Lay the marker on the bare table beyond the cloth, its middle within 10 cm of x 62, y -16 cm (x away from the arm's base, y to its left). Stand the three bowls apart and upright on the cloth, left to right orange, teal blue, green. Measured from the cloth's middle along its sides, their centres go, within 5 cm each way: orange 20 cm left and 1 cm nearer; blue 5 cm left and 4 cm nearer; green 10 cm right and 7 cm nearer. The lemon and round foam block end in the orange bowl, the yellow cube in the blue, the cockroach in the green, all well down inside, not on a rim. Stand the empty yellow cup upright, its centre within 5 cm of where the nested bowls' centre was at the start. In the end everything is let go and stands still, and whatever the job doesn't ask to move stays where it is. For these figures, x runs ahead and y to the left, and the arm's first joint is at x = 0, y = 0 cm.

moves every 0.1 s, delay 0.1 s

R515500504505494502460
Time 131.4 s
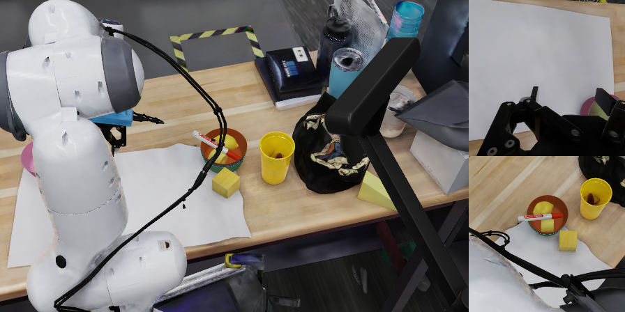C552 R414769454480589458403475493088e442635388

R529500508510489504460
R529499507509489503460
R538497506511487504460
R542494507514485505469
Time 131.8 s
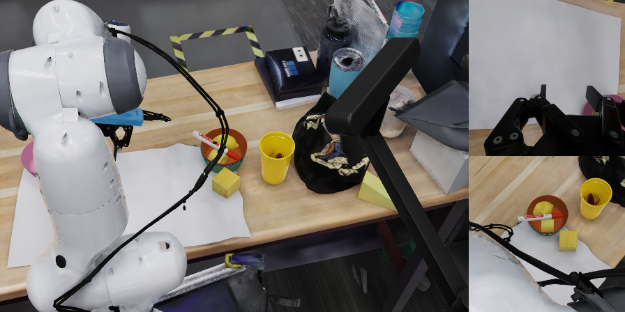C552 R419770456480590462405473484061e443635388

R534494505512488504479
R538493504513486504488
R541493505514484504500
R532494504512487503500
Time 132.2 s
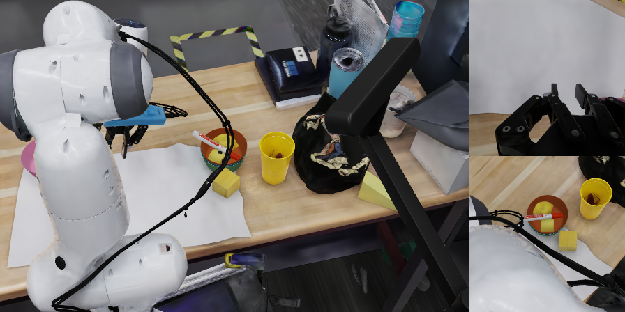C552 R429770459480593470410471469034e446634385

R537494505513486504500
R540494506514484504500
R532495504511487503500
R536494505512486504500
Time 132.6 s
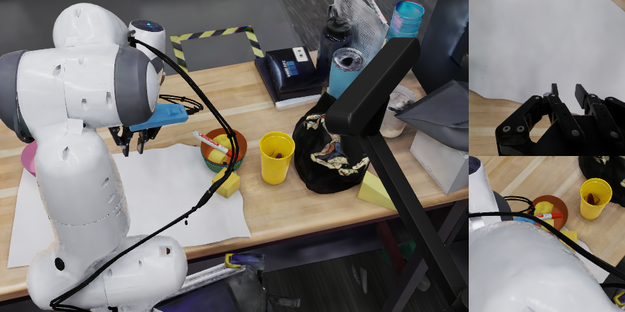C552 R439770462480596479416472453034e448632382

R539494507514484505500
R530494505512487505500
R534494506513487506500
R536494507515485506500
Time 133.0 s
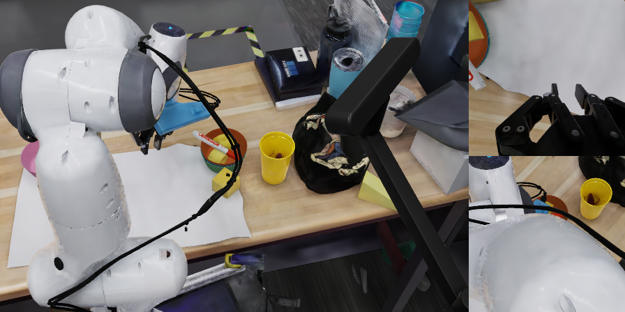C552 R450770464479597486425475439034e451632381

R528494506512488505500
R533494507513487505500
R536494509515485506500
R528494507512488505500
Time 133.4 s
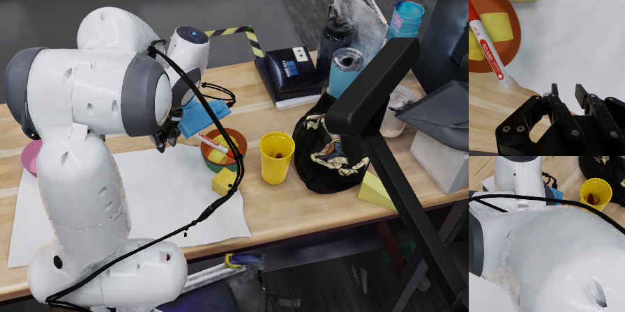C552 R459770466475597494435479427034e453632380

R534495508513487505500
R537496510515485505500
R529496510512488504500
R533497511512487504500
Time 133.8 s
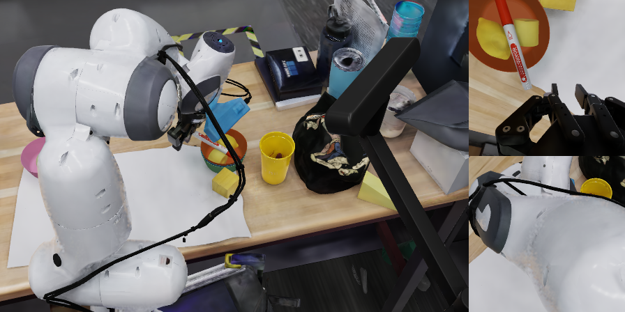C552 R469769468470595502447485417034e455632380

R533498513512487504500
R531498514512488505500
R530499513509490504500
R525499512507492504500
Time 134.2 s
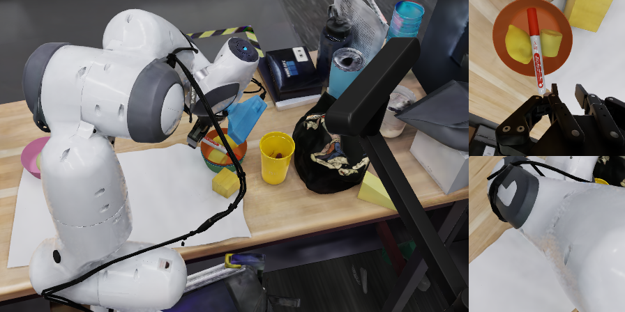C552 R478768470467594509457494410034e458632381

R520498511505493503500
R516498510504495503500
R514498509503496503500
R513498508503496503500
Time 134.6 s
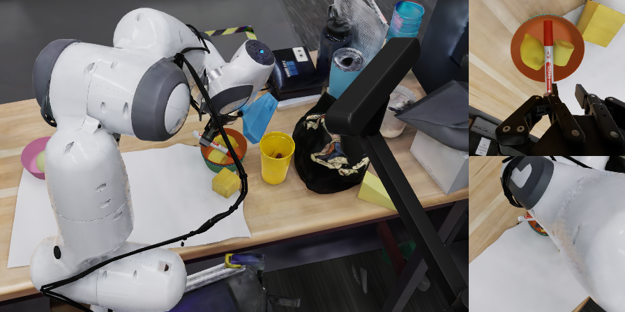C552 R483768471465593512462497407034e460634383

R512497508503496503500
R512497508503497503500
R512497507503497503500
R509498506502498503500
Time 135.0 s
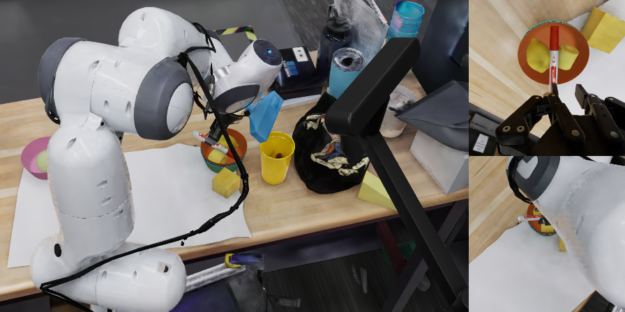C552 R486768472464593512465499406034e461634385

R506498505502498503500
R504498505502499503500
R503498505
R503497505
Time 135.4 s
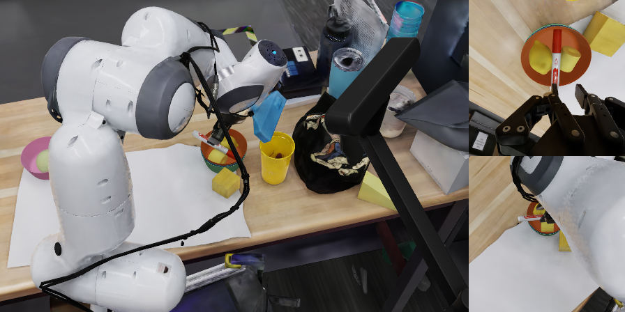C552 R488768473463592513466500406034e461635385

R503497504
R503497504
R502499502
hold
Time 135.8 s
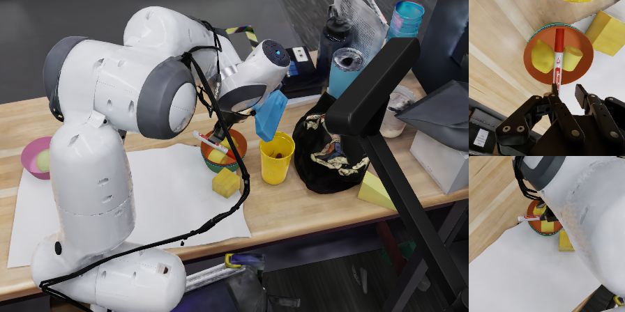C552 R488768473462591514466500406034e462635386

hold
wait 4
R495508505499498499500
R491514509
R490516510499497499500
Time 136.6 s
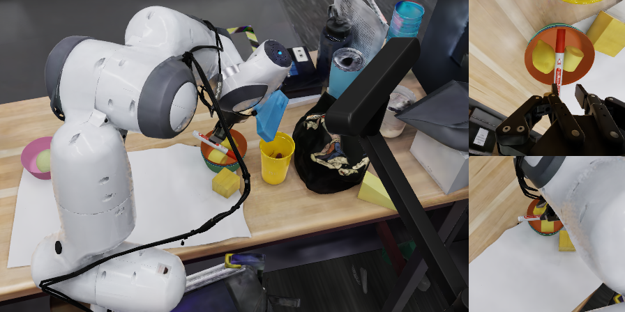C552 R488768474461591514467500406034e462636387

R490519510
R493519508
R495518507
R496516506
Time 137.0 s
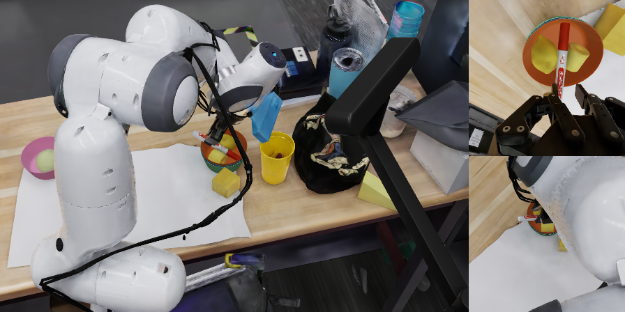C552 R485773475460591511469498405034e462637391

R497514506
R497512506
R497511506
R497511506
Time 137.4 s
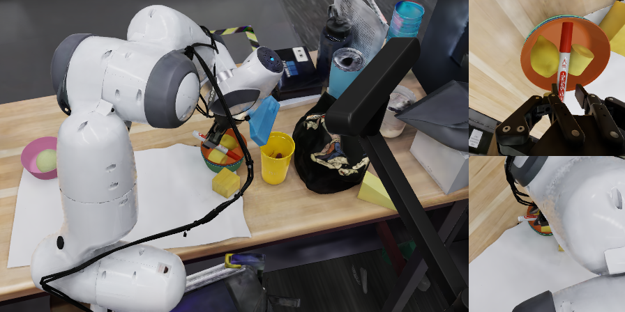C552 R484777476460591511469498405034e462639393

R498509505
R499507504
R500505504
R500503504
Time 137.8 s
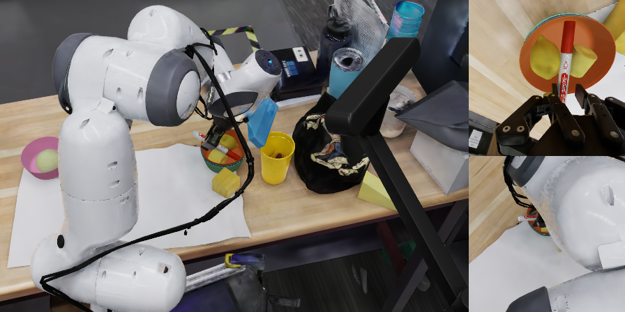C552 R483778476460591511469498405034e462640394

R500502504
R500502504
R500502503
R500502501
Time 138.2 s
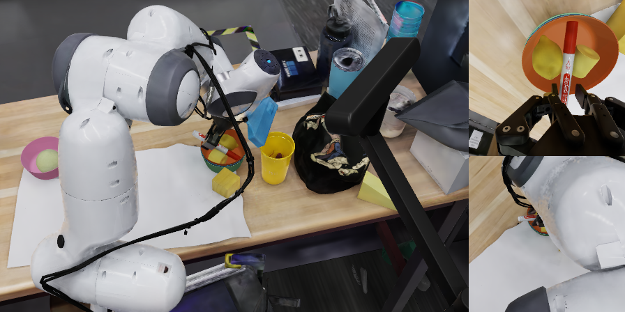C552 R483779477461591512469499405034e462640395

hold
hold
hold
hold
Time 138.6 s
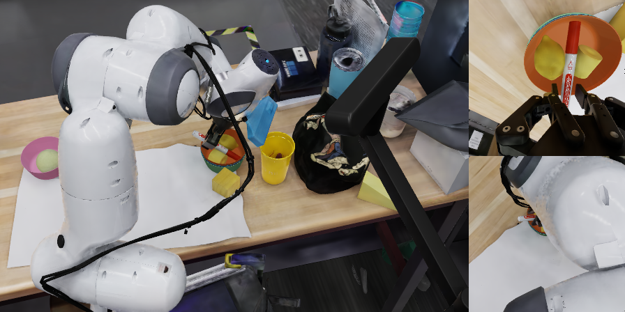C552 R483779478462592512469500405034e462640395

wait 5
R499500499500500500467
R499500499500500500467
R500499500500500500470
R500499501501500500480
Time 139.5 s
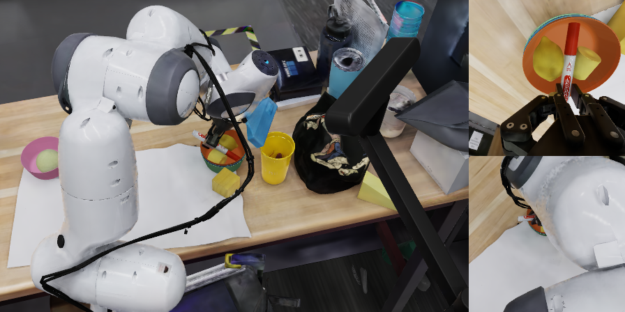C552 R483779477462592512469499405018e462640395

R500498501501500500485
R500498501501500500485
R500498501500500500485
hold
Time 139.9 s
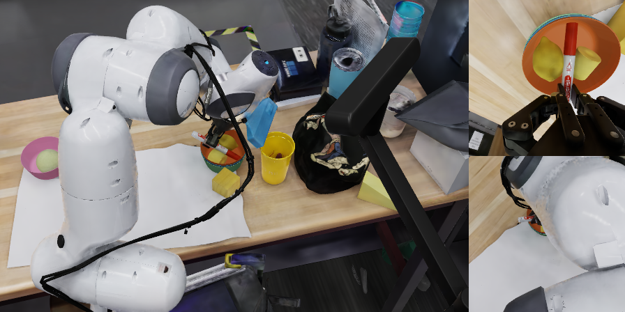C552 R483779477462592512469500405015e462640394

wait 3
R492478503
R484457506500500499490
R472455511499499496490
R462461513497499494490
R456474512496499493490
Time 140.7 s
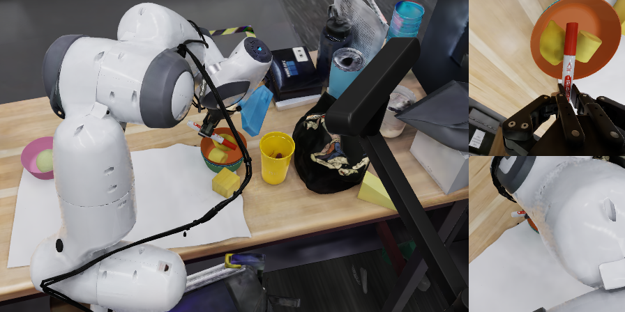C552 R479771481464592513469502405015e459637391

R455490511495499491490
R459501513495500490490
R461507514495500490490
R475508510496501492490
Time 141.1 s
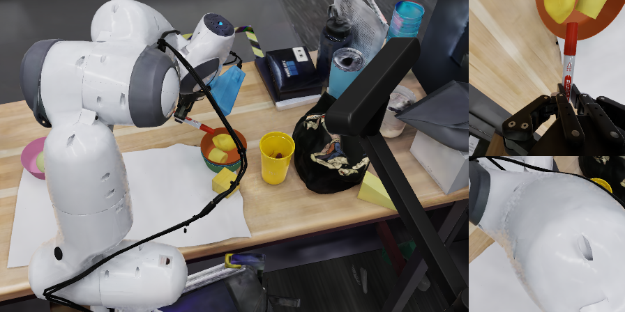C552 R464765486471595510471501404015e454635388

R476509512496501492490
R475511516496500491490
R469512521496500490490
R476511519497500492490
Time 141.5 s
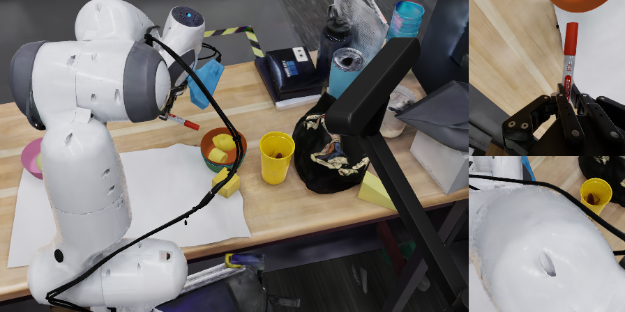C552 R453766490478597507471501404015e450636389

R474512521497500492490
R474512522496500491490
R470512525496500490490
R476511521497501492490
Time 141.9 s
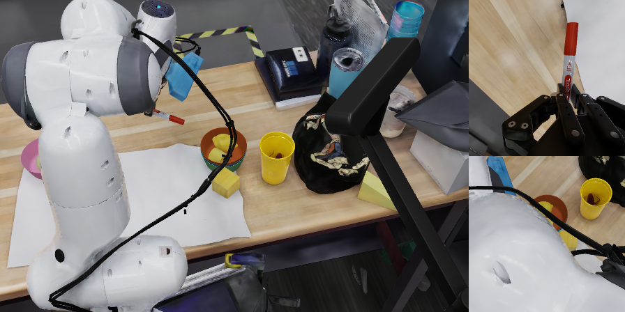C552 R444767494484599506472501404015e447637392

R474514521496501492490
R474516522496500491490
R470518525495500489490
R478516519495500491490
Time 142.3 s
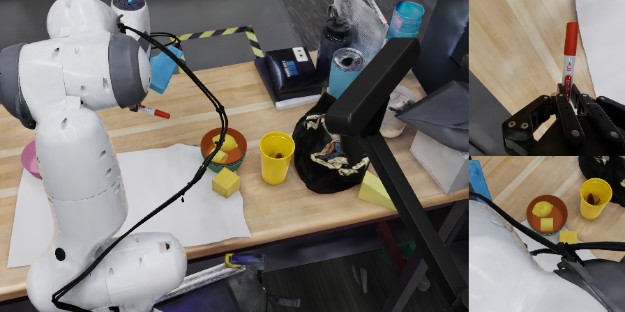C552 R434769499491599504472502404015e442640397

R483526517496500493490
R490536515496501493490
R493542514496501493490
R495536513497501494490
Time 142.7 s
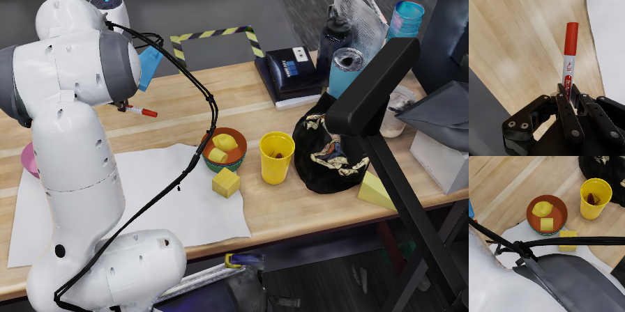C552 R426775503495600502473501404015e438645402

R498534512498500495490
R501531511499500496490
R503528509499501497490
R503526508500501497490
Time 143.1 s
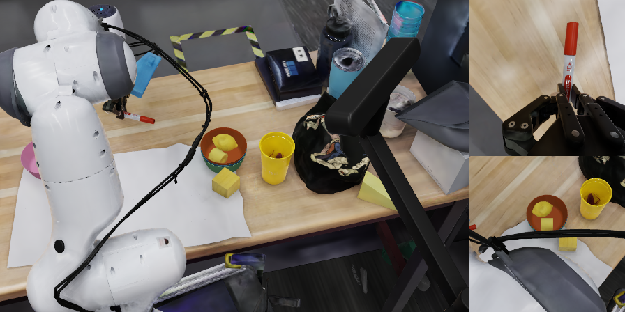C552 R424783504498600500473500404015e435650408

R503523507
R502520506
R501518506
R501517506
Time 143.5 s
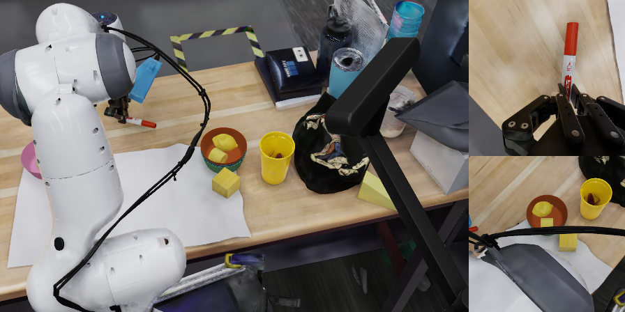C552 R424788505499600501473500404015e434653410

R501517505
R501517505
R502515505
R502512505
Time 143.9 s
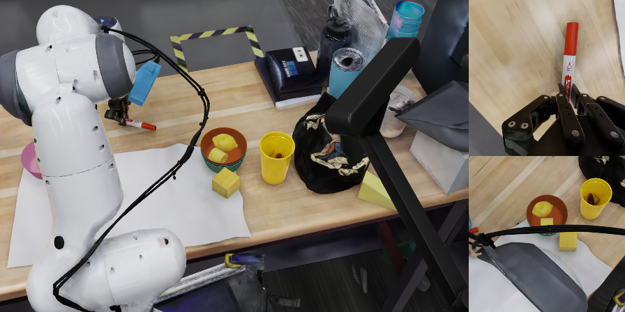C552 R424791505499600501473500404015e434655411

R502509505
R502507505
R502507504
R502506503
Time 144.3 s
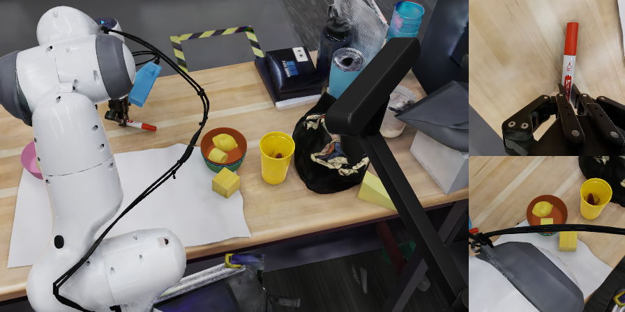C552 R424792505499600501473500404015e434656412

R502505502
R502503501
R502501501
R502499500
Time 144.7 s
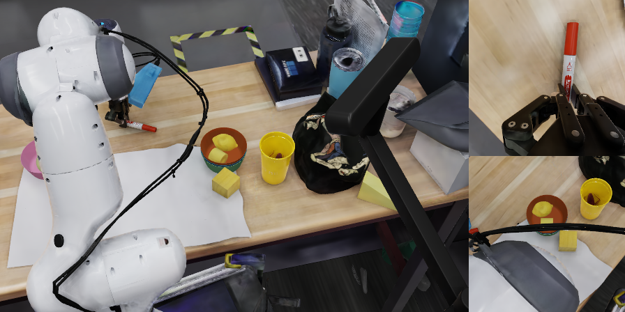C552 R424794506500600500472500404015e433657413

R502499499
R501499499
R501499498
R500499498
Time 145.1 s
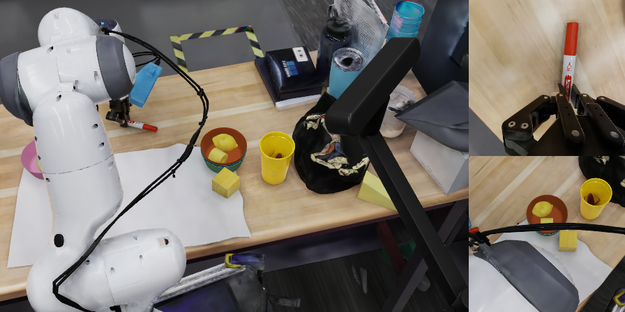C552 R424794507500600501472501404015e433657414

R500499498
R500499498
R500499498
R500499498
R500499498499500500514
R500499498499500500509
R500499499499500500509
hold
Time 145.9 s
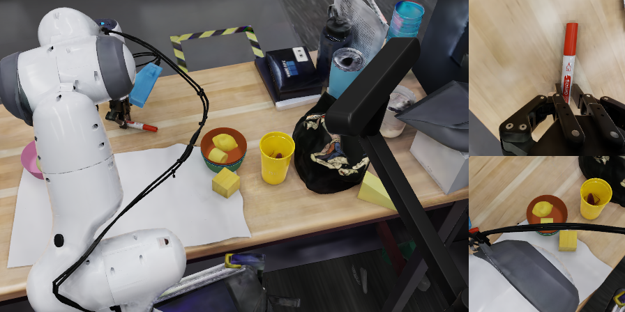C552 R424794506500600500472500404024e433657414

hold
hold
hold
hold
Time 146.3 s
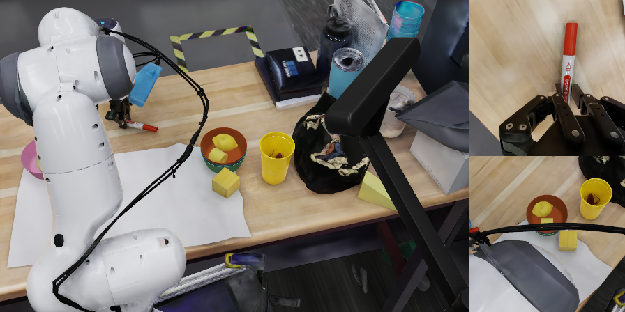C552 R424794506500600499472500404024e433657413

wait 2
R500477500
R500455500500501500500
R505440497500509500500
R510434492501517500500
R521448483501521500500
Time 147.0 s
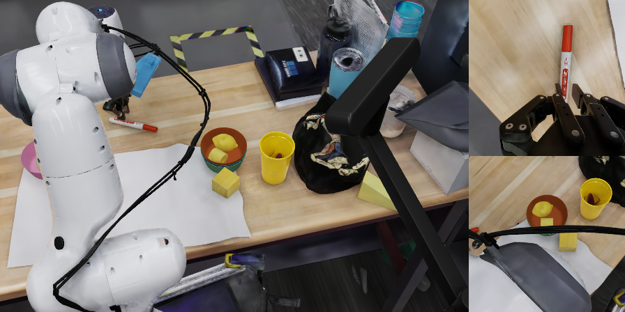C552 R425783507500600499468499405024e435653410

R530465473500522500500
R528482471500518500500
R531494468500518500500
R532499467500519500500
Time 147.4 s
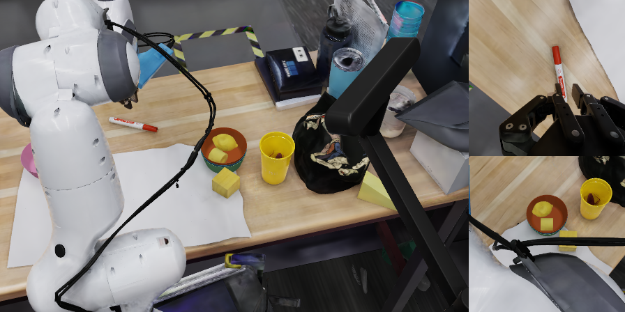C552 R433772503500600499449500414024e438645402

R528501472501517500500
R530500473502518500500
R532500472502519501500
R528499475503517501500
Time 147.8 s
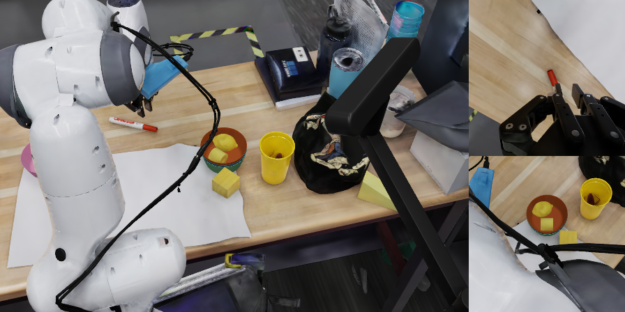C552 R443772496501600497435499424024e441641398

R531499474503518501500
R532499473503519501500
R528499476503517501500
R530499475503518501500
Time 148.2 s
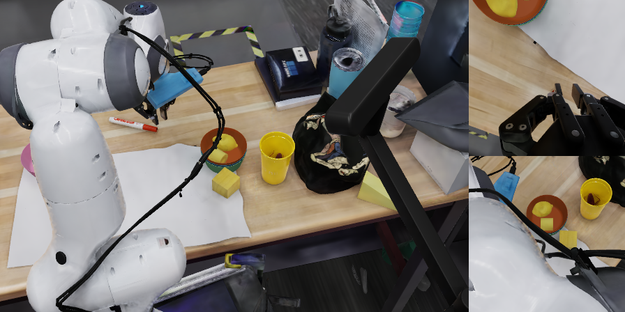C552 R454772489501600497422499437024e443639394

R532499474503519501500
R529499477503517501500
R531499475503518501500
R530499476503518501500
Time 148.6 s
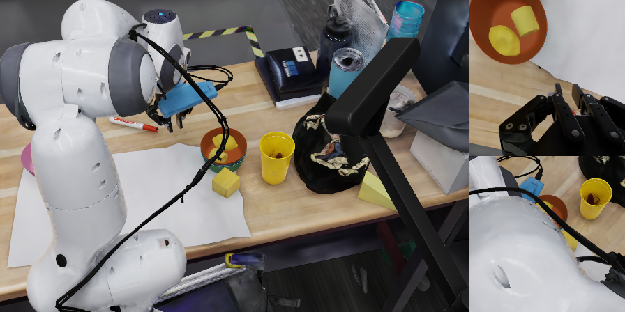C552 R464772482501600497412499452024e447636391

R529499477503518501500
R525499479503514500500
R521499483504511500500
R516499486504508500500
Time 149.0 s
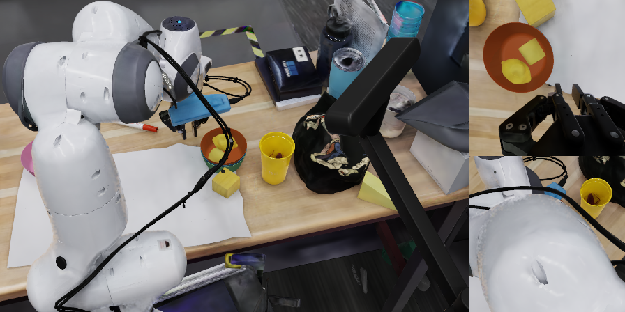C552 R473772476500600497406499467024e449635388

R513499488503506500500
R511499490503504500500
R510499492503503500500
R509499493503503500500
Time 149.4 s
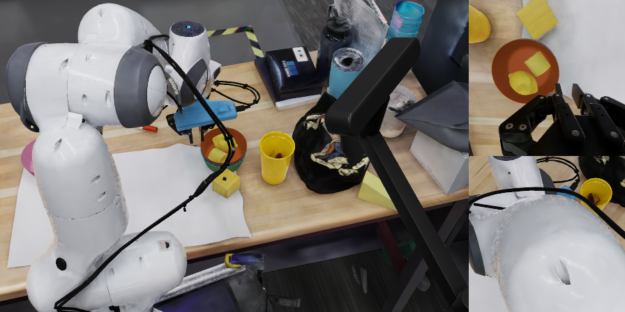C552 R477772473500600497404499472024e451634386

R509499493503503500500
R509499493503503499500
R507499494503503499500
R505499496503502499500
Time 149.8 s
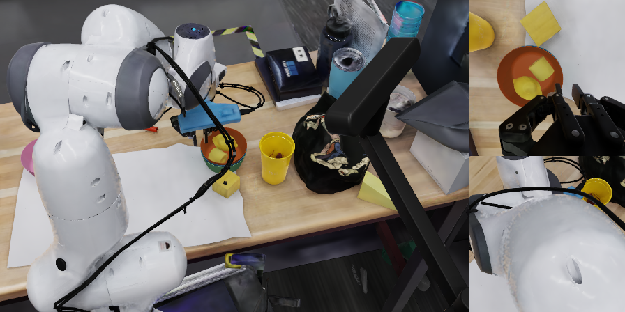C552 R479772471500600497403499475024e451633385

R503499498
R502499499
hold
hold
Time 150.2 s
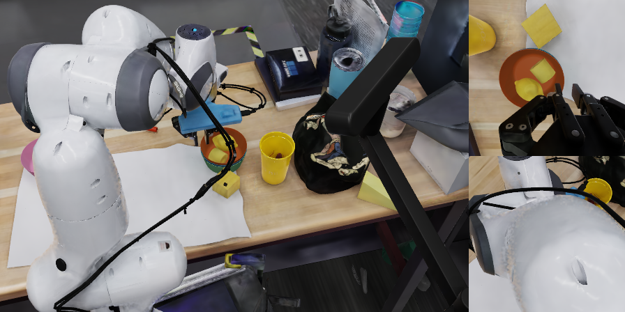C552 R480771471500600498403499476024e452633384

R501500498
hold
hold
hold
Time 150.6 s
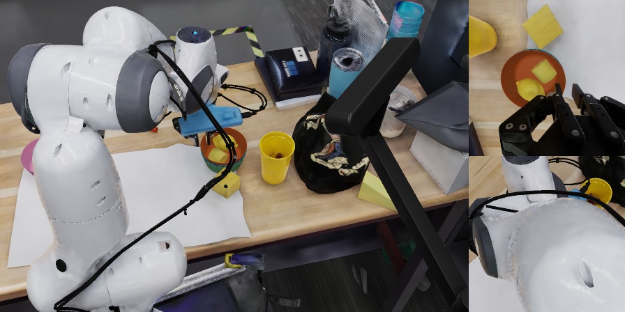C552 R481771471500600500403500476024e452633383

hold
hold
hold
hold
R499507501
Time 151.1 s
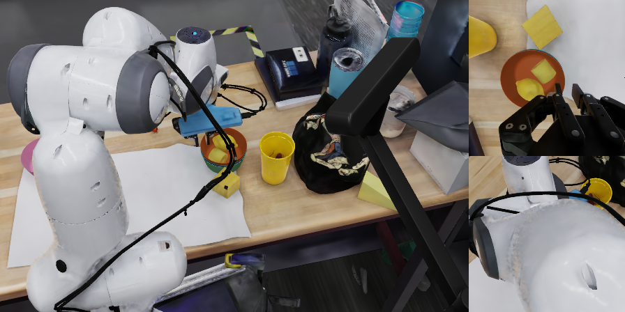C552 R480771470500600500403500476024e452633383

R500511502
R500515502
R500517503
R499518504
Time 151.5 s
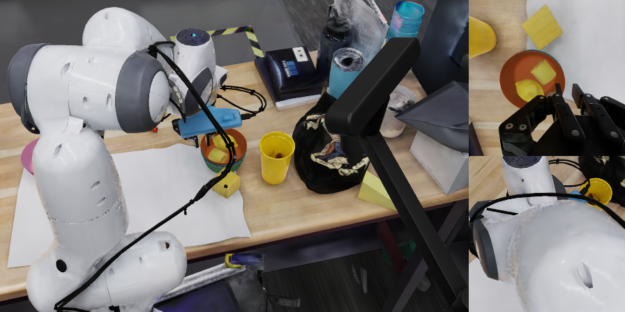C552 R480772470501600500403501476024e452633384

R498518504
R497517505
R497516505
R498514505
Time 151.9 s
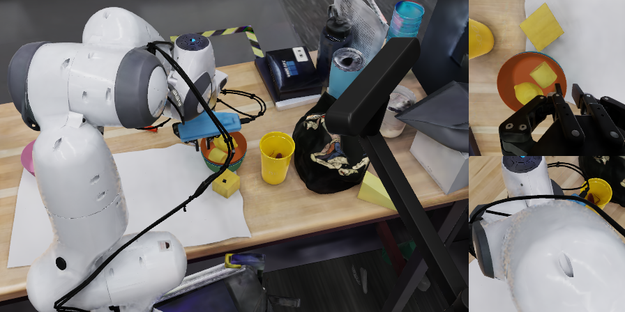C552 R480776470501600500403501477024e451634386

R499511505
R499508505
R499506505
R499505505
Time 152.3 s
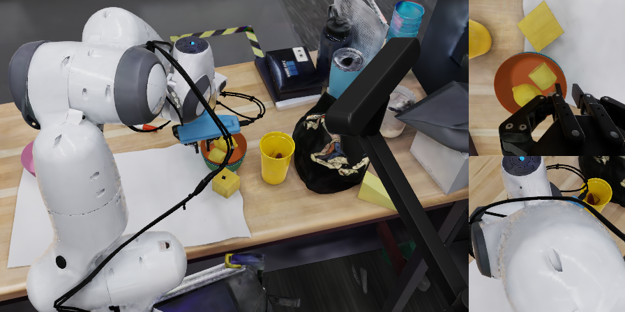C552 R480778470502600500403501477024e451635388

R500505505
R502504504
R503502503
R502501502
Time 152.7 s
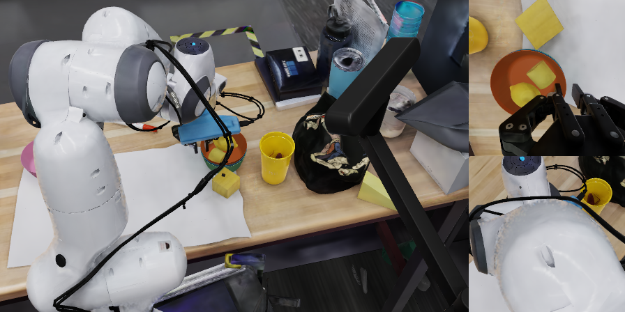C552 R480779471500600500403500476024e450636389

hold
hold
hold
hold
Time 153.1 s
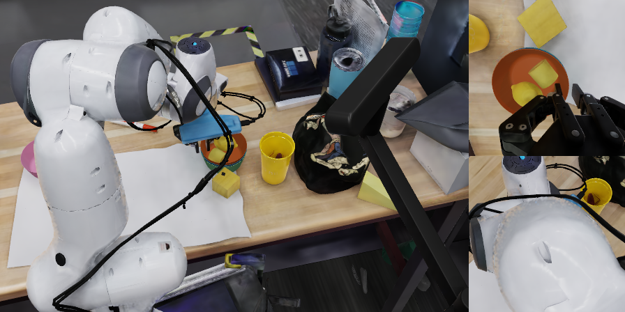C552 R480779472501600500403501476024e450636390

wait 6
R499499499499500501476
R499499499499500501476
R499499499499500501479
R500499499500500501490
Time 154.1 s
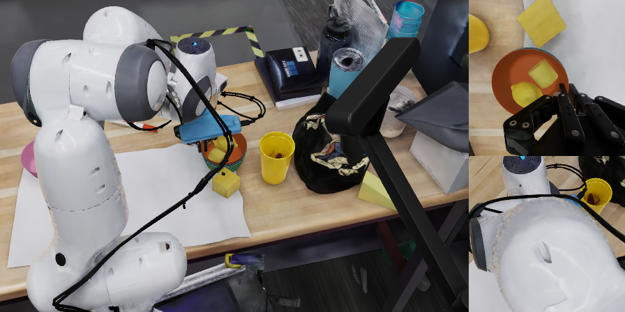C552 R480779472500600500403500476007e450636390

hold
hold
hold
hold
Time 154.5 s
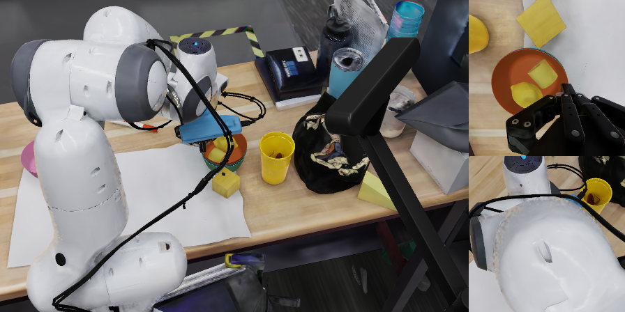C552 R480779471500600500403500476004e450636390

hold
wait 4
R499476500
R499452500
R486439495
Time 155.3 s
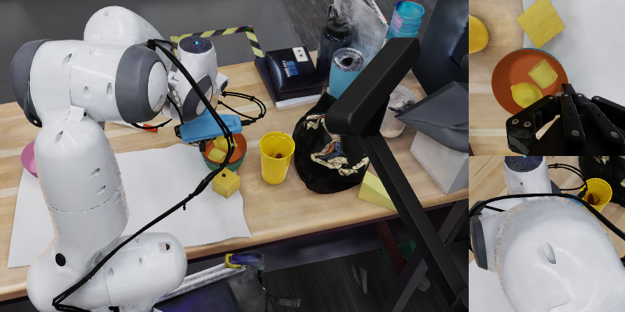C552 R480777471499600499403499475003e451635388

R474434489
R461455482
R453478477
R451497475
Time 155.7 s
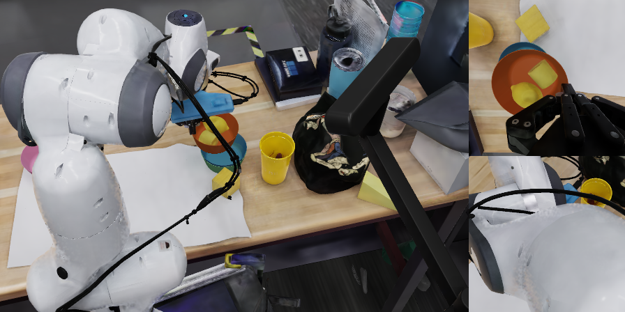C552 R473760471498600500403498475003e453630374

R463505479
R465507482500501497497
R465507484501501497497
R460507484501501497497
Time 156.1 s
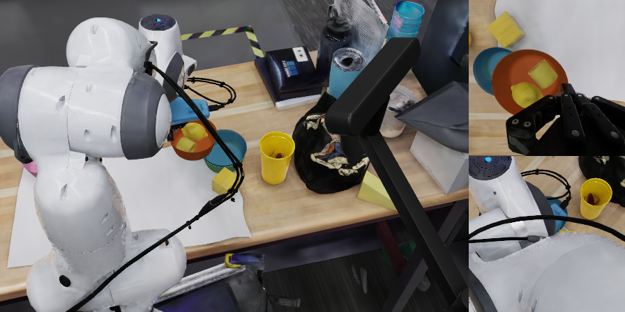C552 R460760464498600498403497474003e453628368

R467506487502502498497
R465505487502502498497
R464506486503502498497
R459506485503501498497
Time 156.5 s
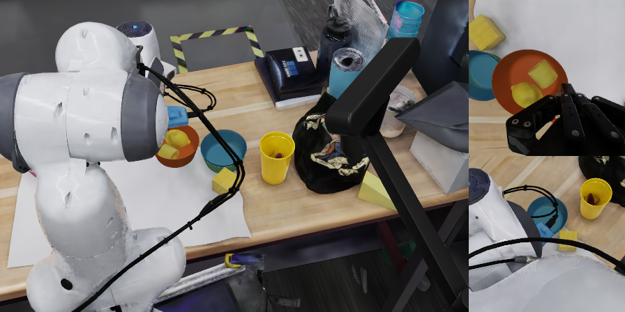C552 R449761460498600497403497475003e453628365

R467505488503501498497
R465505487503501498497
R464506487503502498497
R459507485503502498497
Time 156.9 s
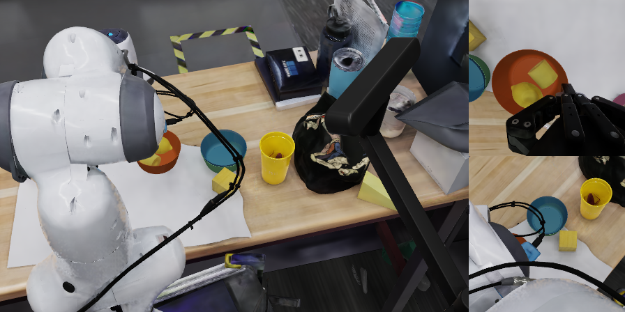C552 R438762456498600497403498474003e452627363

R467506488503502498497
R465506487502501499497
R464506487502501499497
R458507485503502499497
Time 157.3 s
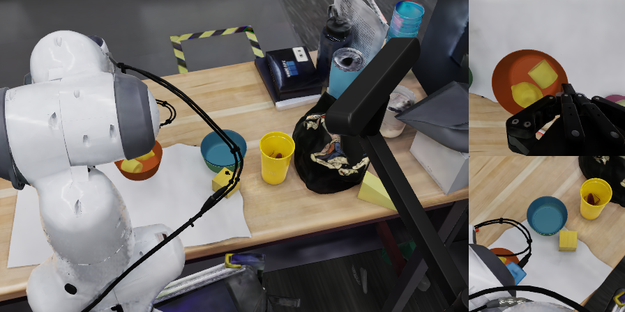C552 R428764452499600497403498474003e450627362

R465506488503502499497
R463506487503502500497
R462507486502502500497
R457507485502502500497
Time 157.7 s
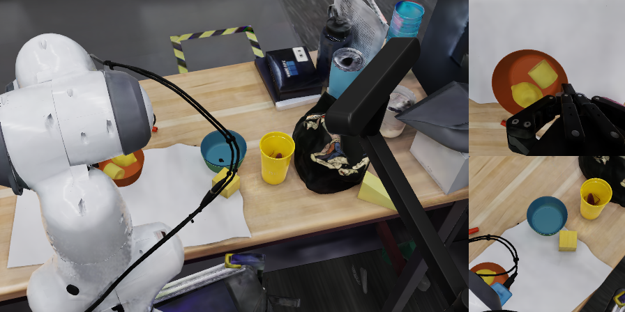C552 R417765448500600498403499474003e448627362

R464507487
R462508487502502500497
R460510487502503500497
R455511486501503501497
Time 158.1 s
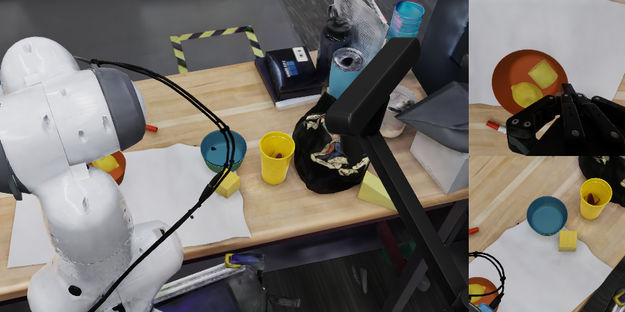C552 R406765444500600498404500473003e447627361

R462511489
R461511489
R459511490
R452511489
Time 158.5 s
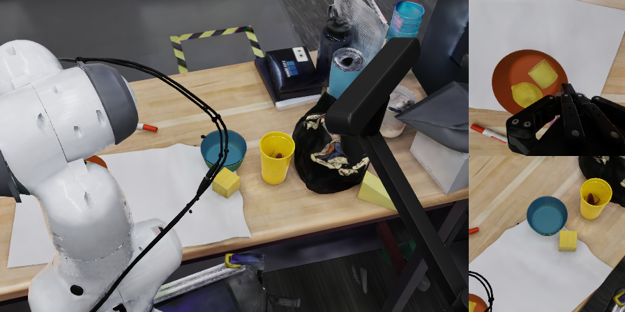C552 R396766439500600498404500474003e444627362

R459511492
R458513491
R457515491
R454516490
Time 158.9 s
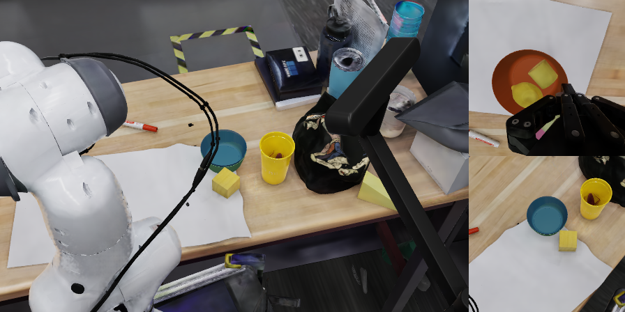C552 R385767435500600499404500474003e441628364

R459515492
R468521495
R478525499
R484528500
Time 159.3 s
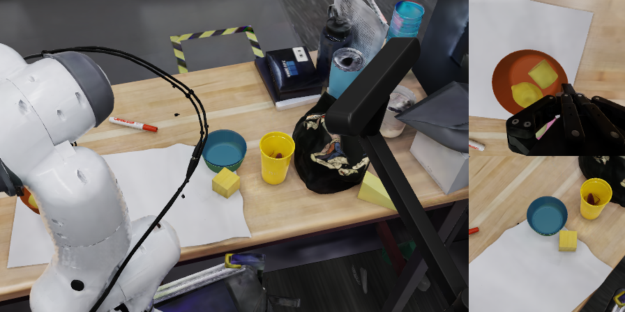C552 R375771431500600499403499474003e436629367

R487527501
R487524501
R488521501
R488518501
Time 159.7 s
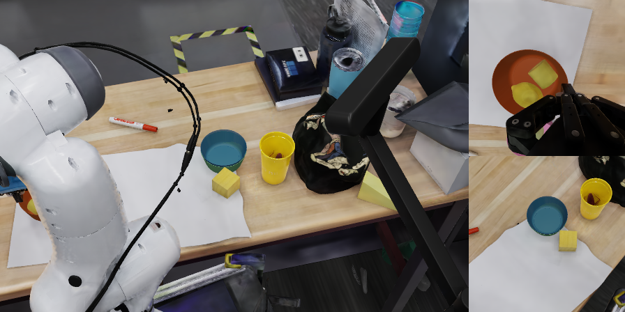C552 R373776431499600498403499475003e433630371

R489517501
R489517501
R490517501
R491514501
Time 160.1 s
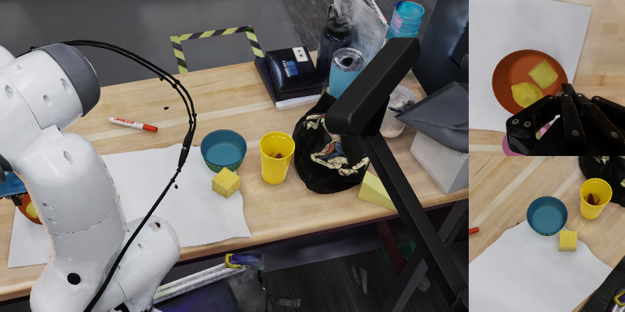C552 R372779430499600498403499475003e431632373

R492511501
R493509502
R494507502
R495506501
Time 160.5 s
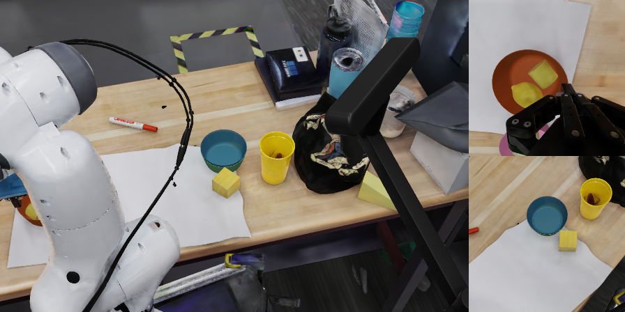C552 R371780430499600498403499475003e430632375

R497505501
R500503502
R501501502
R502500502
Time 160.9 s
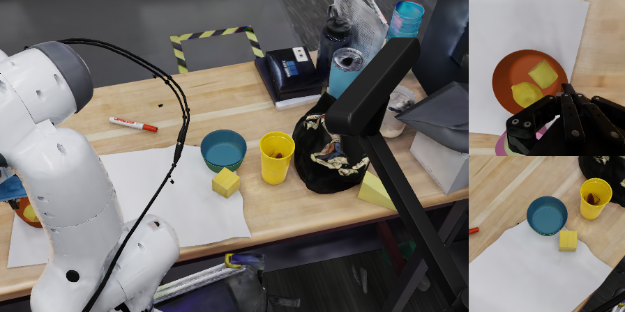C552 R369782430500600499403499476003e428633376

R502500501
hold
hold
hold
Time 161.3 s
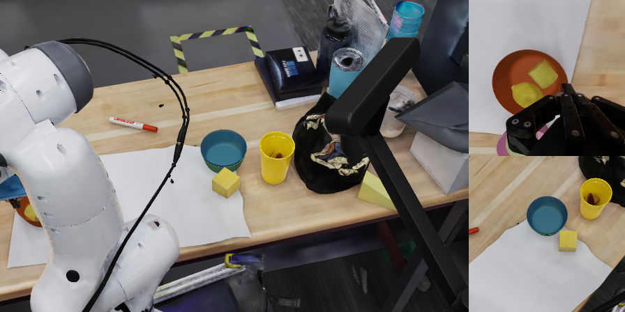C552 R370782431500600499403499476003e428633376

hold
R500500499500499500521
R500500499500499500521
R501500499500499500519
R501500499500500500509
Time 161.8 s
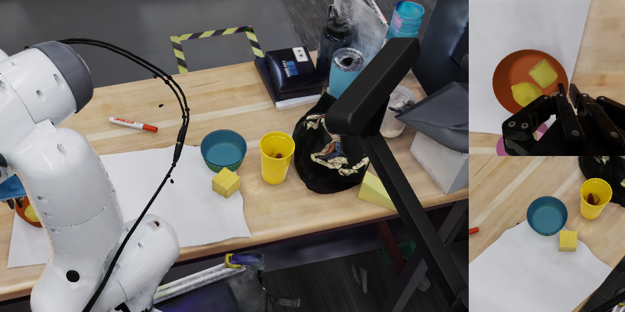C552 R370782431500600499403499476019e428633376

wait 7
R508479504
R516459507
R529459512500501500500
R541465514500503500500
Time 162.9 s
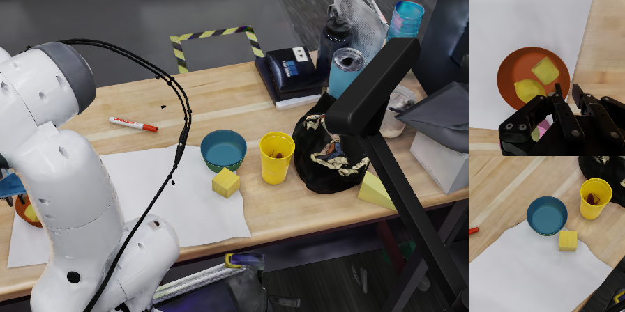C552 R371778433500600500403500476024e430632374

R548476514499505500500
R538487507498504500500
R537493507498505500500
R537495508498506500500
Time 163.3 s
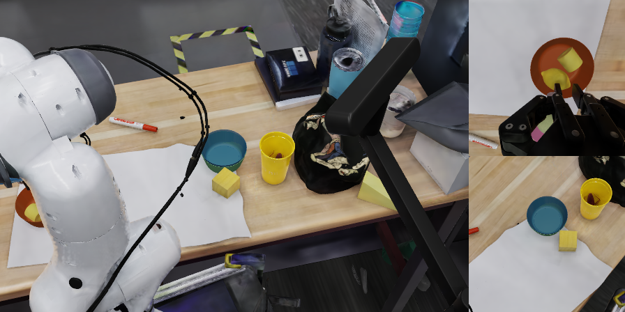C552 R384772439500600502402500480024e437629369

R542496511498507500500
R534495509498506500500
R536495510498506501500
R537495511498507501500
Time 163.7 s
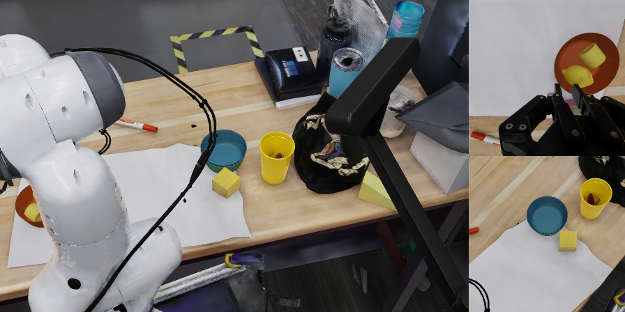C552 R394772443501600501401501486024e440629369

R542495513499507501500
R533495509499506501500
R534495510499506501500
R535496511499506501500
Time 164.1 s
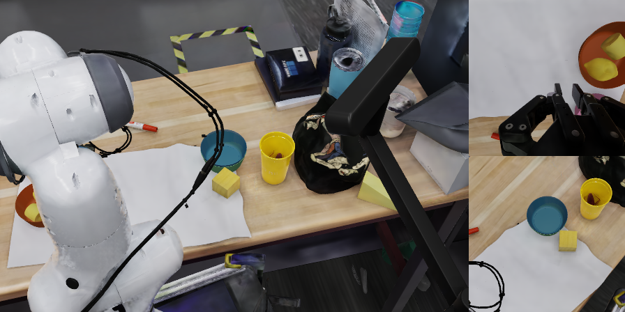C552 R405773447501600500400501493024e442629369

R540496514499507501500
R532496511499506501500
R534496512499506501500
R535496513499507501500
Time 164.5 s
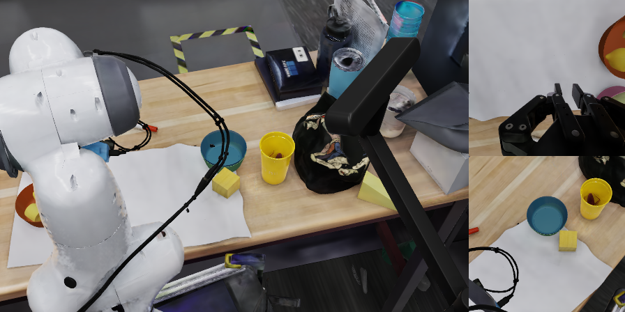C552 R416773451501600500400501499024e444629370

R540497517499507501500
R531496514499506501500
R532497516499506501500
R533498518499507501500
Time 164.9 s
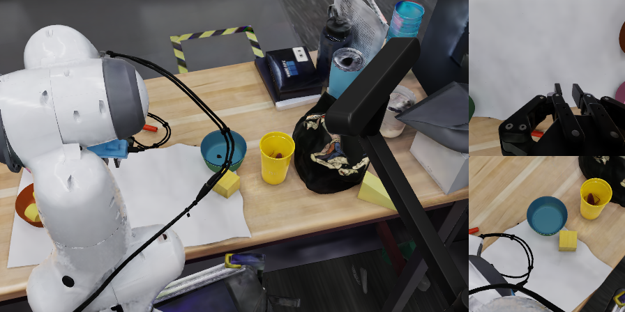C552 R427772455501600501400501506024e446629371

R539499521499507501500
R531500518499506501500
R532501519498506501500
R533501519498507501500
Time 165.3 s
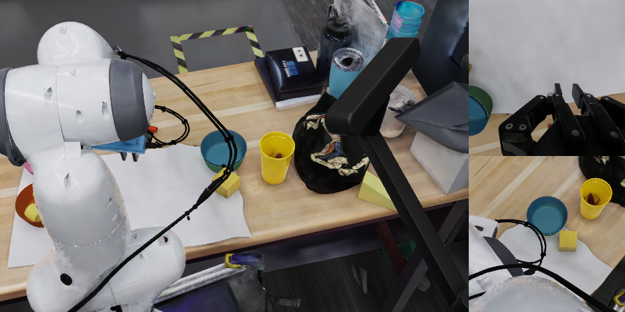C552 R437772459501600501401501513024e448629372

R538501522498508501500
R531501518498506501500
R533501518498506501500
R534501519497506501500
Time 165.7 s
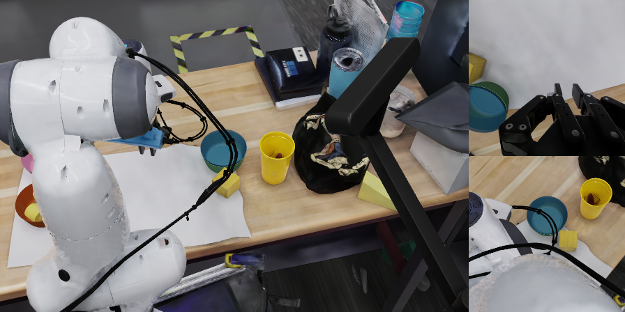C552 R448772464501600502402500519024e449630375

R539501521497507501500
R531501518497506501500
R532502519498506501500
R533502519498507502500
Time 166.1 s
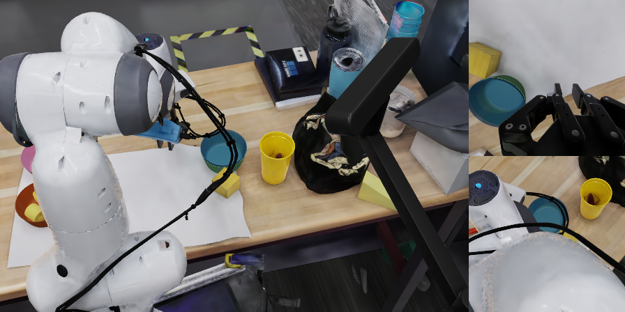C552 R459772469501600502403501526024e450631379

R536502521498507502500
R531501518497506502500
R528501517497504502500
R522502515497503502500
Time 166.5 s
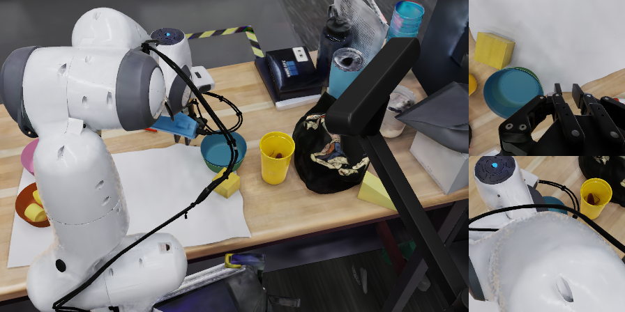C552 R469773473501600502405501532024e451633383

R519502514498502502500
R517502513498502502500
R514501511498502502500
R511500510498501502500
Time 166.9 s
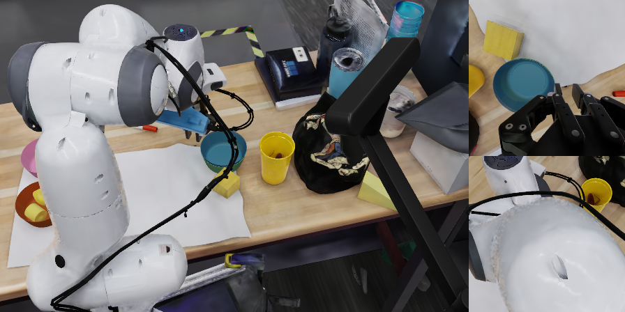C552 R475773476502600501406501534024e451634387

R509500509498501502500
R508500508498501502500
R508500507498501503500
R508500507498501503500
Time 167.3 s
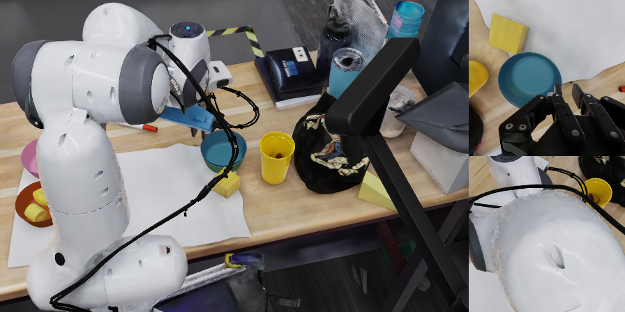C552 R479773478502600501406502535024e452635388

R506500506498501503500
R503500505498501502500
R500500504
R498500504
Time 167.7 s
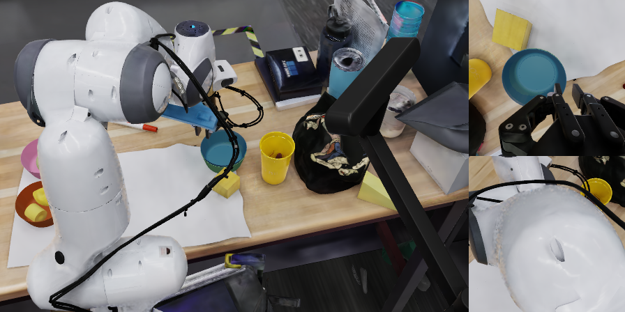C552 R481773479502600501407501536024e452636389

R498500503
R498500503
R498500503
R499500503
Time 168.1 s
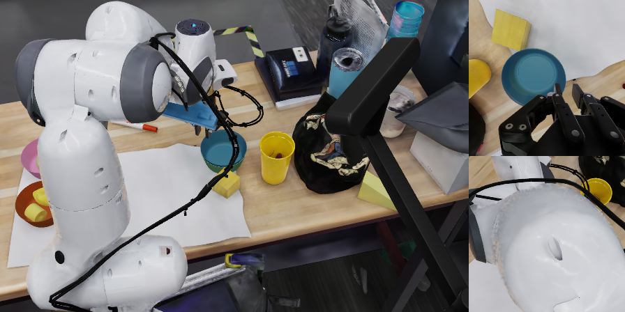C552 R481773479501600500407501536024e452636390

hold
hold
hold
hold
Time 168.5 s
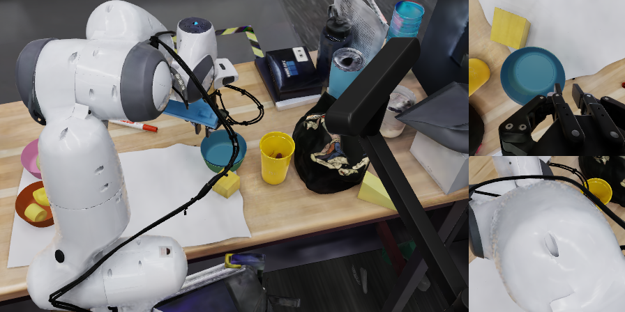C552 R481773480500600499407501536024e452636391

hold
hold
R499506499
R499511499
R500515499
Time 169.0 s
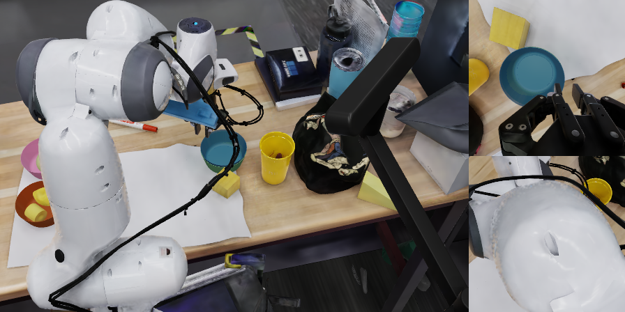C552 R480773480500600499407500536024e452637391

R501516499
R502515501
R502513502
R501512502
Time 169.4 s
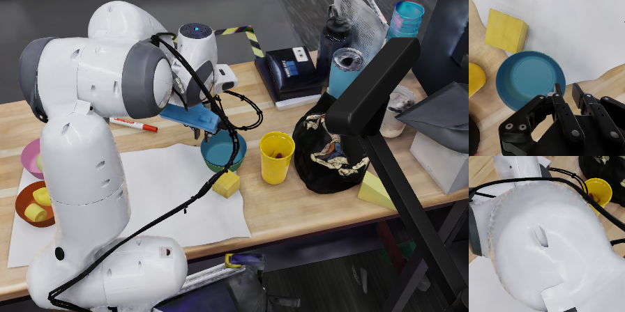C552 R480777479499600498407500536024e452638393

R501511503
R502509503
R502507503
R502504503
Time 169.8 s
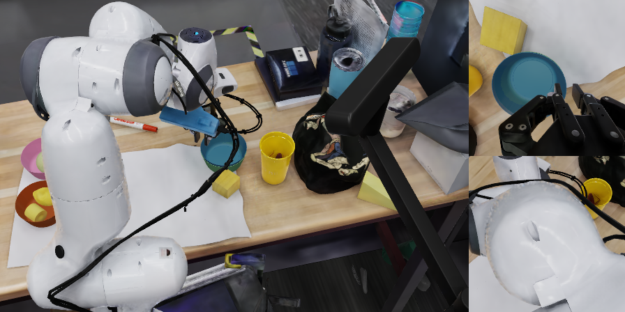C552 R480780479499600498407500536024e452639395

R502502503
R502501503
R502501503
R502501502
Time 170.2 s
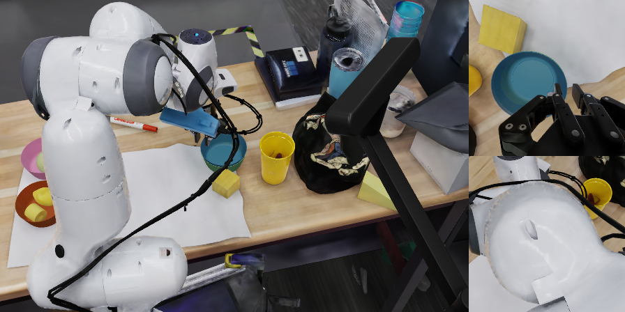C552 R480781479500600498407500536024e452639396

hold
hold
hold
R499500498
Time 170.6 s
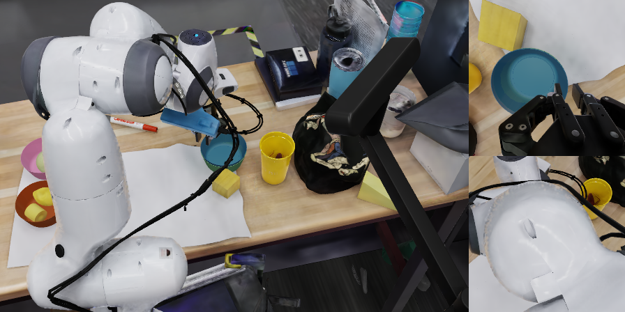C552 R480781480500600499407500536024e452640396

R499500498
R499499498
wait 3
R499498500500499501476
R499498500500499501476
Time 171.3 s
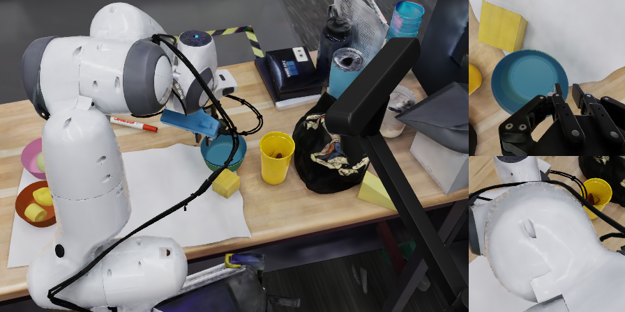C552 R480781479500600499407501536023e452640396

R499498500500500500479
R500498499500500500489
hold
hold
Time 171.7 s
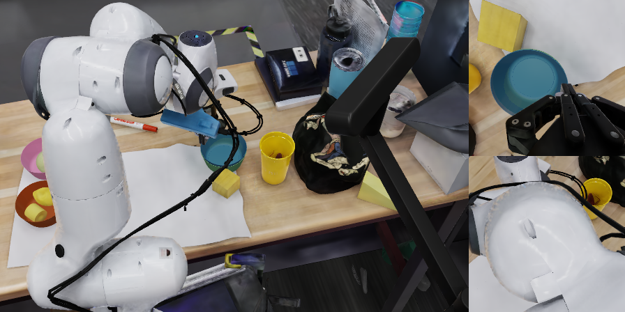C552 R480781479500600500406500535004e452639396

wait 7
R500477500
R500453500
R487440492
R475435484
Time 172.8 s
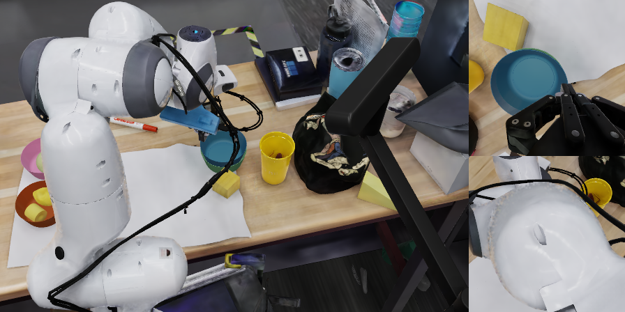C552 R480776479500600500406500534003e452637392

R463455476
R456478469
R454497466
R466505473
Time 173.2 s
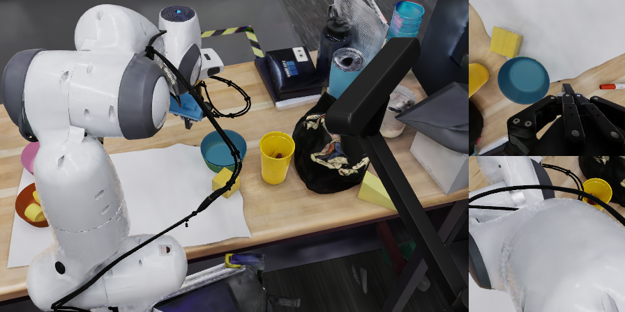C552 R471762475500600500406500534000e452631378

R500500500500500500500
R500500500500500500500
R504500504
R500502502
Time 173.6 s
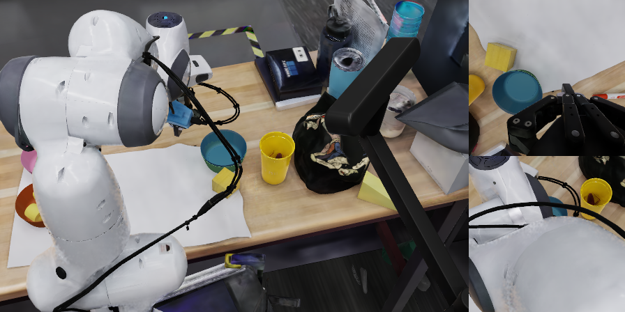C552 R466762470499600499406499534000e452630374

R499502502
R499502502
R511507509500500500524
R523513516500500500524
R533518523500500500521
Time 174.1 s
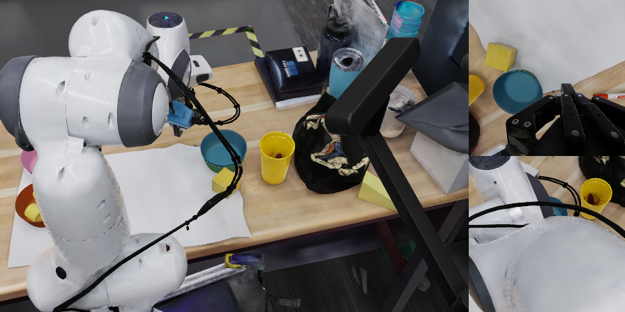C552 R467762470499600499406499534008e452630375

R537527528500501499512
R535532529
R530533527
R521526522
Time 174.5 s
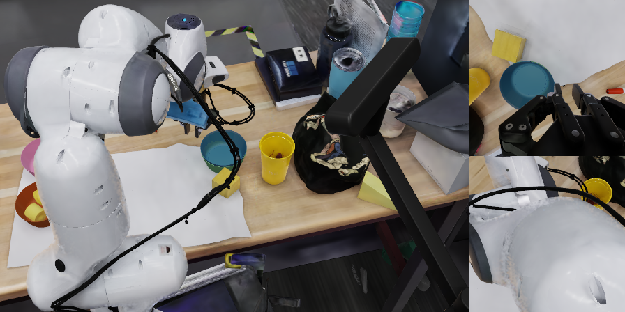C552 R475767475499600499406499535025e452632382

R514524517
R509522514
R506521512
R505520510
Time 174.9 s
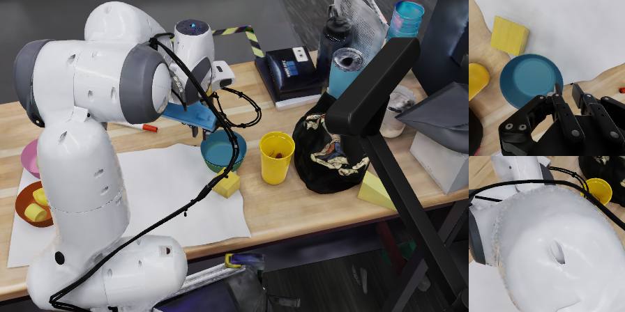C552 R479774477500600498406501535025e452636390

R504516510
R504514509
R503513509
R503514509
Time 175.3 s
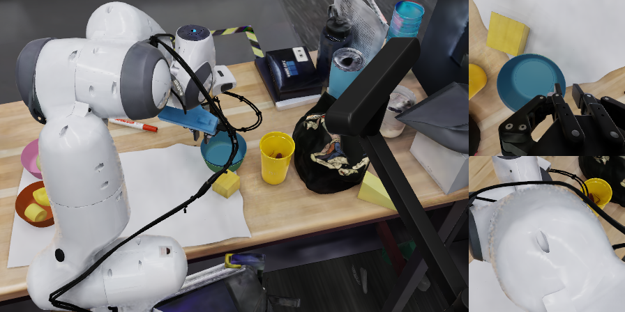C552 R480777478500600498406501535025e451637392

R503515509
R503514509
R503511509
R502508509
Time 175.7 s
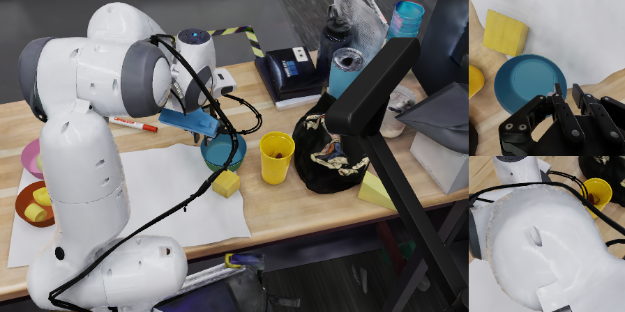C552 R480780478500600498406501535025e451638394

R502506509
R502505508
R502505507
R502504504
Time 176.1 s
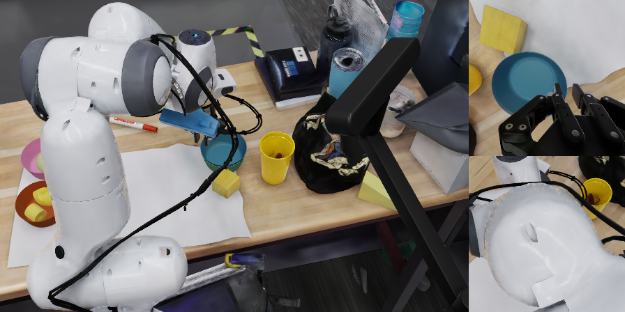C552 R480781479500600499406500535025e451639395

R501502503
hold
hold
hold
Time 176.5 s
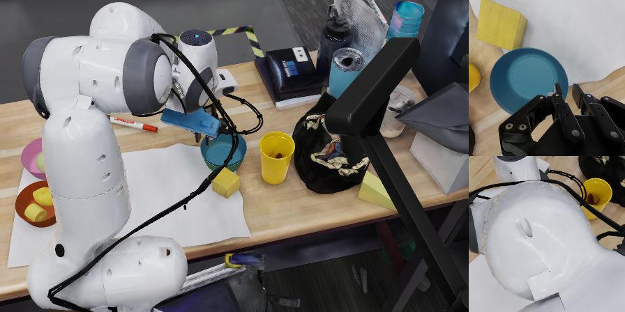C552 R480782480500600499406500535025e451640397

hold
R500499498
R500499498
R500499498
R499499498
R499499498
R499499498
R499498497
R499497496
R499497496
R499497496
R499497496
R500497496
R500498497
R500498498
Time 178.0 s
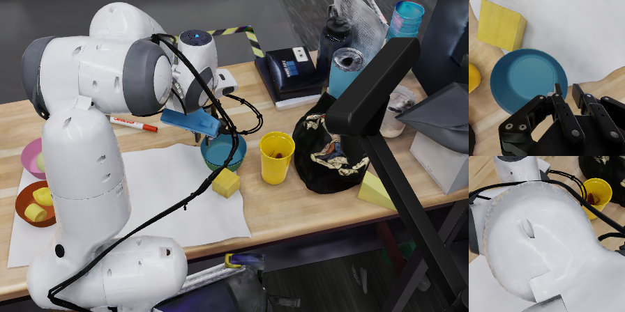C552 R480781480500600499406500535025e451640396

hold
hold
hold
hold
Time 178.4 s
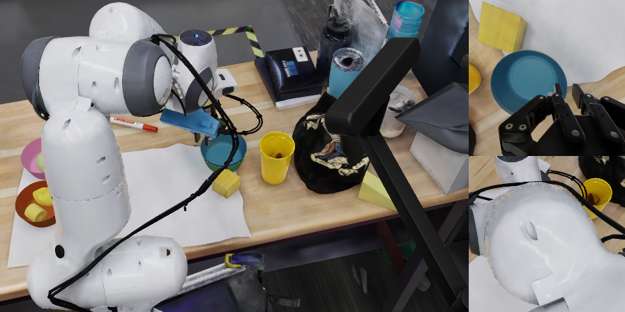C552 R480781479500600499406500535025e451639395

hold
R501501500500500499476
R501501500500500499476
R501501500500500499479
R500501500500500499489
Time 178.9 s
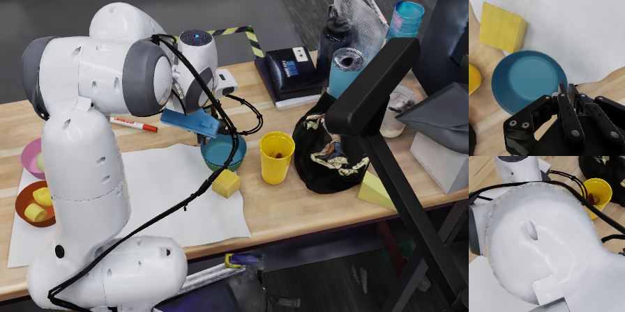C552 R480781479500600499406500535007e451639395

hold
hold
hold
hold
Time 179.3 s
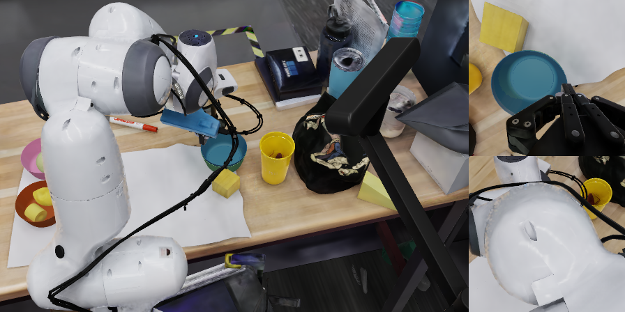C552 R480781479500600499406500535003e451639395

hold
hold
hold
hold
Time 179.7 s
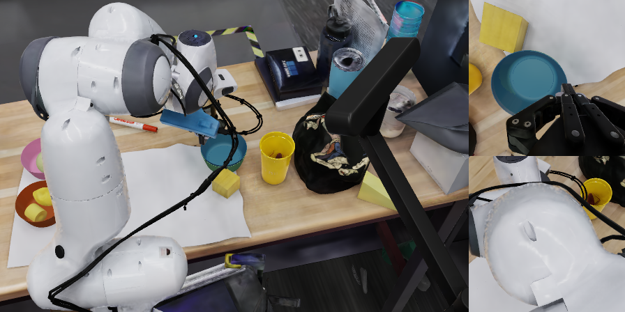C552 R480781479500600499406501535003e451639395

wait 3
R500495500
R500489500
R500479500
R500470500
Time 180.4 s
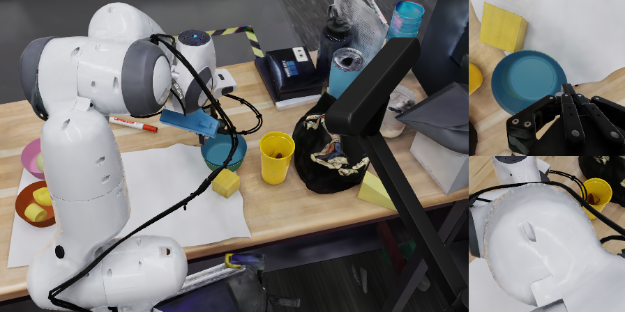C552 R480780479501600500406501535003e451639395

R496455497
R492443494
R479449486
R468461478
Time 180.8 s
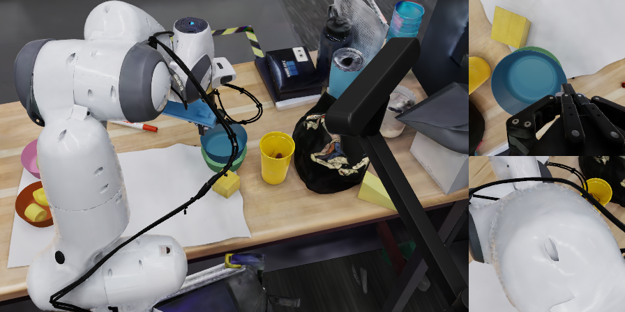C552 R480770480502600500406502535003e452635389

R461475472
R457489468
R456496467
R456499468
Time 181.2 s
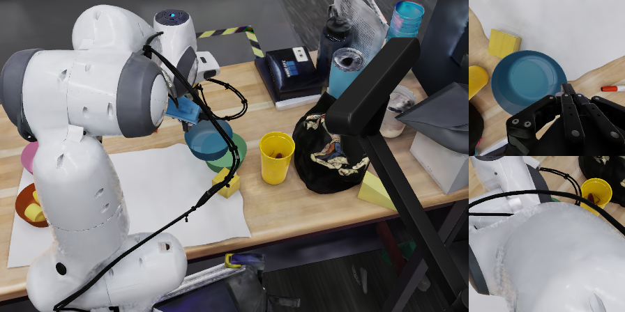C552 R470764474502600500406502535003e452631379

R457500469
R457500471
R458500471
R458500472
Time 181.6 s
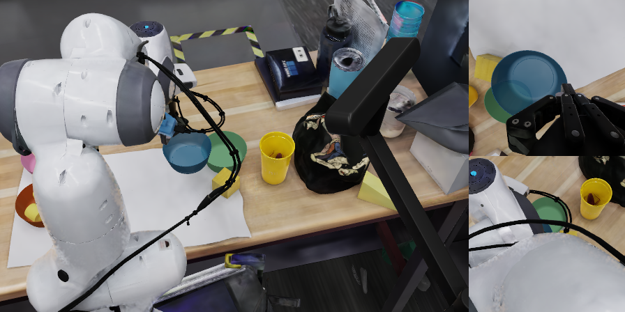C552 R455766465501600498406502535003e451629372

R458500472
R458500472
R458500473
R458500473
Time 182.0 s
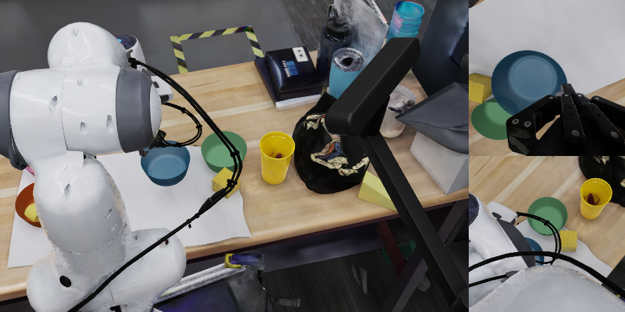C552 R444767458501600499406501535003e450628368

R459500474
R459500474
R460501474
R460501474
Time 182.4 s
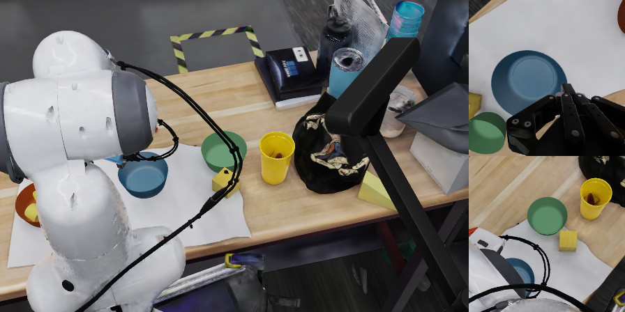C552 R431769450501600499406501535003e449627364

R460503474
R461505475
R463506477
R473504483
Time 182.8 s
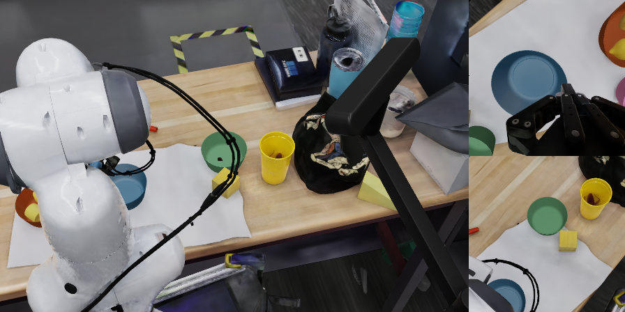C552 R419771442501600499406501535003e448627362

R482509489
R489514494
R493517496
R493519497
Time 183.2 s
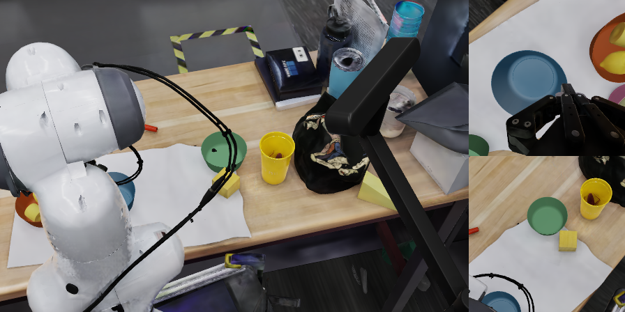C552 R413774439501600500406501535003e446627363

R493517499
R493515500
R494513500
R494511500
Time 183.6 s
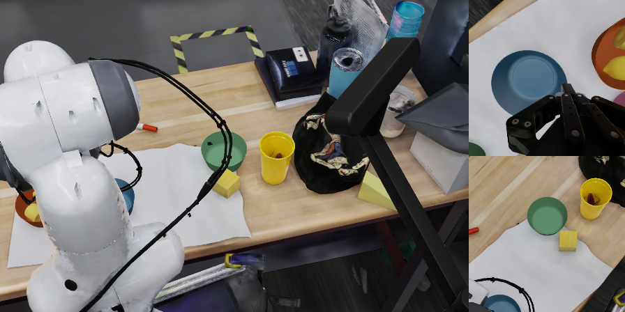C552 R412779437501600500406501535003e444628367

R494511500
R494510500
R495507501
R495504501
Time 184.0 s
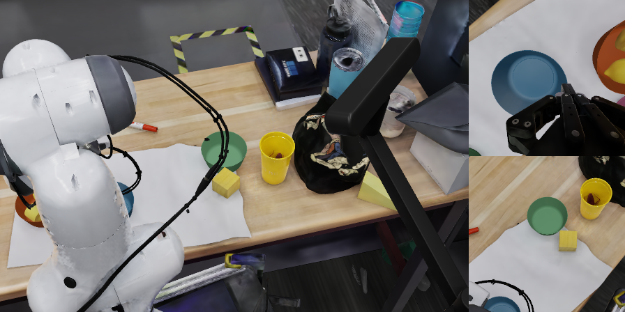C552 R412782437501600500406501535003e443629369

R496502502
R496501502
R496501502
R496501502
R497501502
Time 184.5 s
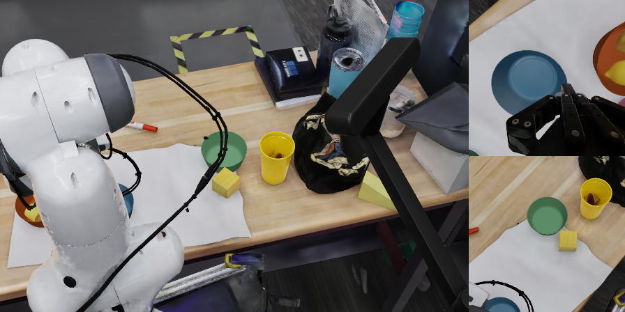C552 R411782437501600500406501535003e442629370

R498501503
R499500503
R500500503
hold
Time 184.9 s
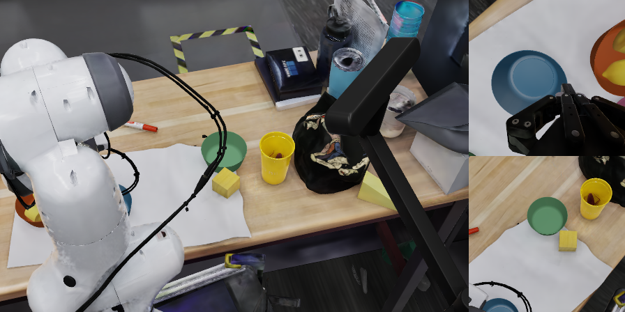C552 R410782437500600500407500536003e442629371

R502500501
R502500500
R502500499
hold
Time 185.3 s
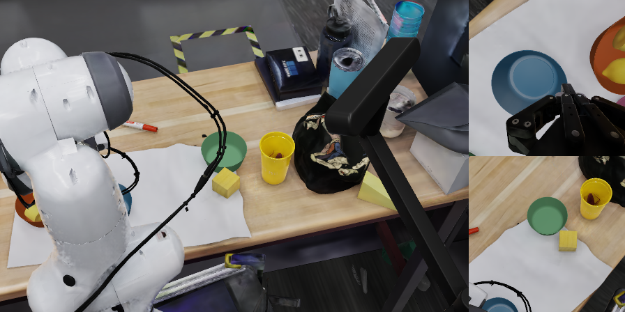C552 R410782438500600500407501536003e441629371

hold
hold
hold
hold
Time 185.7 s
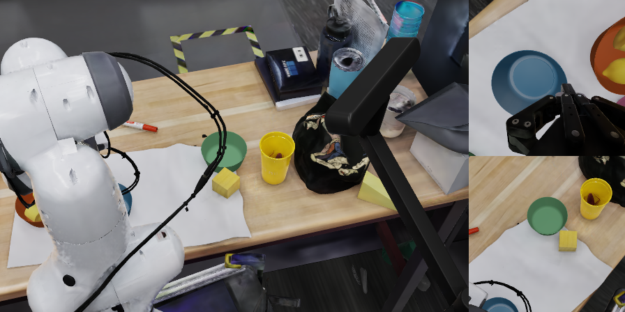C552 R410782438500600500407501536003e441629371

hold
R501499499500501500522
R501499499500501500522
R500499499500501500519
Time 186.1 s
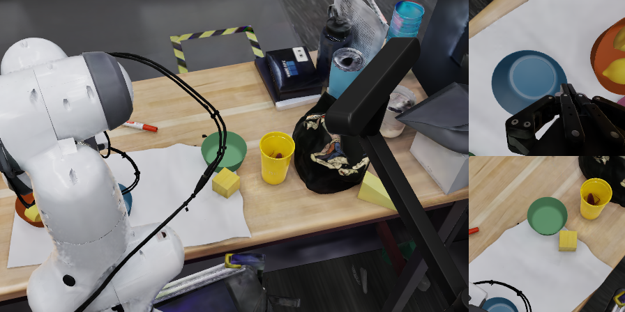C552 R410782438500600500406501535010e441629371

R500499499500501500510
hold
hold
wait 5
R507479504
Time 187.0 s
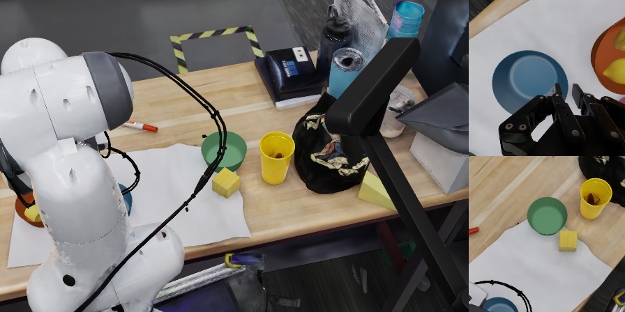C552 R411782438500600500407501536025e442629370

R515460508
R526461517501502501500
R536469524501503501500
R543483527501504501500
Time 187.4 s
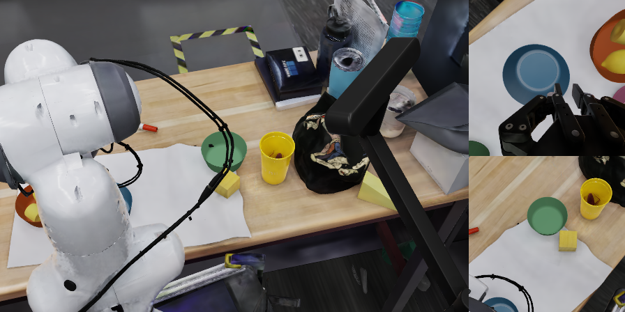C552 R414775440501600499408501539025e445628365

R534494520
R533500522500502500500
R534503524499502500500
R539505529499503499500
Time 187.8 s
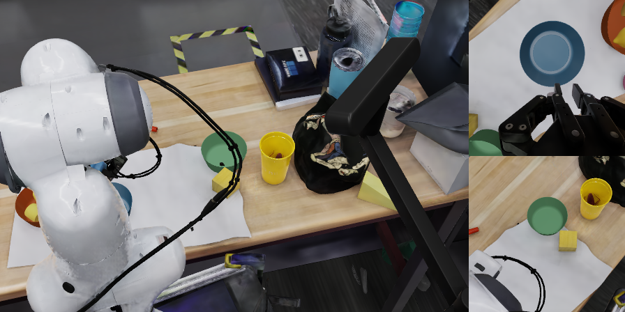C552 R425771445499600500410499544025e448627362

R532506525
R534508526499502499500
R535509528499502499500
R541509531499503499500
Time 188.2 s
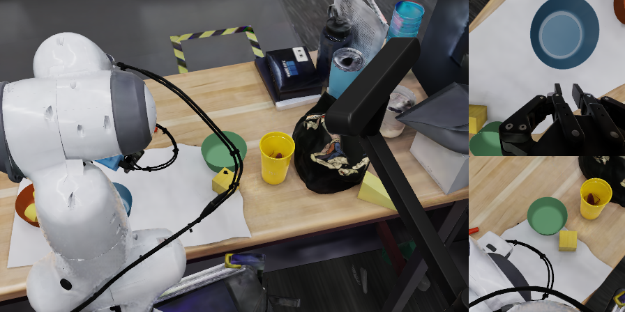C552 R434771451500600501412499548025e449628365

R533508526
R535509527499502499500
R536509528499503500500
R541509531499504500500
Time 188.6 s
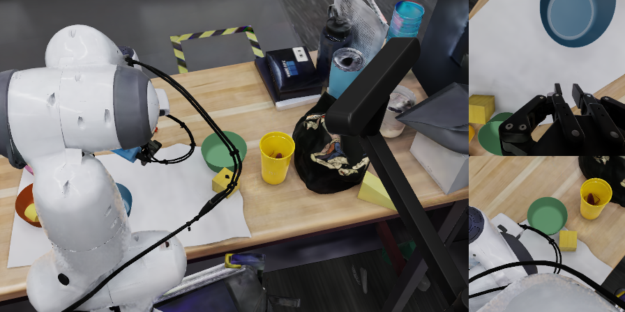C552 R444771457500600501415499552025e450629370

R534509526
R536509527499502499500
R537510528499502499500
R543510531499503499500
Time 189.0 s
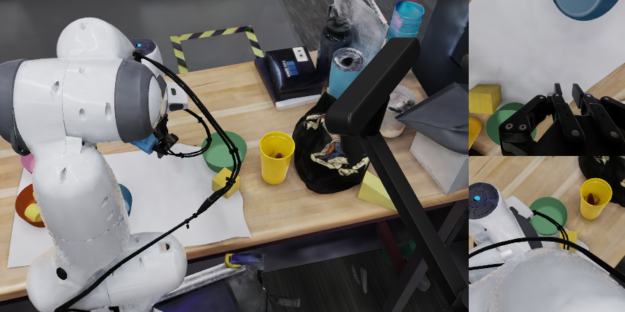C552 R453772464499600501418499557025e450630375

R536509526
R538510527498502499500
R539510528498503499500
R542510530499503499500
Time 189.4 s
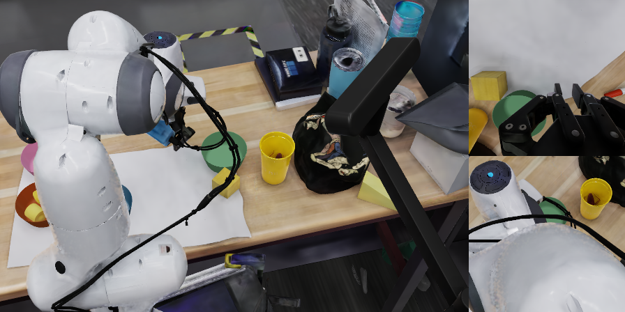C552 R463772470499600501421498561025e451632380

R537510527499502498500
R534511524499501498500
R529511522
R526510520499500499500
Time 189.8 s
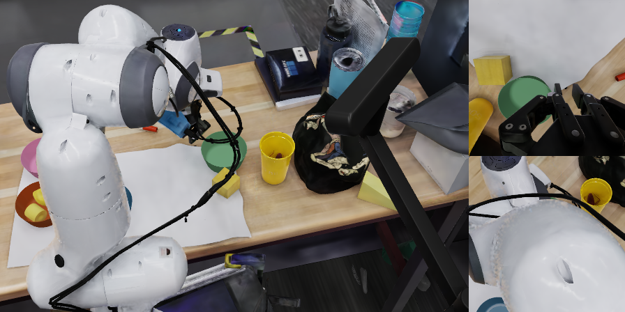C552 R472773476499600501424499565025e452634386

R525509518
R523509516
R520508514
R518508512499499499500
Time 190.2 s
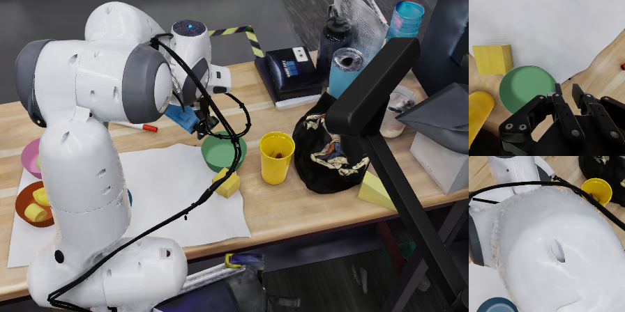C552 R477773479499600501425499566025e452636389

R517508511
R517508511
R517509511
R515508509
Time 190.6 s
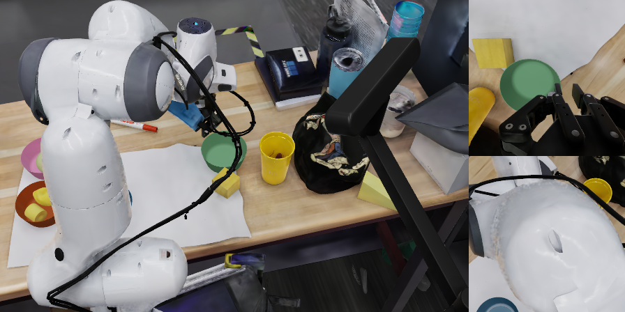C552 R480773481499600501426499567025e453637391

R512508508
R510508506
R509508505
R508508505
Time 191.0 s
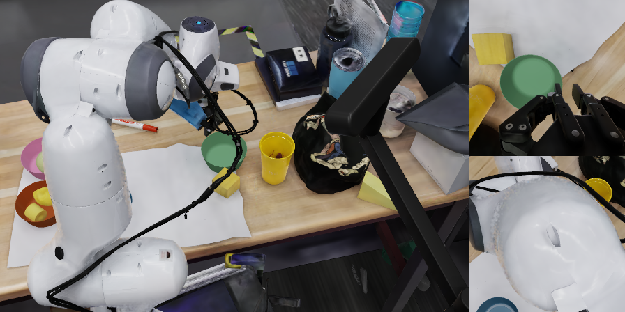C552 R481774482499600501426499567025e453637392

R508507505
R507507504
R505505503
R503503502
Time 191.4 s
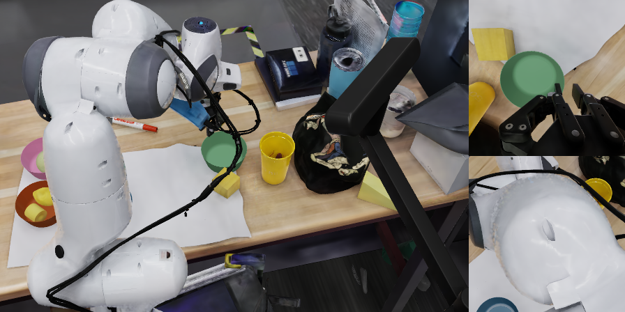C552 R483775483499600500425500566025e453638394

hold
hold
R498498500
R498498499
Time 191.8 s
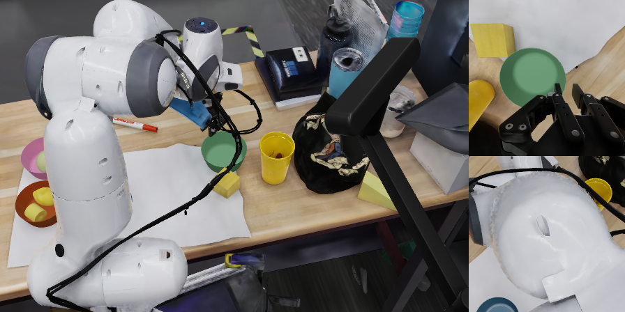C552 R483776484500600500424500565025e453639395

R498498499
R498498499
R498499499
R499499499
R499499498
R500499498
R500499498
R500505498
R500509499
R500513499
R500515500
R501517501
R502518502
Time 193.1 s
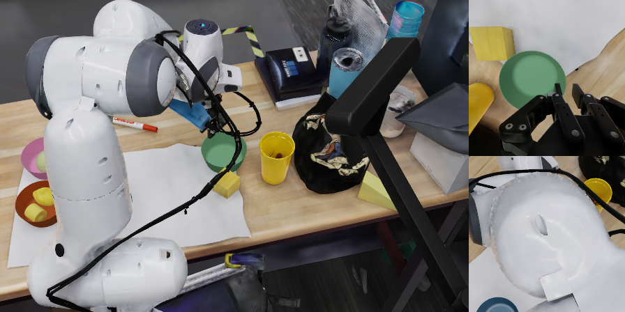C552 R483777483499600499425500566025e453639396

R502518503
R502518504
R501515504
R501511505
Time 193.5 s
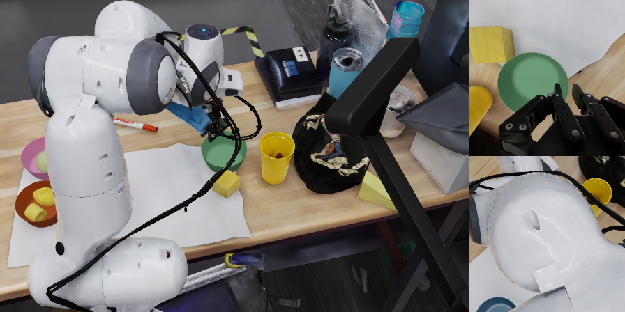C552 R483780482499600499425500566025e453641398

R501508505
R501507505
R501506505
R501506505
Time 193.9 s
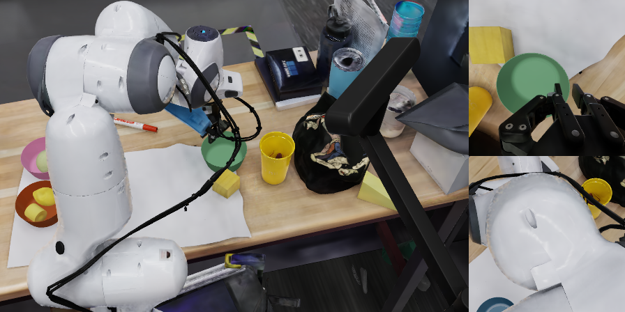C552 R483781482499600499425500566025e453641398

R501506504
R501505502
R502503501
R502501501
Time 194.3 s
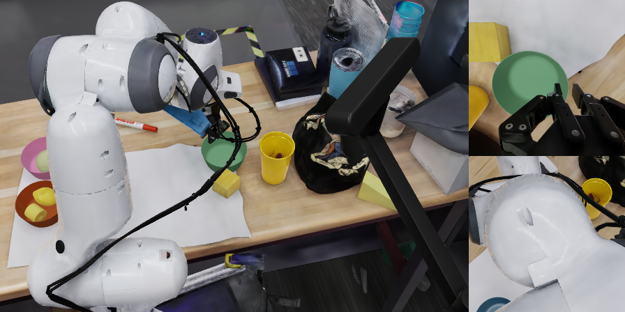C552 R483783483500600500424500565025e453642399

hold
hold
R499498501
R499499501
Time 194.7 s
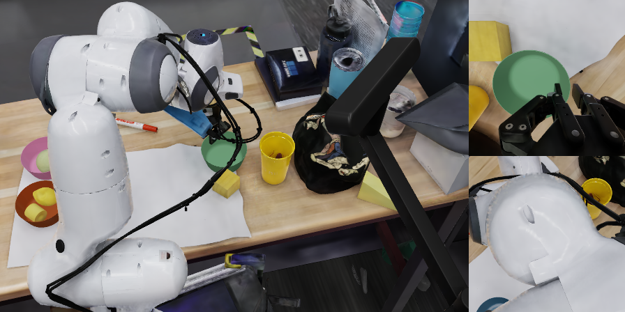C552 R484783483500600500424500565025e453642399

hold
hold
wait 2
R500499499499501500476
R500499499499501500476
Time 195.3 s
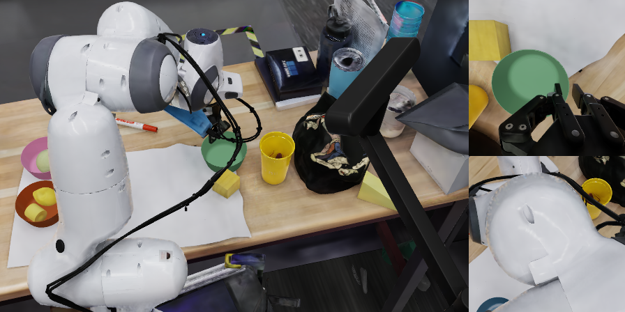C552 R483783484500600500424500565021e453642400

R500499499499501500479
R500500499499501500489
hold
hold
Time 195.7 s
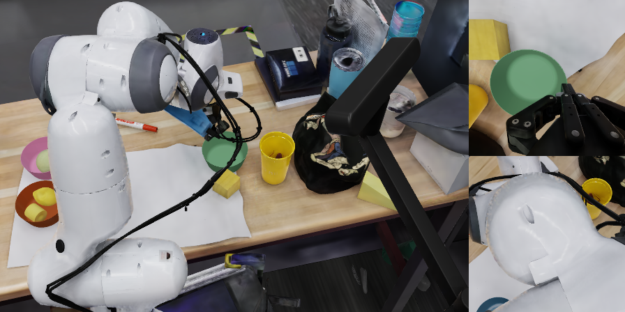C552 R483783484500600500424500565003e453642400

hold
hold
hold
hold
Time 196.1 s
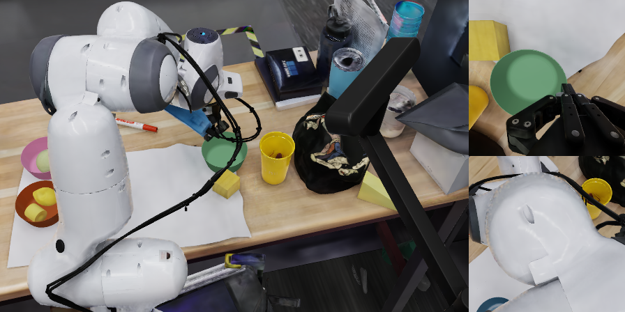C552 R483783484500600500425500566003e453642399

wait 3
R500493500
R500486500
R500471500
R499458500
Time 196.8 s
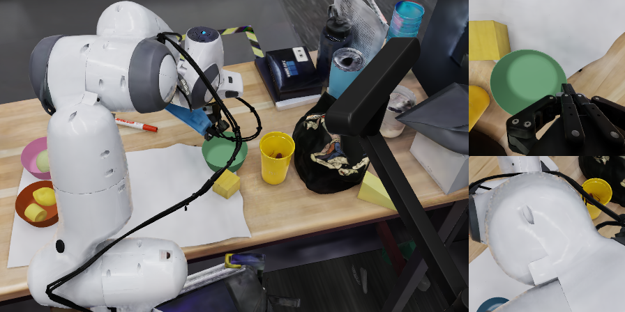C552 R484782484500600499425500566003e453641399

R493443490
R487433481
R478449468
R472468457
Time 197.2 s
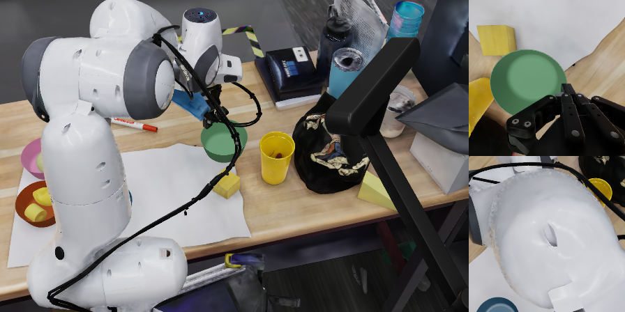C552 R483768484500600498425501566003e453637391

R468487449
R474497456
R474501458
R474502460503499499498
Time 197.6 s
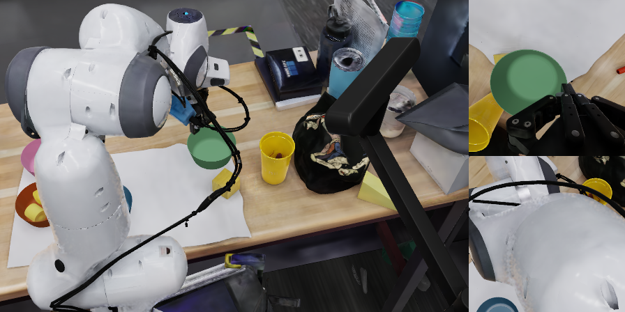C552 R475764472499600497426502567003e453631379

R471503457504499499498
R475500465504498500498
R474500464504498500498
R473499463504498500498
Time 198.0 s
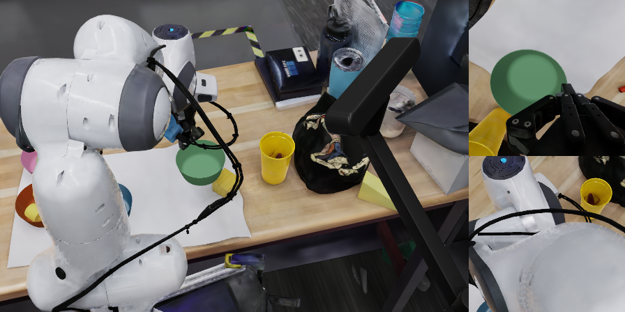C552 R469766462500600496426503567003e453629372

R470501459504499500498
R474500466505499500498
R474503466505499500498
R474507465505499500498
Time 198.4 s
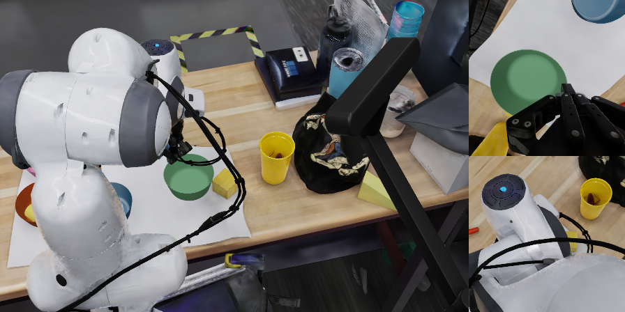C552 R462768452500600496426503567003e454628364

R473510463504499500498
R477509469504498500498
R483513479504498500498
R489515487504498499498
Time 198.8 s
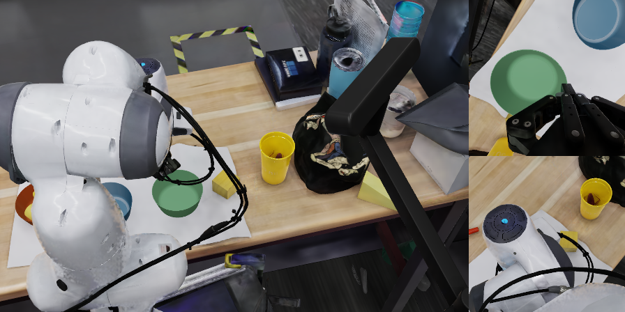C552 R456771443499600496426502567003e454627360

R492518492504499499498
R494519495503499499498
R495518497503499499498
R495516498503498499498
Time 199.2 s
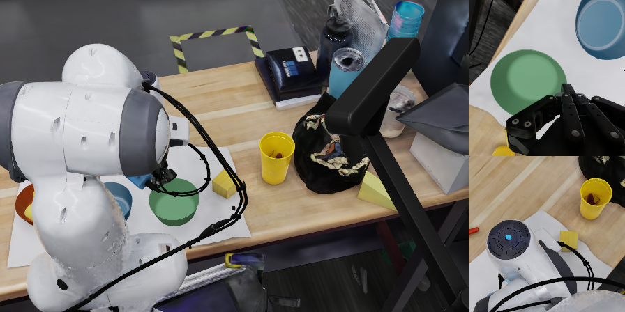C552 R454776440500600497426502567003e454627361

R495514499503498500498
R495513499
R495512499
R495512499
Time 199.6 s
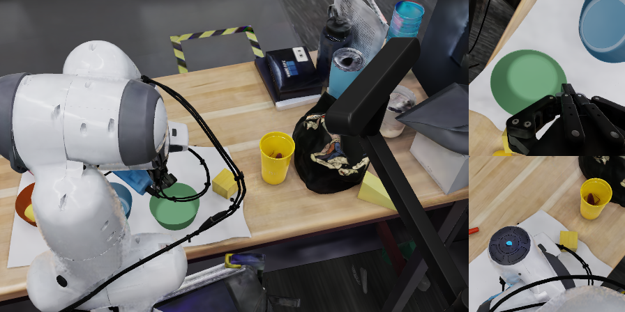C552 R454780440500600498425502566003e453628365

R495509499
R495506499
R495503499
R496501500
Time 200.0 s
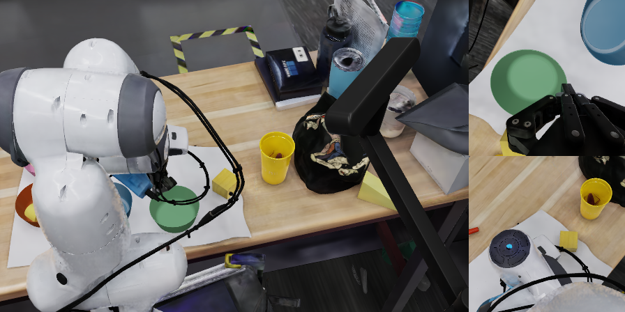C552 R454782439501600498426502567003e452628368

R496500500
R496500500
R496500499
R497500499
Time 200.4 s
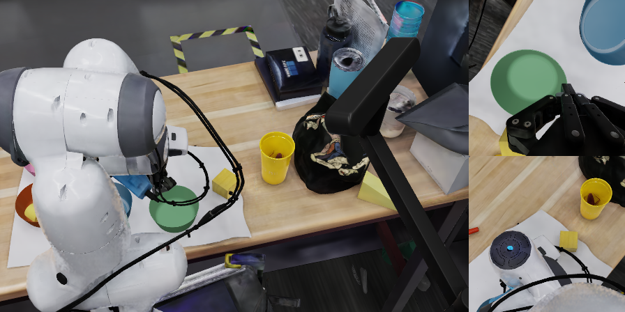C552 R453782440500600499425501566003e452628368

R498500499
hold
hold
hold
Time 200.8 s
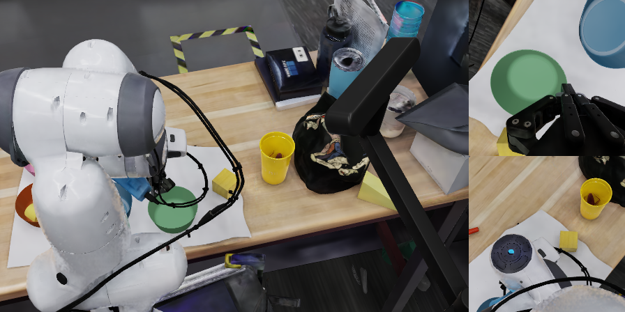C552 R453783439500600500424500566003e452628368

hold
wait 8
R501500499499501500540
R501500499499501500540
R500500499499500500540
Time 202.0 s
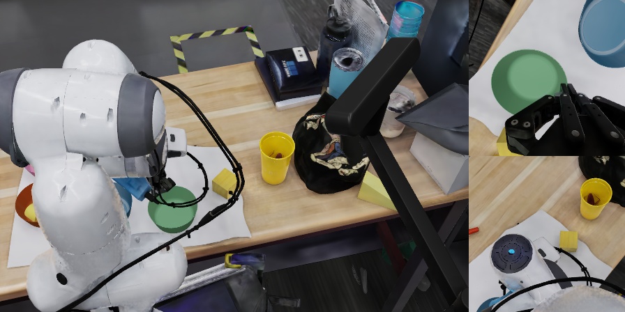C552 R453782440500600500425500566011e452628368

R500500499499500500540
R500500499499500500540
R500500499499500500540
R500499500500500500533
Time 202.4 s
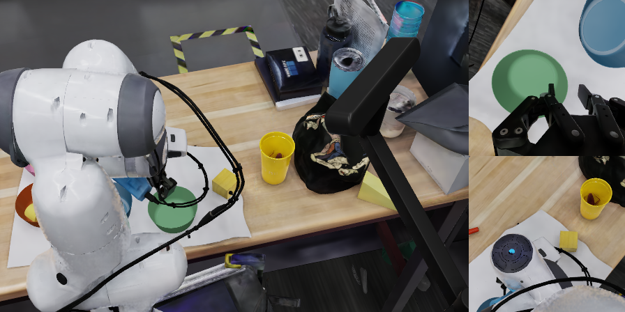C552 R453782439500600500425500566048e452628368

R500499500500500500524
R500499501500500500515
R500500500500500500506
hold
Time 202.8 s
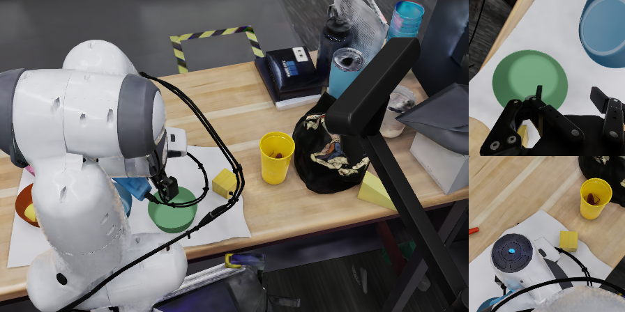C552 R453782439500600500425500566077e452628367

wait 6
R505481502
R510461503
R524460507
R536465511501498499500
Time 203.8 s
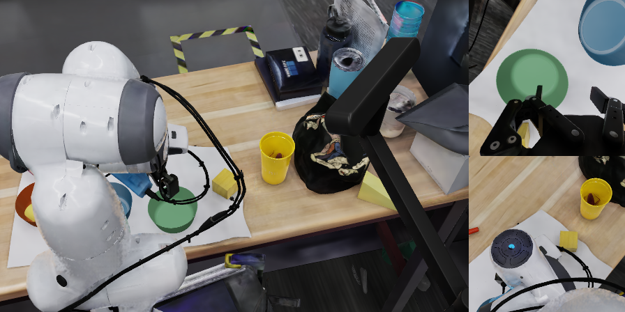C552 R454778440499600499425500566077e453628364

R542477510
R547491510
R549499511
R548504512499498498500
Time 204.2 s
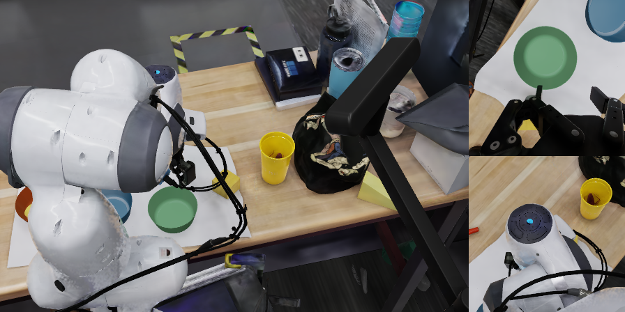C552 R465770442499600501425498566077e455627356

R550507514499497498500
R550509515498497498500
R548509515498498498500
R537509513
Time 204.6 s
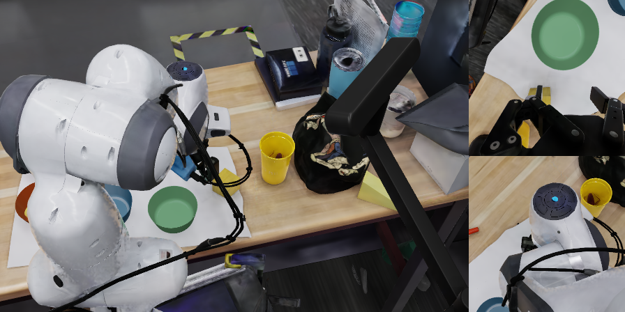C552 R478770445499600501424498564077e457627360

R532508512
R527508510
R526507510
R524507508
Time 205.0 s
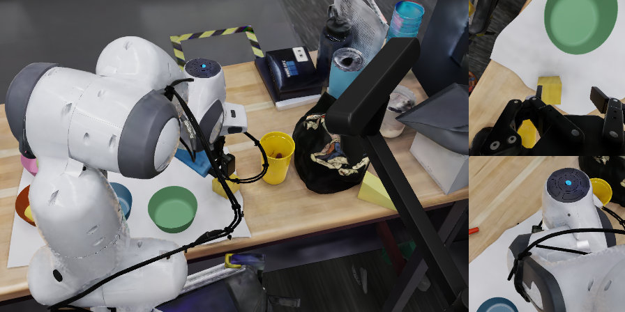C552 R486771447499600501423499564077e457628365

R522506507
R519506507
R517505506
R516505506
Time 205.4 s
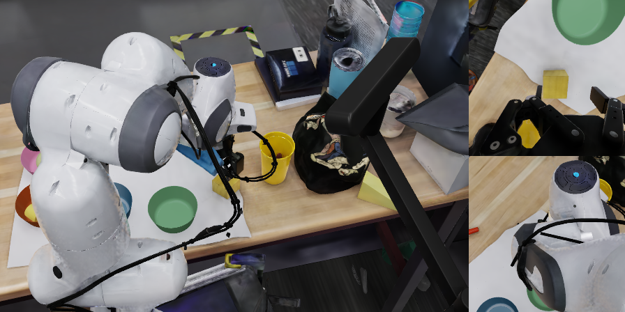C552 R491772449500600501423499564077e458629368

R516505505499499499500
R515505505
R513505504
R510505504
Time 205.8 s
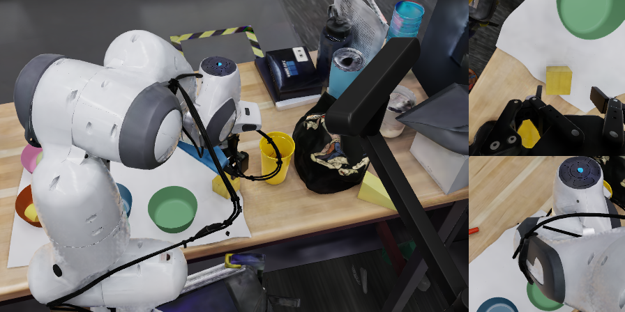C552 R493772450499600501423499564077e458629369

R508504503
R507504503
R507504503
R507504503
R506504503
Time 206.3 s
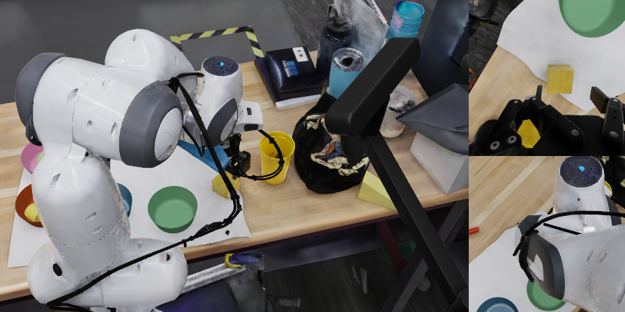C552 R494772450500600501423500564077e458629371

R504503502
R501502502
hold
R498500501
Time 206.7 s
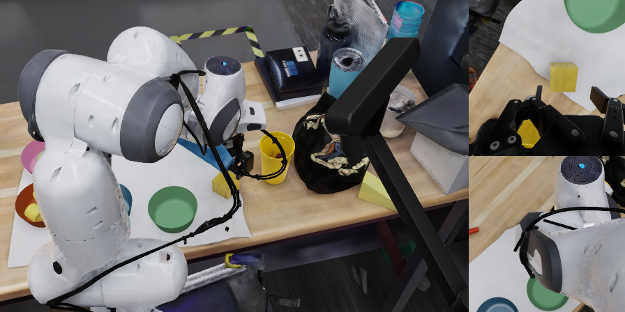C552 R496773450501600500423501563077e458630372

R498499500
hold
hold
hold
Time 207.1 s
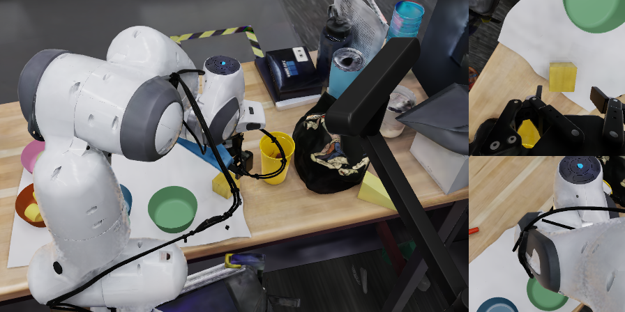C552 R496773451501600500423501563077e458630373

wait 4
R499510499
R499519499
R500525499
R501524500
R502524500
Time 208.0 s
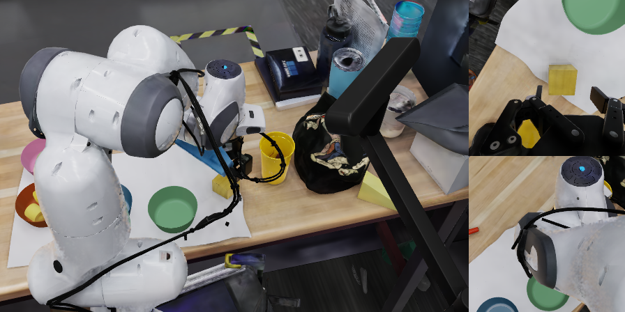C552 R495776450499600500423500564077e458630375

R501521501
R501520502
R501518502
R501517502
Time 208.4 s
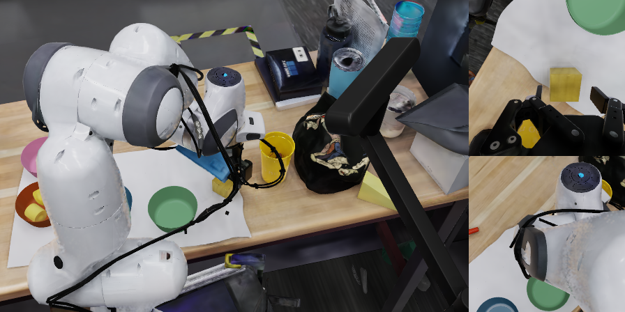C552 R495781450499600499423500564077e457632380

R502516502
R503516502
R503515502
R504512502
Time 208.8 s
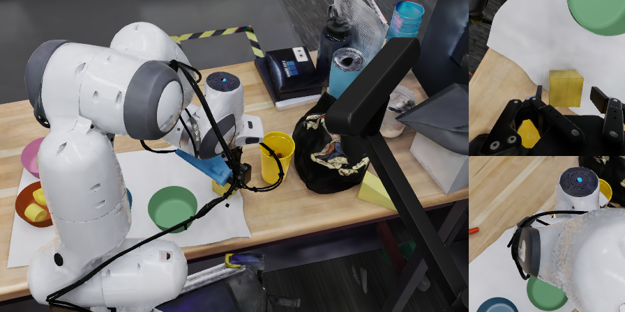C552 R495784450499600499423500564077e457633383

R504509502
R504506503
R504505503
R504504503
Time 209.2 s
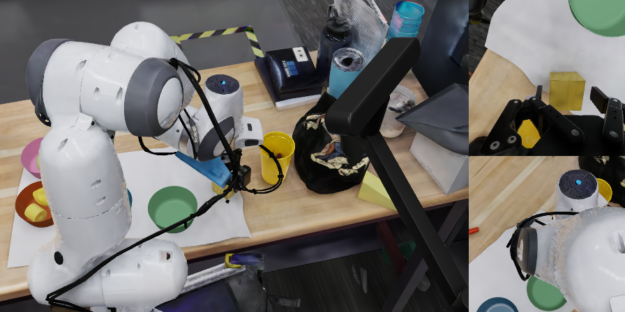C552 R494786449500600499423500564077e457634385

R504504502
R503503502
R502502501
hold
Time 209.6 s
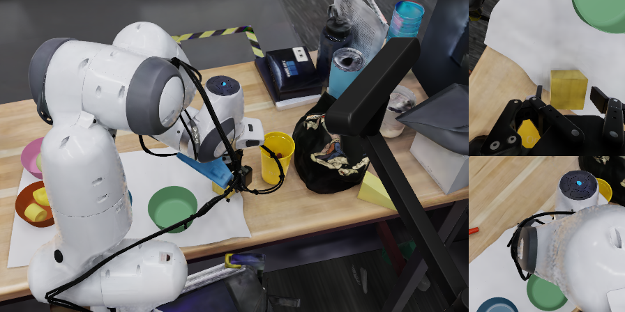C552 R495787450500600500423500563077e457634386

hold
hold
hold
R499499500500500501460
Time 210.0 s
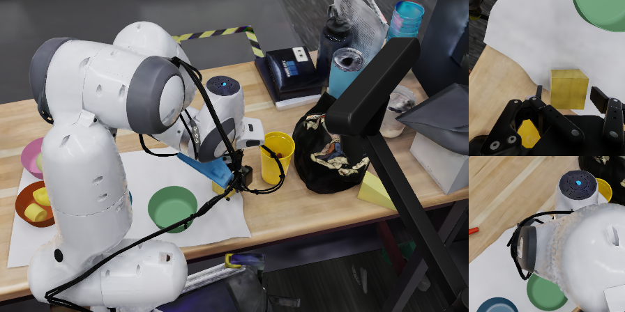C552 R496787450501600500423501563077e457635386

R499499500500500501460
R499499500500500501460
R499499499500500500460
R499499499500500500460
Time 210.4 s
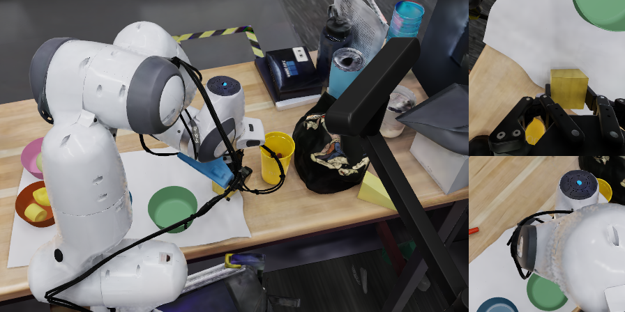C552 R496787450500600500423500563052e457635386

R499500499500500500460
R499500499500500500460
R499500499500500500460
hold
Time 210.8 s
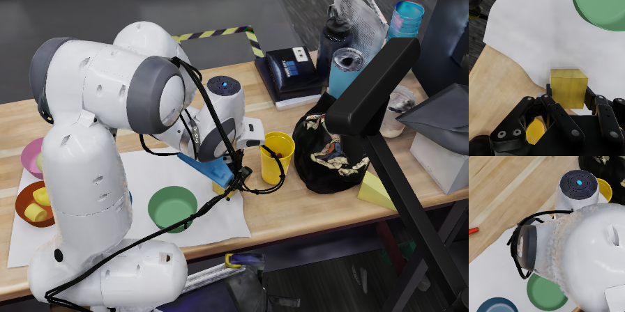C552 R496787450500600500423500563051e457634386

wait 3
R499478499500499500490
R498457499500498500490
R489444496499491501490
R479438494500485501490
R466450490501481501490
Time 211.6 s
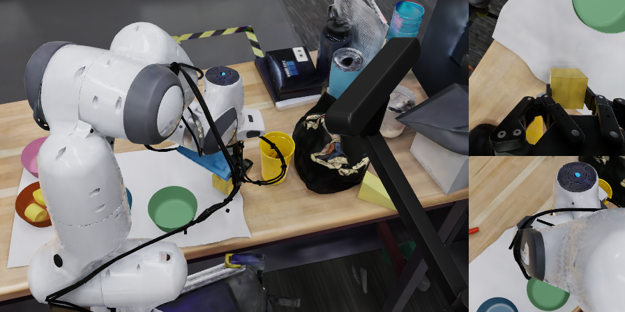C552 R495779451501600499419501558051e458632379

R456465485501480501490
R460480484500484501490
R457489483499483501490
R457493484499481501490
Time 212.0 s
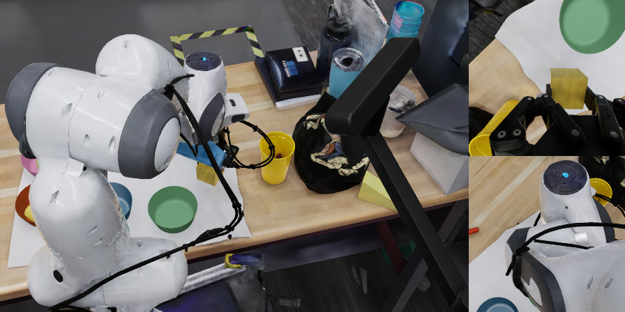C552 R484768448500600500409500541051e457628363

R463495486500483500490
R461495486500482500490
R459495486500480500490
R465494488500483500490
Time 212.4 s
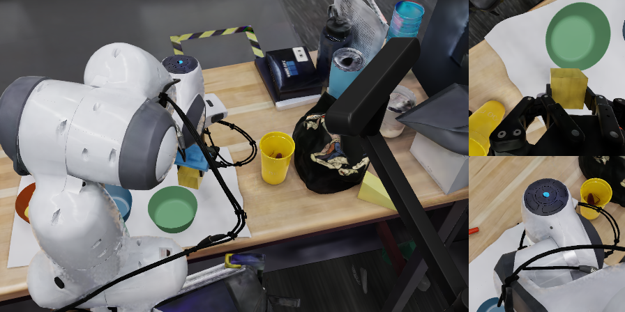C552 R472768445500600500403500524051e457627358

R462494487500482500490
R459494486500481500490
R465494488500483500490
R462494487500482500490
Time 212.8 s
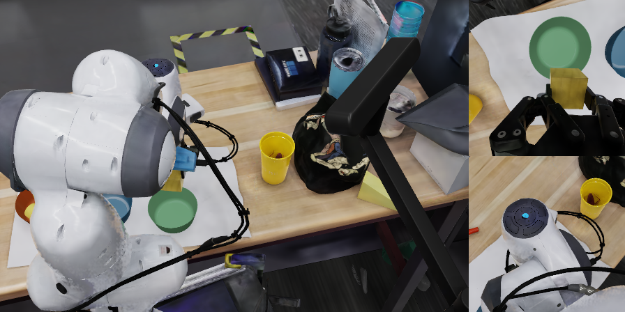C552 R462768443500600500400500509051e456627354

R460494486500480500490
R466494487500483500490
R463494487500482500490
R461494486500480500490
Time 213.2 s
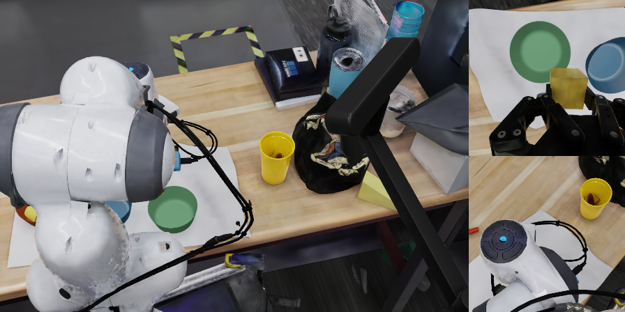C552 R451767440500600500400500491051e456627351

R466495488500483500490
R462495487500482500490
R462495488500482500490
R465496488499483500490
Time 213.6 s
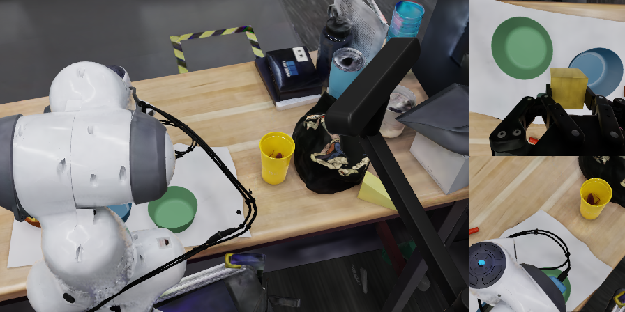C552 R440767437500600500404500474051e456627348

R469499489499488500490
R474502491499493501490
R478503492499496501490
R481504494
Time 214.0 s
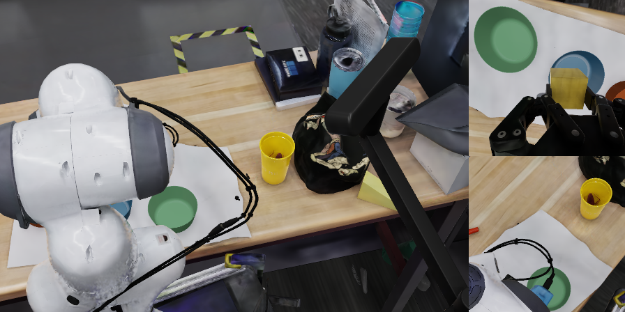C552 R431767435501600500408501462051e456627348

R483505495
R485505497
R486505498500500501490
R486506499
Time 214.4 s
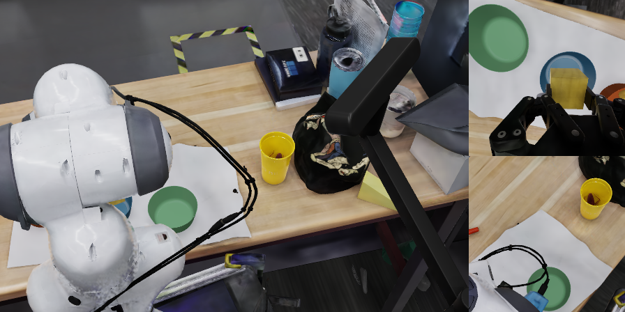C552 R428768433500600499409500459051e455627348

R485506499
R487505499
R490504500
R492503501
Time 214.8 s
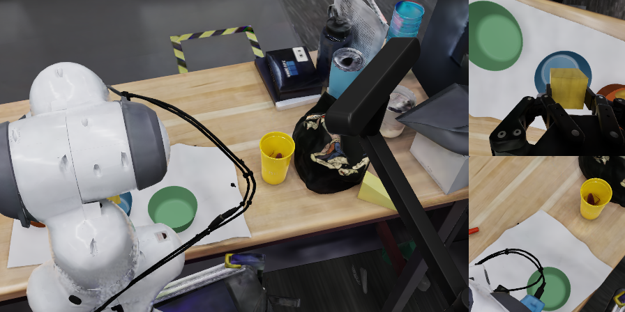C552 R425769432500600499409500458051e455627350

R494502501
R494502501
R494502501
R495502501
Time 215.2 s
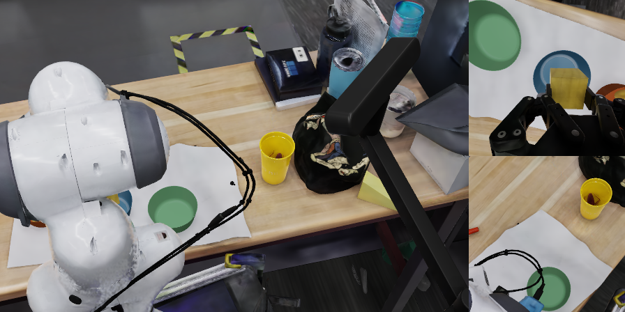C552 R425769432500600499409500459051e454627350

R497502501
hold
hold
hold
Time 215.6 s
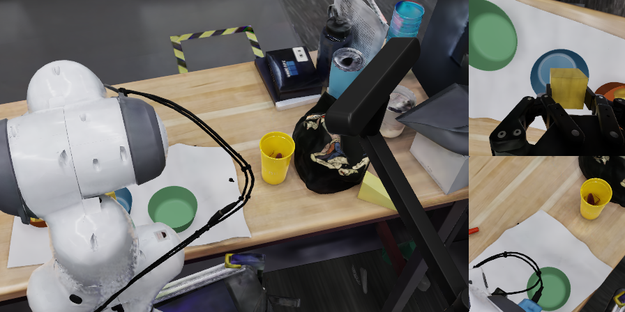C552 R423770432500600499408499460051e454627351

hold
hold
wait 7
R501512500
R501521500
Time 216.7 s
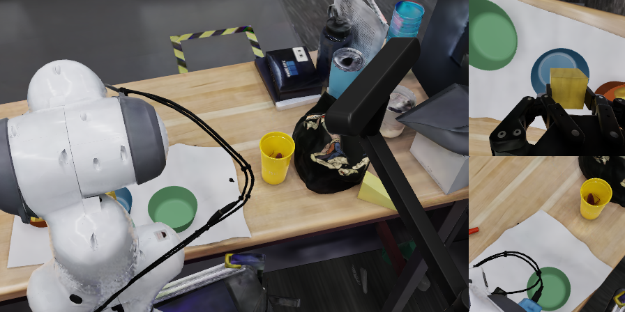C552 R423770433499600500408499460051e454627352

R501528501
R501525499
R501524499
R501520499
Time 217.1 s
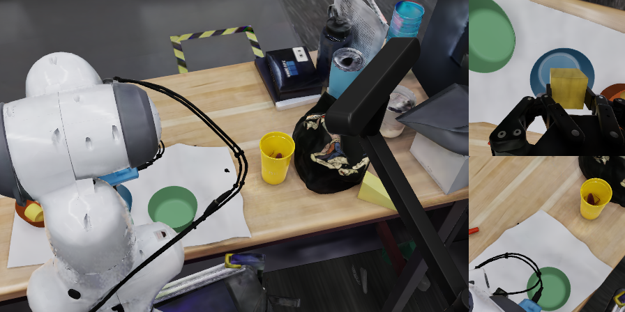C552 R424775433500600500408500461051e451627358

R501518500
R501516500
R501514500
R500513500
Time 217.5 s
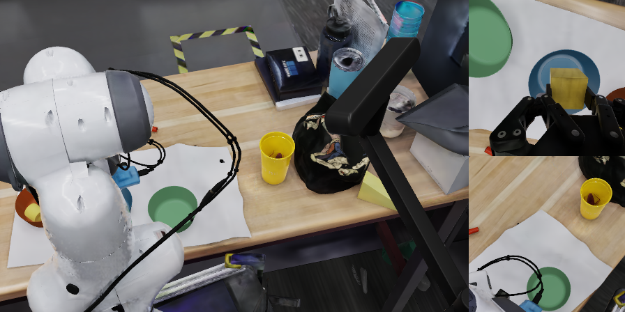C552 R424781433500600499408500461051e448627364

R500512501
R500512501
R501509501
R501506501
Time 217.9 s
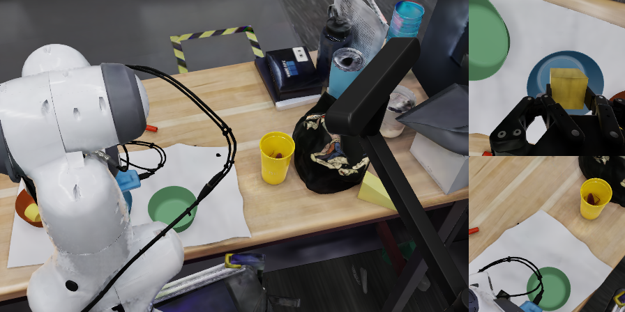C552 R424783433500600499408500461051e447628367

R501504501
R500502501
hold
hold
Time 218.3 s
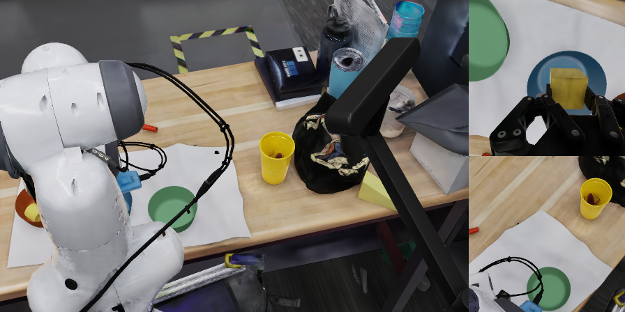C552 R424784433500600499408499460051e446628369

hold
hold
hold
R500500500500500500526
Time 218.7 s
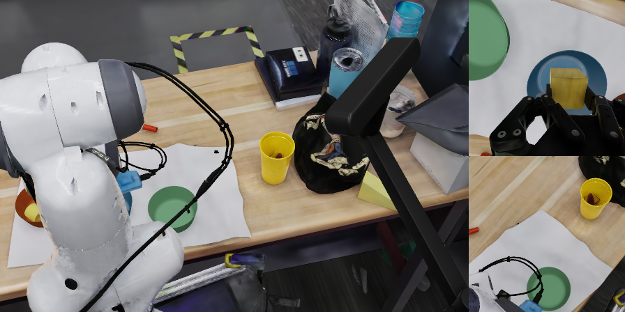C552 R424785433500600499408499460051e446628369

R500500500500500500526
R500500500500500500526
R500500500500500500518
R500500500500500500509
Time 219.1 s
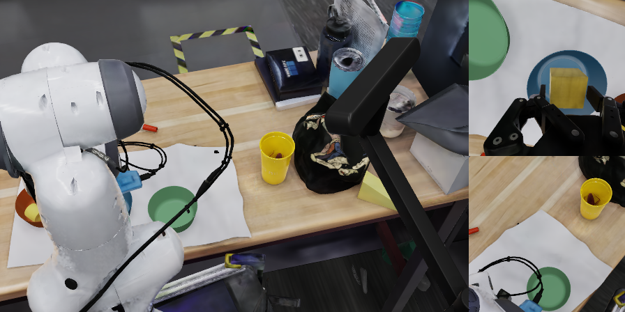C552 R424785433500600499408499460072e446628369

hold
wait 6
R502477500500499499500
R504455501
R514443504495495493500
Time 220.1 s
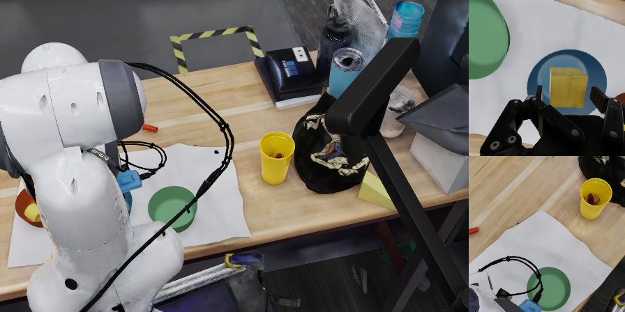C552 R424783434500600499409499459077e446628367

R525438507492491488500
R538450512490489485500
R546465516489488483500
R541481513491490485500
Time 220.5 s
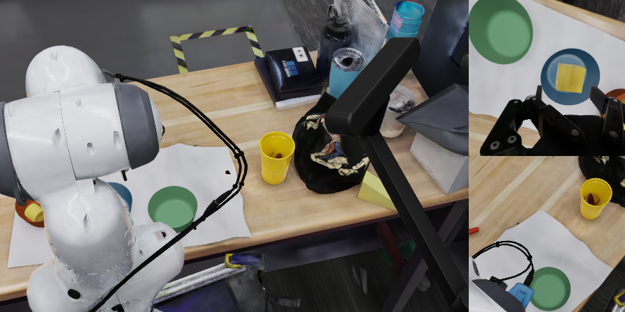C552 R428769436508599492413503451077e452627357

R543492515490490485500
R546498517489489484500
R541501516490491485500
R544501519489490484500
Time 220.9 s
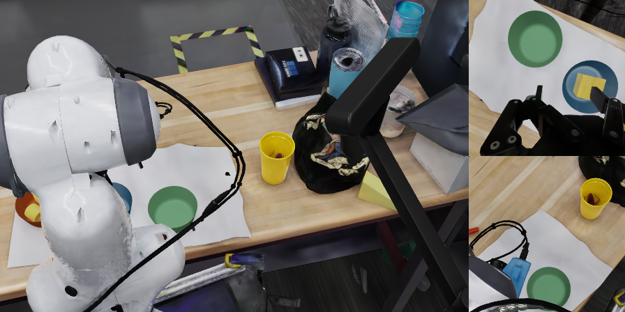C552 R439765440522597485420509441077e451627360

R547501521488489483500
R541500519490490485500
R544500521489490485500
R546499522488489484500
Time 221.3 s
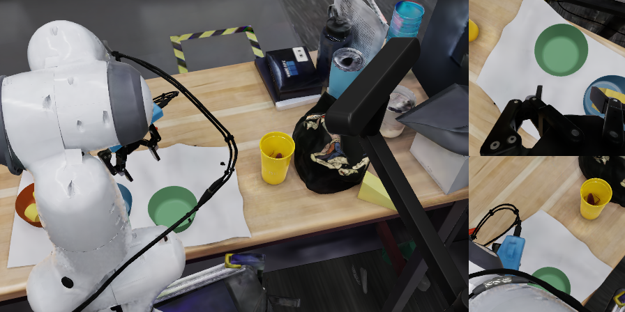C552 R449766445535591479428513432077e447629370

R541498519490491485500
R544498521490490485500
R546498522489489484500
R541498519491491486500
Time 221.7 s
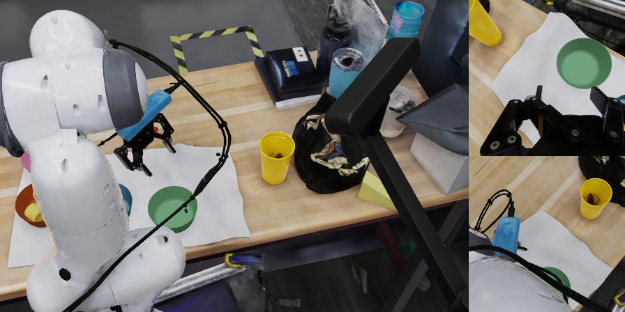C552 R460767450548584475437514424077e445631378

R543498521490490485500
R546497523489489483500
R540496520491491485500
R542497522490490485500
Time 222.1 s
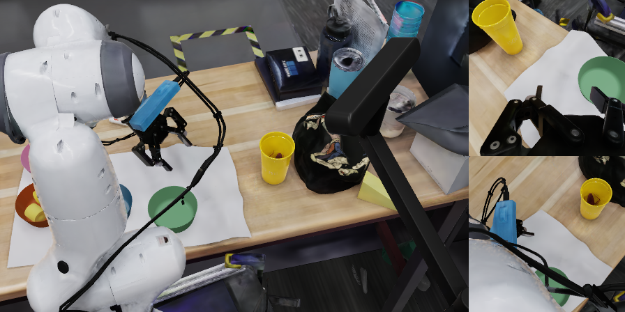C552 R471767454561574473447513416077e442635386

R545497523489489484500
R540496520491491486500
R542497521491490485500
R545498522490489484500
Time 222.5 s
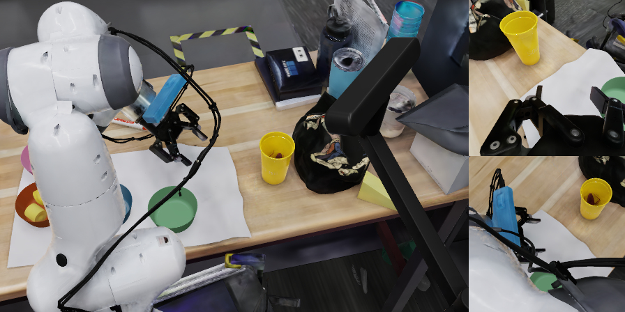C552 R481767459572564473457510410077e440639394

R539497519491490486500
R541500518491490485500
R540501516491490485500
R539501515492491486500
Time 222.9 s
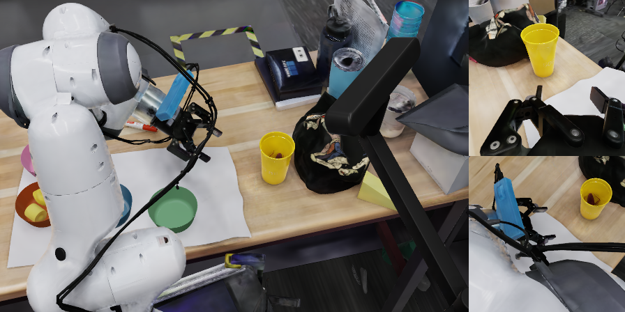C552 R492768464582552476468506405077e439643400

R535503511493492488500
R530504508495494490500
R525503506496495492500
R521502505498496494500
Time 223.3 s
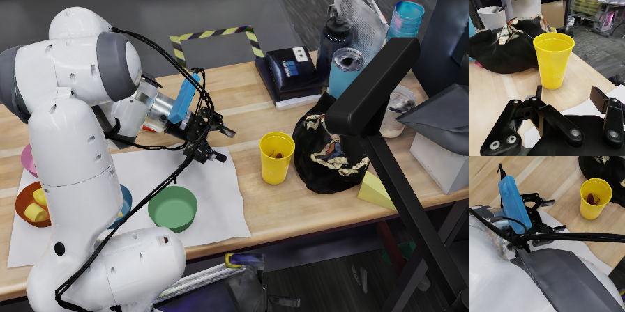C552 R501771465588542479476502403077e438648406

R517501505499497495500
R516500505499497495500
R515501506500497496500
R514501505500497496500
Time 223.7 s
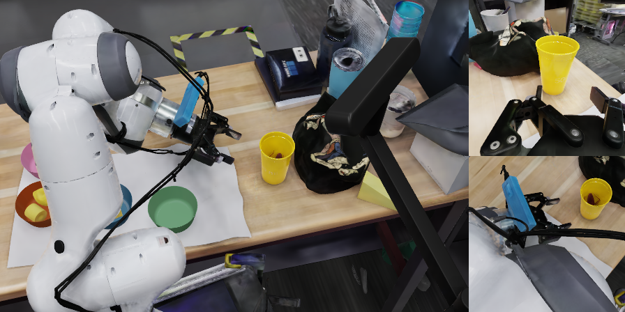C552 R505772465590538480478499402077e437650408

R514502505500497496500
R512501505501498497500
R509500506501498498500
R507499506
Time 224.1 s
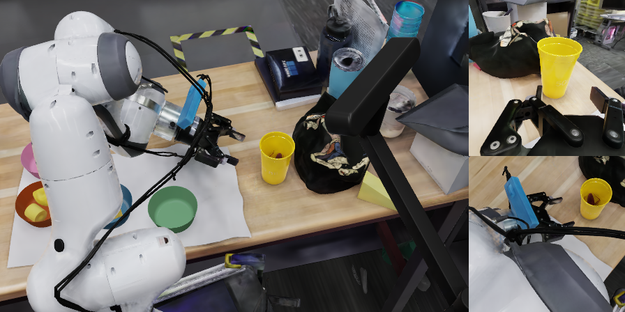C552 R507773465592535480480498402077e437651409

R506498506502499499500
R506498506
R506498506
R505499505
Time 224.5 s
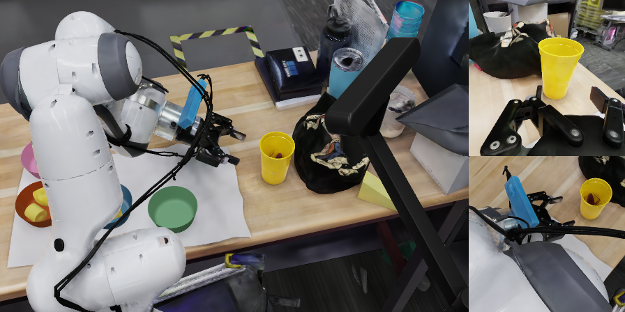C552 R508772465592535481480498402077e437652409

R502500503
R499502501
R497502500
R497502500
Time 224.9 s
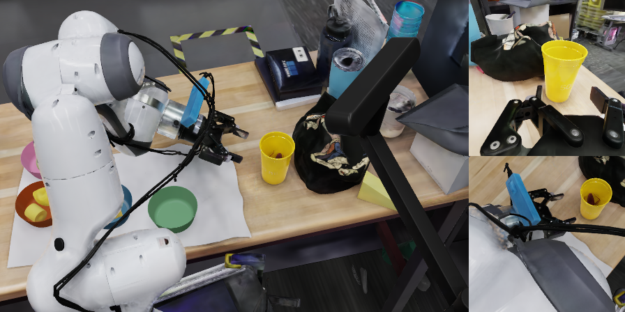C552 R509772466592534482481499402077e438652410

hold
hold
hold
hold
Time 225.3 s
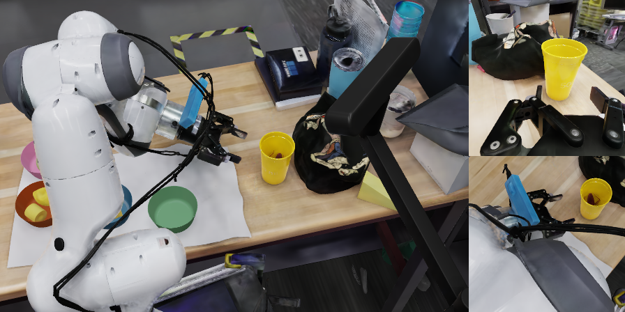C552 R508773467592535482481500402077e438652410

R515505496500500500512
R528510494500500500512
R538514491500500500510
R535513491
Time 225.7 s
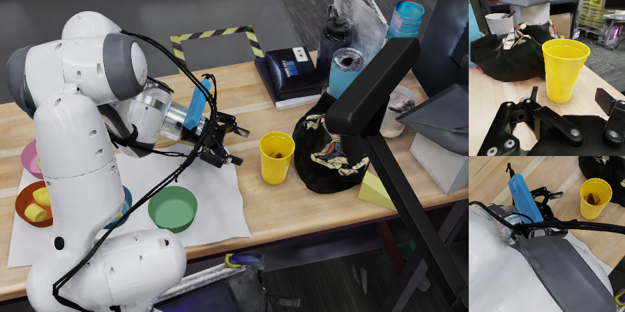C552 R512774466592534482481500402088e440652411

R532512491
R525510493
R521508494
R519506495
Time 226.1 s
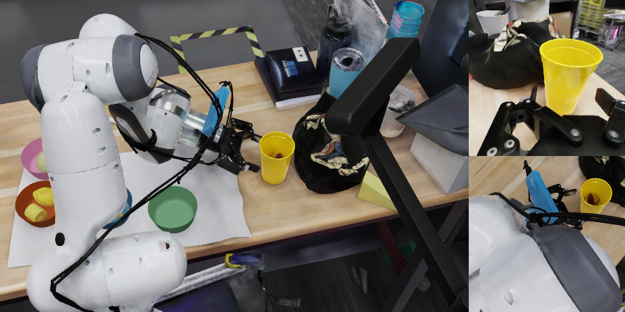C552 R522778464592534482481499402089e443655413

R516505496
R514504497
R512503498
R511503498
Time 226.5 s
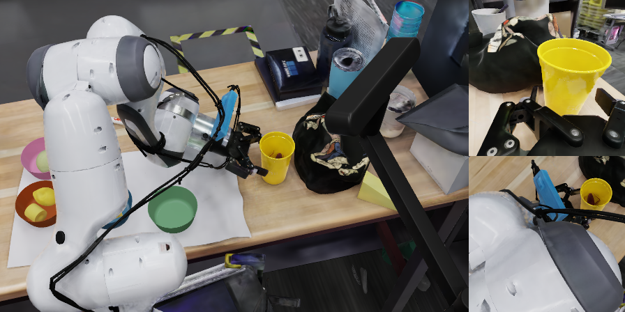C552 R527779463592534482481499402089e444656414

R510503499
R511503499
R509502500
R507501501
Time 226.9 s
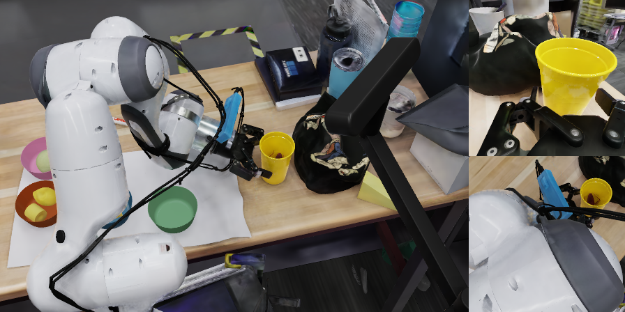C552 R529781462592534482481499402089e445656415

R504499502
R503499502
R502499502
hold
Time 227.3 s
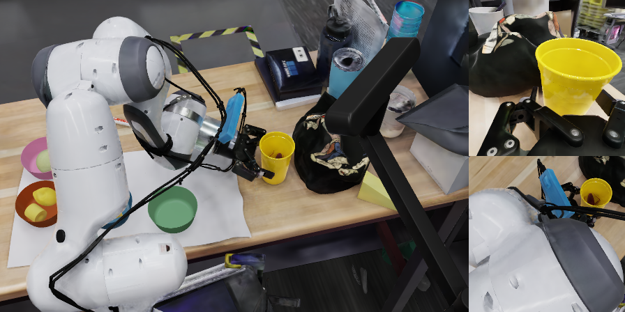C552 R530781462592535482481500402089e446657415

hold
hold
hold
hold
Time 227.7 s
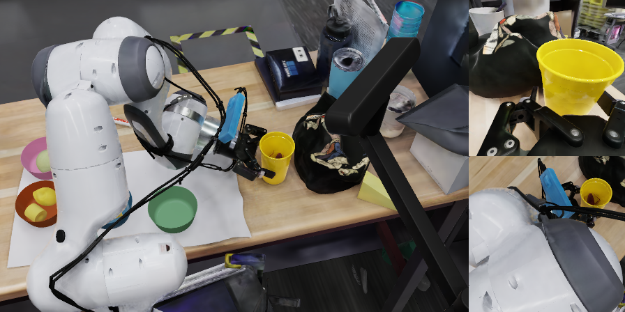C552 R531781462592535482481500402089e445657415

hold
hold
hold
hold
R500500499500500500460
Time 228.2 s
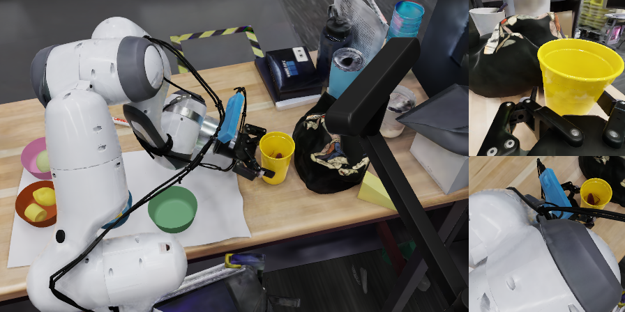C552 R531781462592534482481500402089e445657415

R500500499500500500460
R500500499500500500460
R500500499500500500460
R499500499500500500460
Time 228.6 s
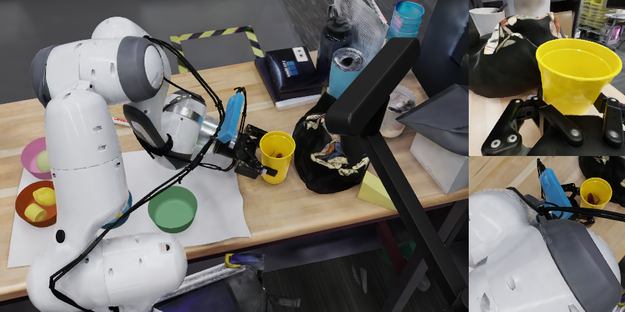C552 R531781462592534482481500402074e445657415

R499500499500500500460
R499500499500500500460
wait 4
R496487496500501500490
R493474493501502500490
R487466487506509498490
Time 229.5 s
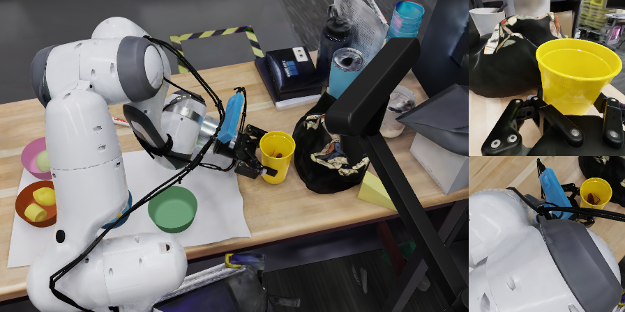C552 R530780462592534482481500402074e445657415

R482462482510516497490
R477466478514524496490
R475472476516528495490
R473478475518532494490
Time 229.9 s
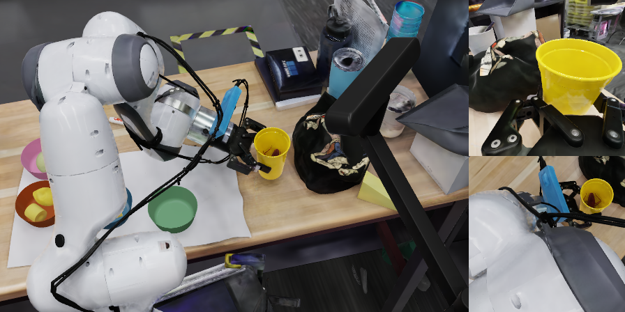C552 R526772458590533472467510406074e444653411

R472483476518535492490
R470487477518537490490
R470489478518538488490
R470493480517538486490
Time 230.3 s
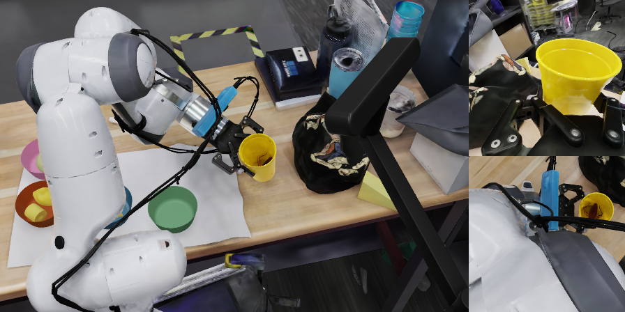C552 R519767450579534449440530426074e442652411

R469496480516538485490
R469499481515537483490
R470500481514537481490
R471501481514536478490
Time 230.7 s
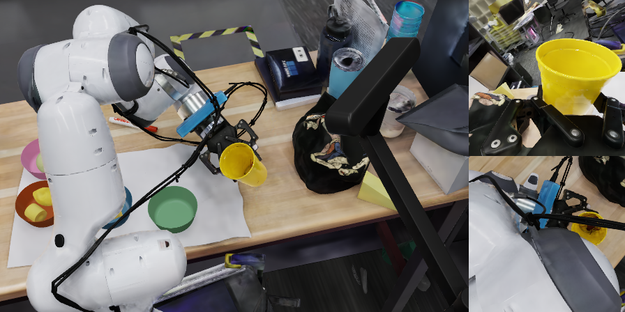C552 R510766442562535430424551459074e442654413

R471501481514535476490
R471502481514531473490
R470501481514528471490
R472500483515523468490
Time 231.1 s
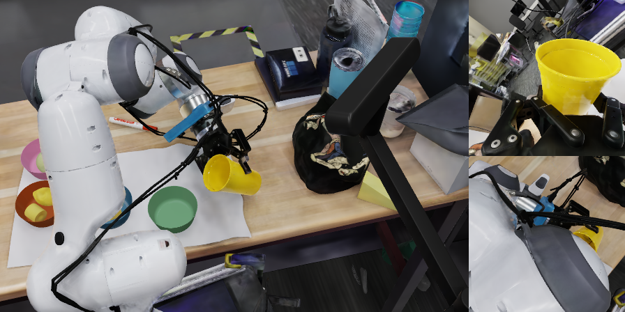C552 R502767436545535418431572493074e441657415

R474499485515520466490
R476495485515518464490
R477493484516518464490
R477491484516517465490
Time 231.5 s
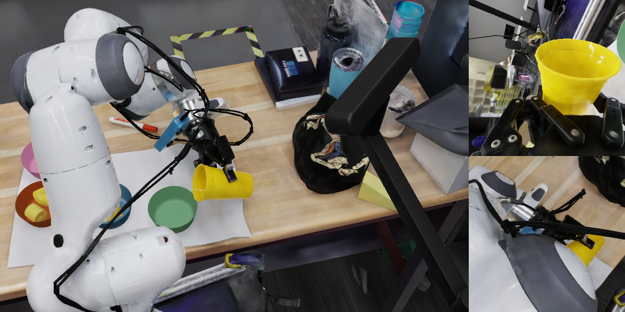C552 R496768432541534415461591518074e437657414

R476491484515516467490
R475491484515515470490
R475491485514514473490
R476492486513513476490
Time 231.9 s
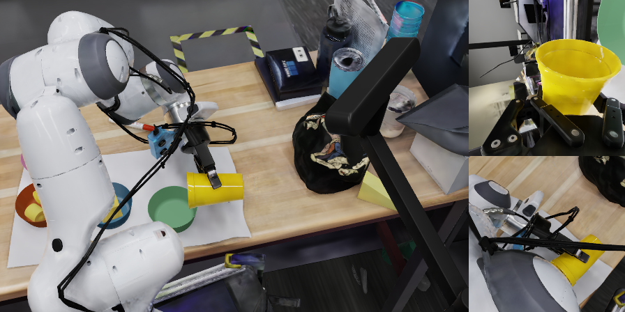C552 R491767428541533415498594535074e431656412

R478493488512512478490
R480494489511511481490
R482495491510510484490
R484495492508510486490
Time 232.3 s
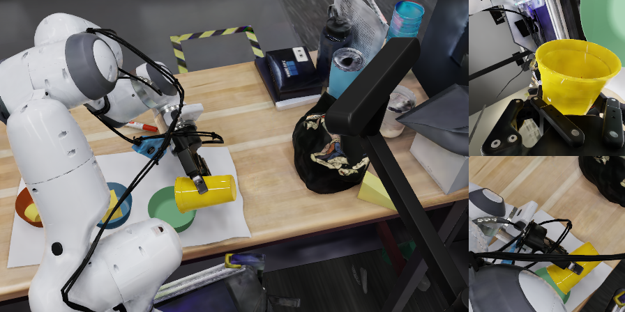C552 R486766426542532415524586545074e427655410

R485496493508509488490
R486496494507508489490
R486496494507508489490
R486497494507508490490
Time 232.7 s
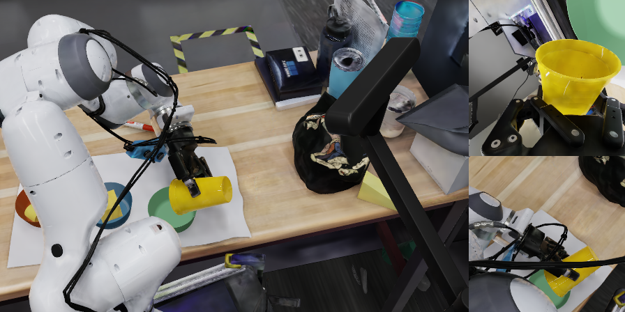C552 R484766425541533415540577549074e425655409

R486497495506508490490
R486497495506508490490
R486497496506508489490
R488496496504506493490
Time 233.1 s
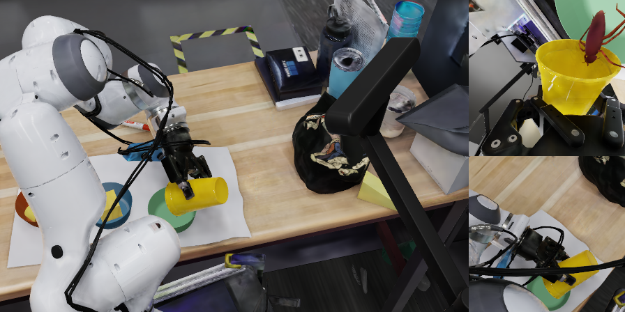C552 R482766424541533415552568552074e424655408

R490496496502504497490
R492497496501503500490
R493497496500503501490
R493497497500503501490
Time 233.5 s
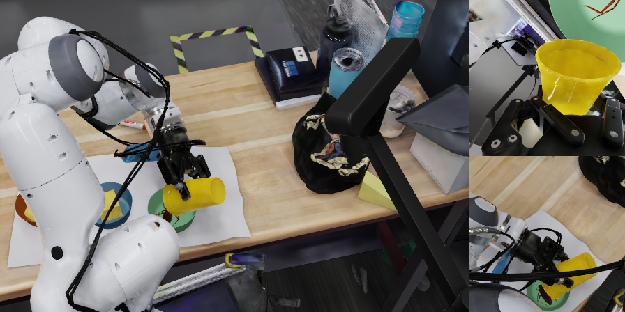C552 R480766424541533415556564553074e423655408

R493497497500503502490
R494497498500503502490
R495497499
R497497500
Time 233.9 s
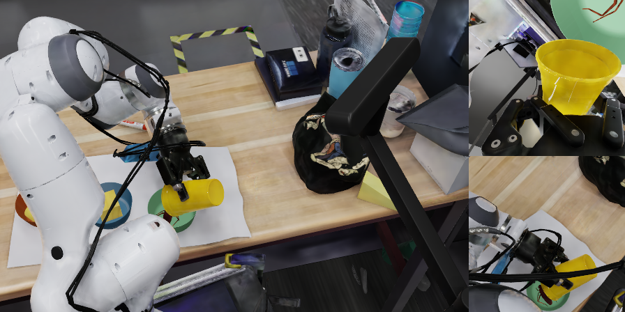C552 R479766423539534414557564551074e423655407

R498497501
R499498501
hold
hold
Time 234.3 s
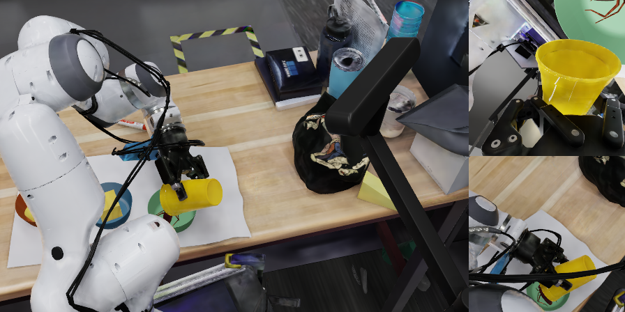C552 R479765423538534414557564551074e423654407

hold
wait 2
R502498504496496507490
R504496509493493514490
R506494515489489522490
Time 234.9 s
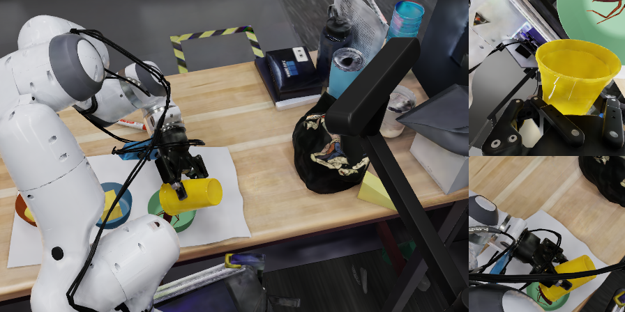C552 R478765423538534414554567551074e423654407

R508492521487485527490
R510492526485482531490
R510492528484479533490
R510492530482477533490
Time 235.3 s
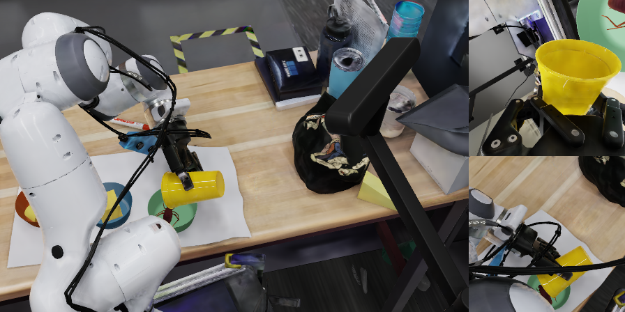C552 R480763428540535415526585547074e425654408

R511493530482476533490
R511495531481475532490
R511496531480475531490
R511497531479474530490
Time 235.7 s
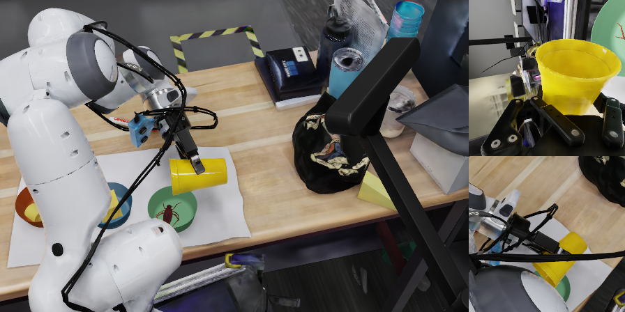C552 R483761437548535420480594529074e428654409

R511499532478474530490
R511501532477473529490
R511503532477473528490
R511505532476473527490
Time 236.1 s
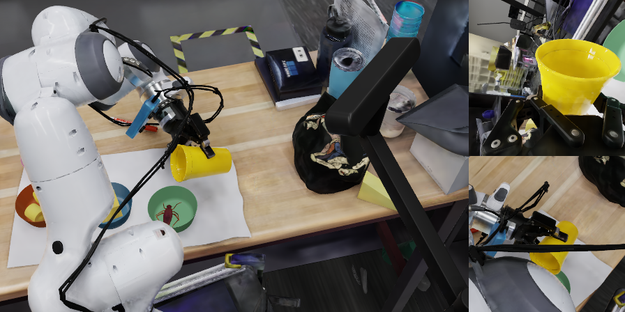C552 R485760444556535425451587504074e430655410

R511508533476473527490
R511512534475473527490
R511515534474473526490
R511518534473473525490
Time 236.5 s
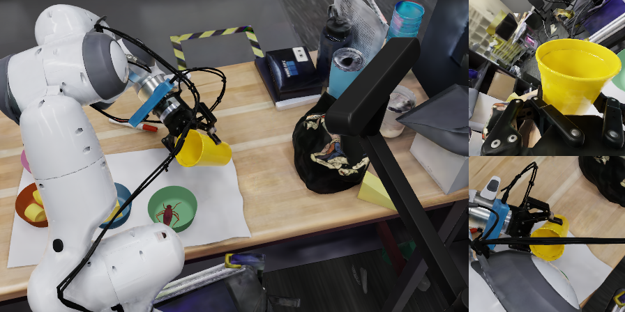C552 R487760452564534431432567469074e432655412

R511521533472473525490
R510523532471474525490
R510524531471475525490
R510531533473478522490
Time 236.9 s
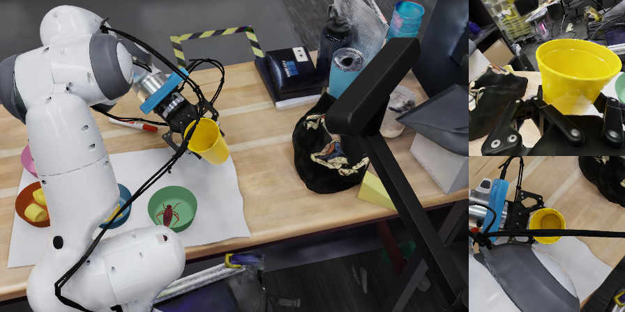C552 R489762459571534438430534438074e433658414

R510537534476480519490
R508541531482485513490
R507542526488490509490
R505538520493493504490
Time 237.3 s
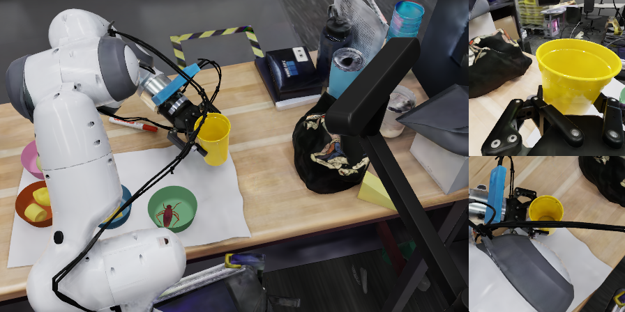C552 R491769465574534443437505422074e434663418

R504534517496495502490
R502529514499496501490
R501525512500497501490
R501520510
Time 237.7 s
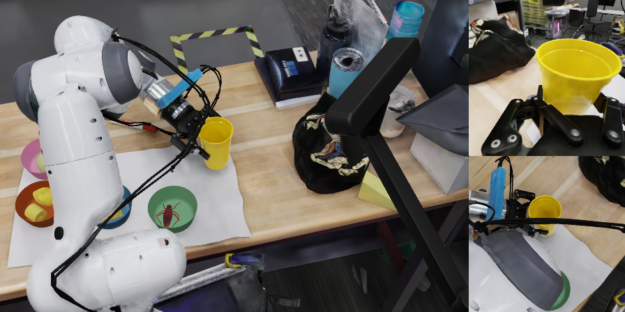C552 R492775468575533443439500420074e434668422

R501516509
R501515508
R500514508
R501512506
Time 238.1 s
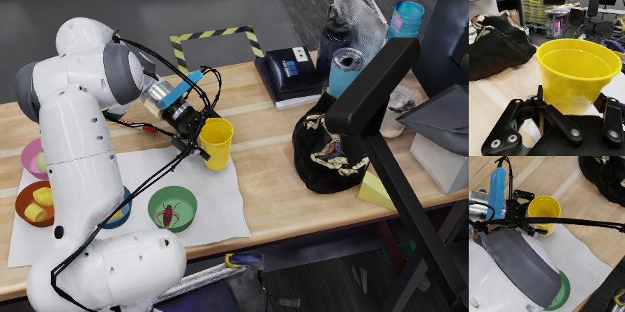C552 R492777469575534443440500420074e434670422

R501508504
R501504502
hold
hold
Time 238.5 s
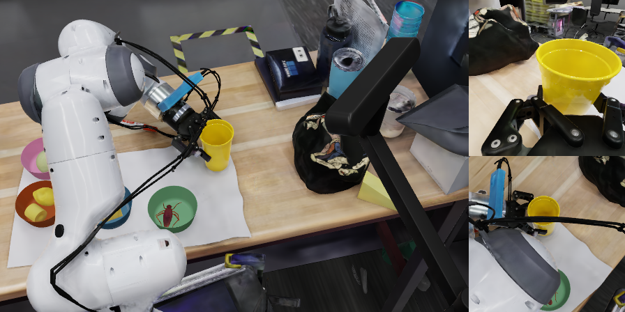C552 R492780470576534444441499419074e434672423

hold
hold
R500500500500500500515
R500500500500500500515
R500500500500500500515
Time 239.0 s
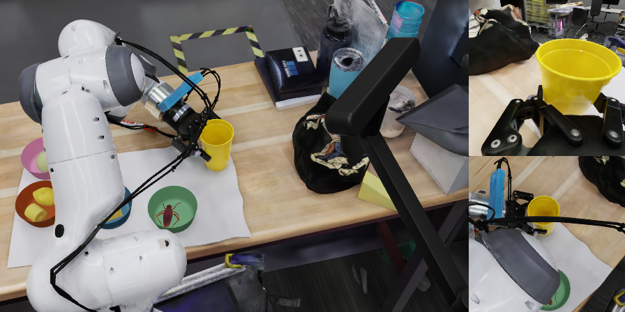C552 R492780470576534445441499419077e434672423

R500500500500500499509
hold
hold
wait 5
R489493507
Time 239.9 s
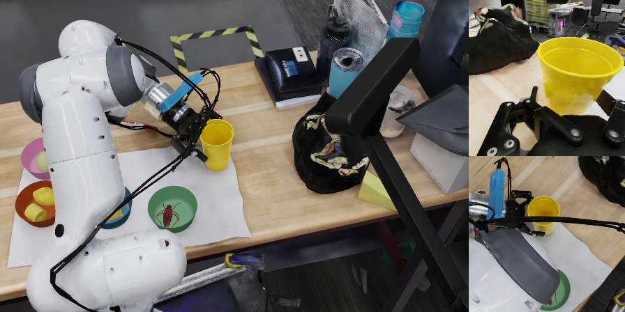C552 R492780470576534445441500419089e434672424

R477487515
R469483521
R471485518
R464479522
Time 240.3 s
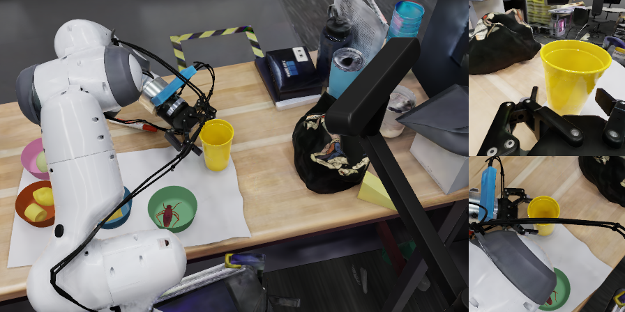C552 R487776476577534446442502418089e432673424

R458471525498501502500
R466477520498502502500
R477486513498502503500
R489496504497502503500
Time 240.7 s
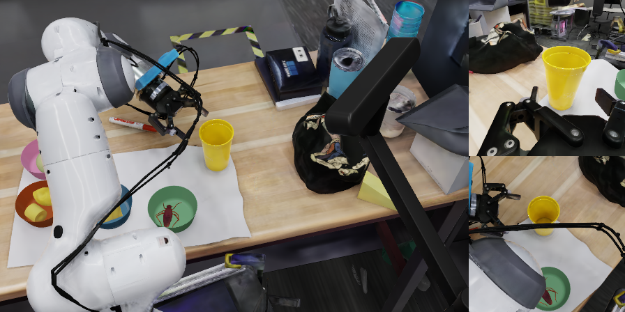C552 R478769481578534447443503418089e430674423

R496502499497502503500
R498503497497502502500
R497502497497502503500
R498501498498501502500
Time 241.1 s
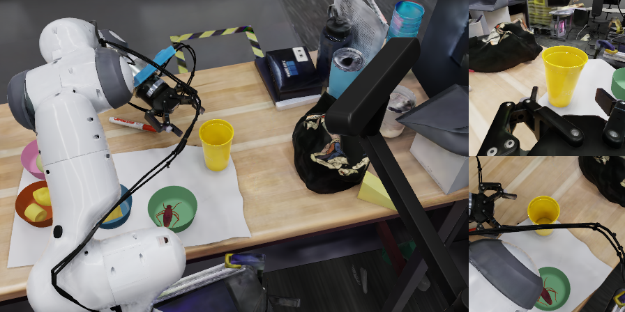C552 R477769482577534446442502419089e429675424

hold
hold
hold
hold
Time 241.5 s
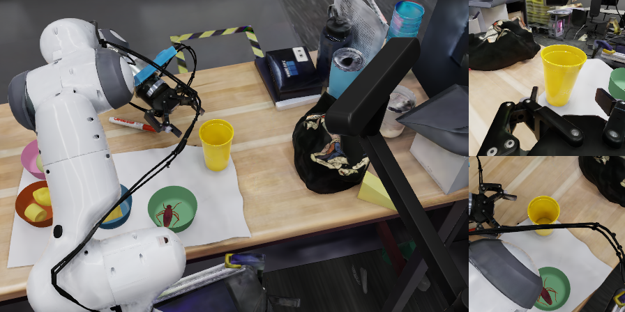C552 R476769482576534445441500419089e429676424

hold
hold
hold
hold
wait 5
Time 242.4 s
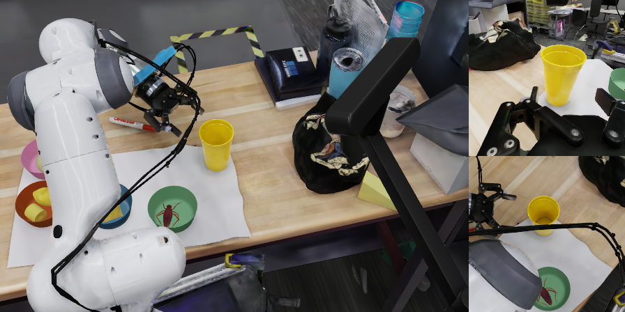C552 R476769482576534445442500419089e429676424

hold
hold
hold
hold
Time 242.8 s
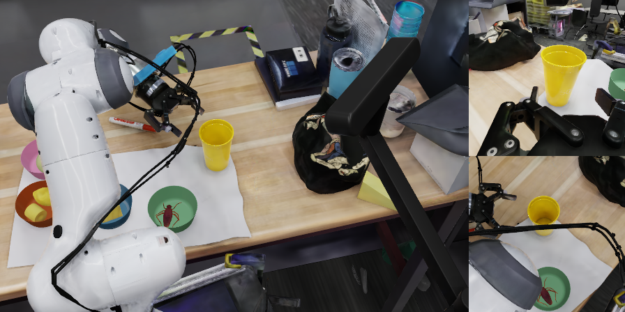C552 R476769482576534445441500419089e429676424

done
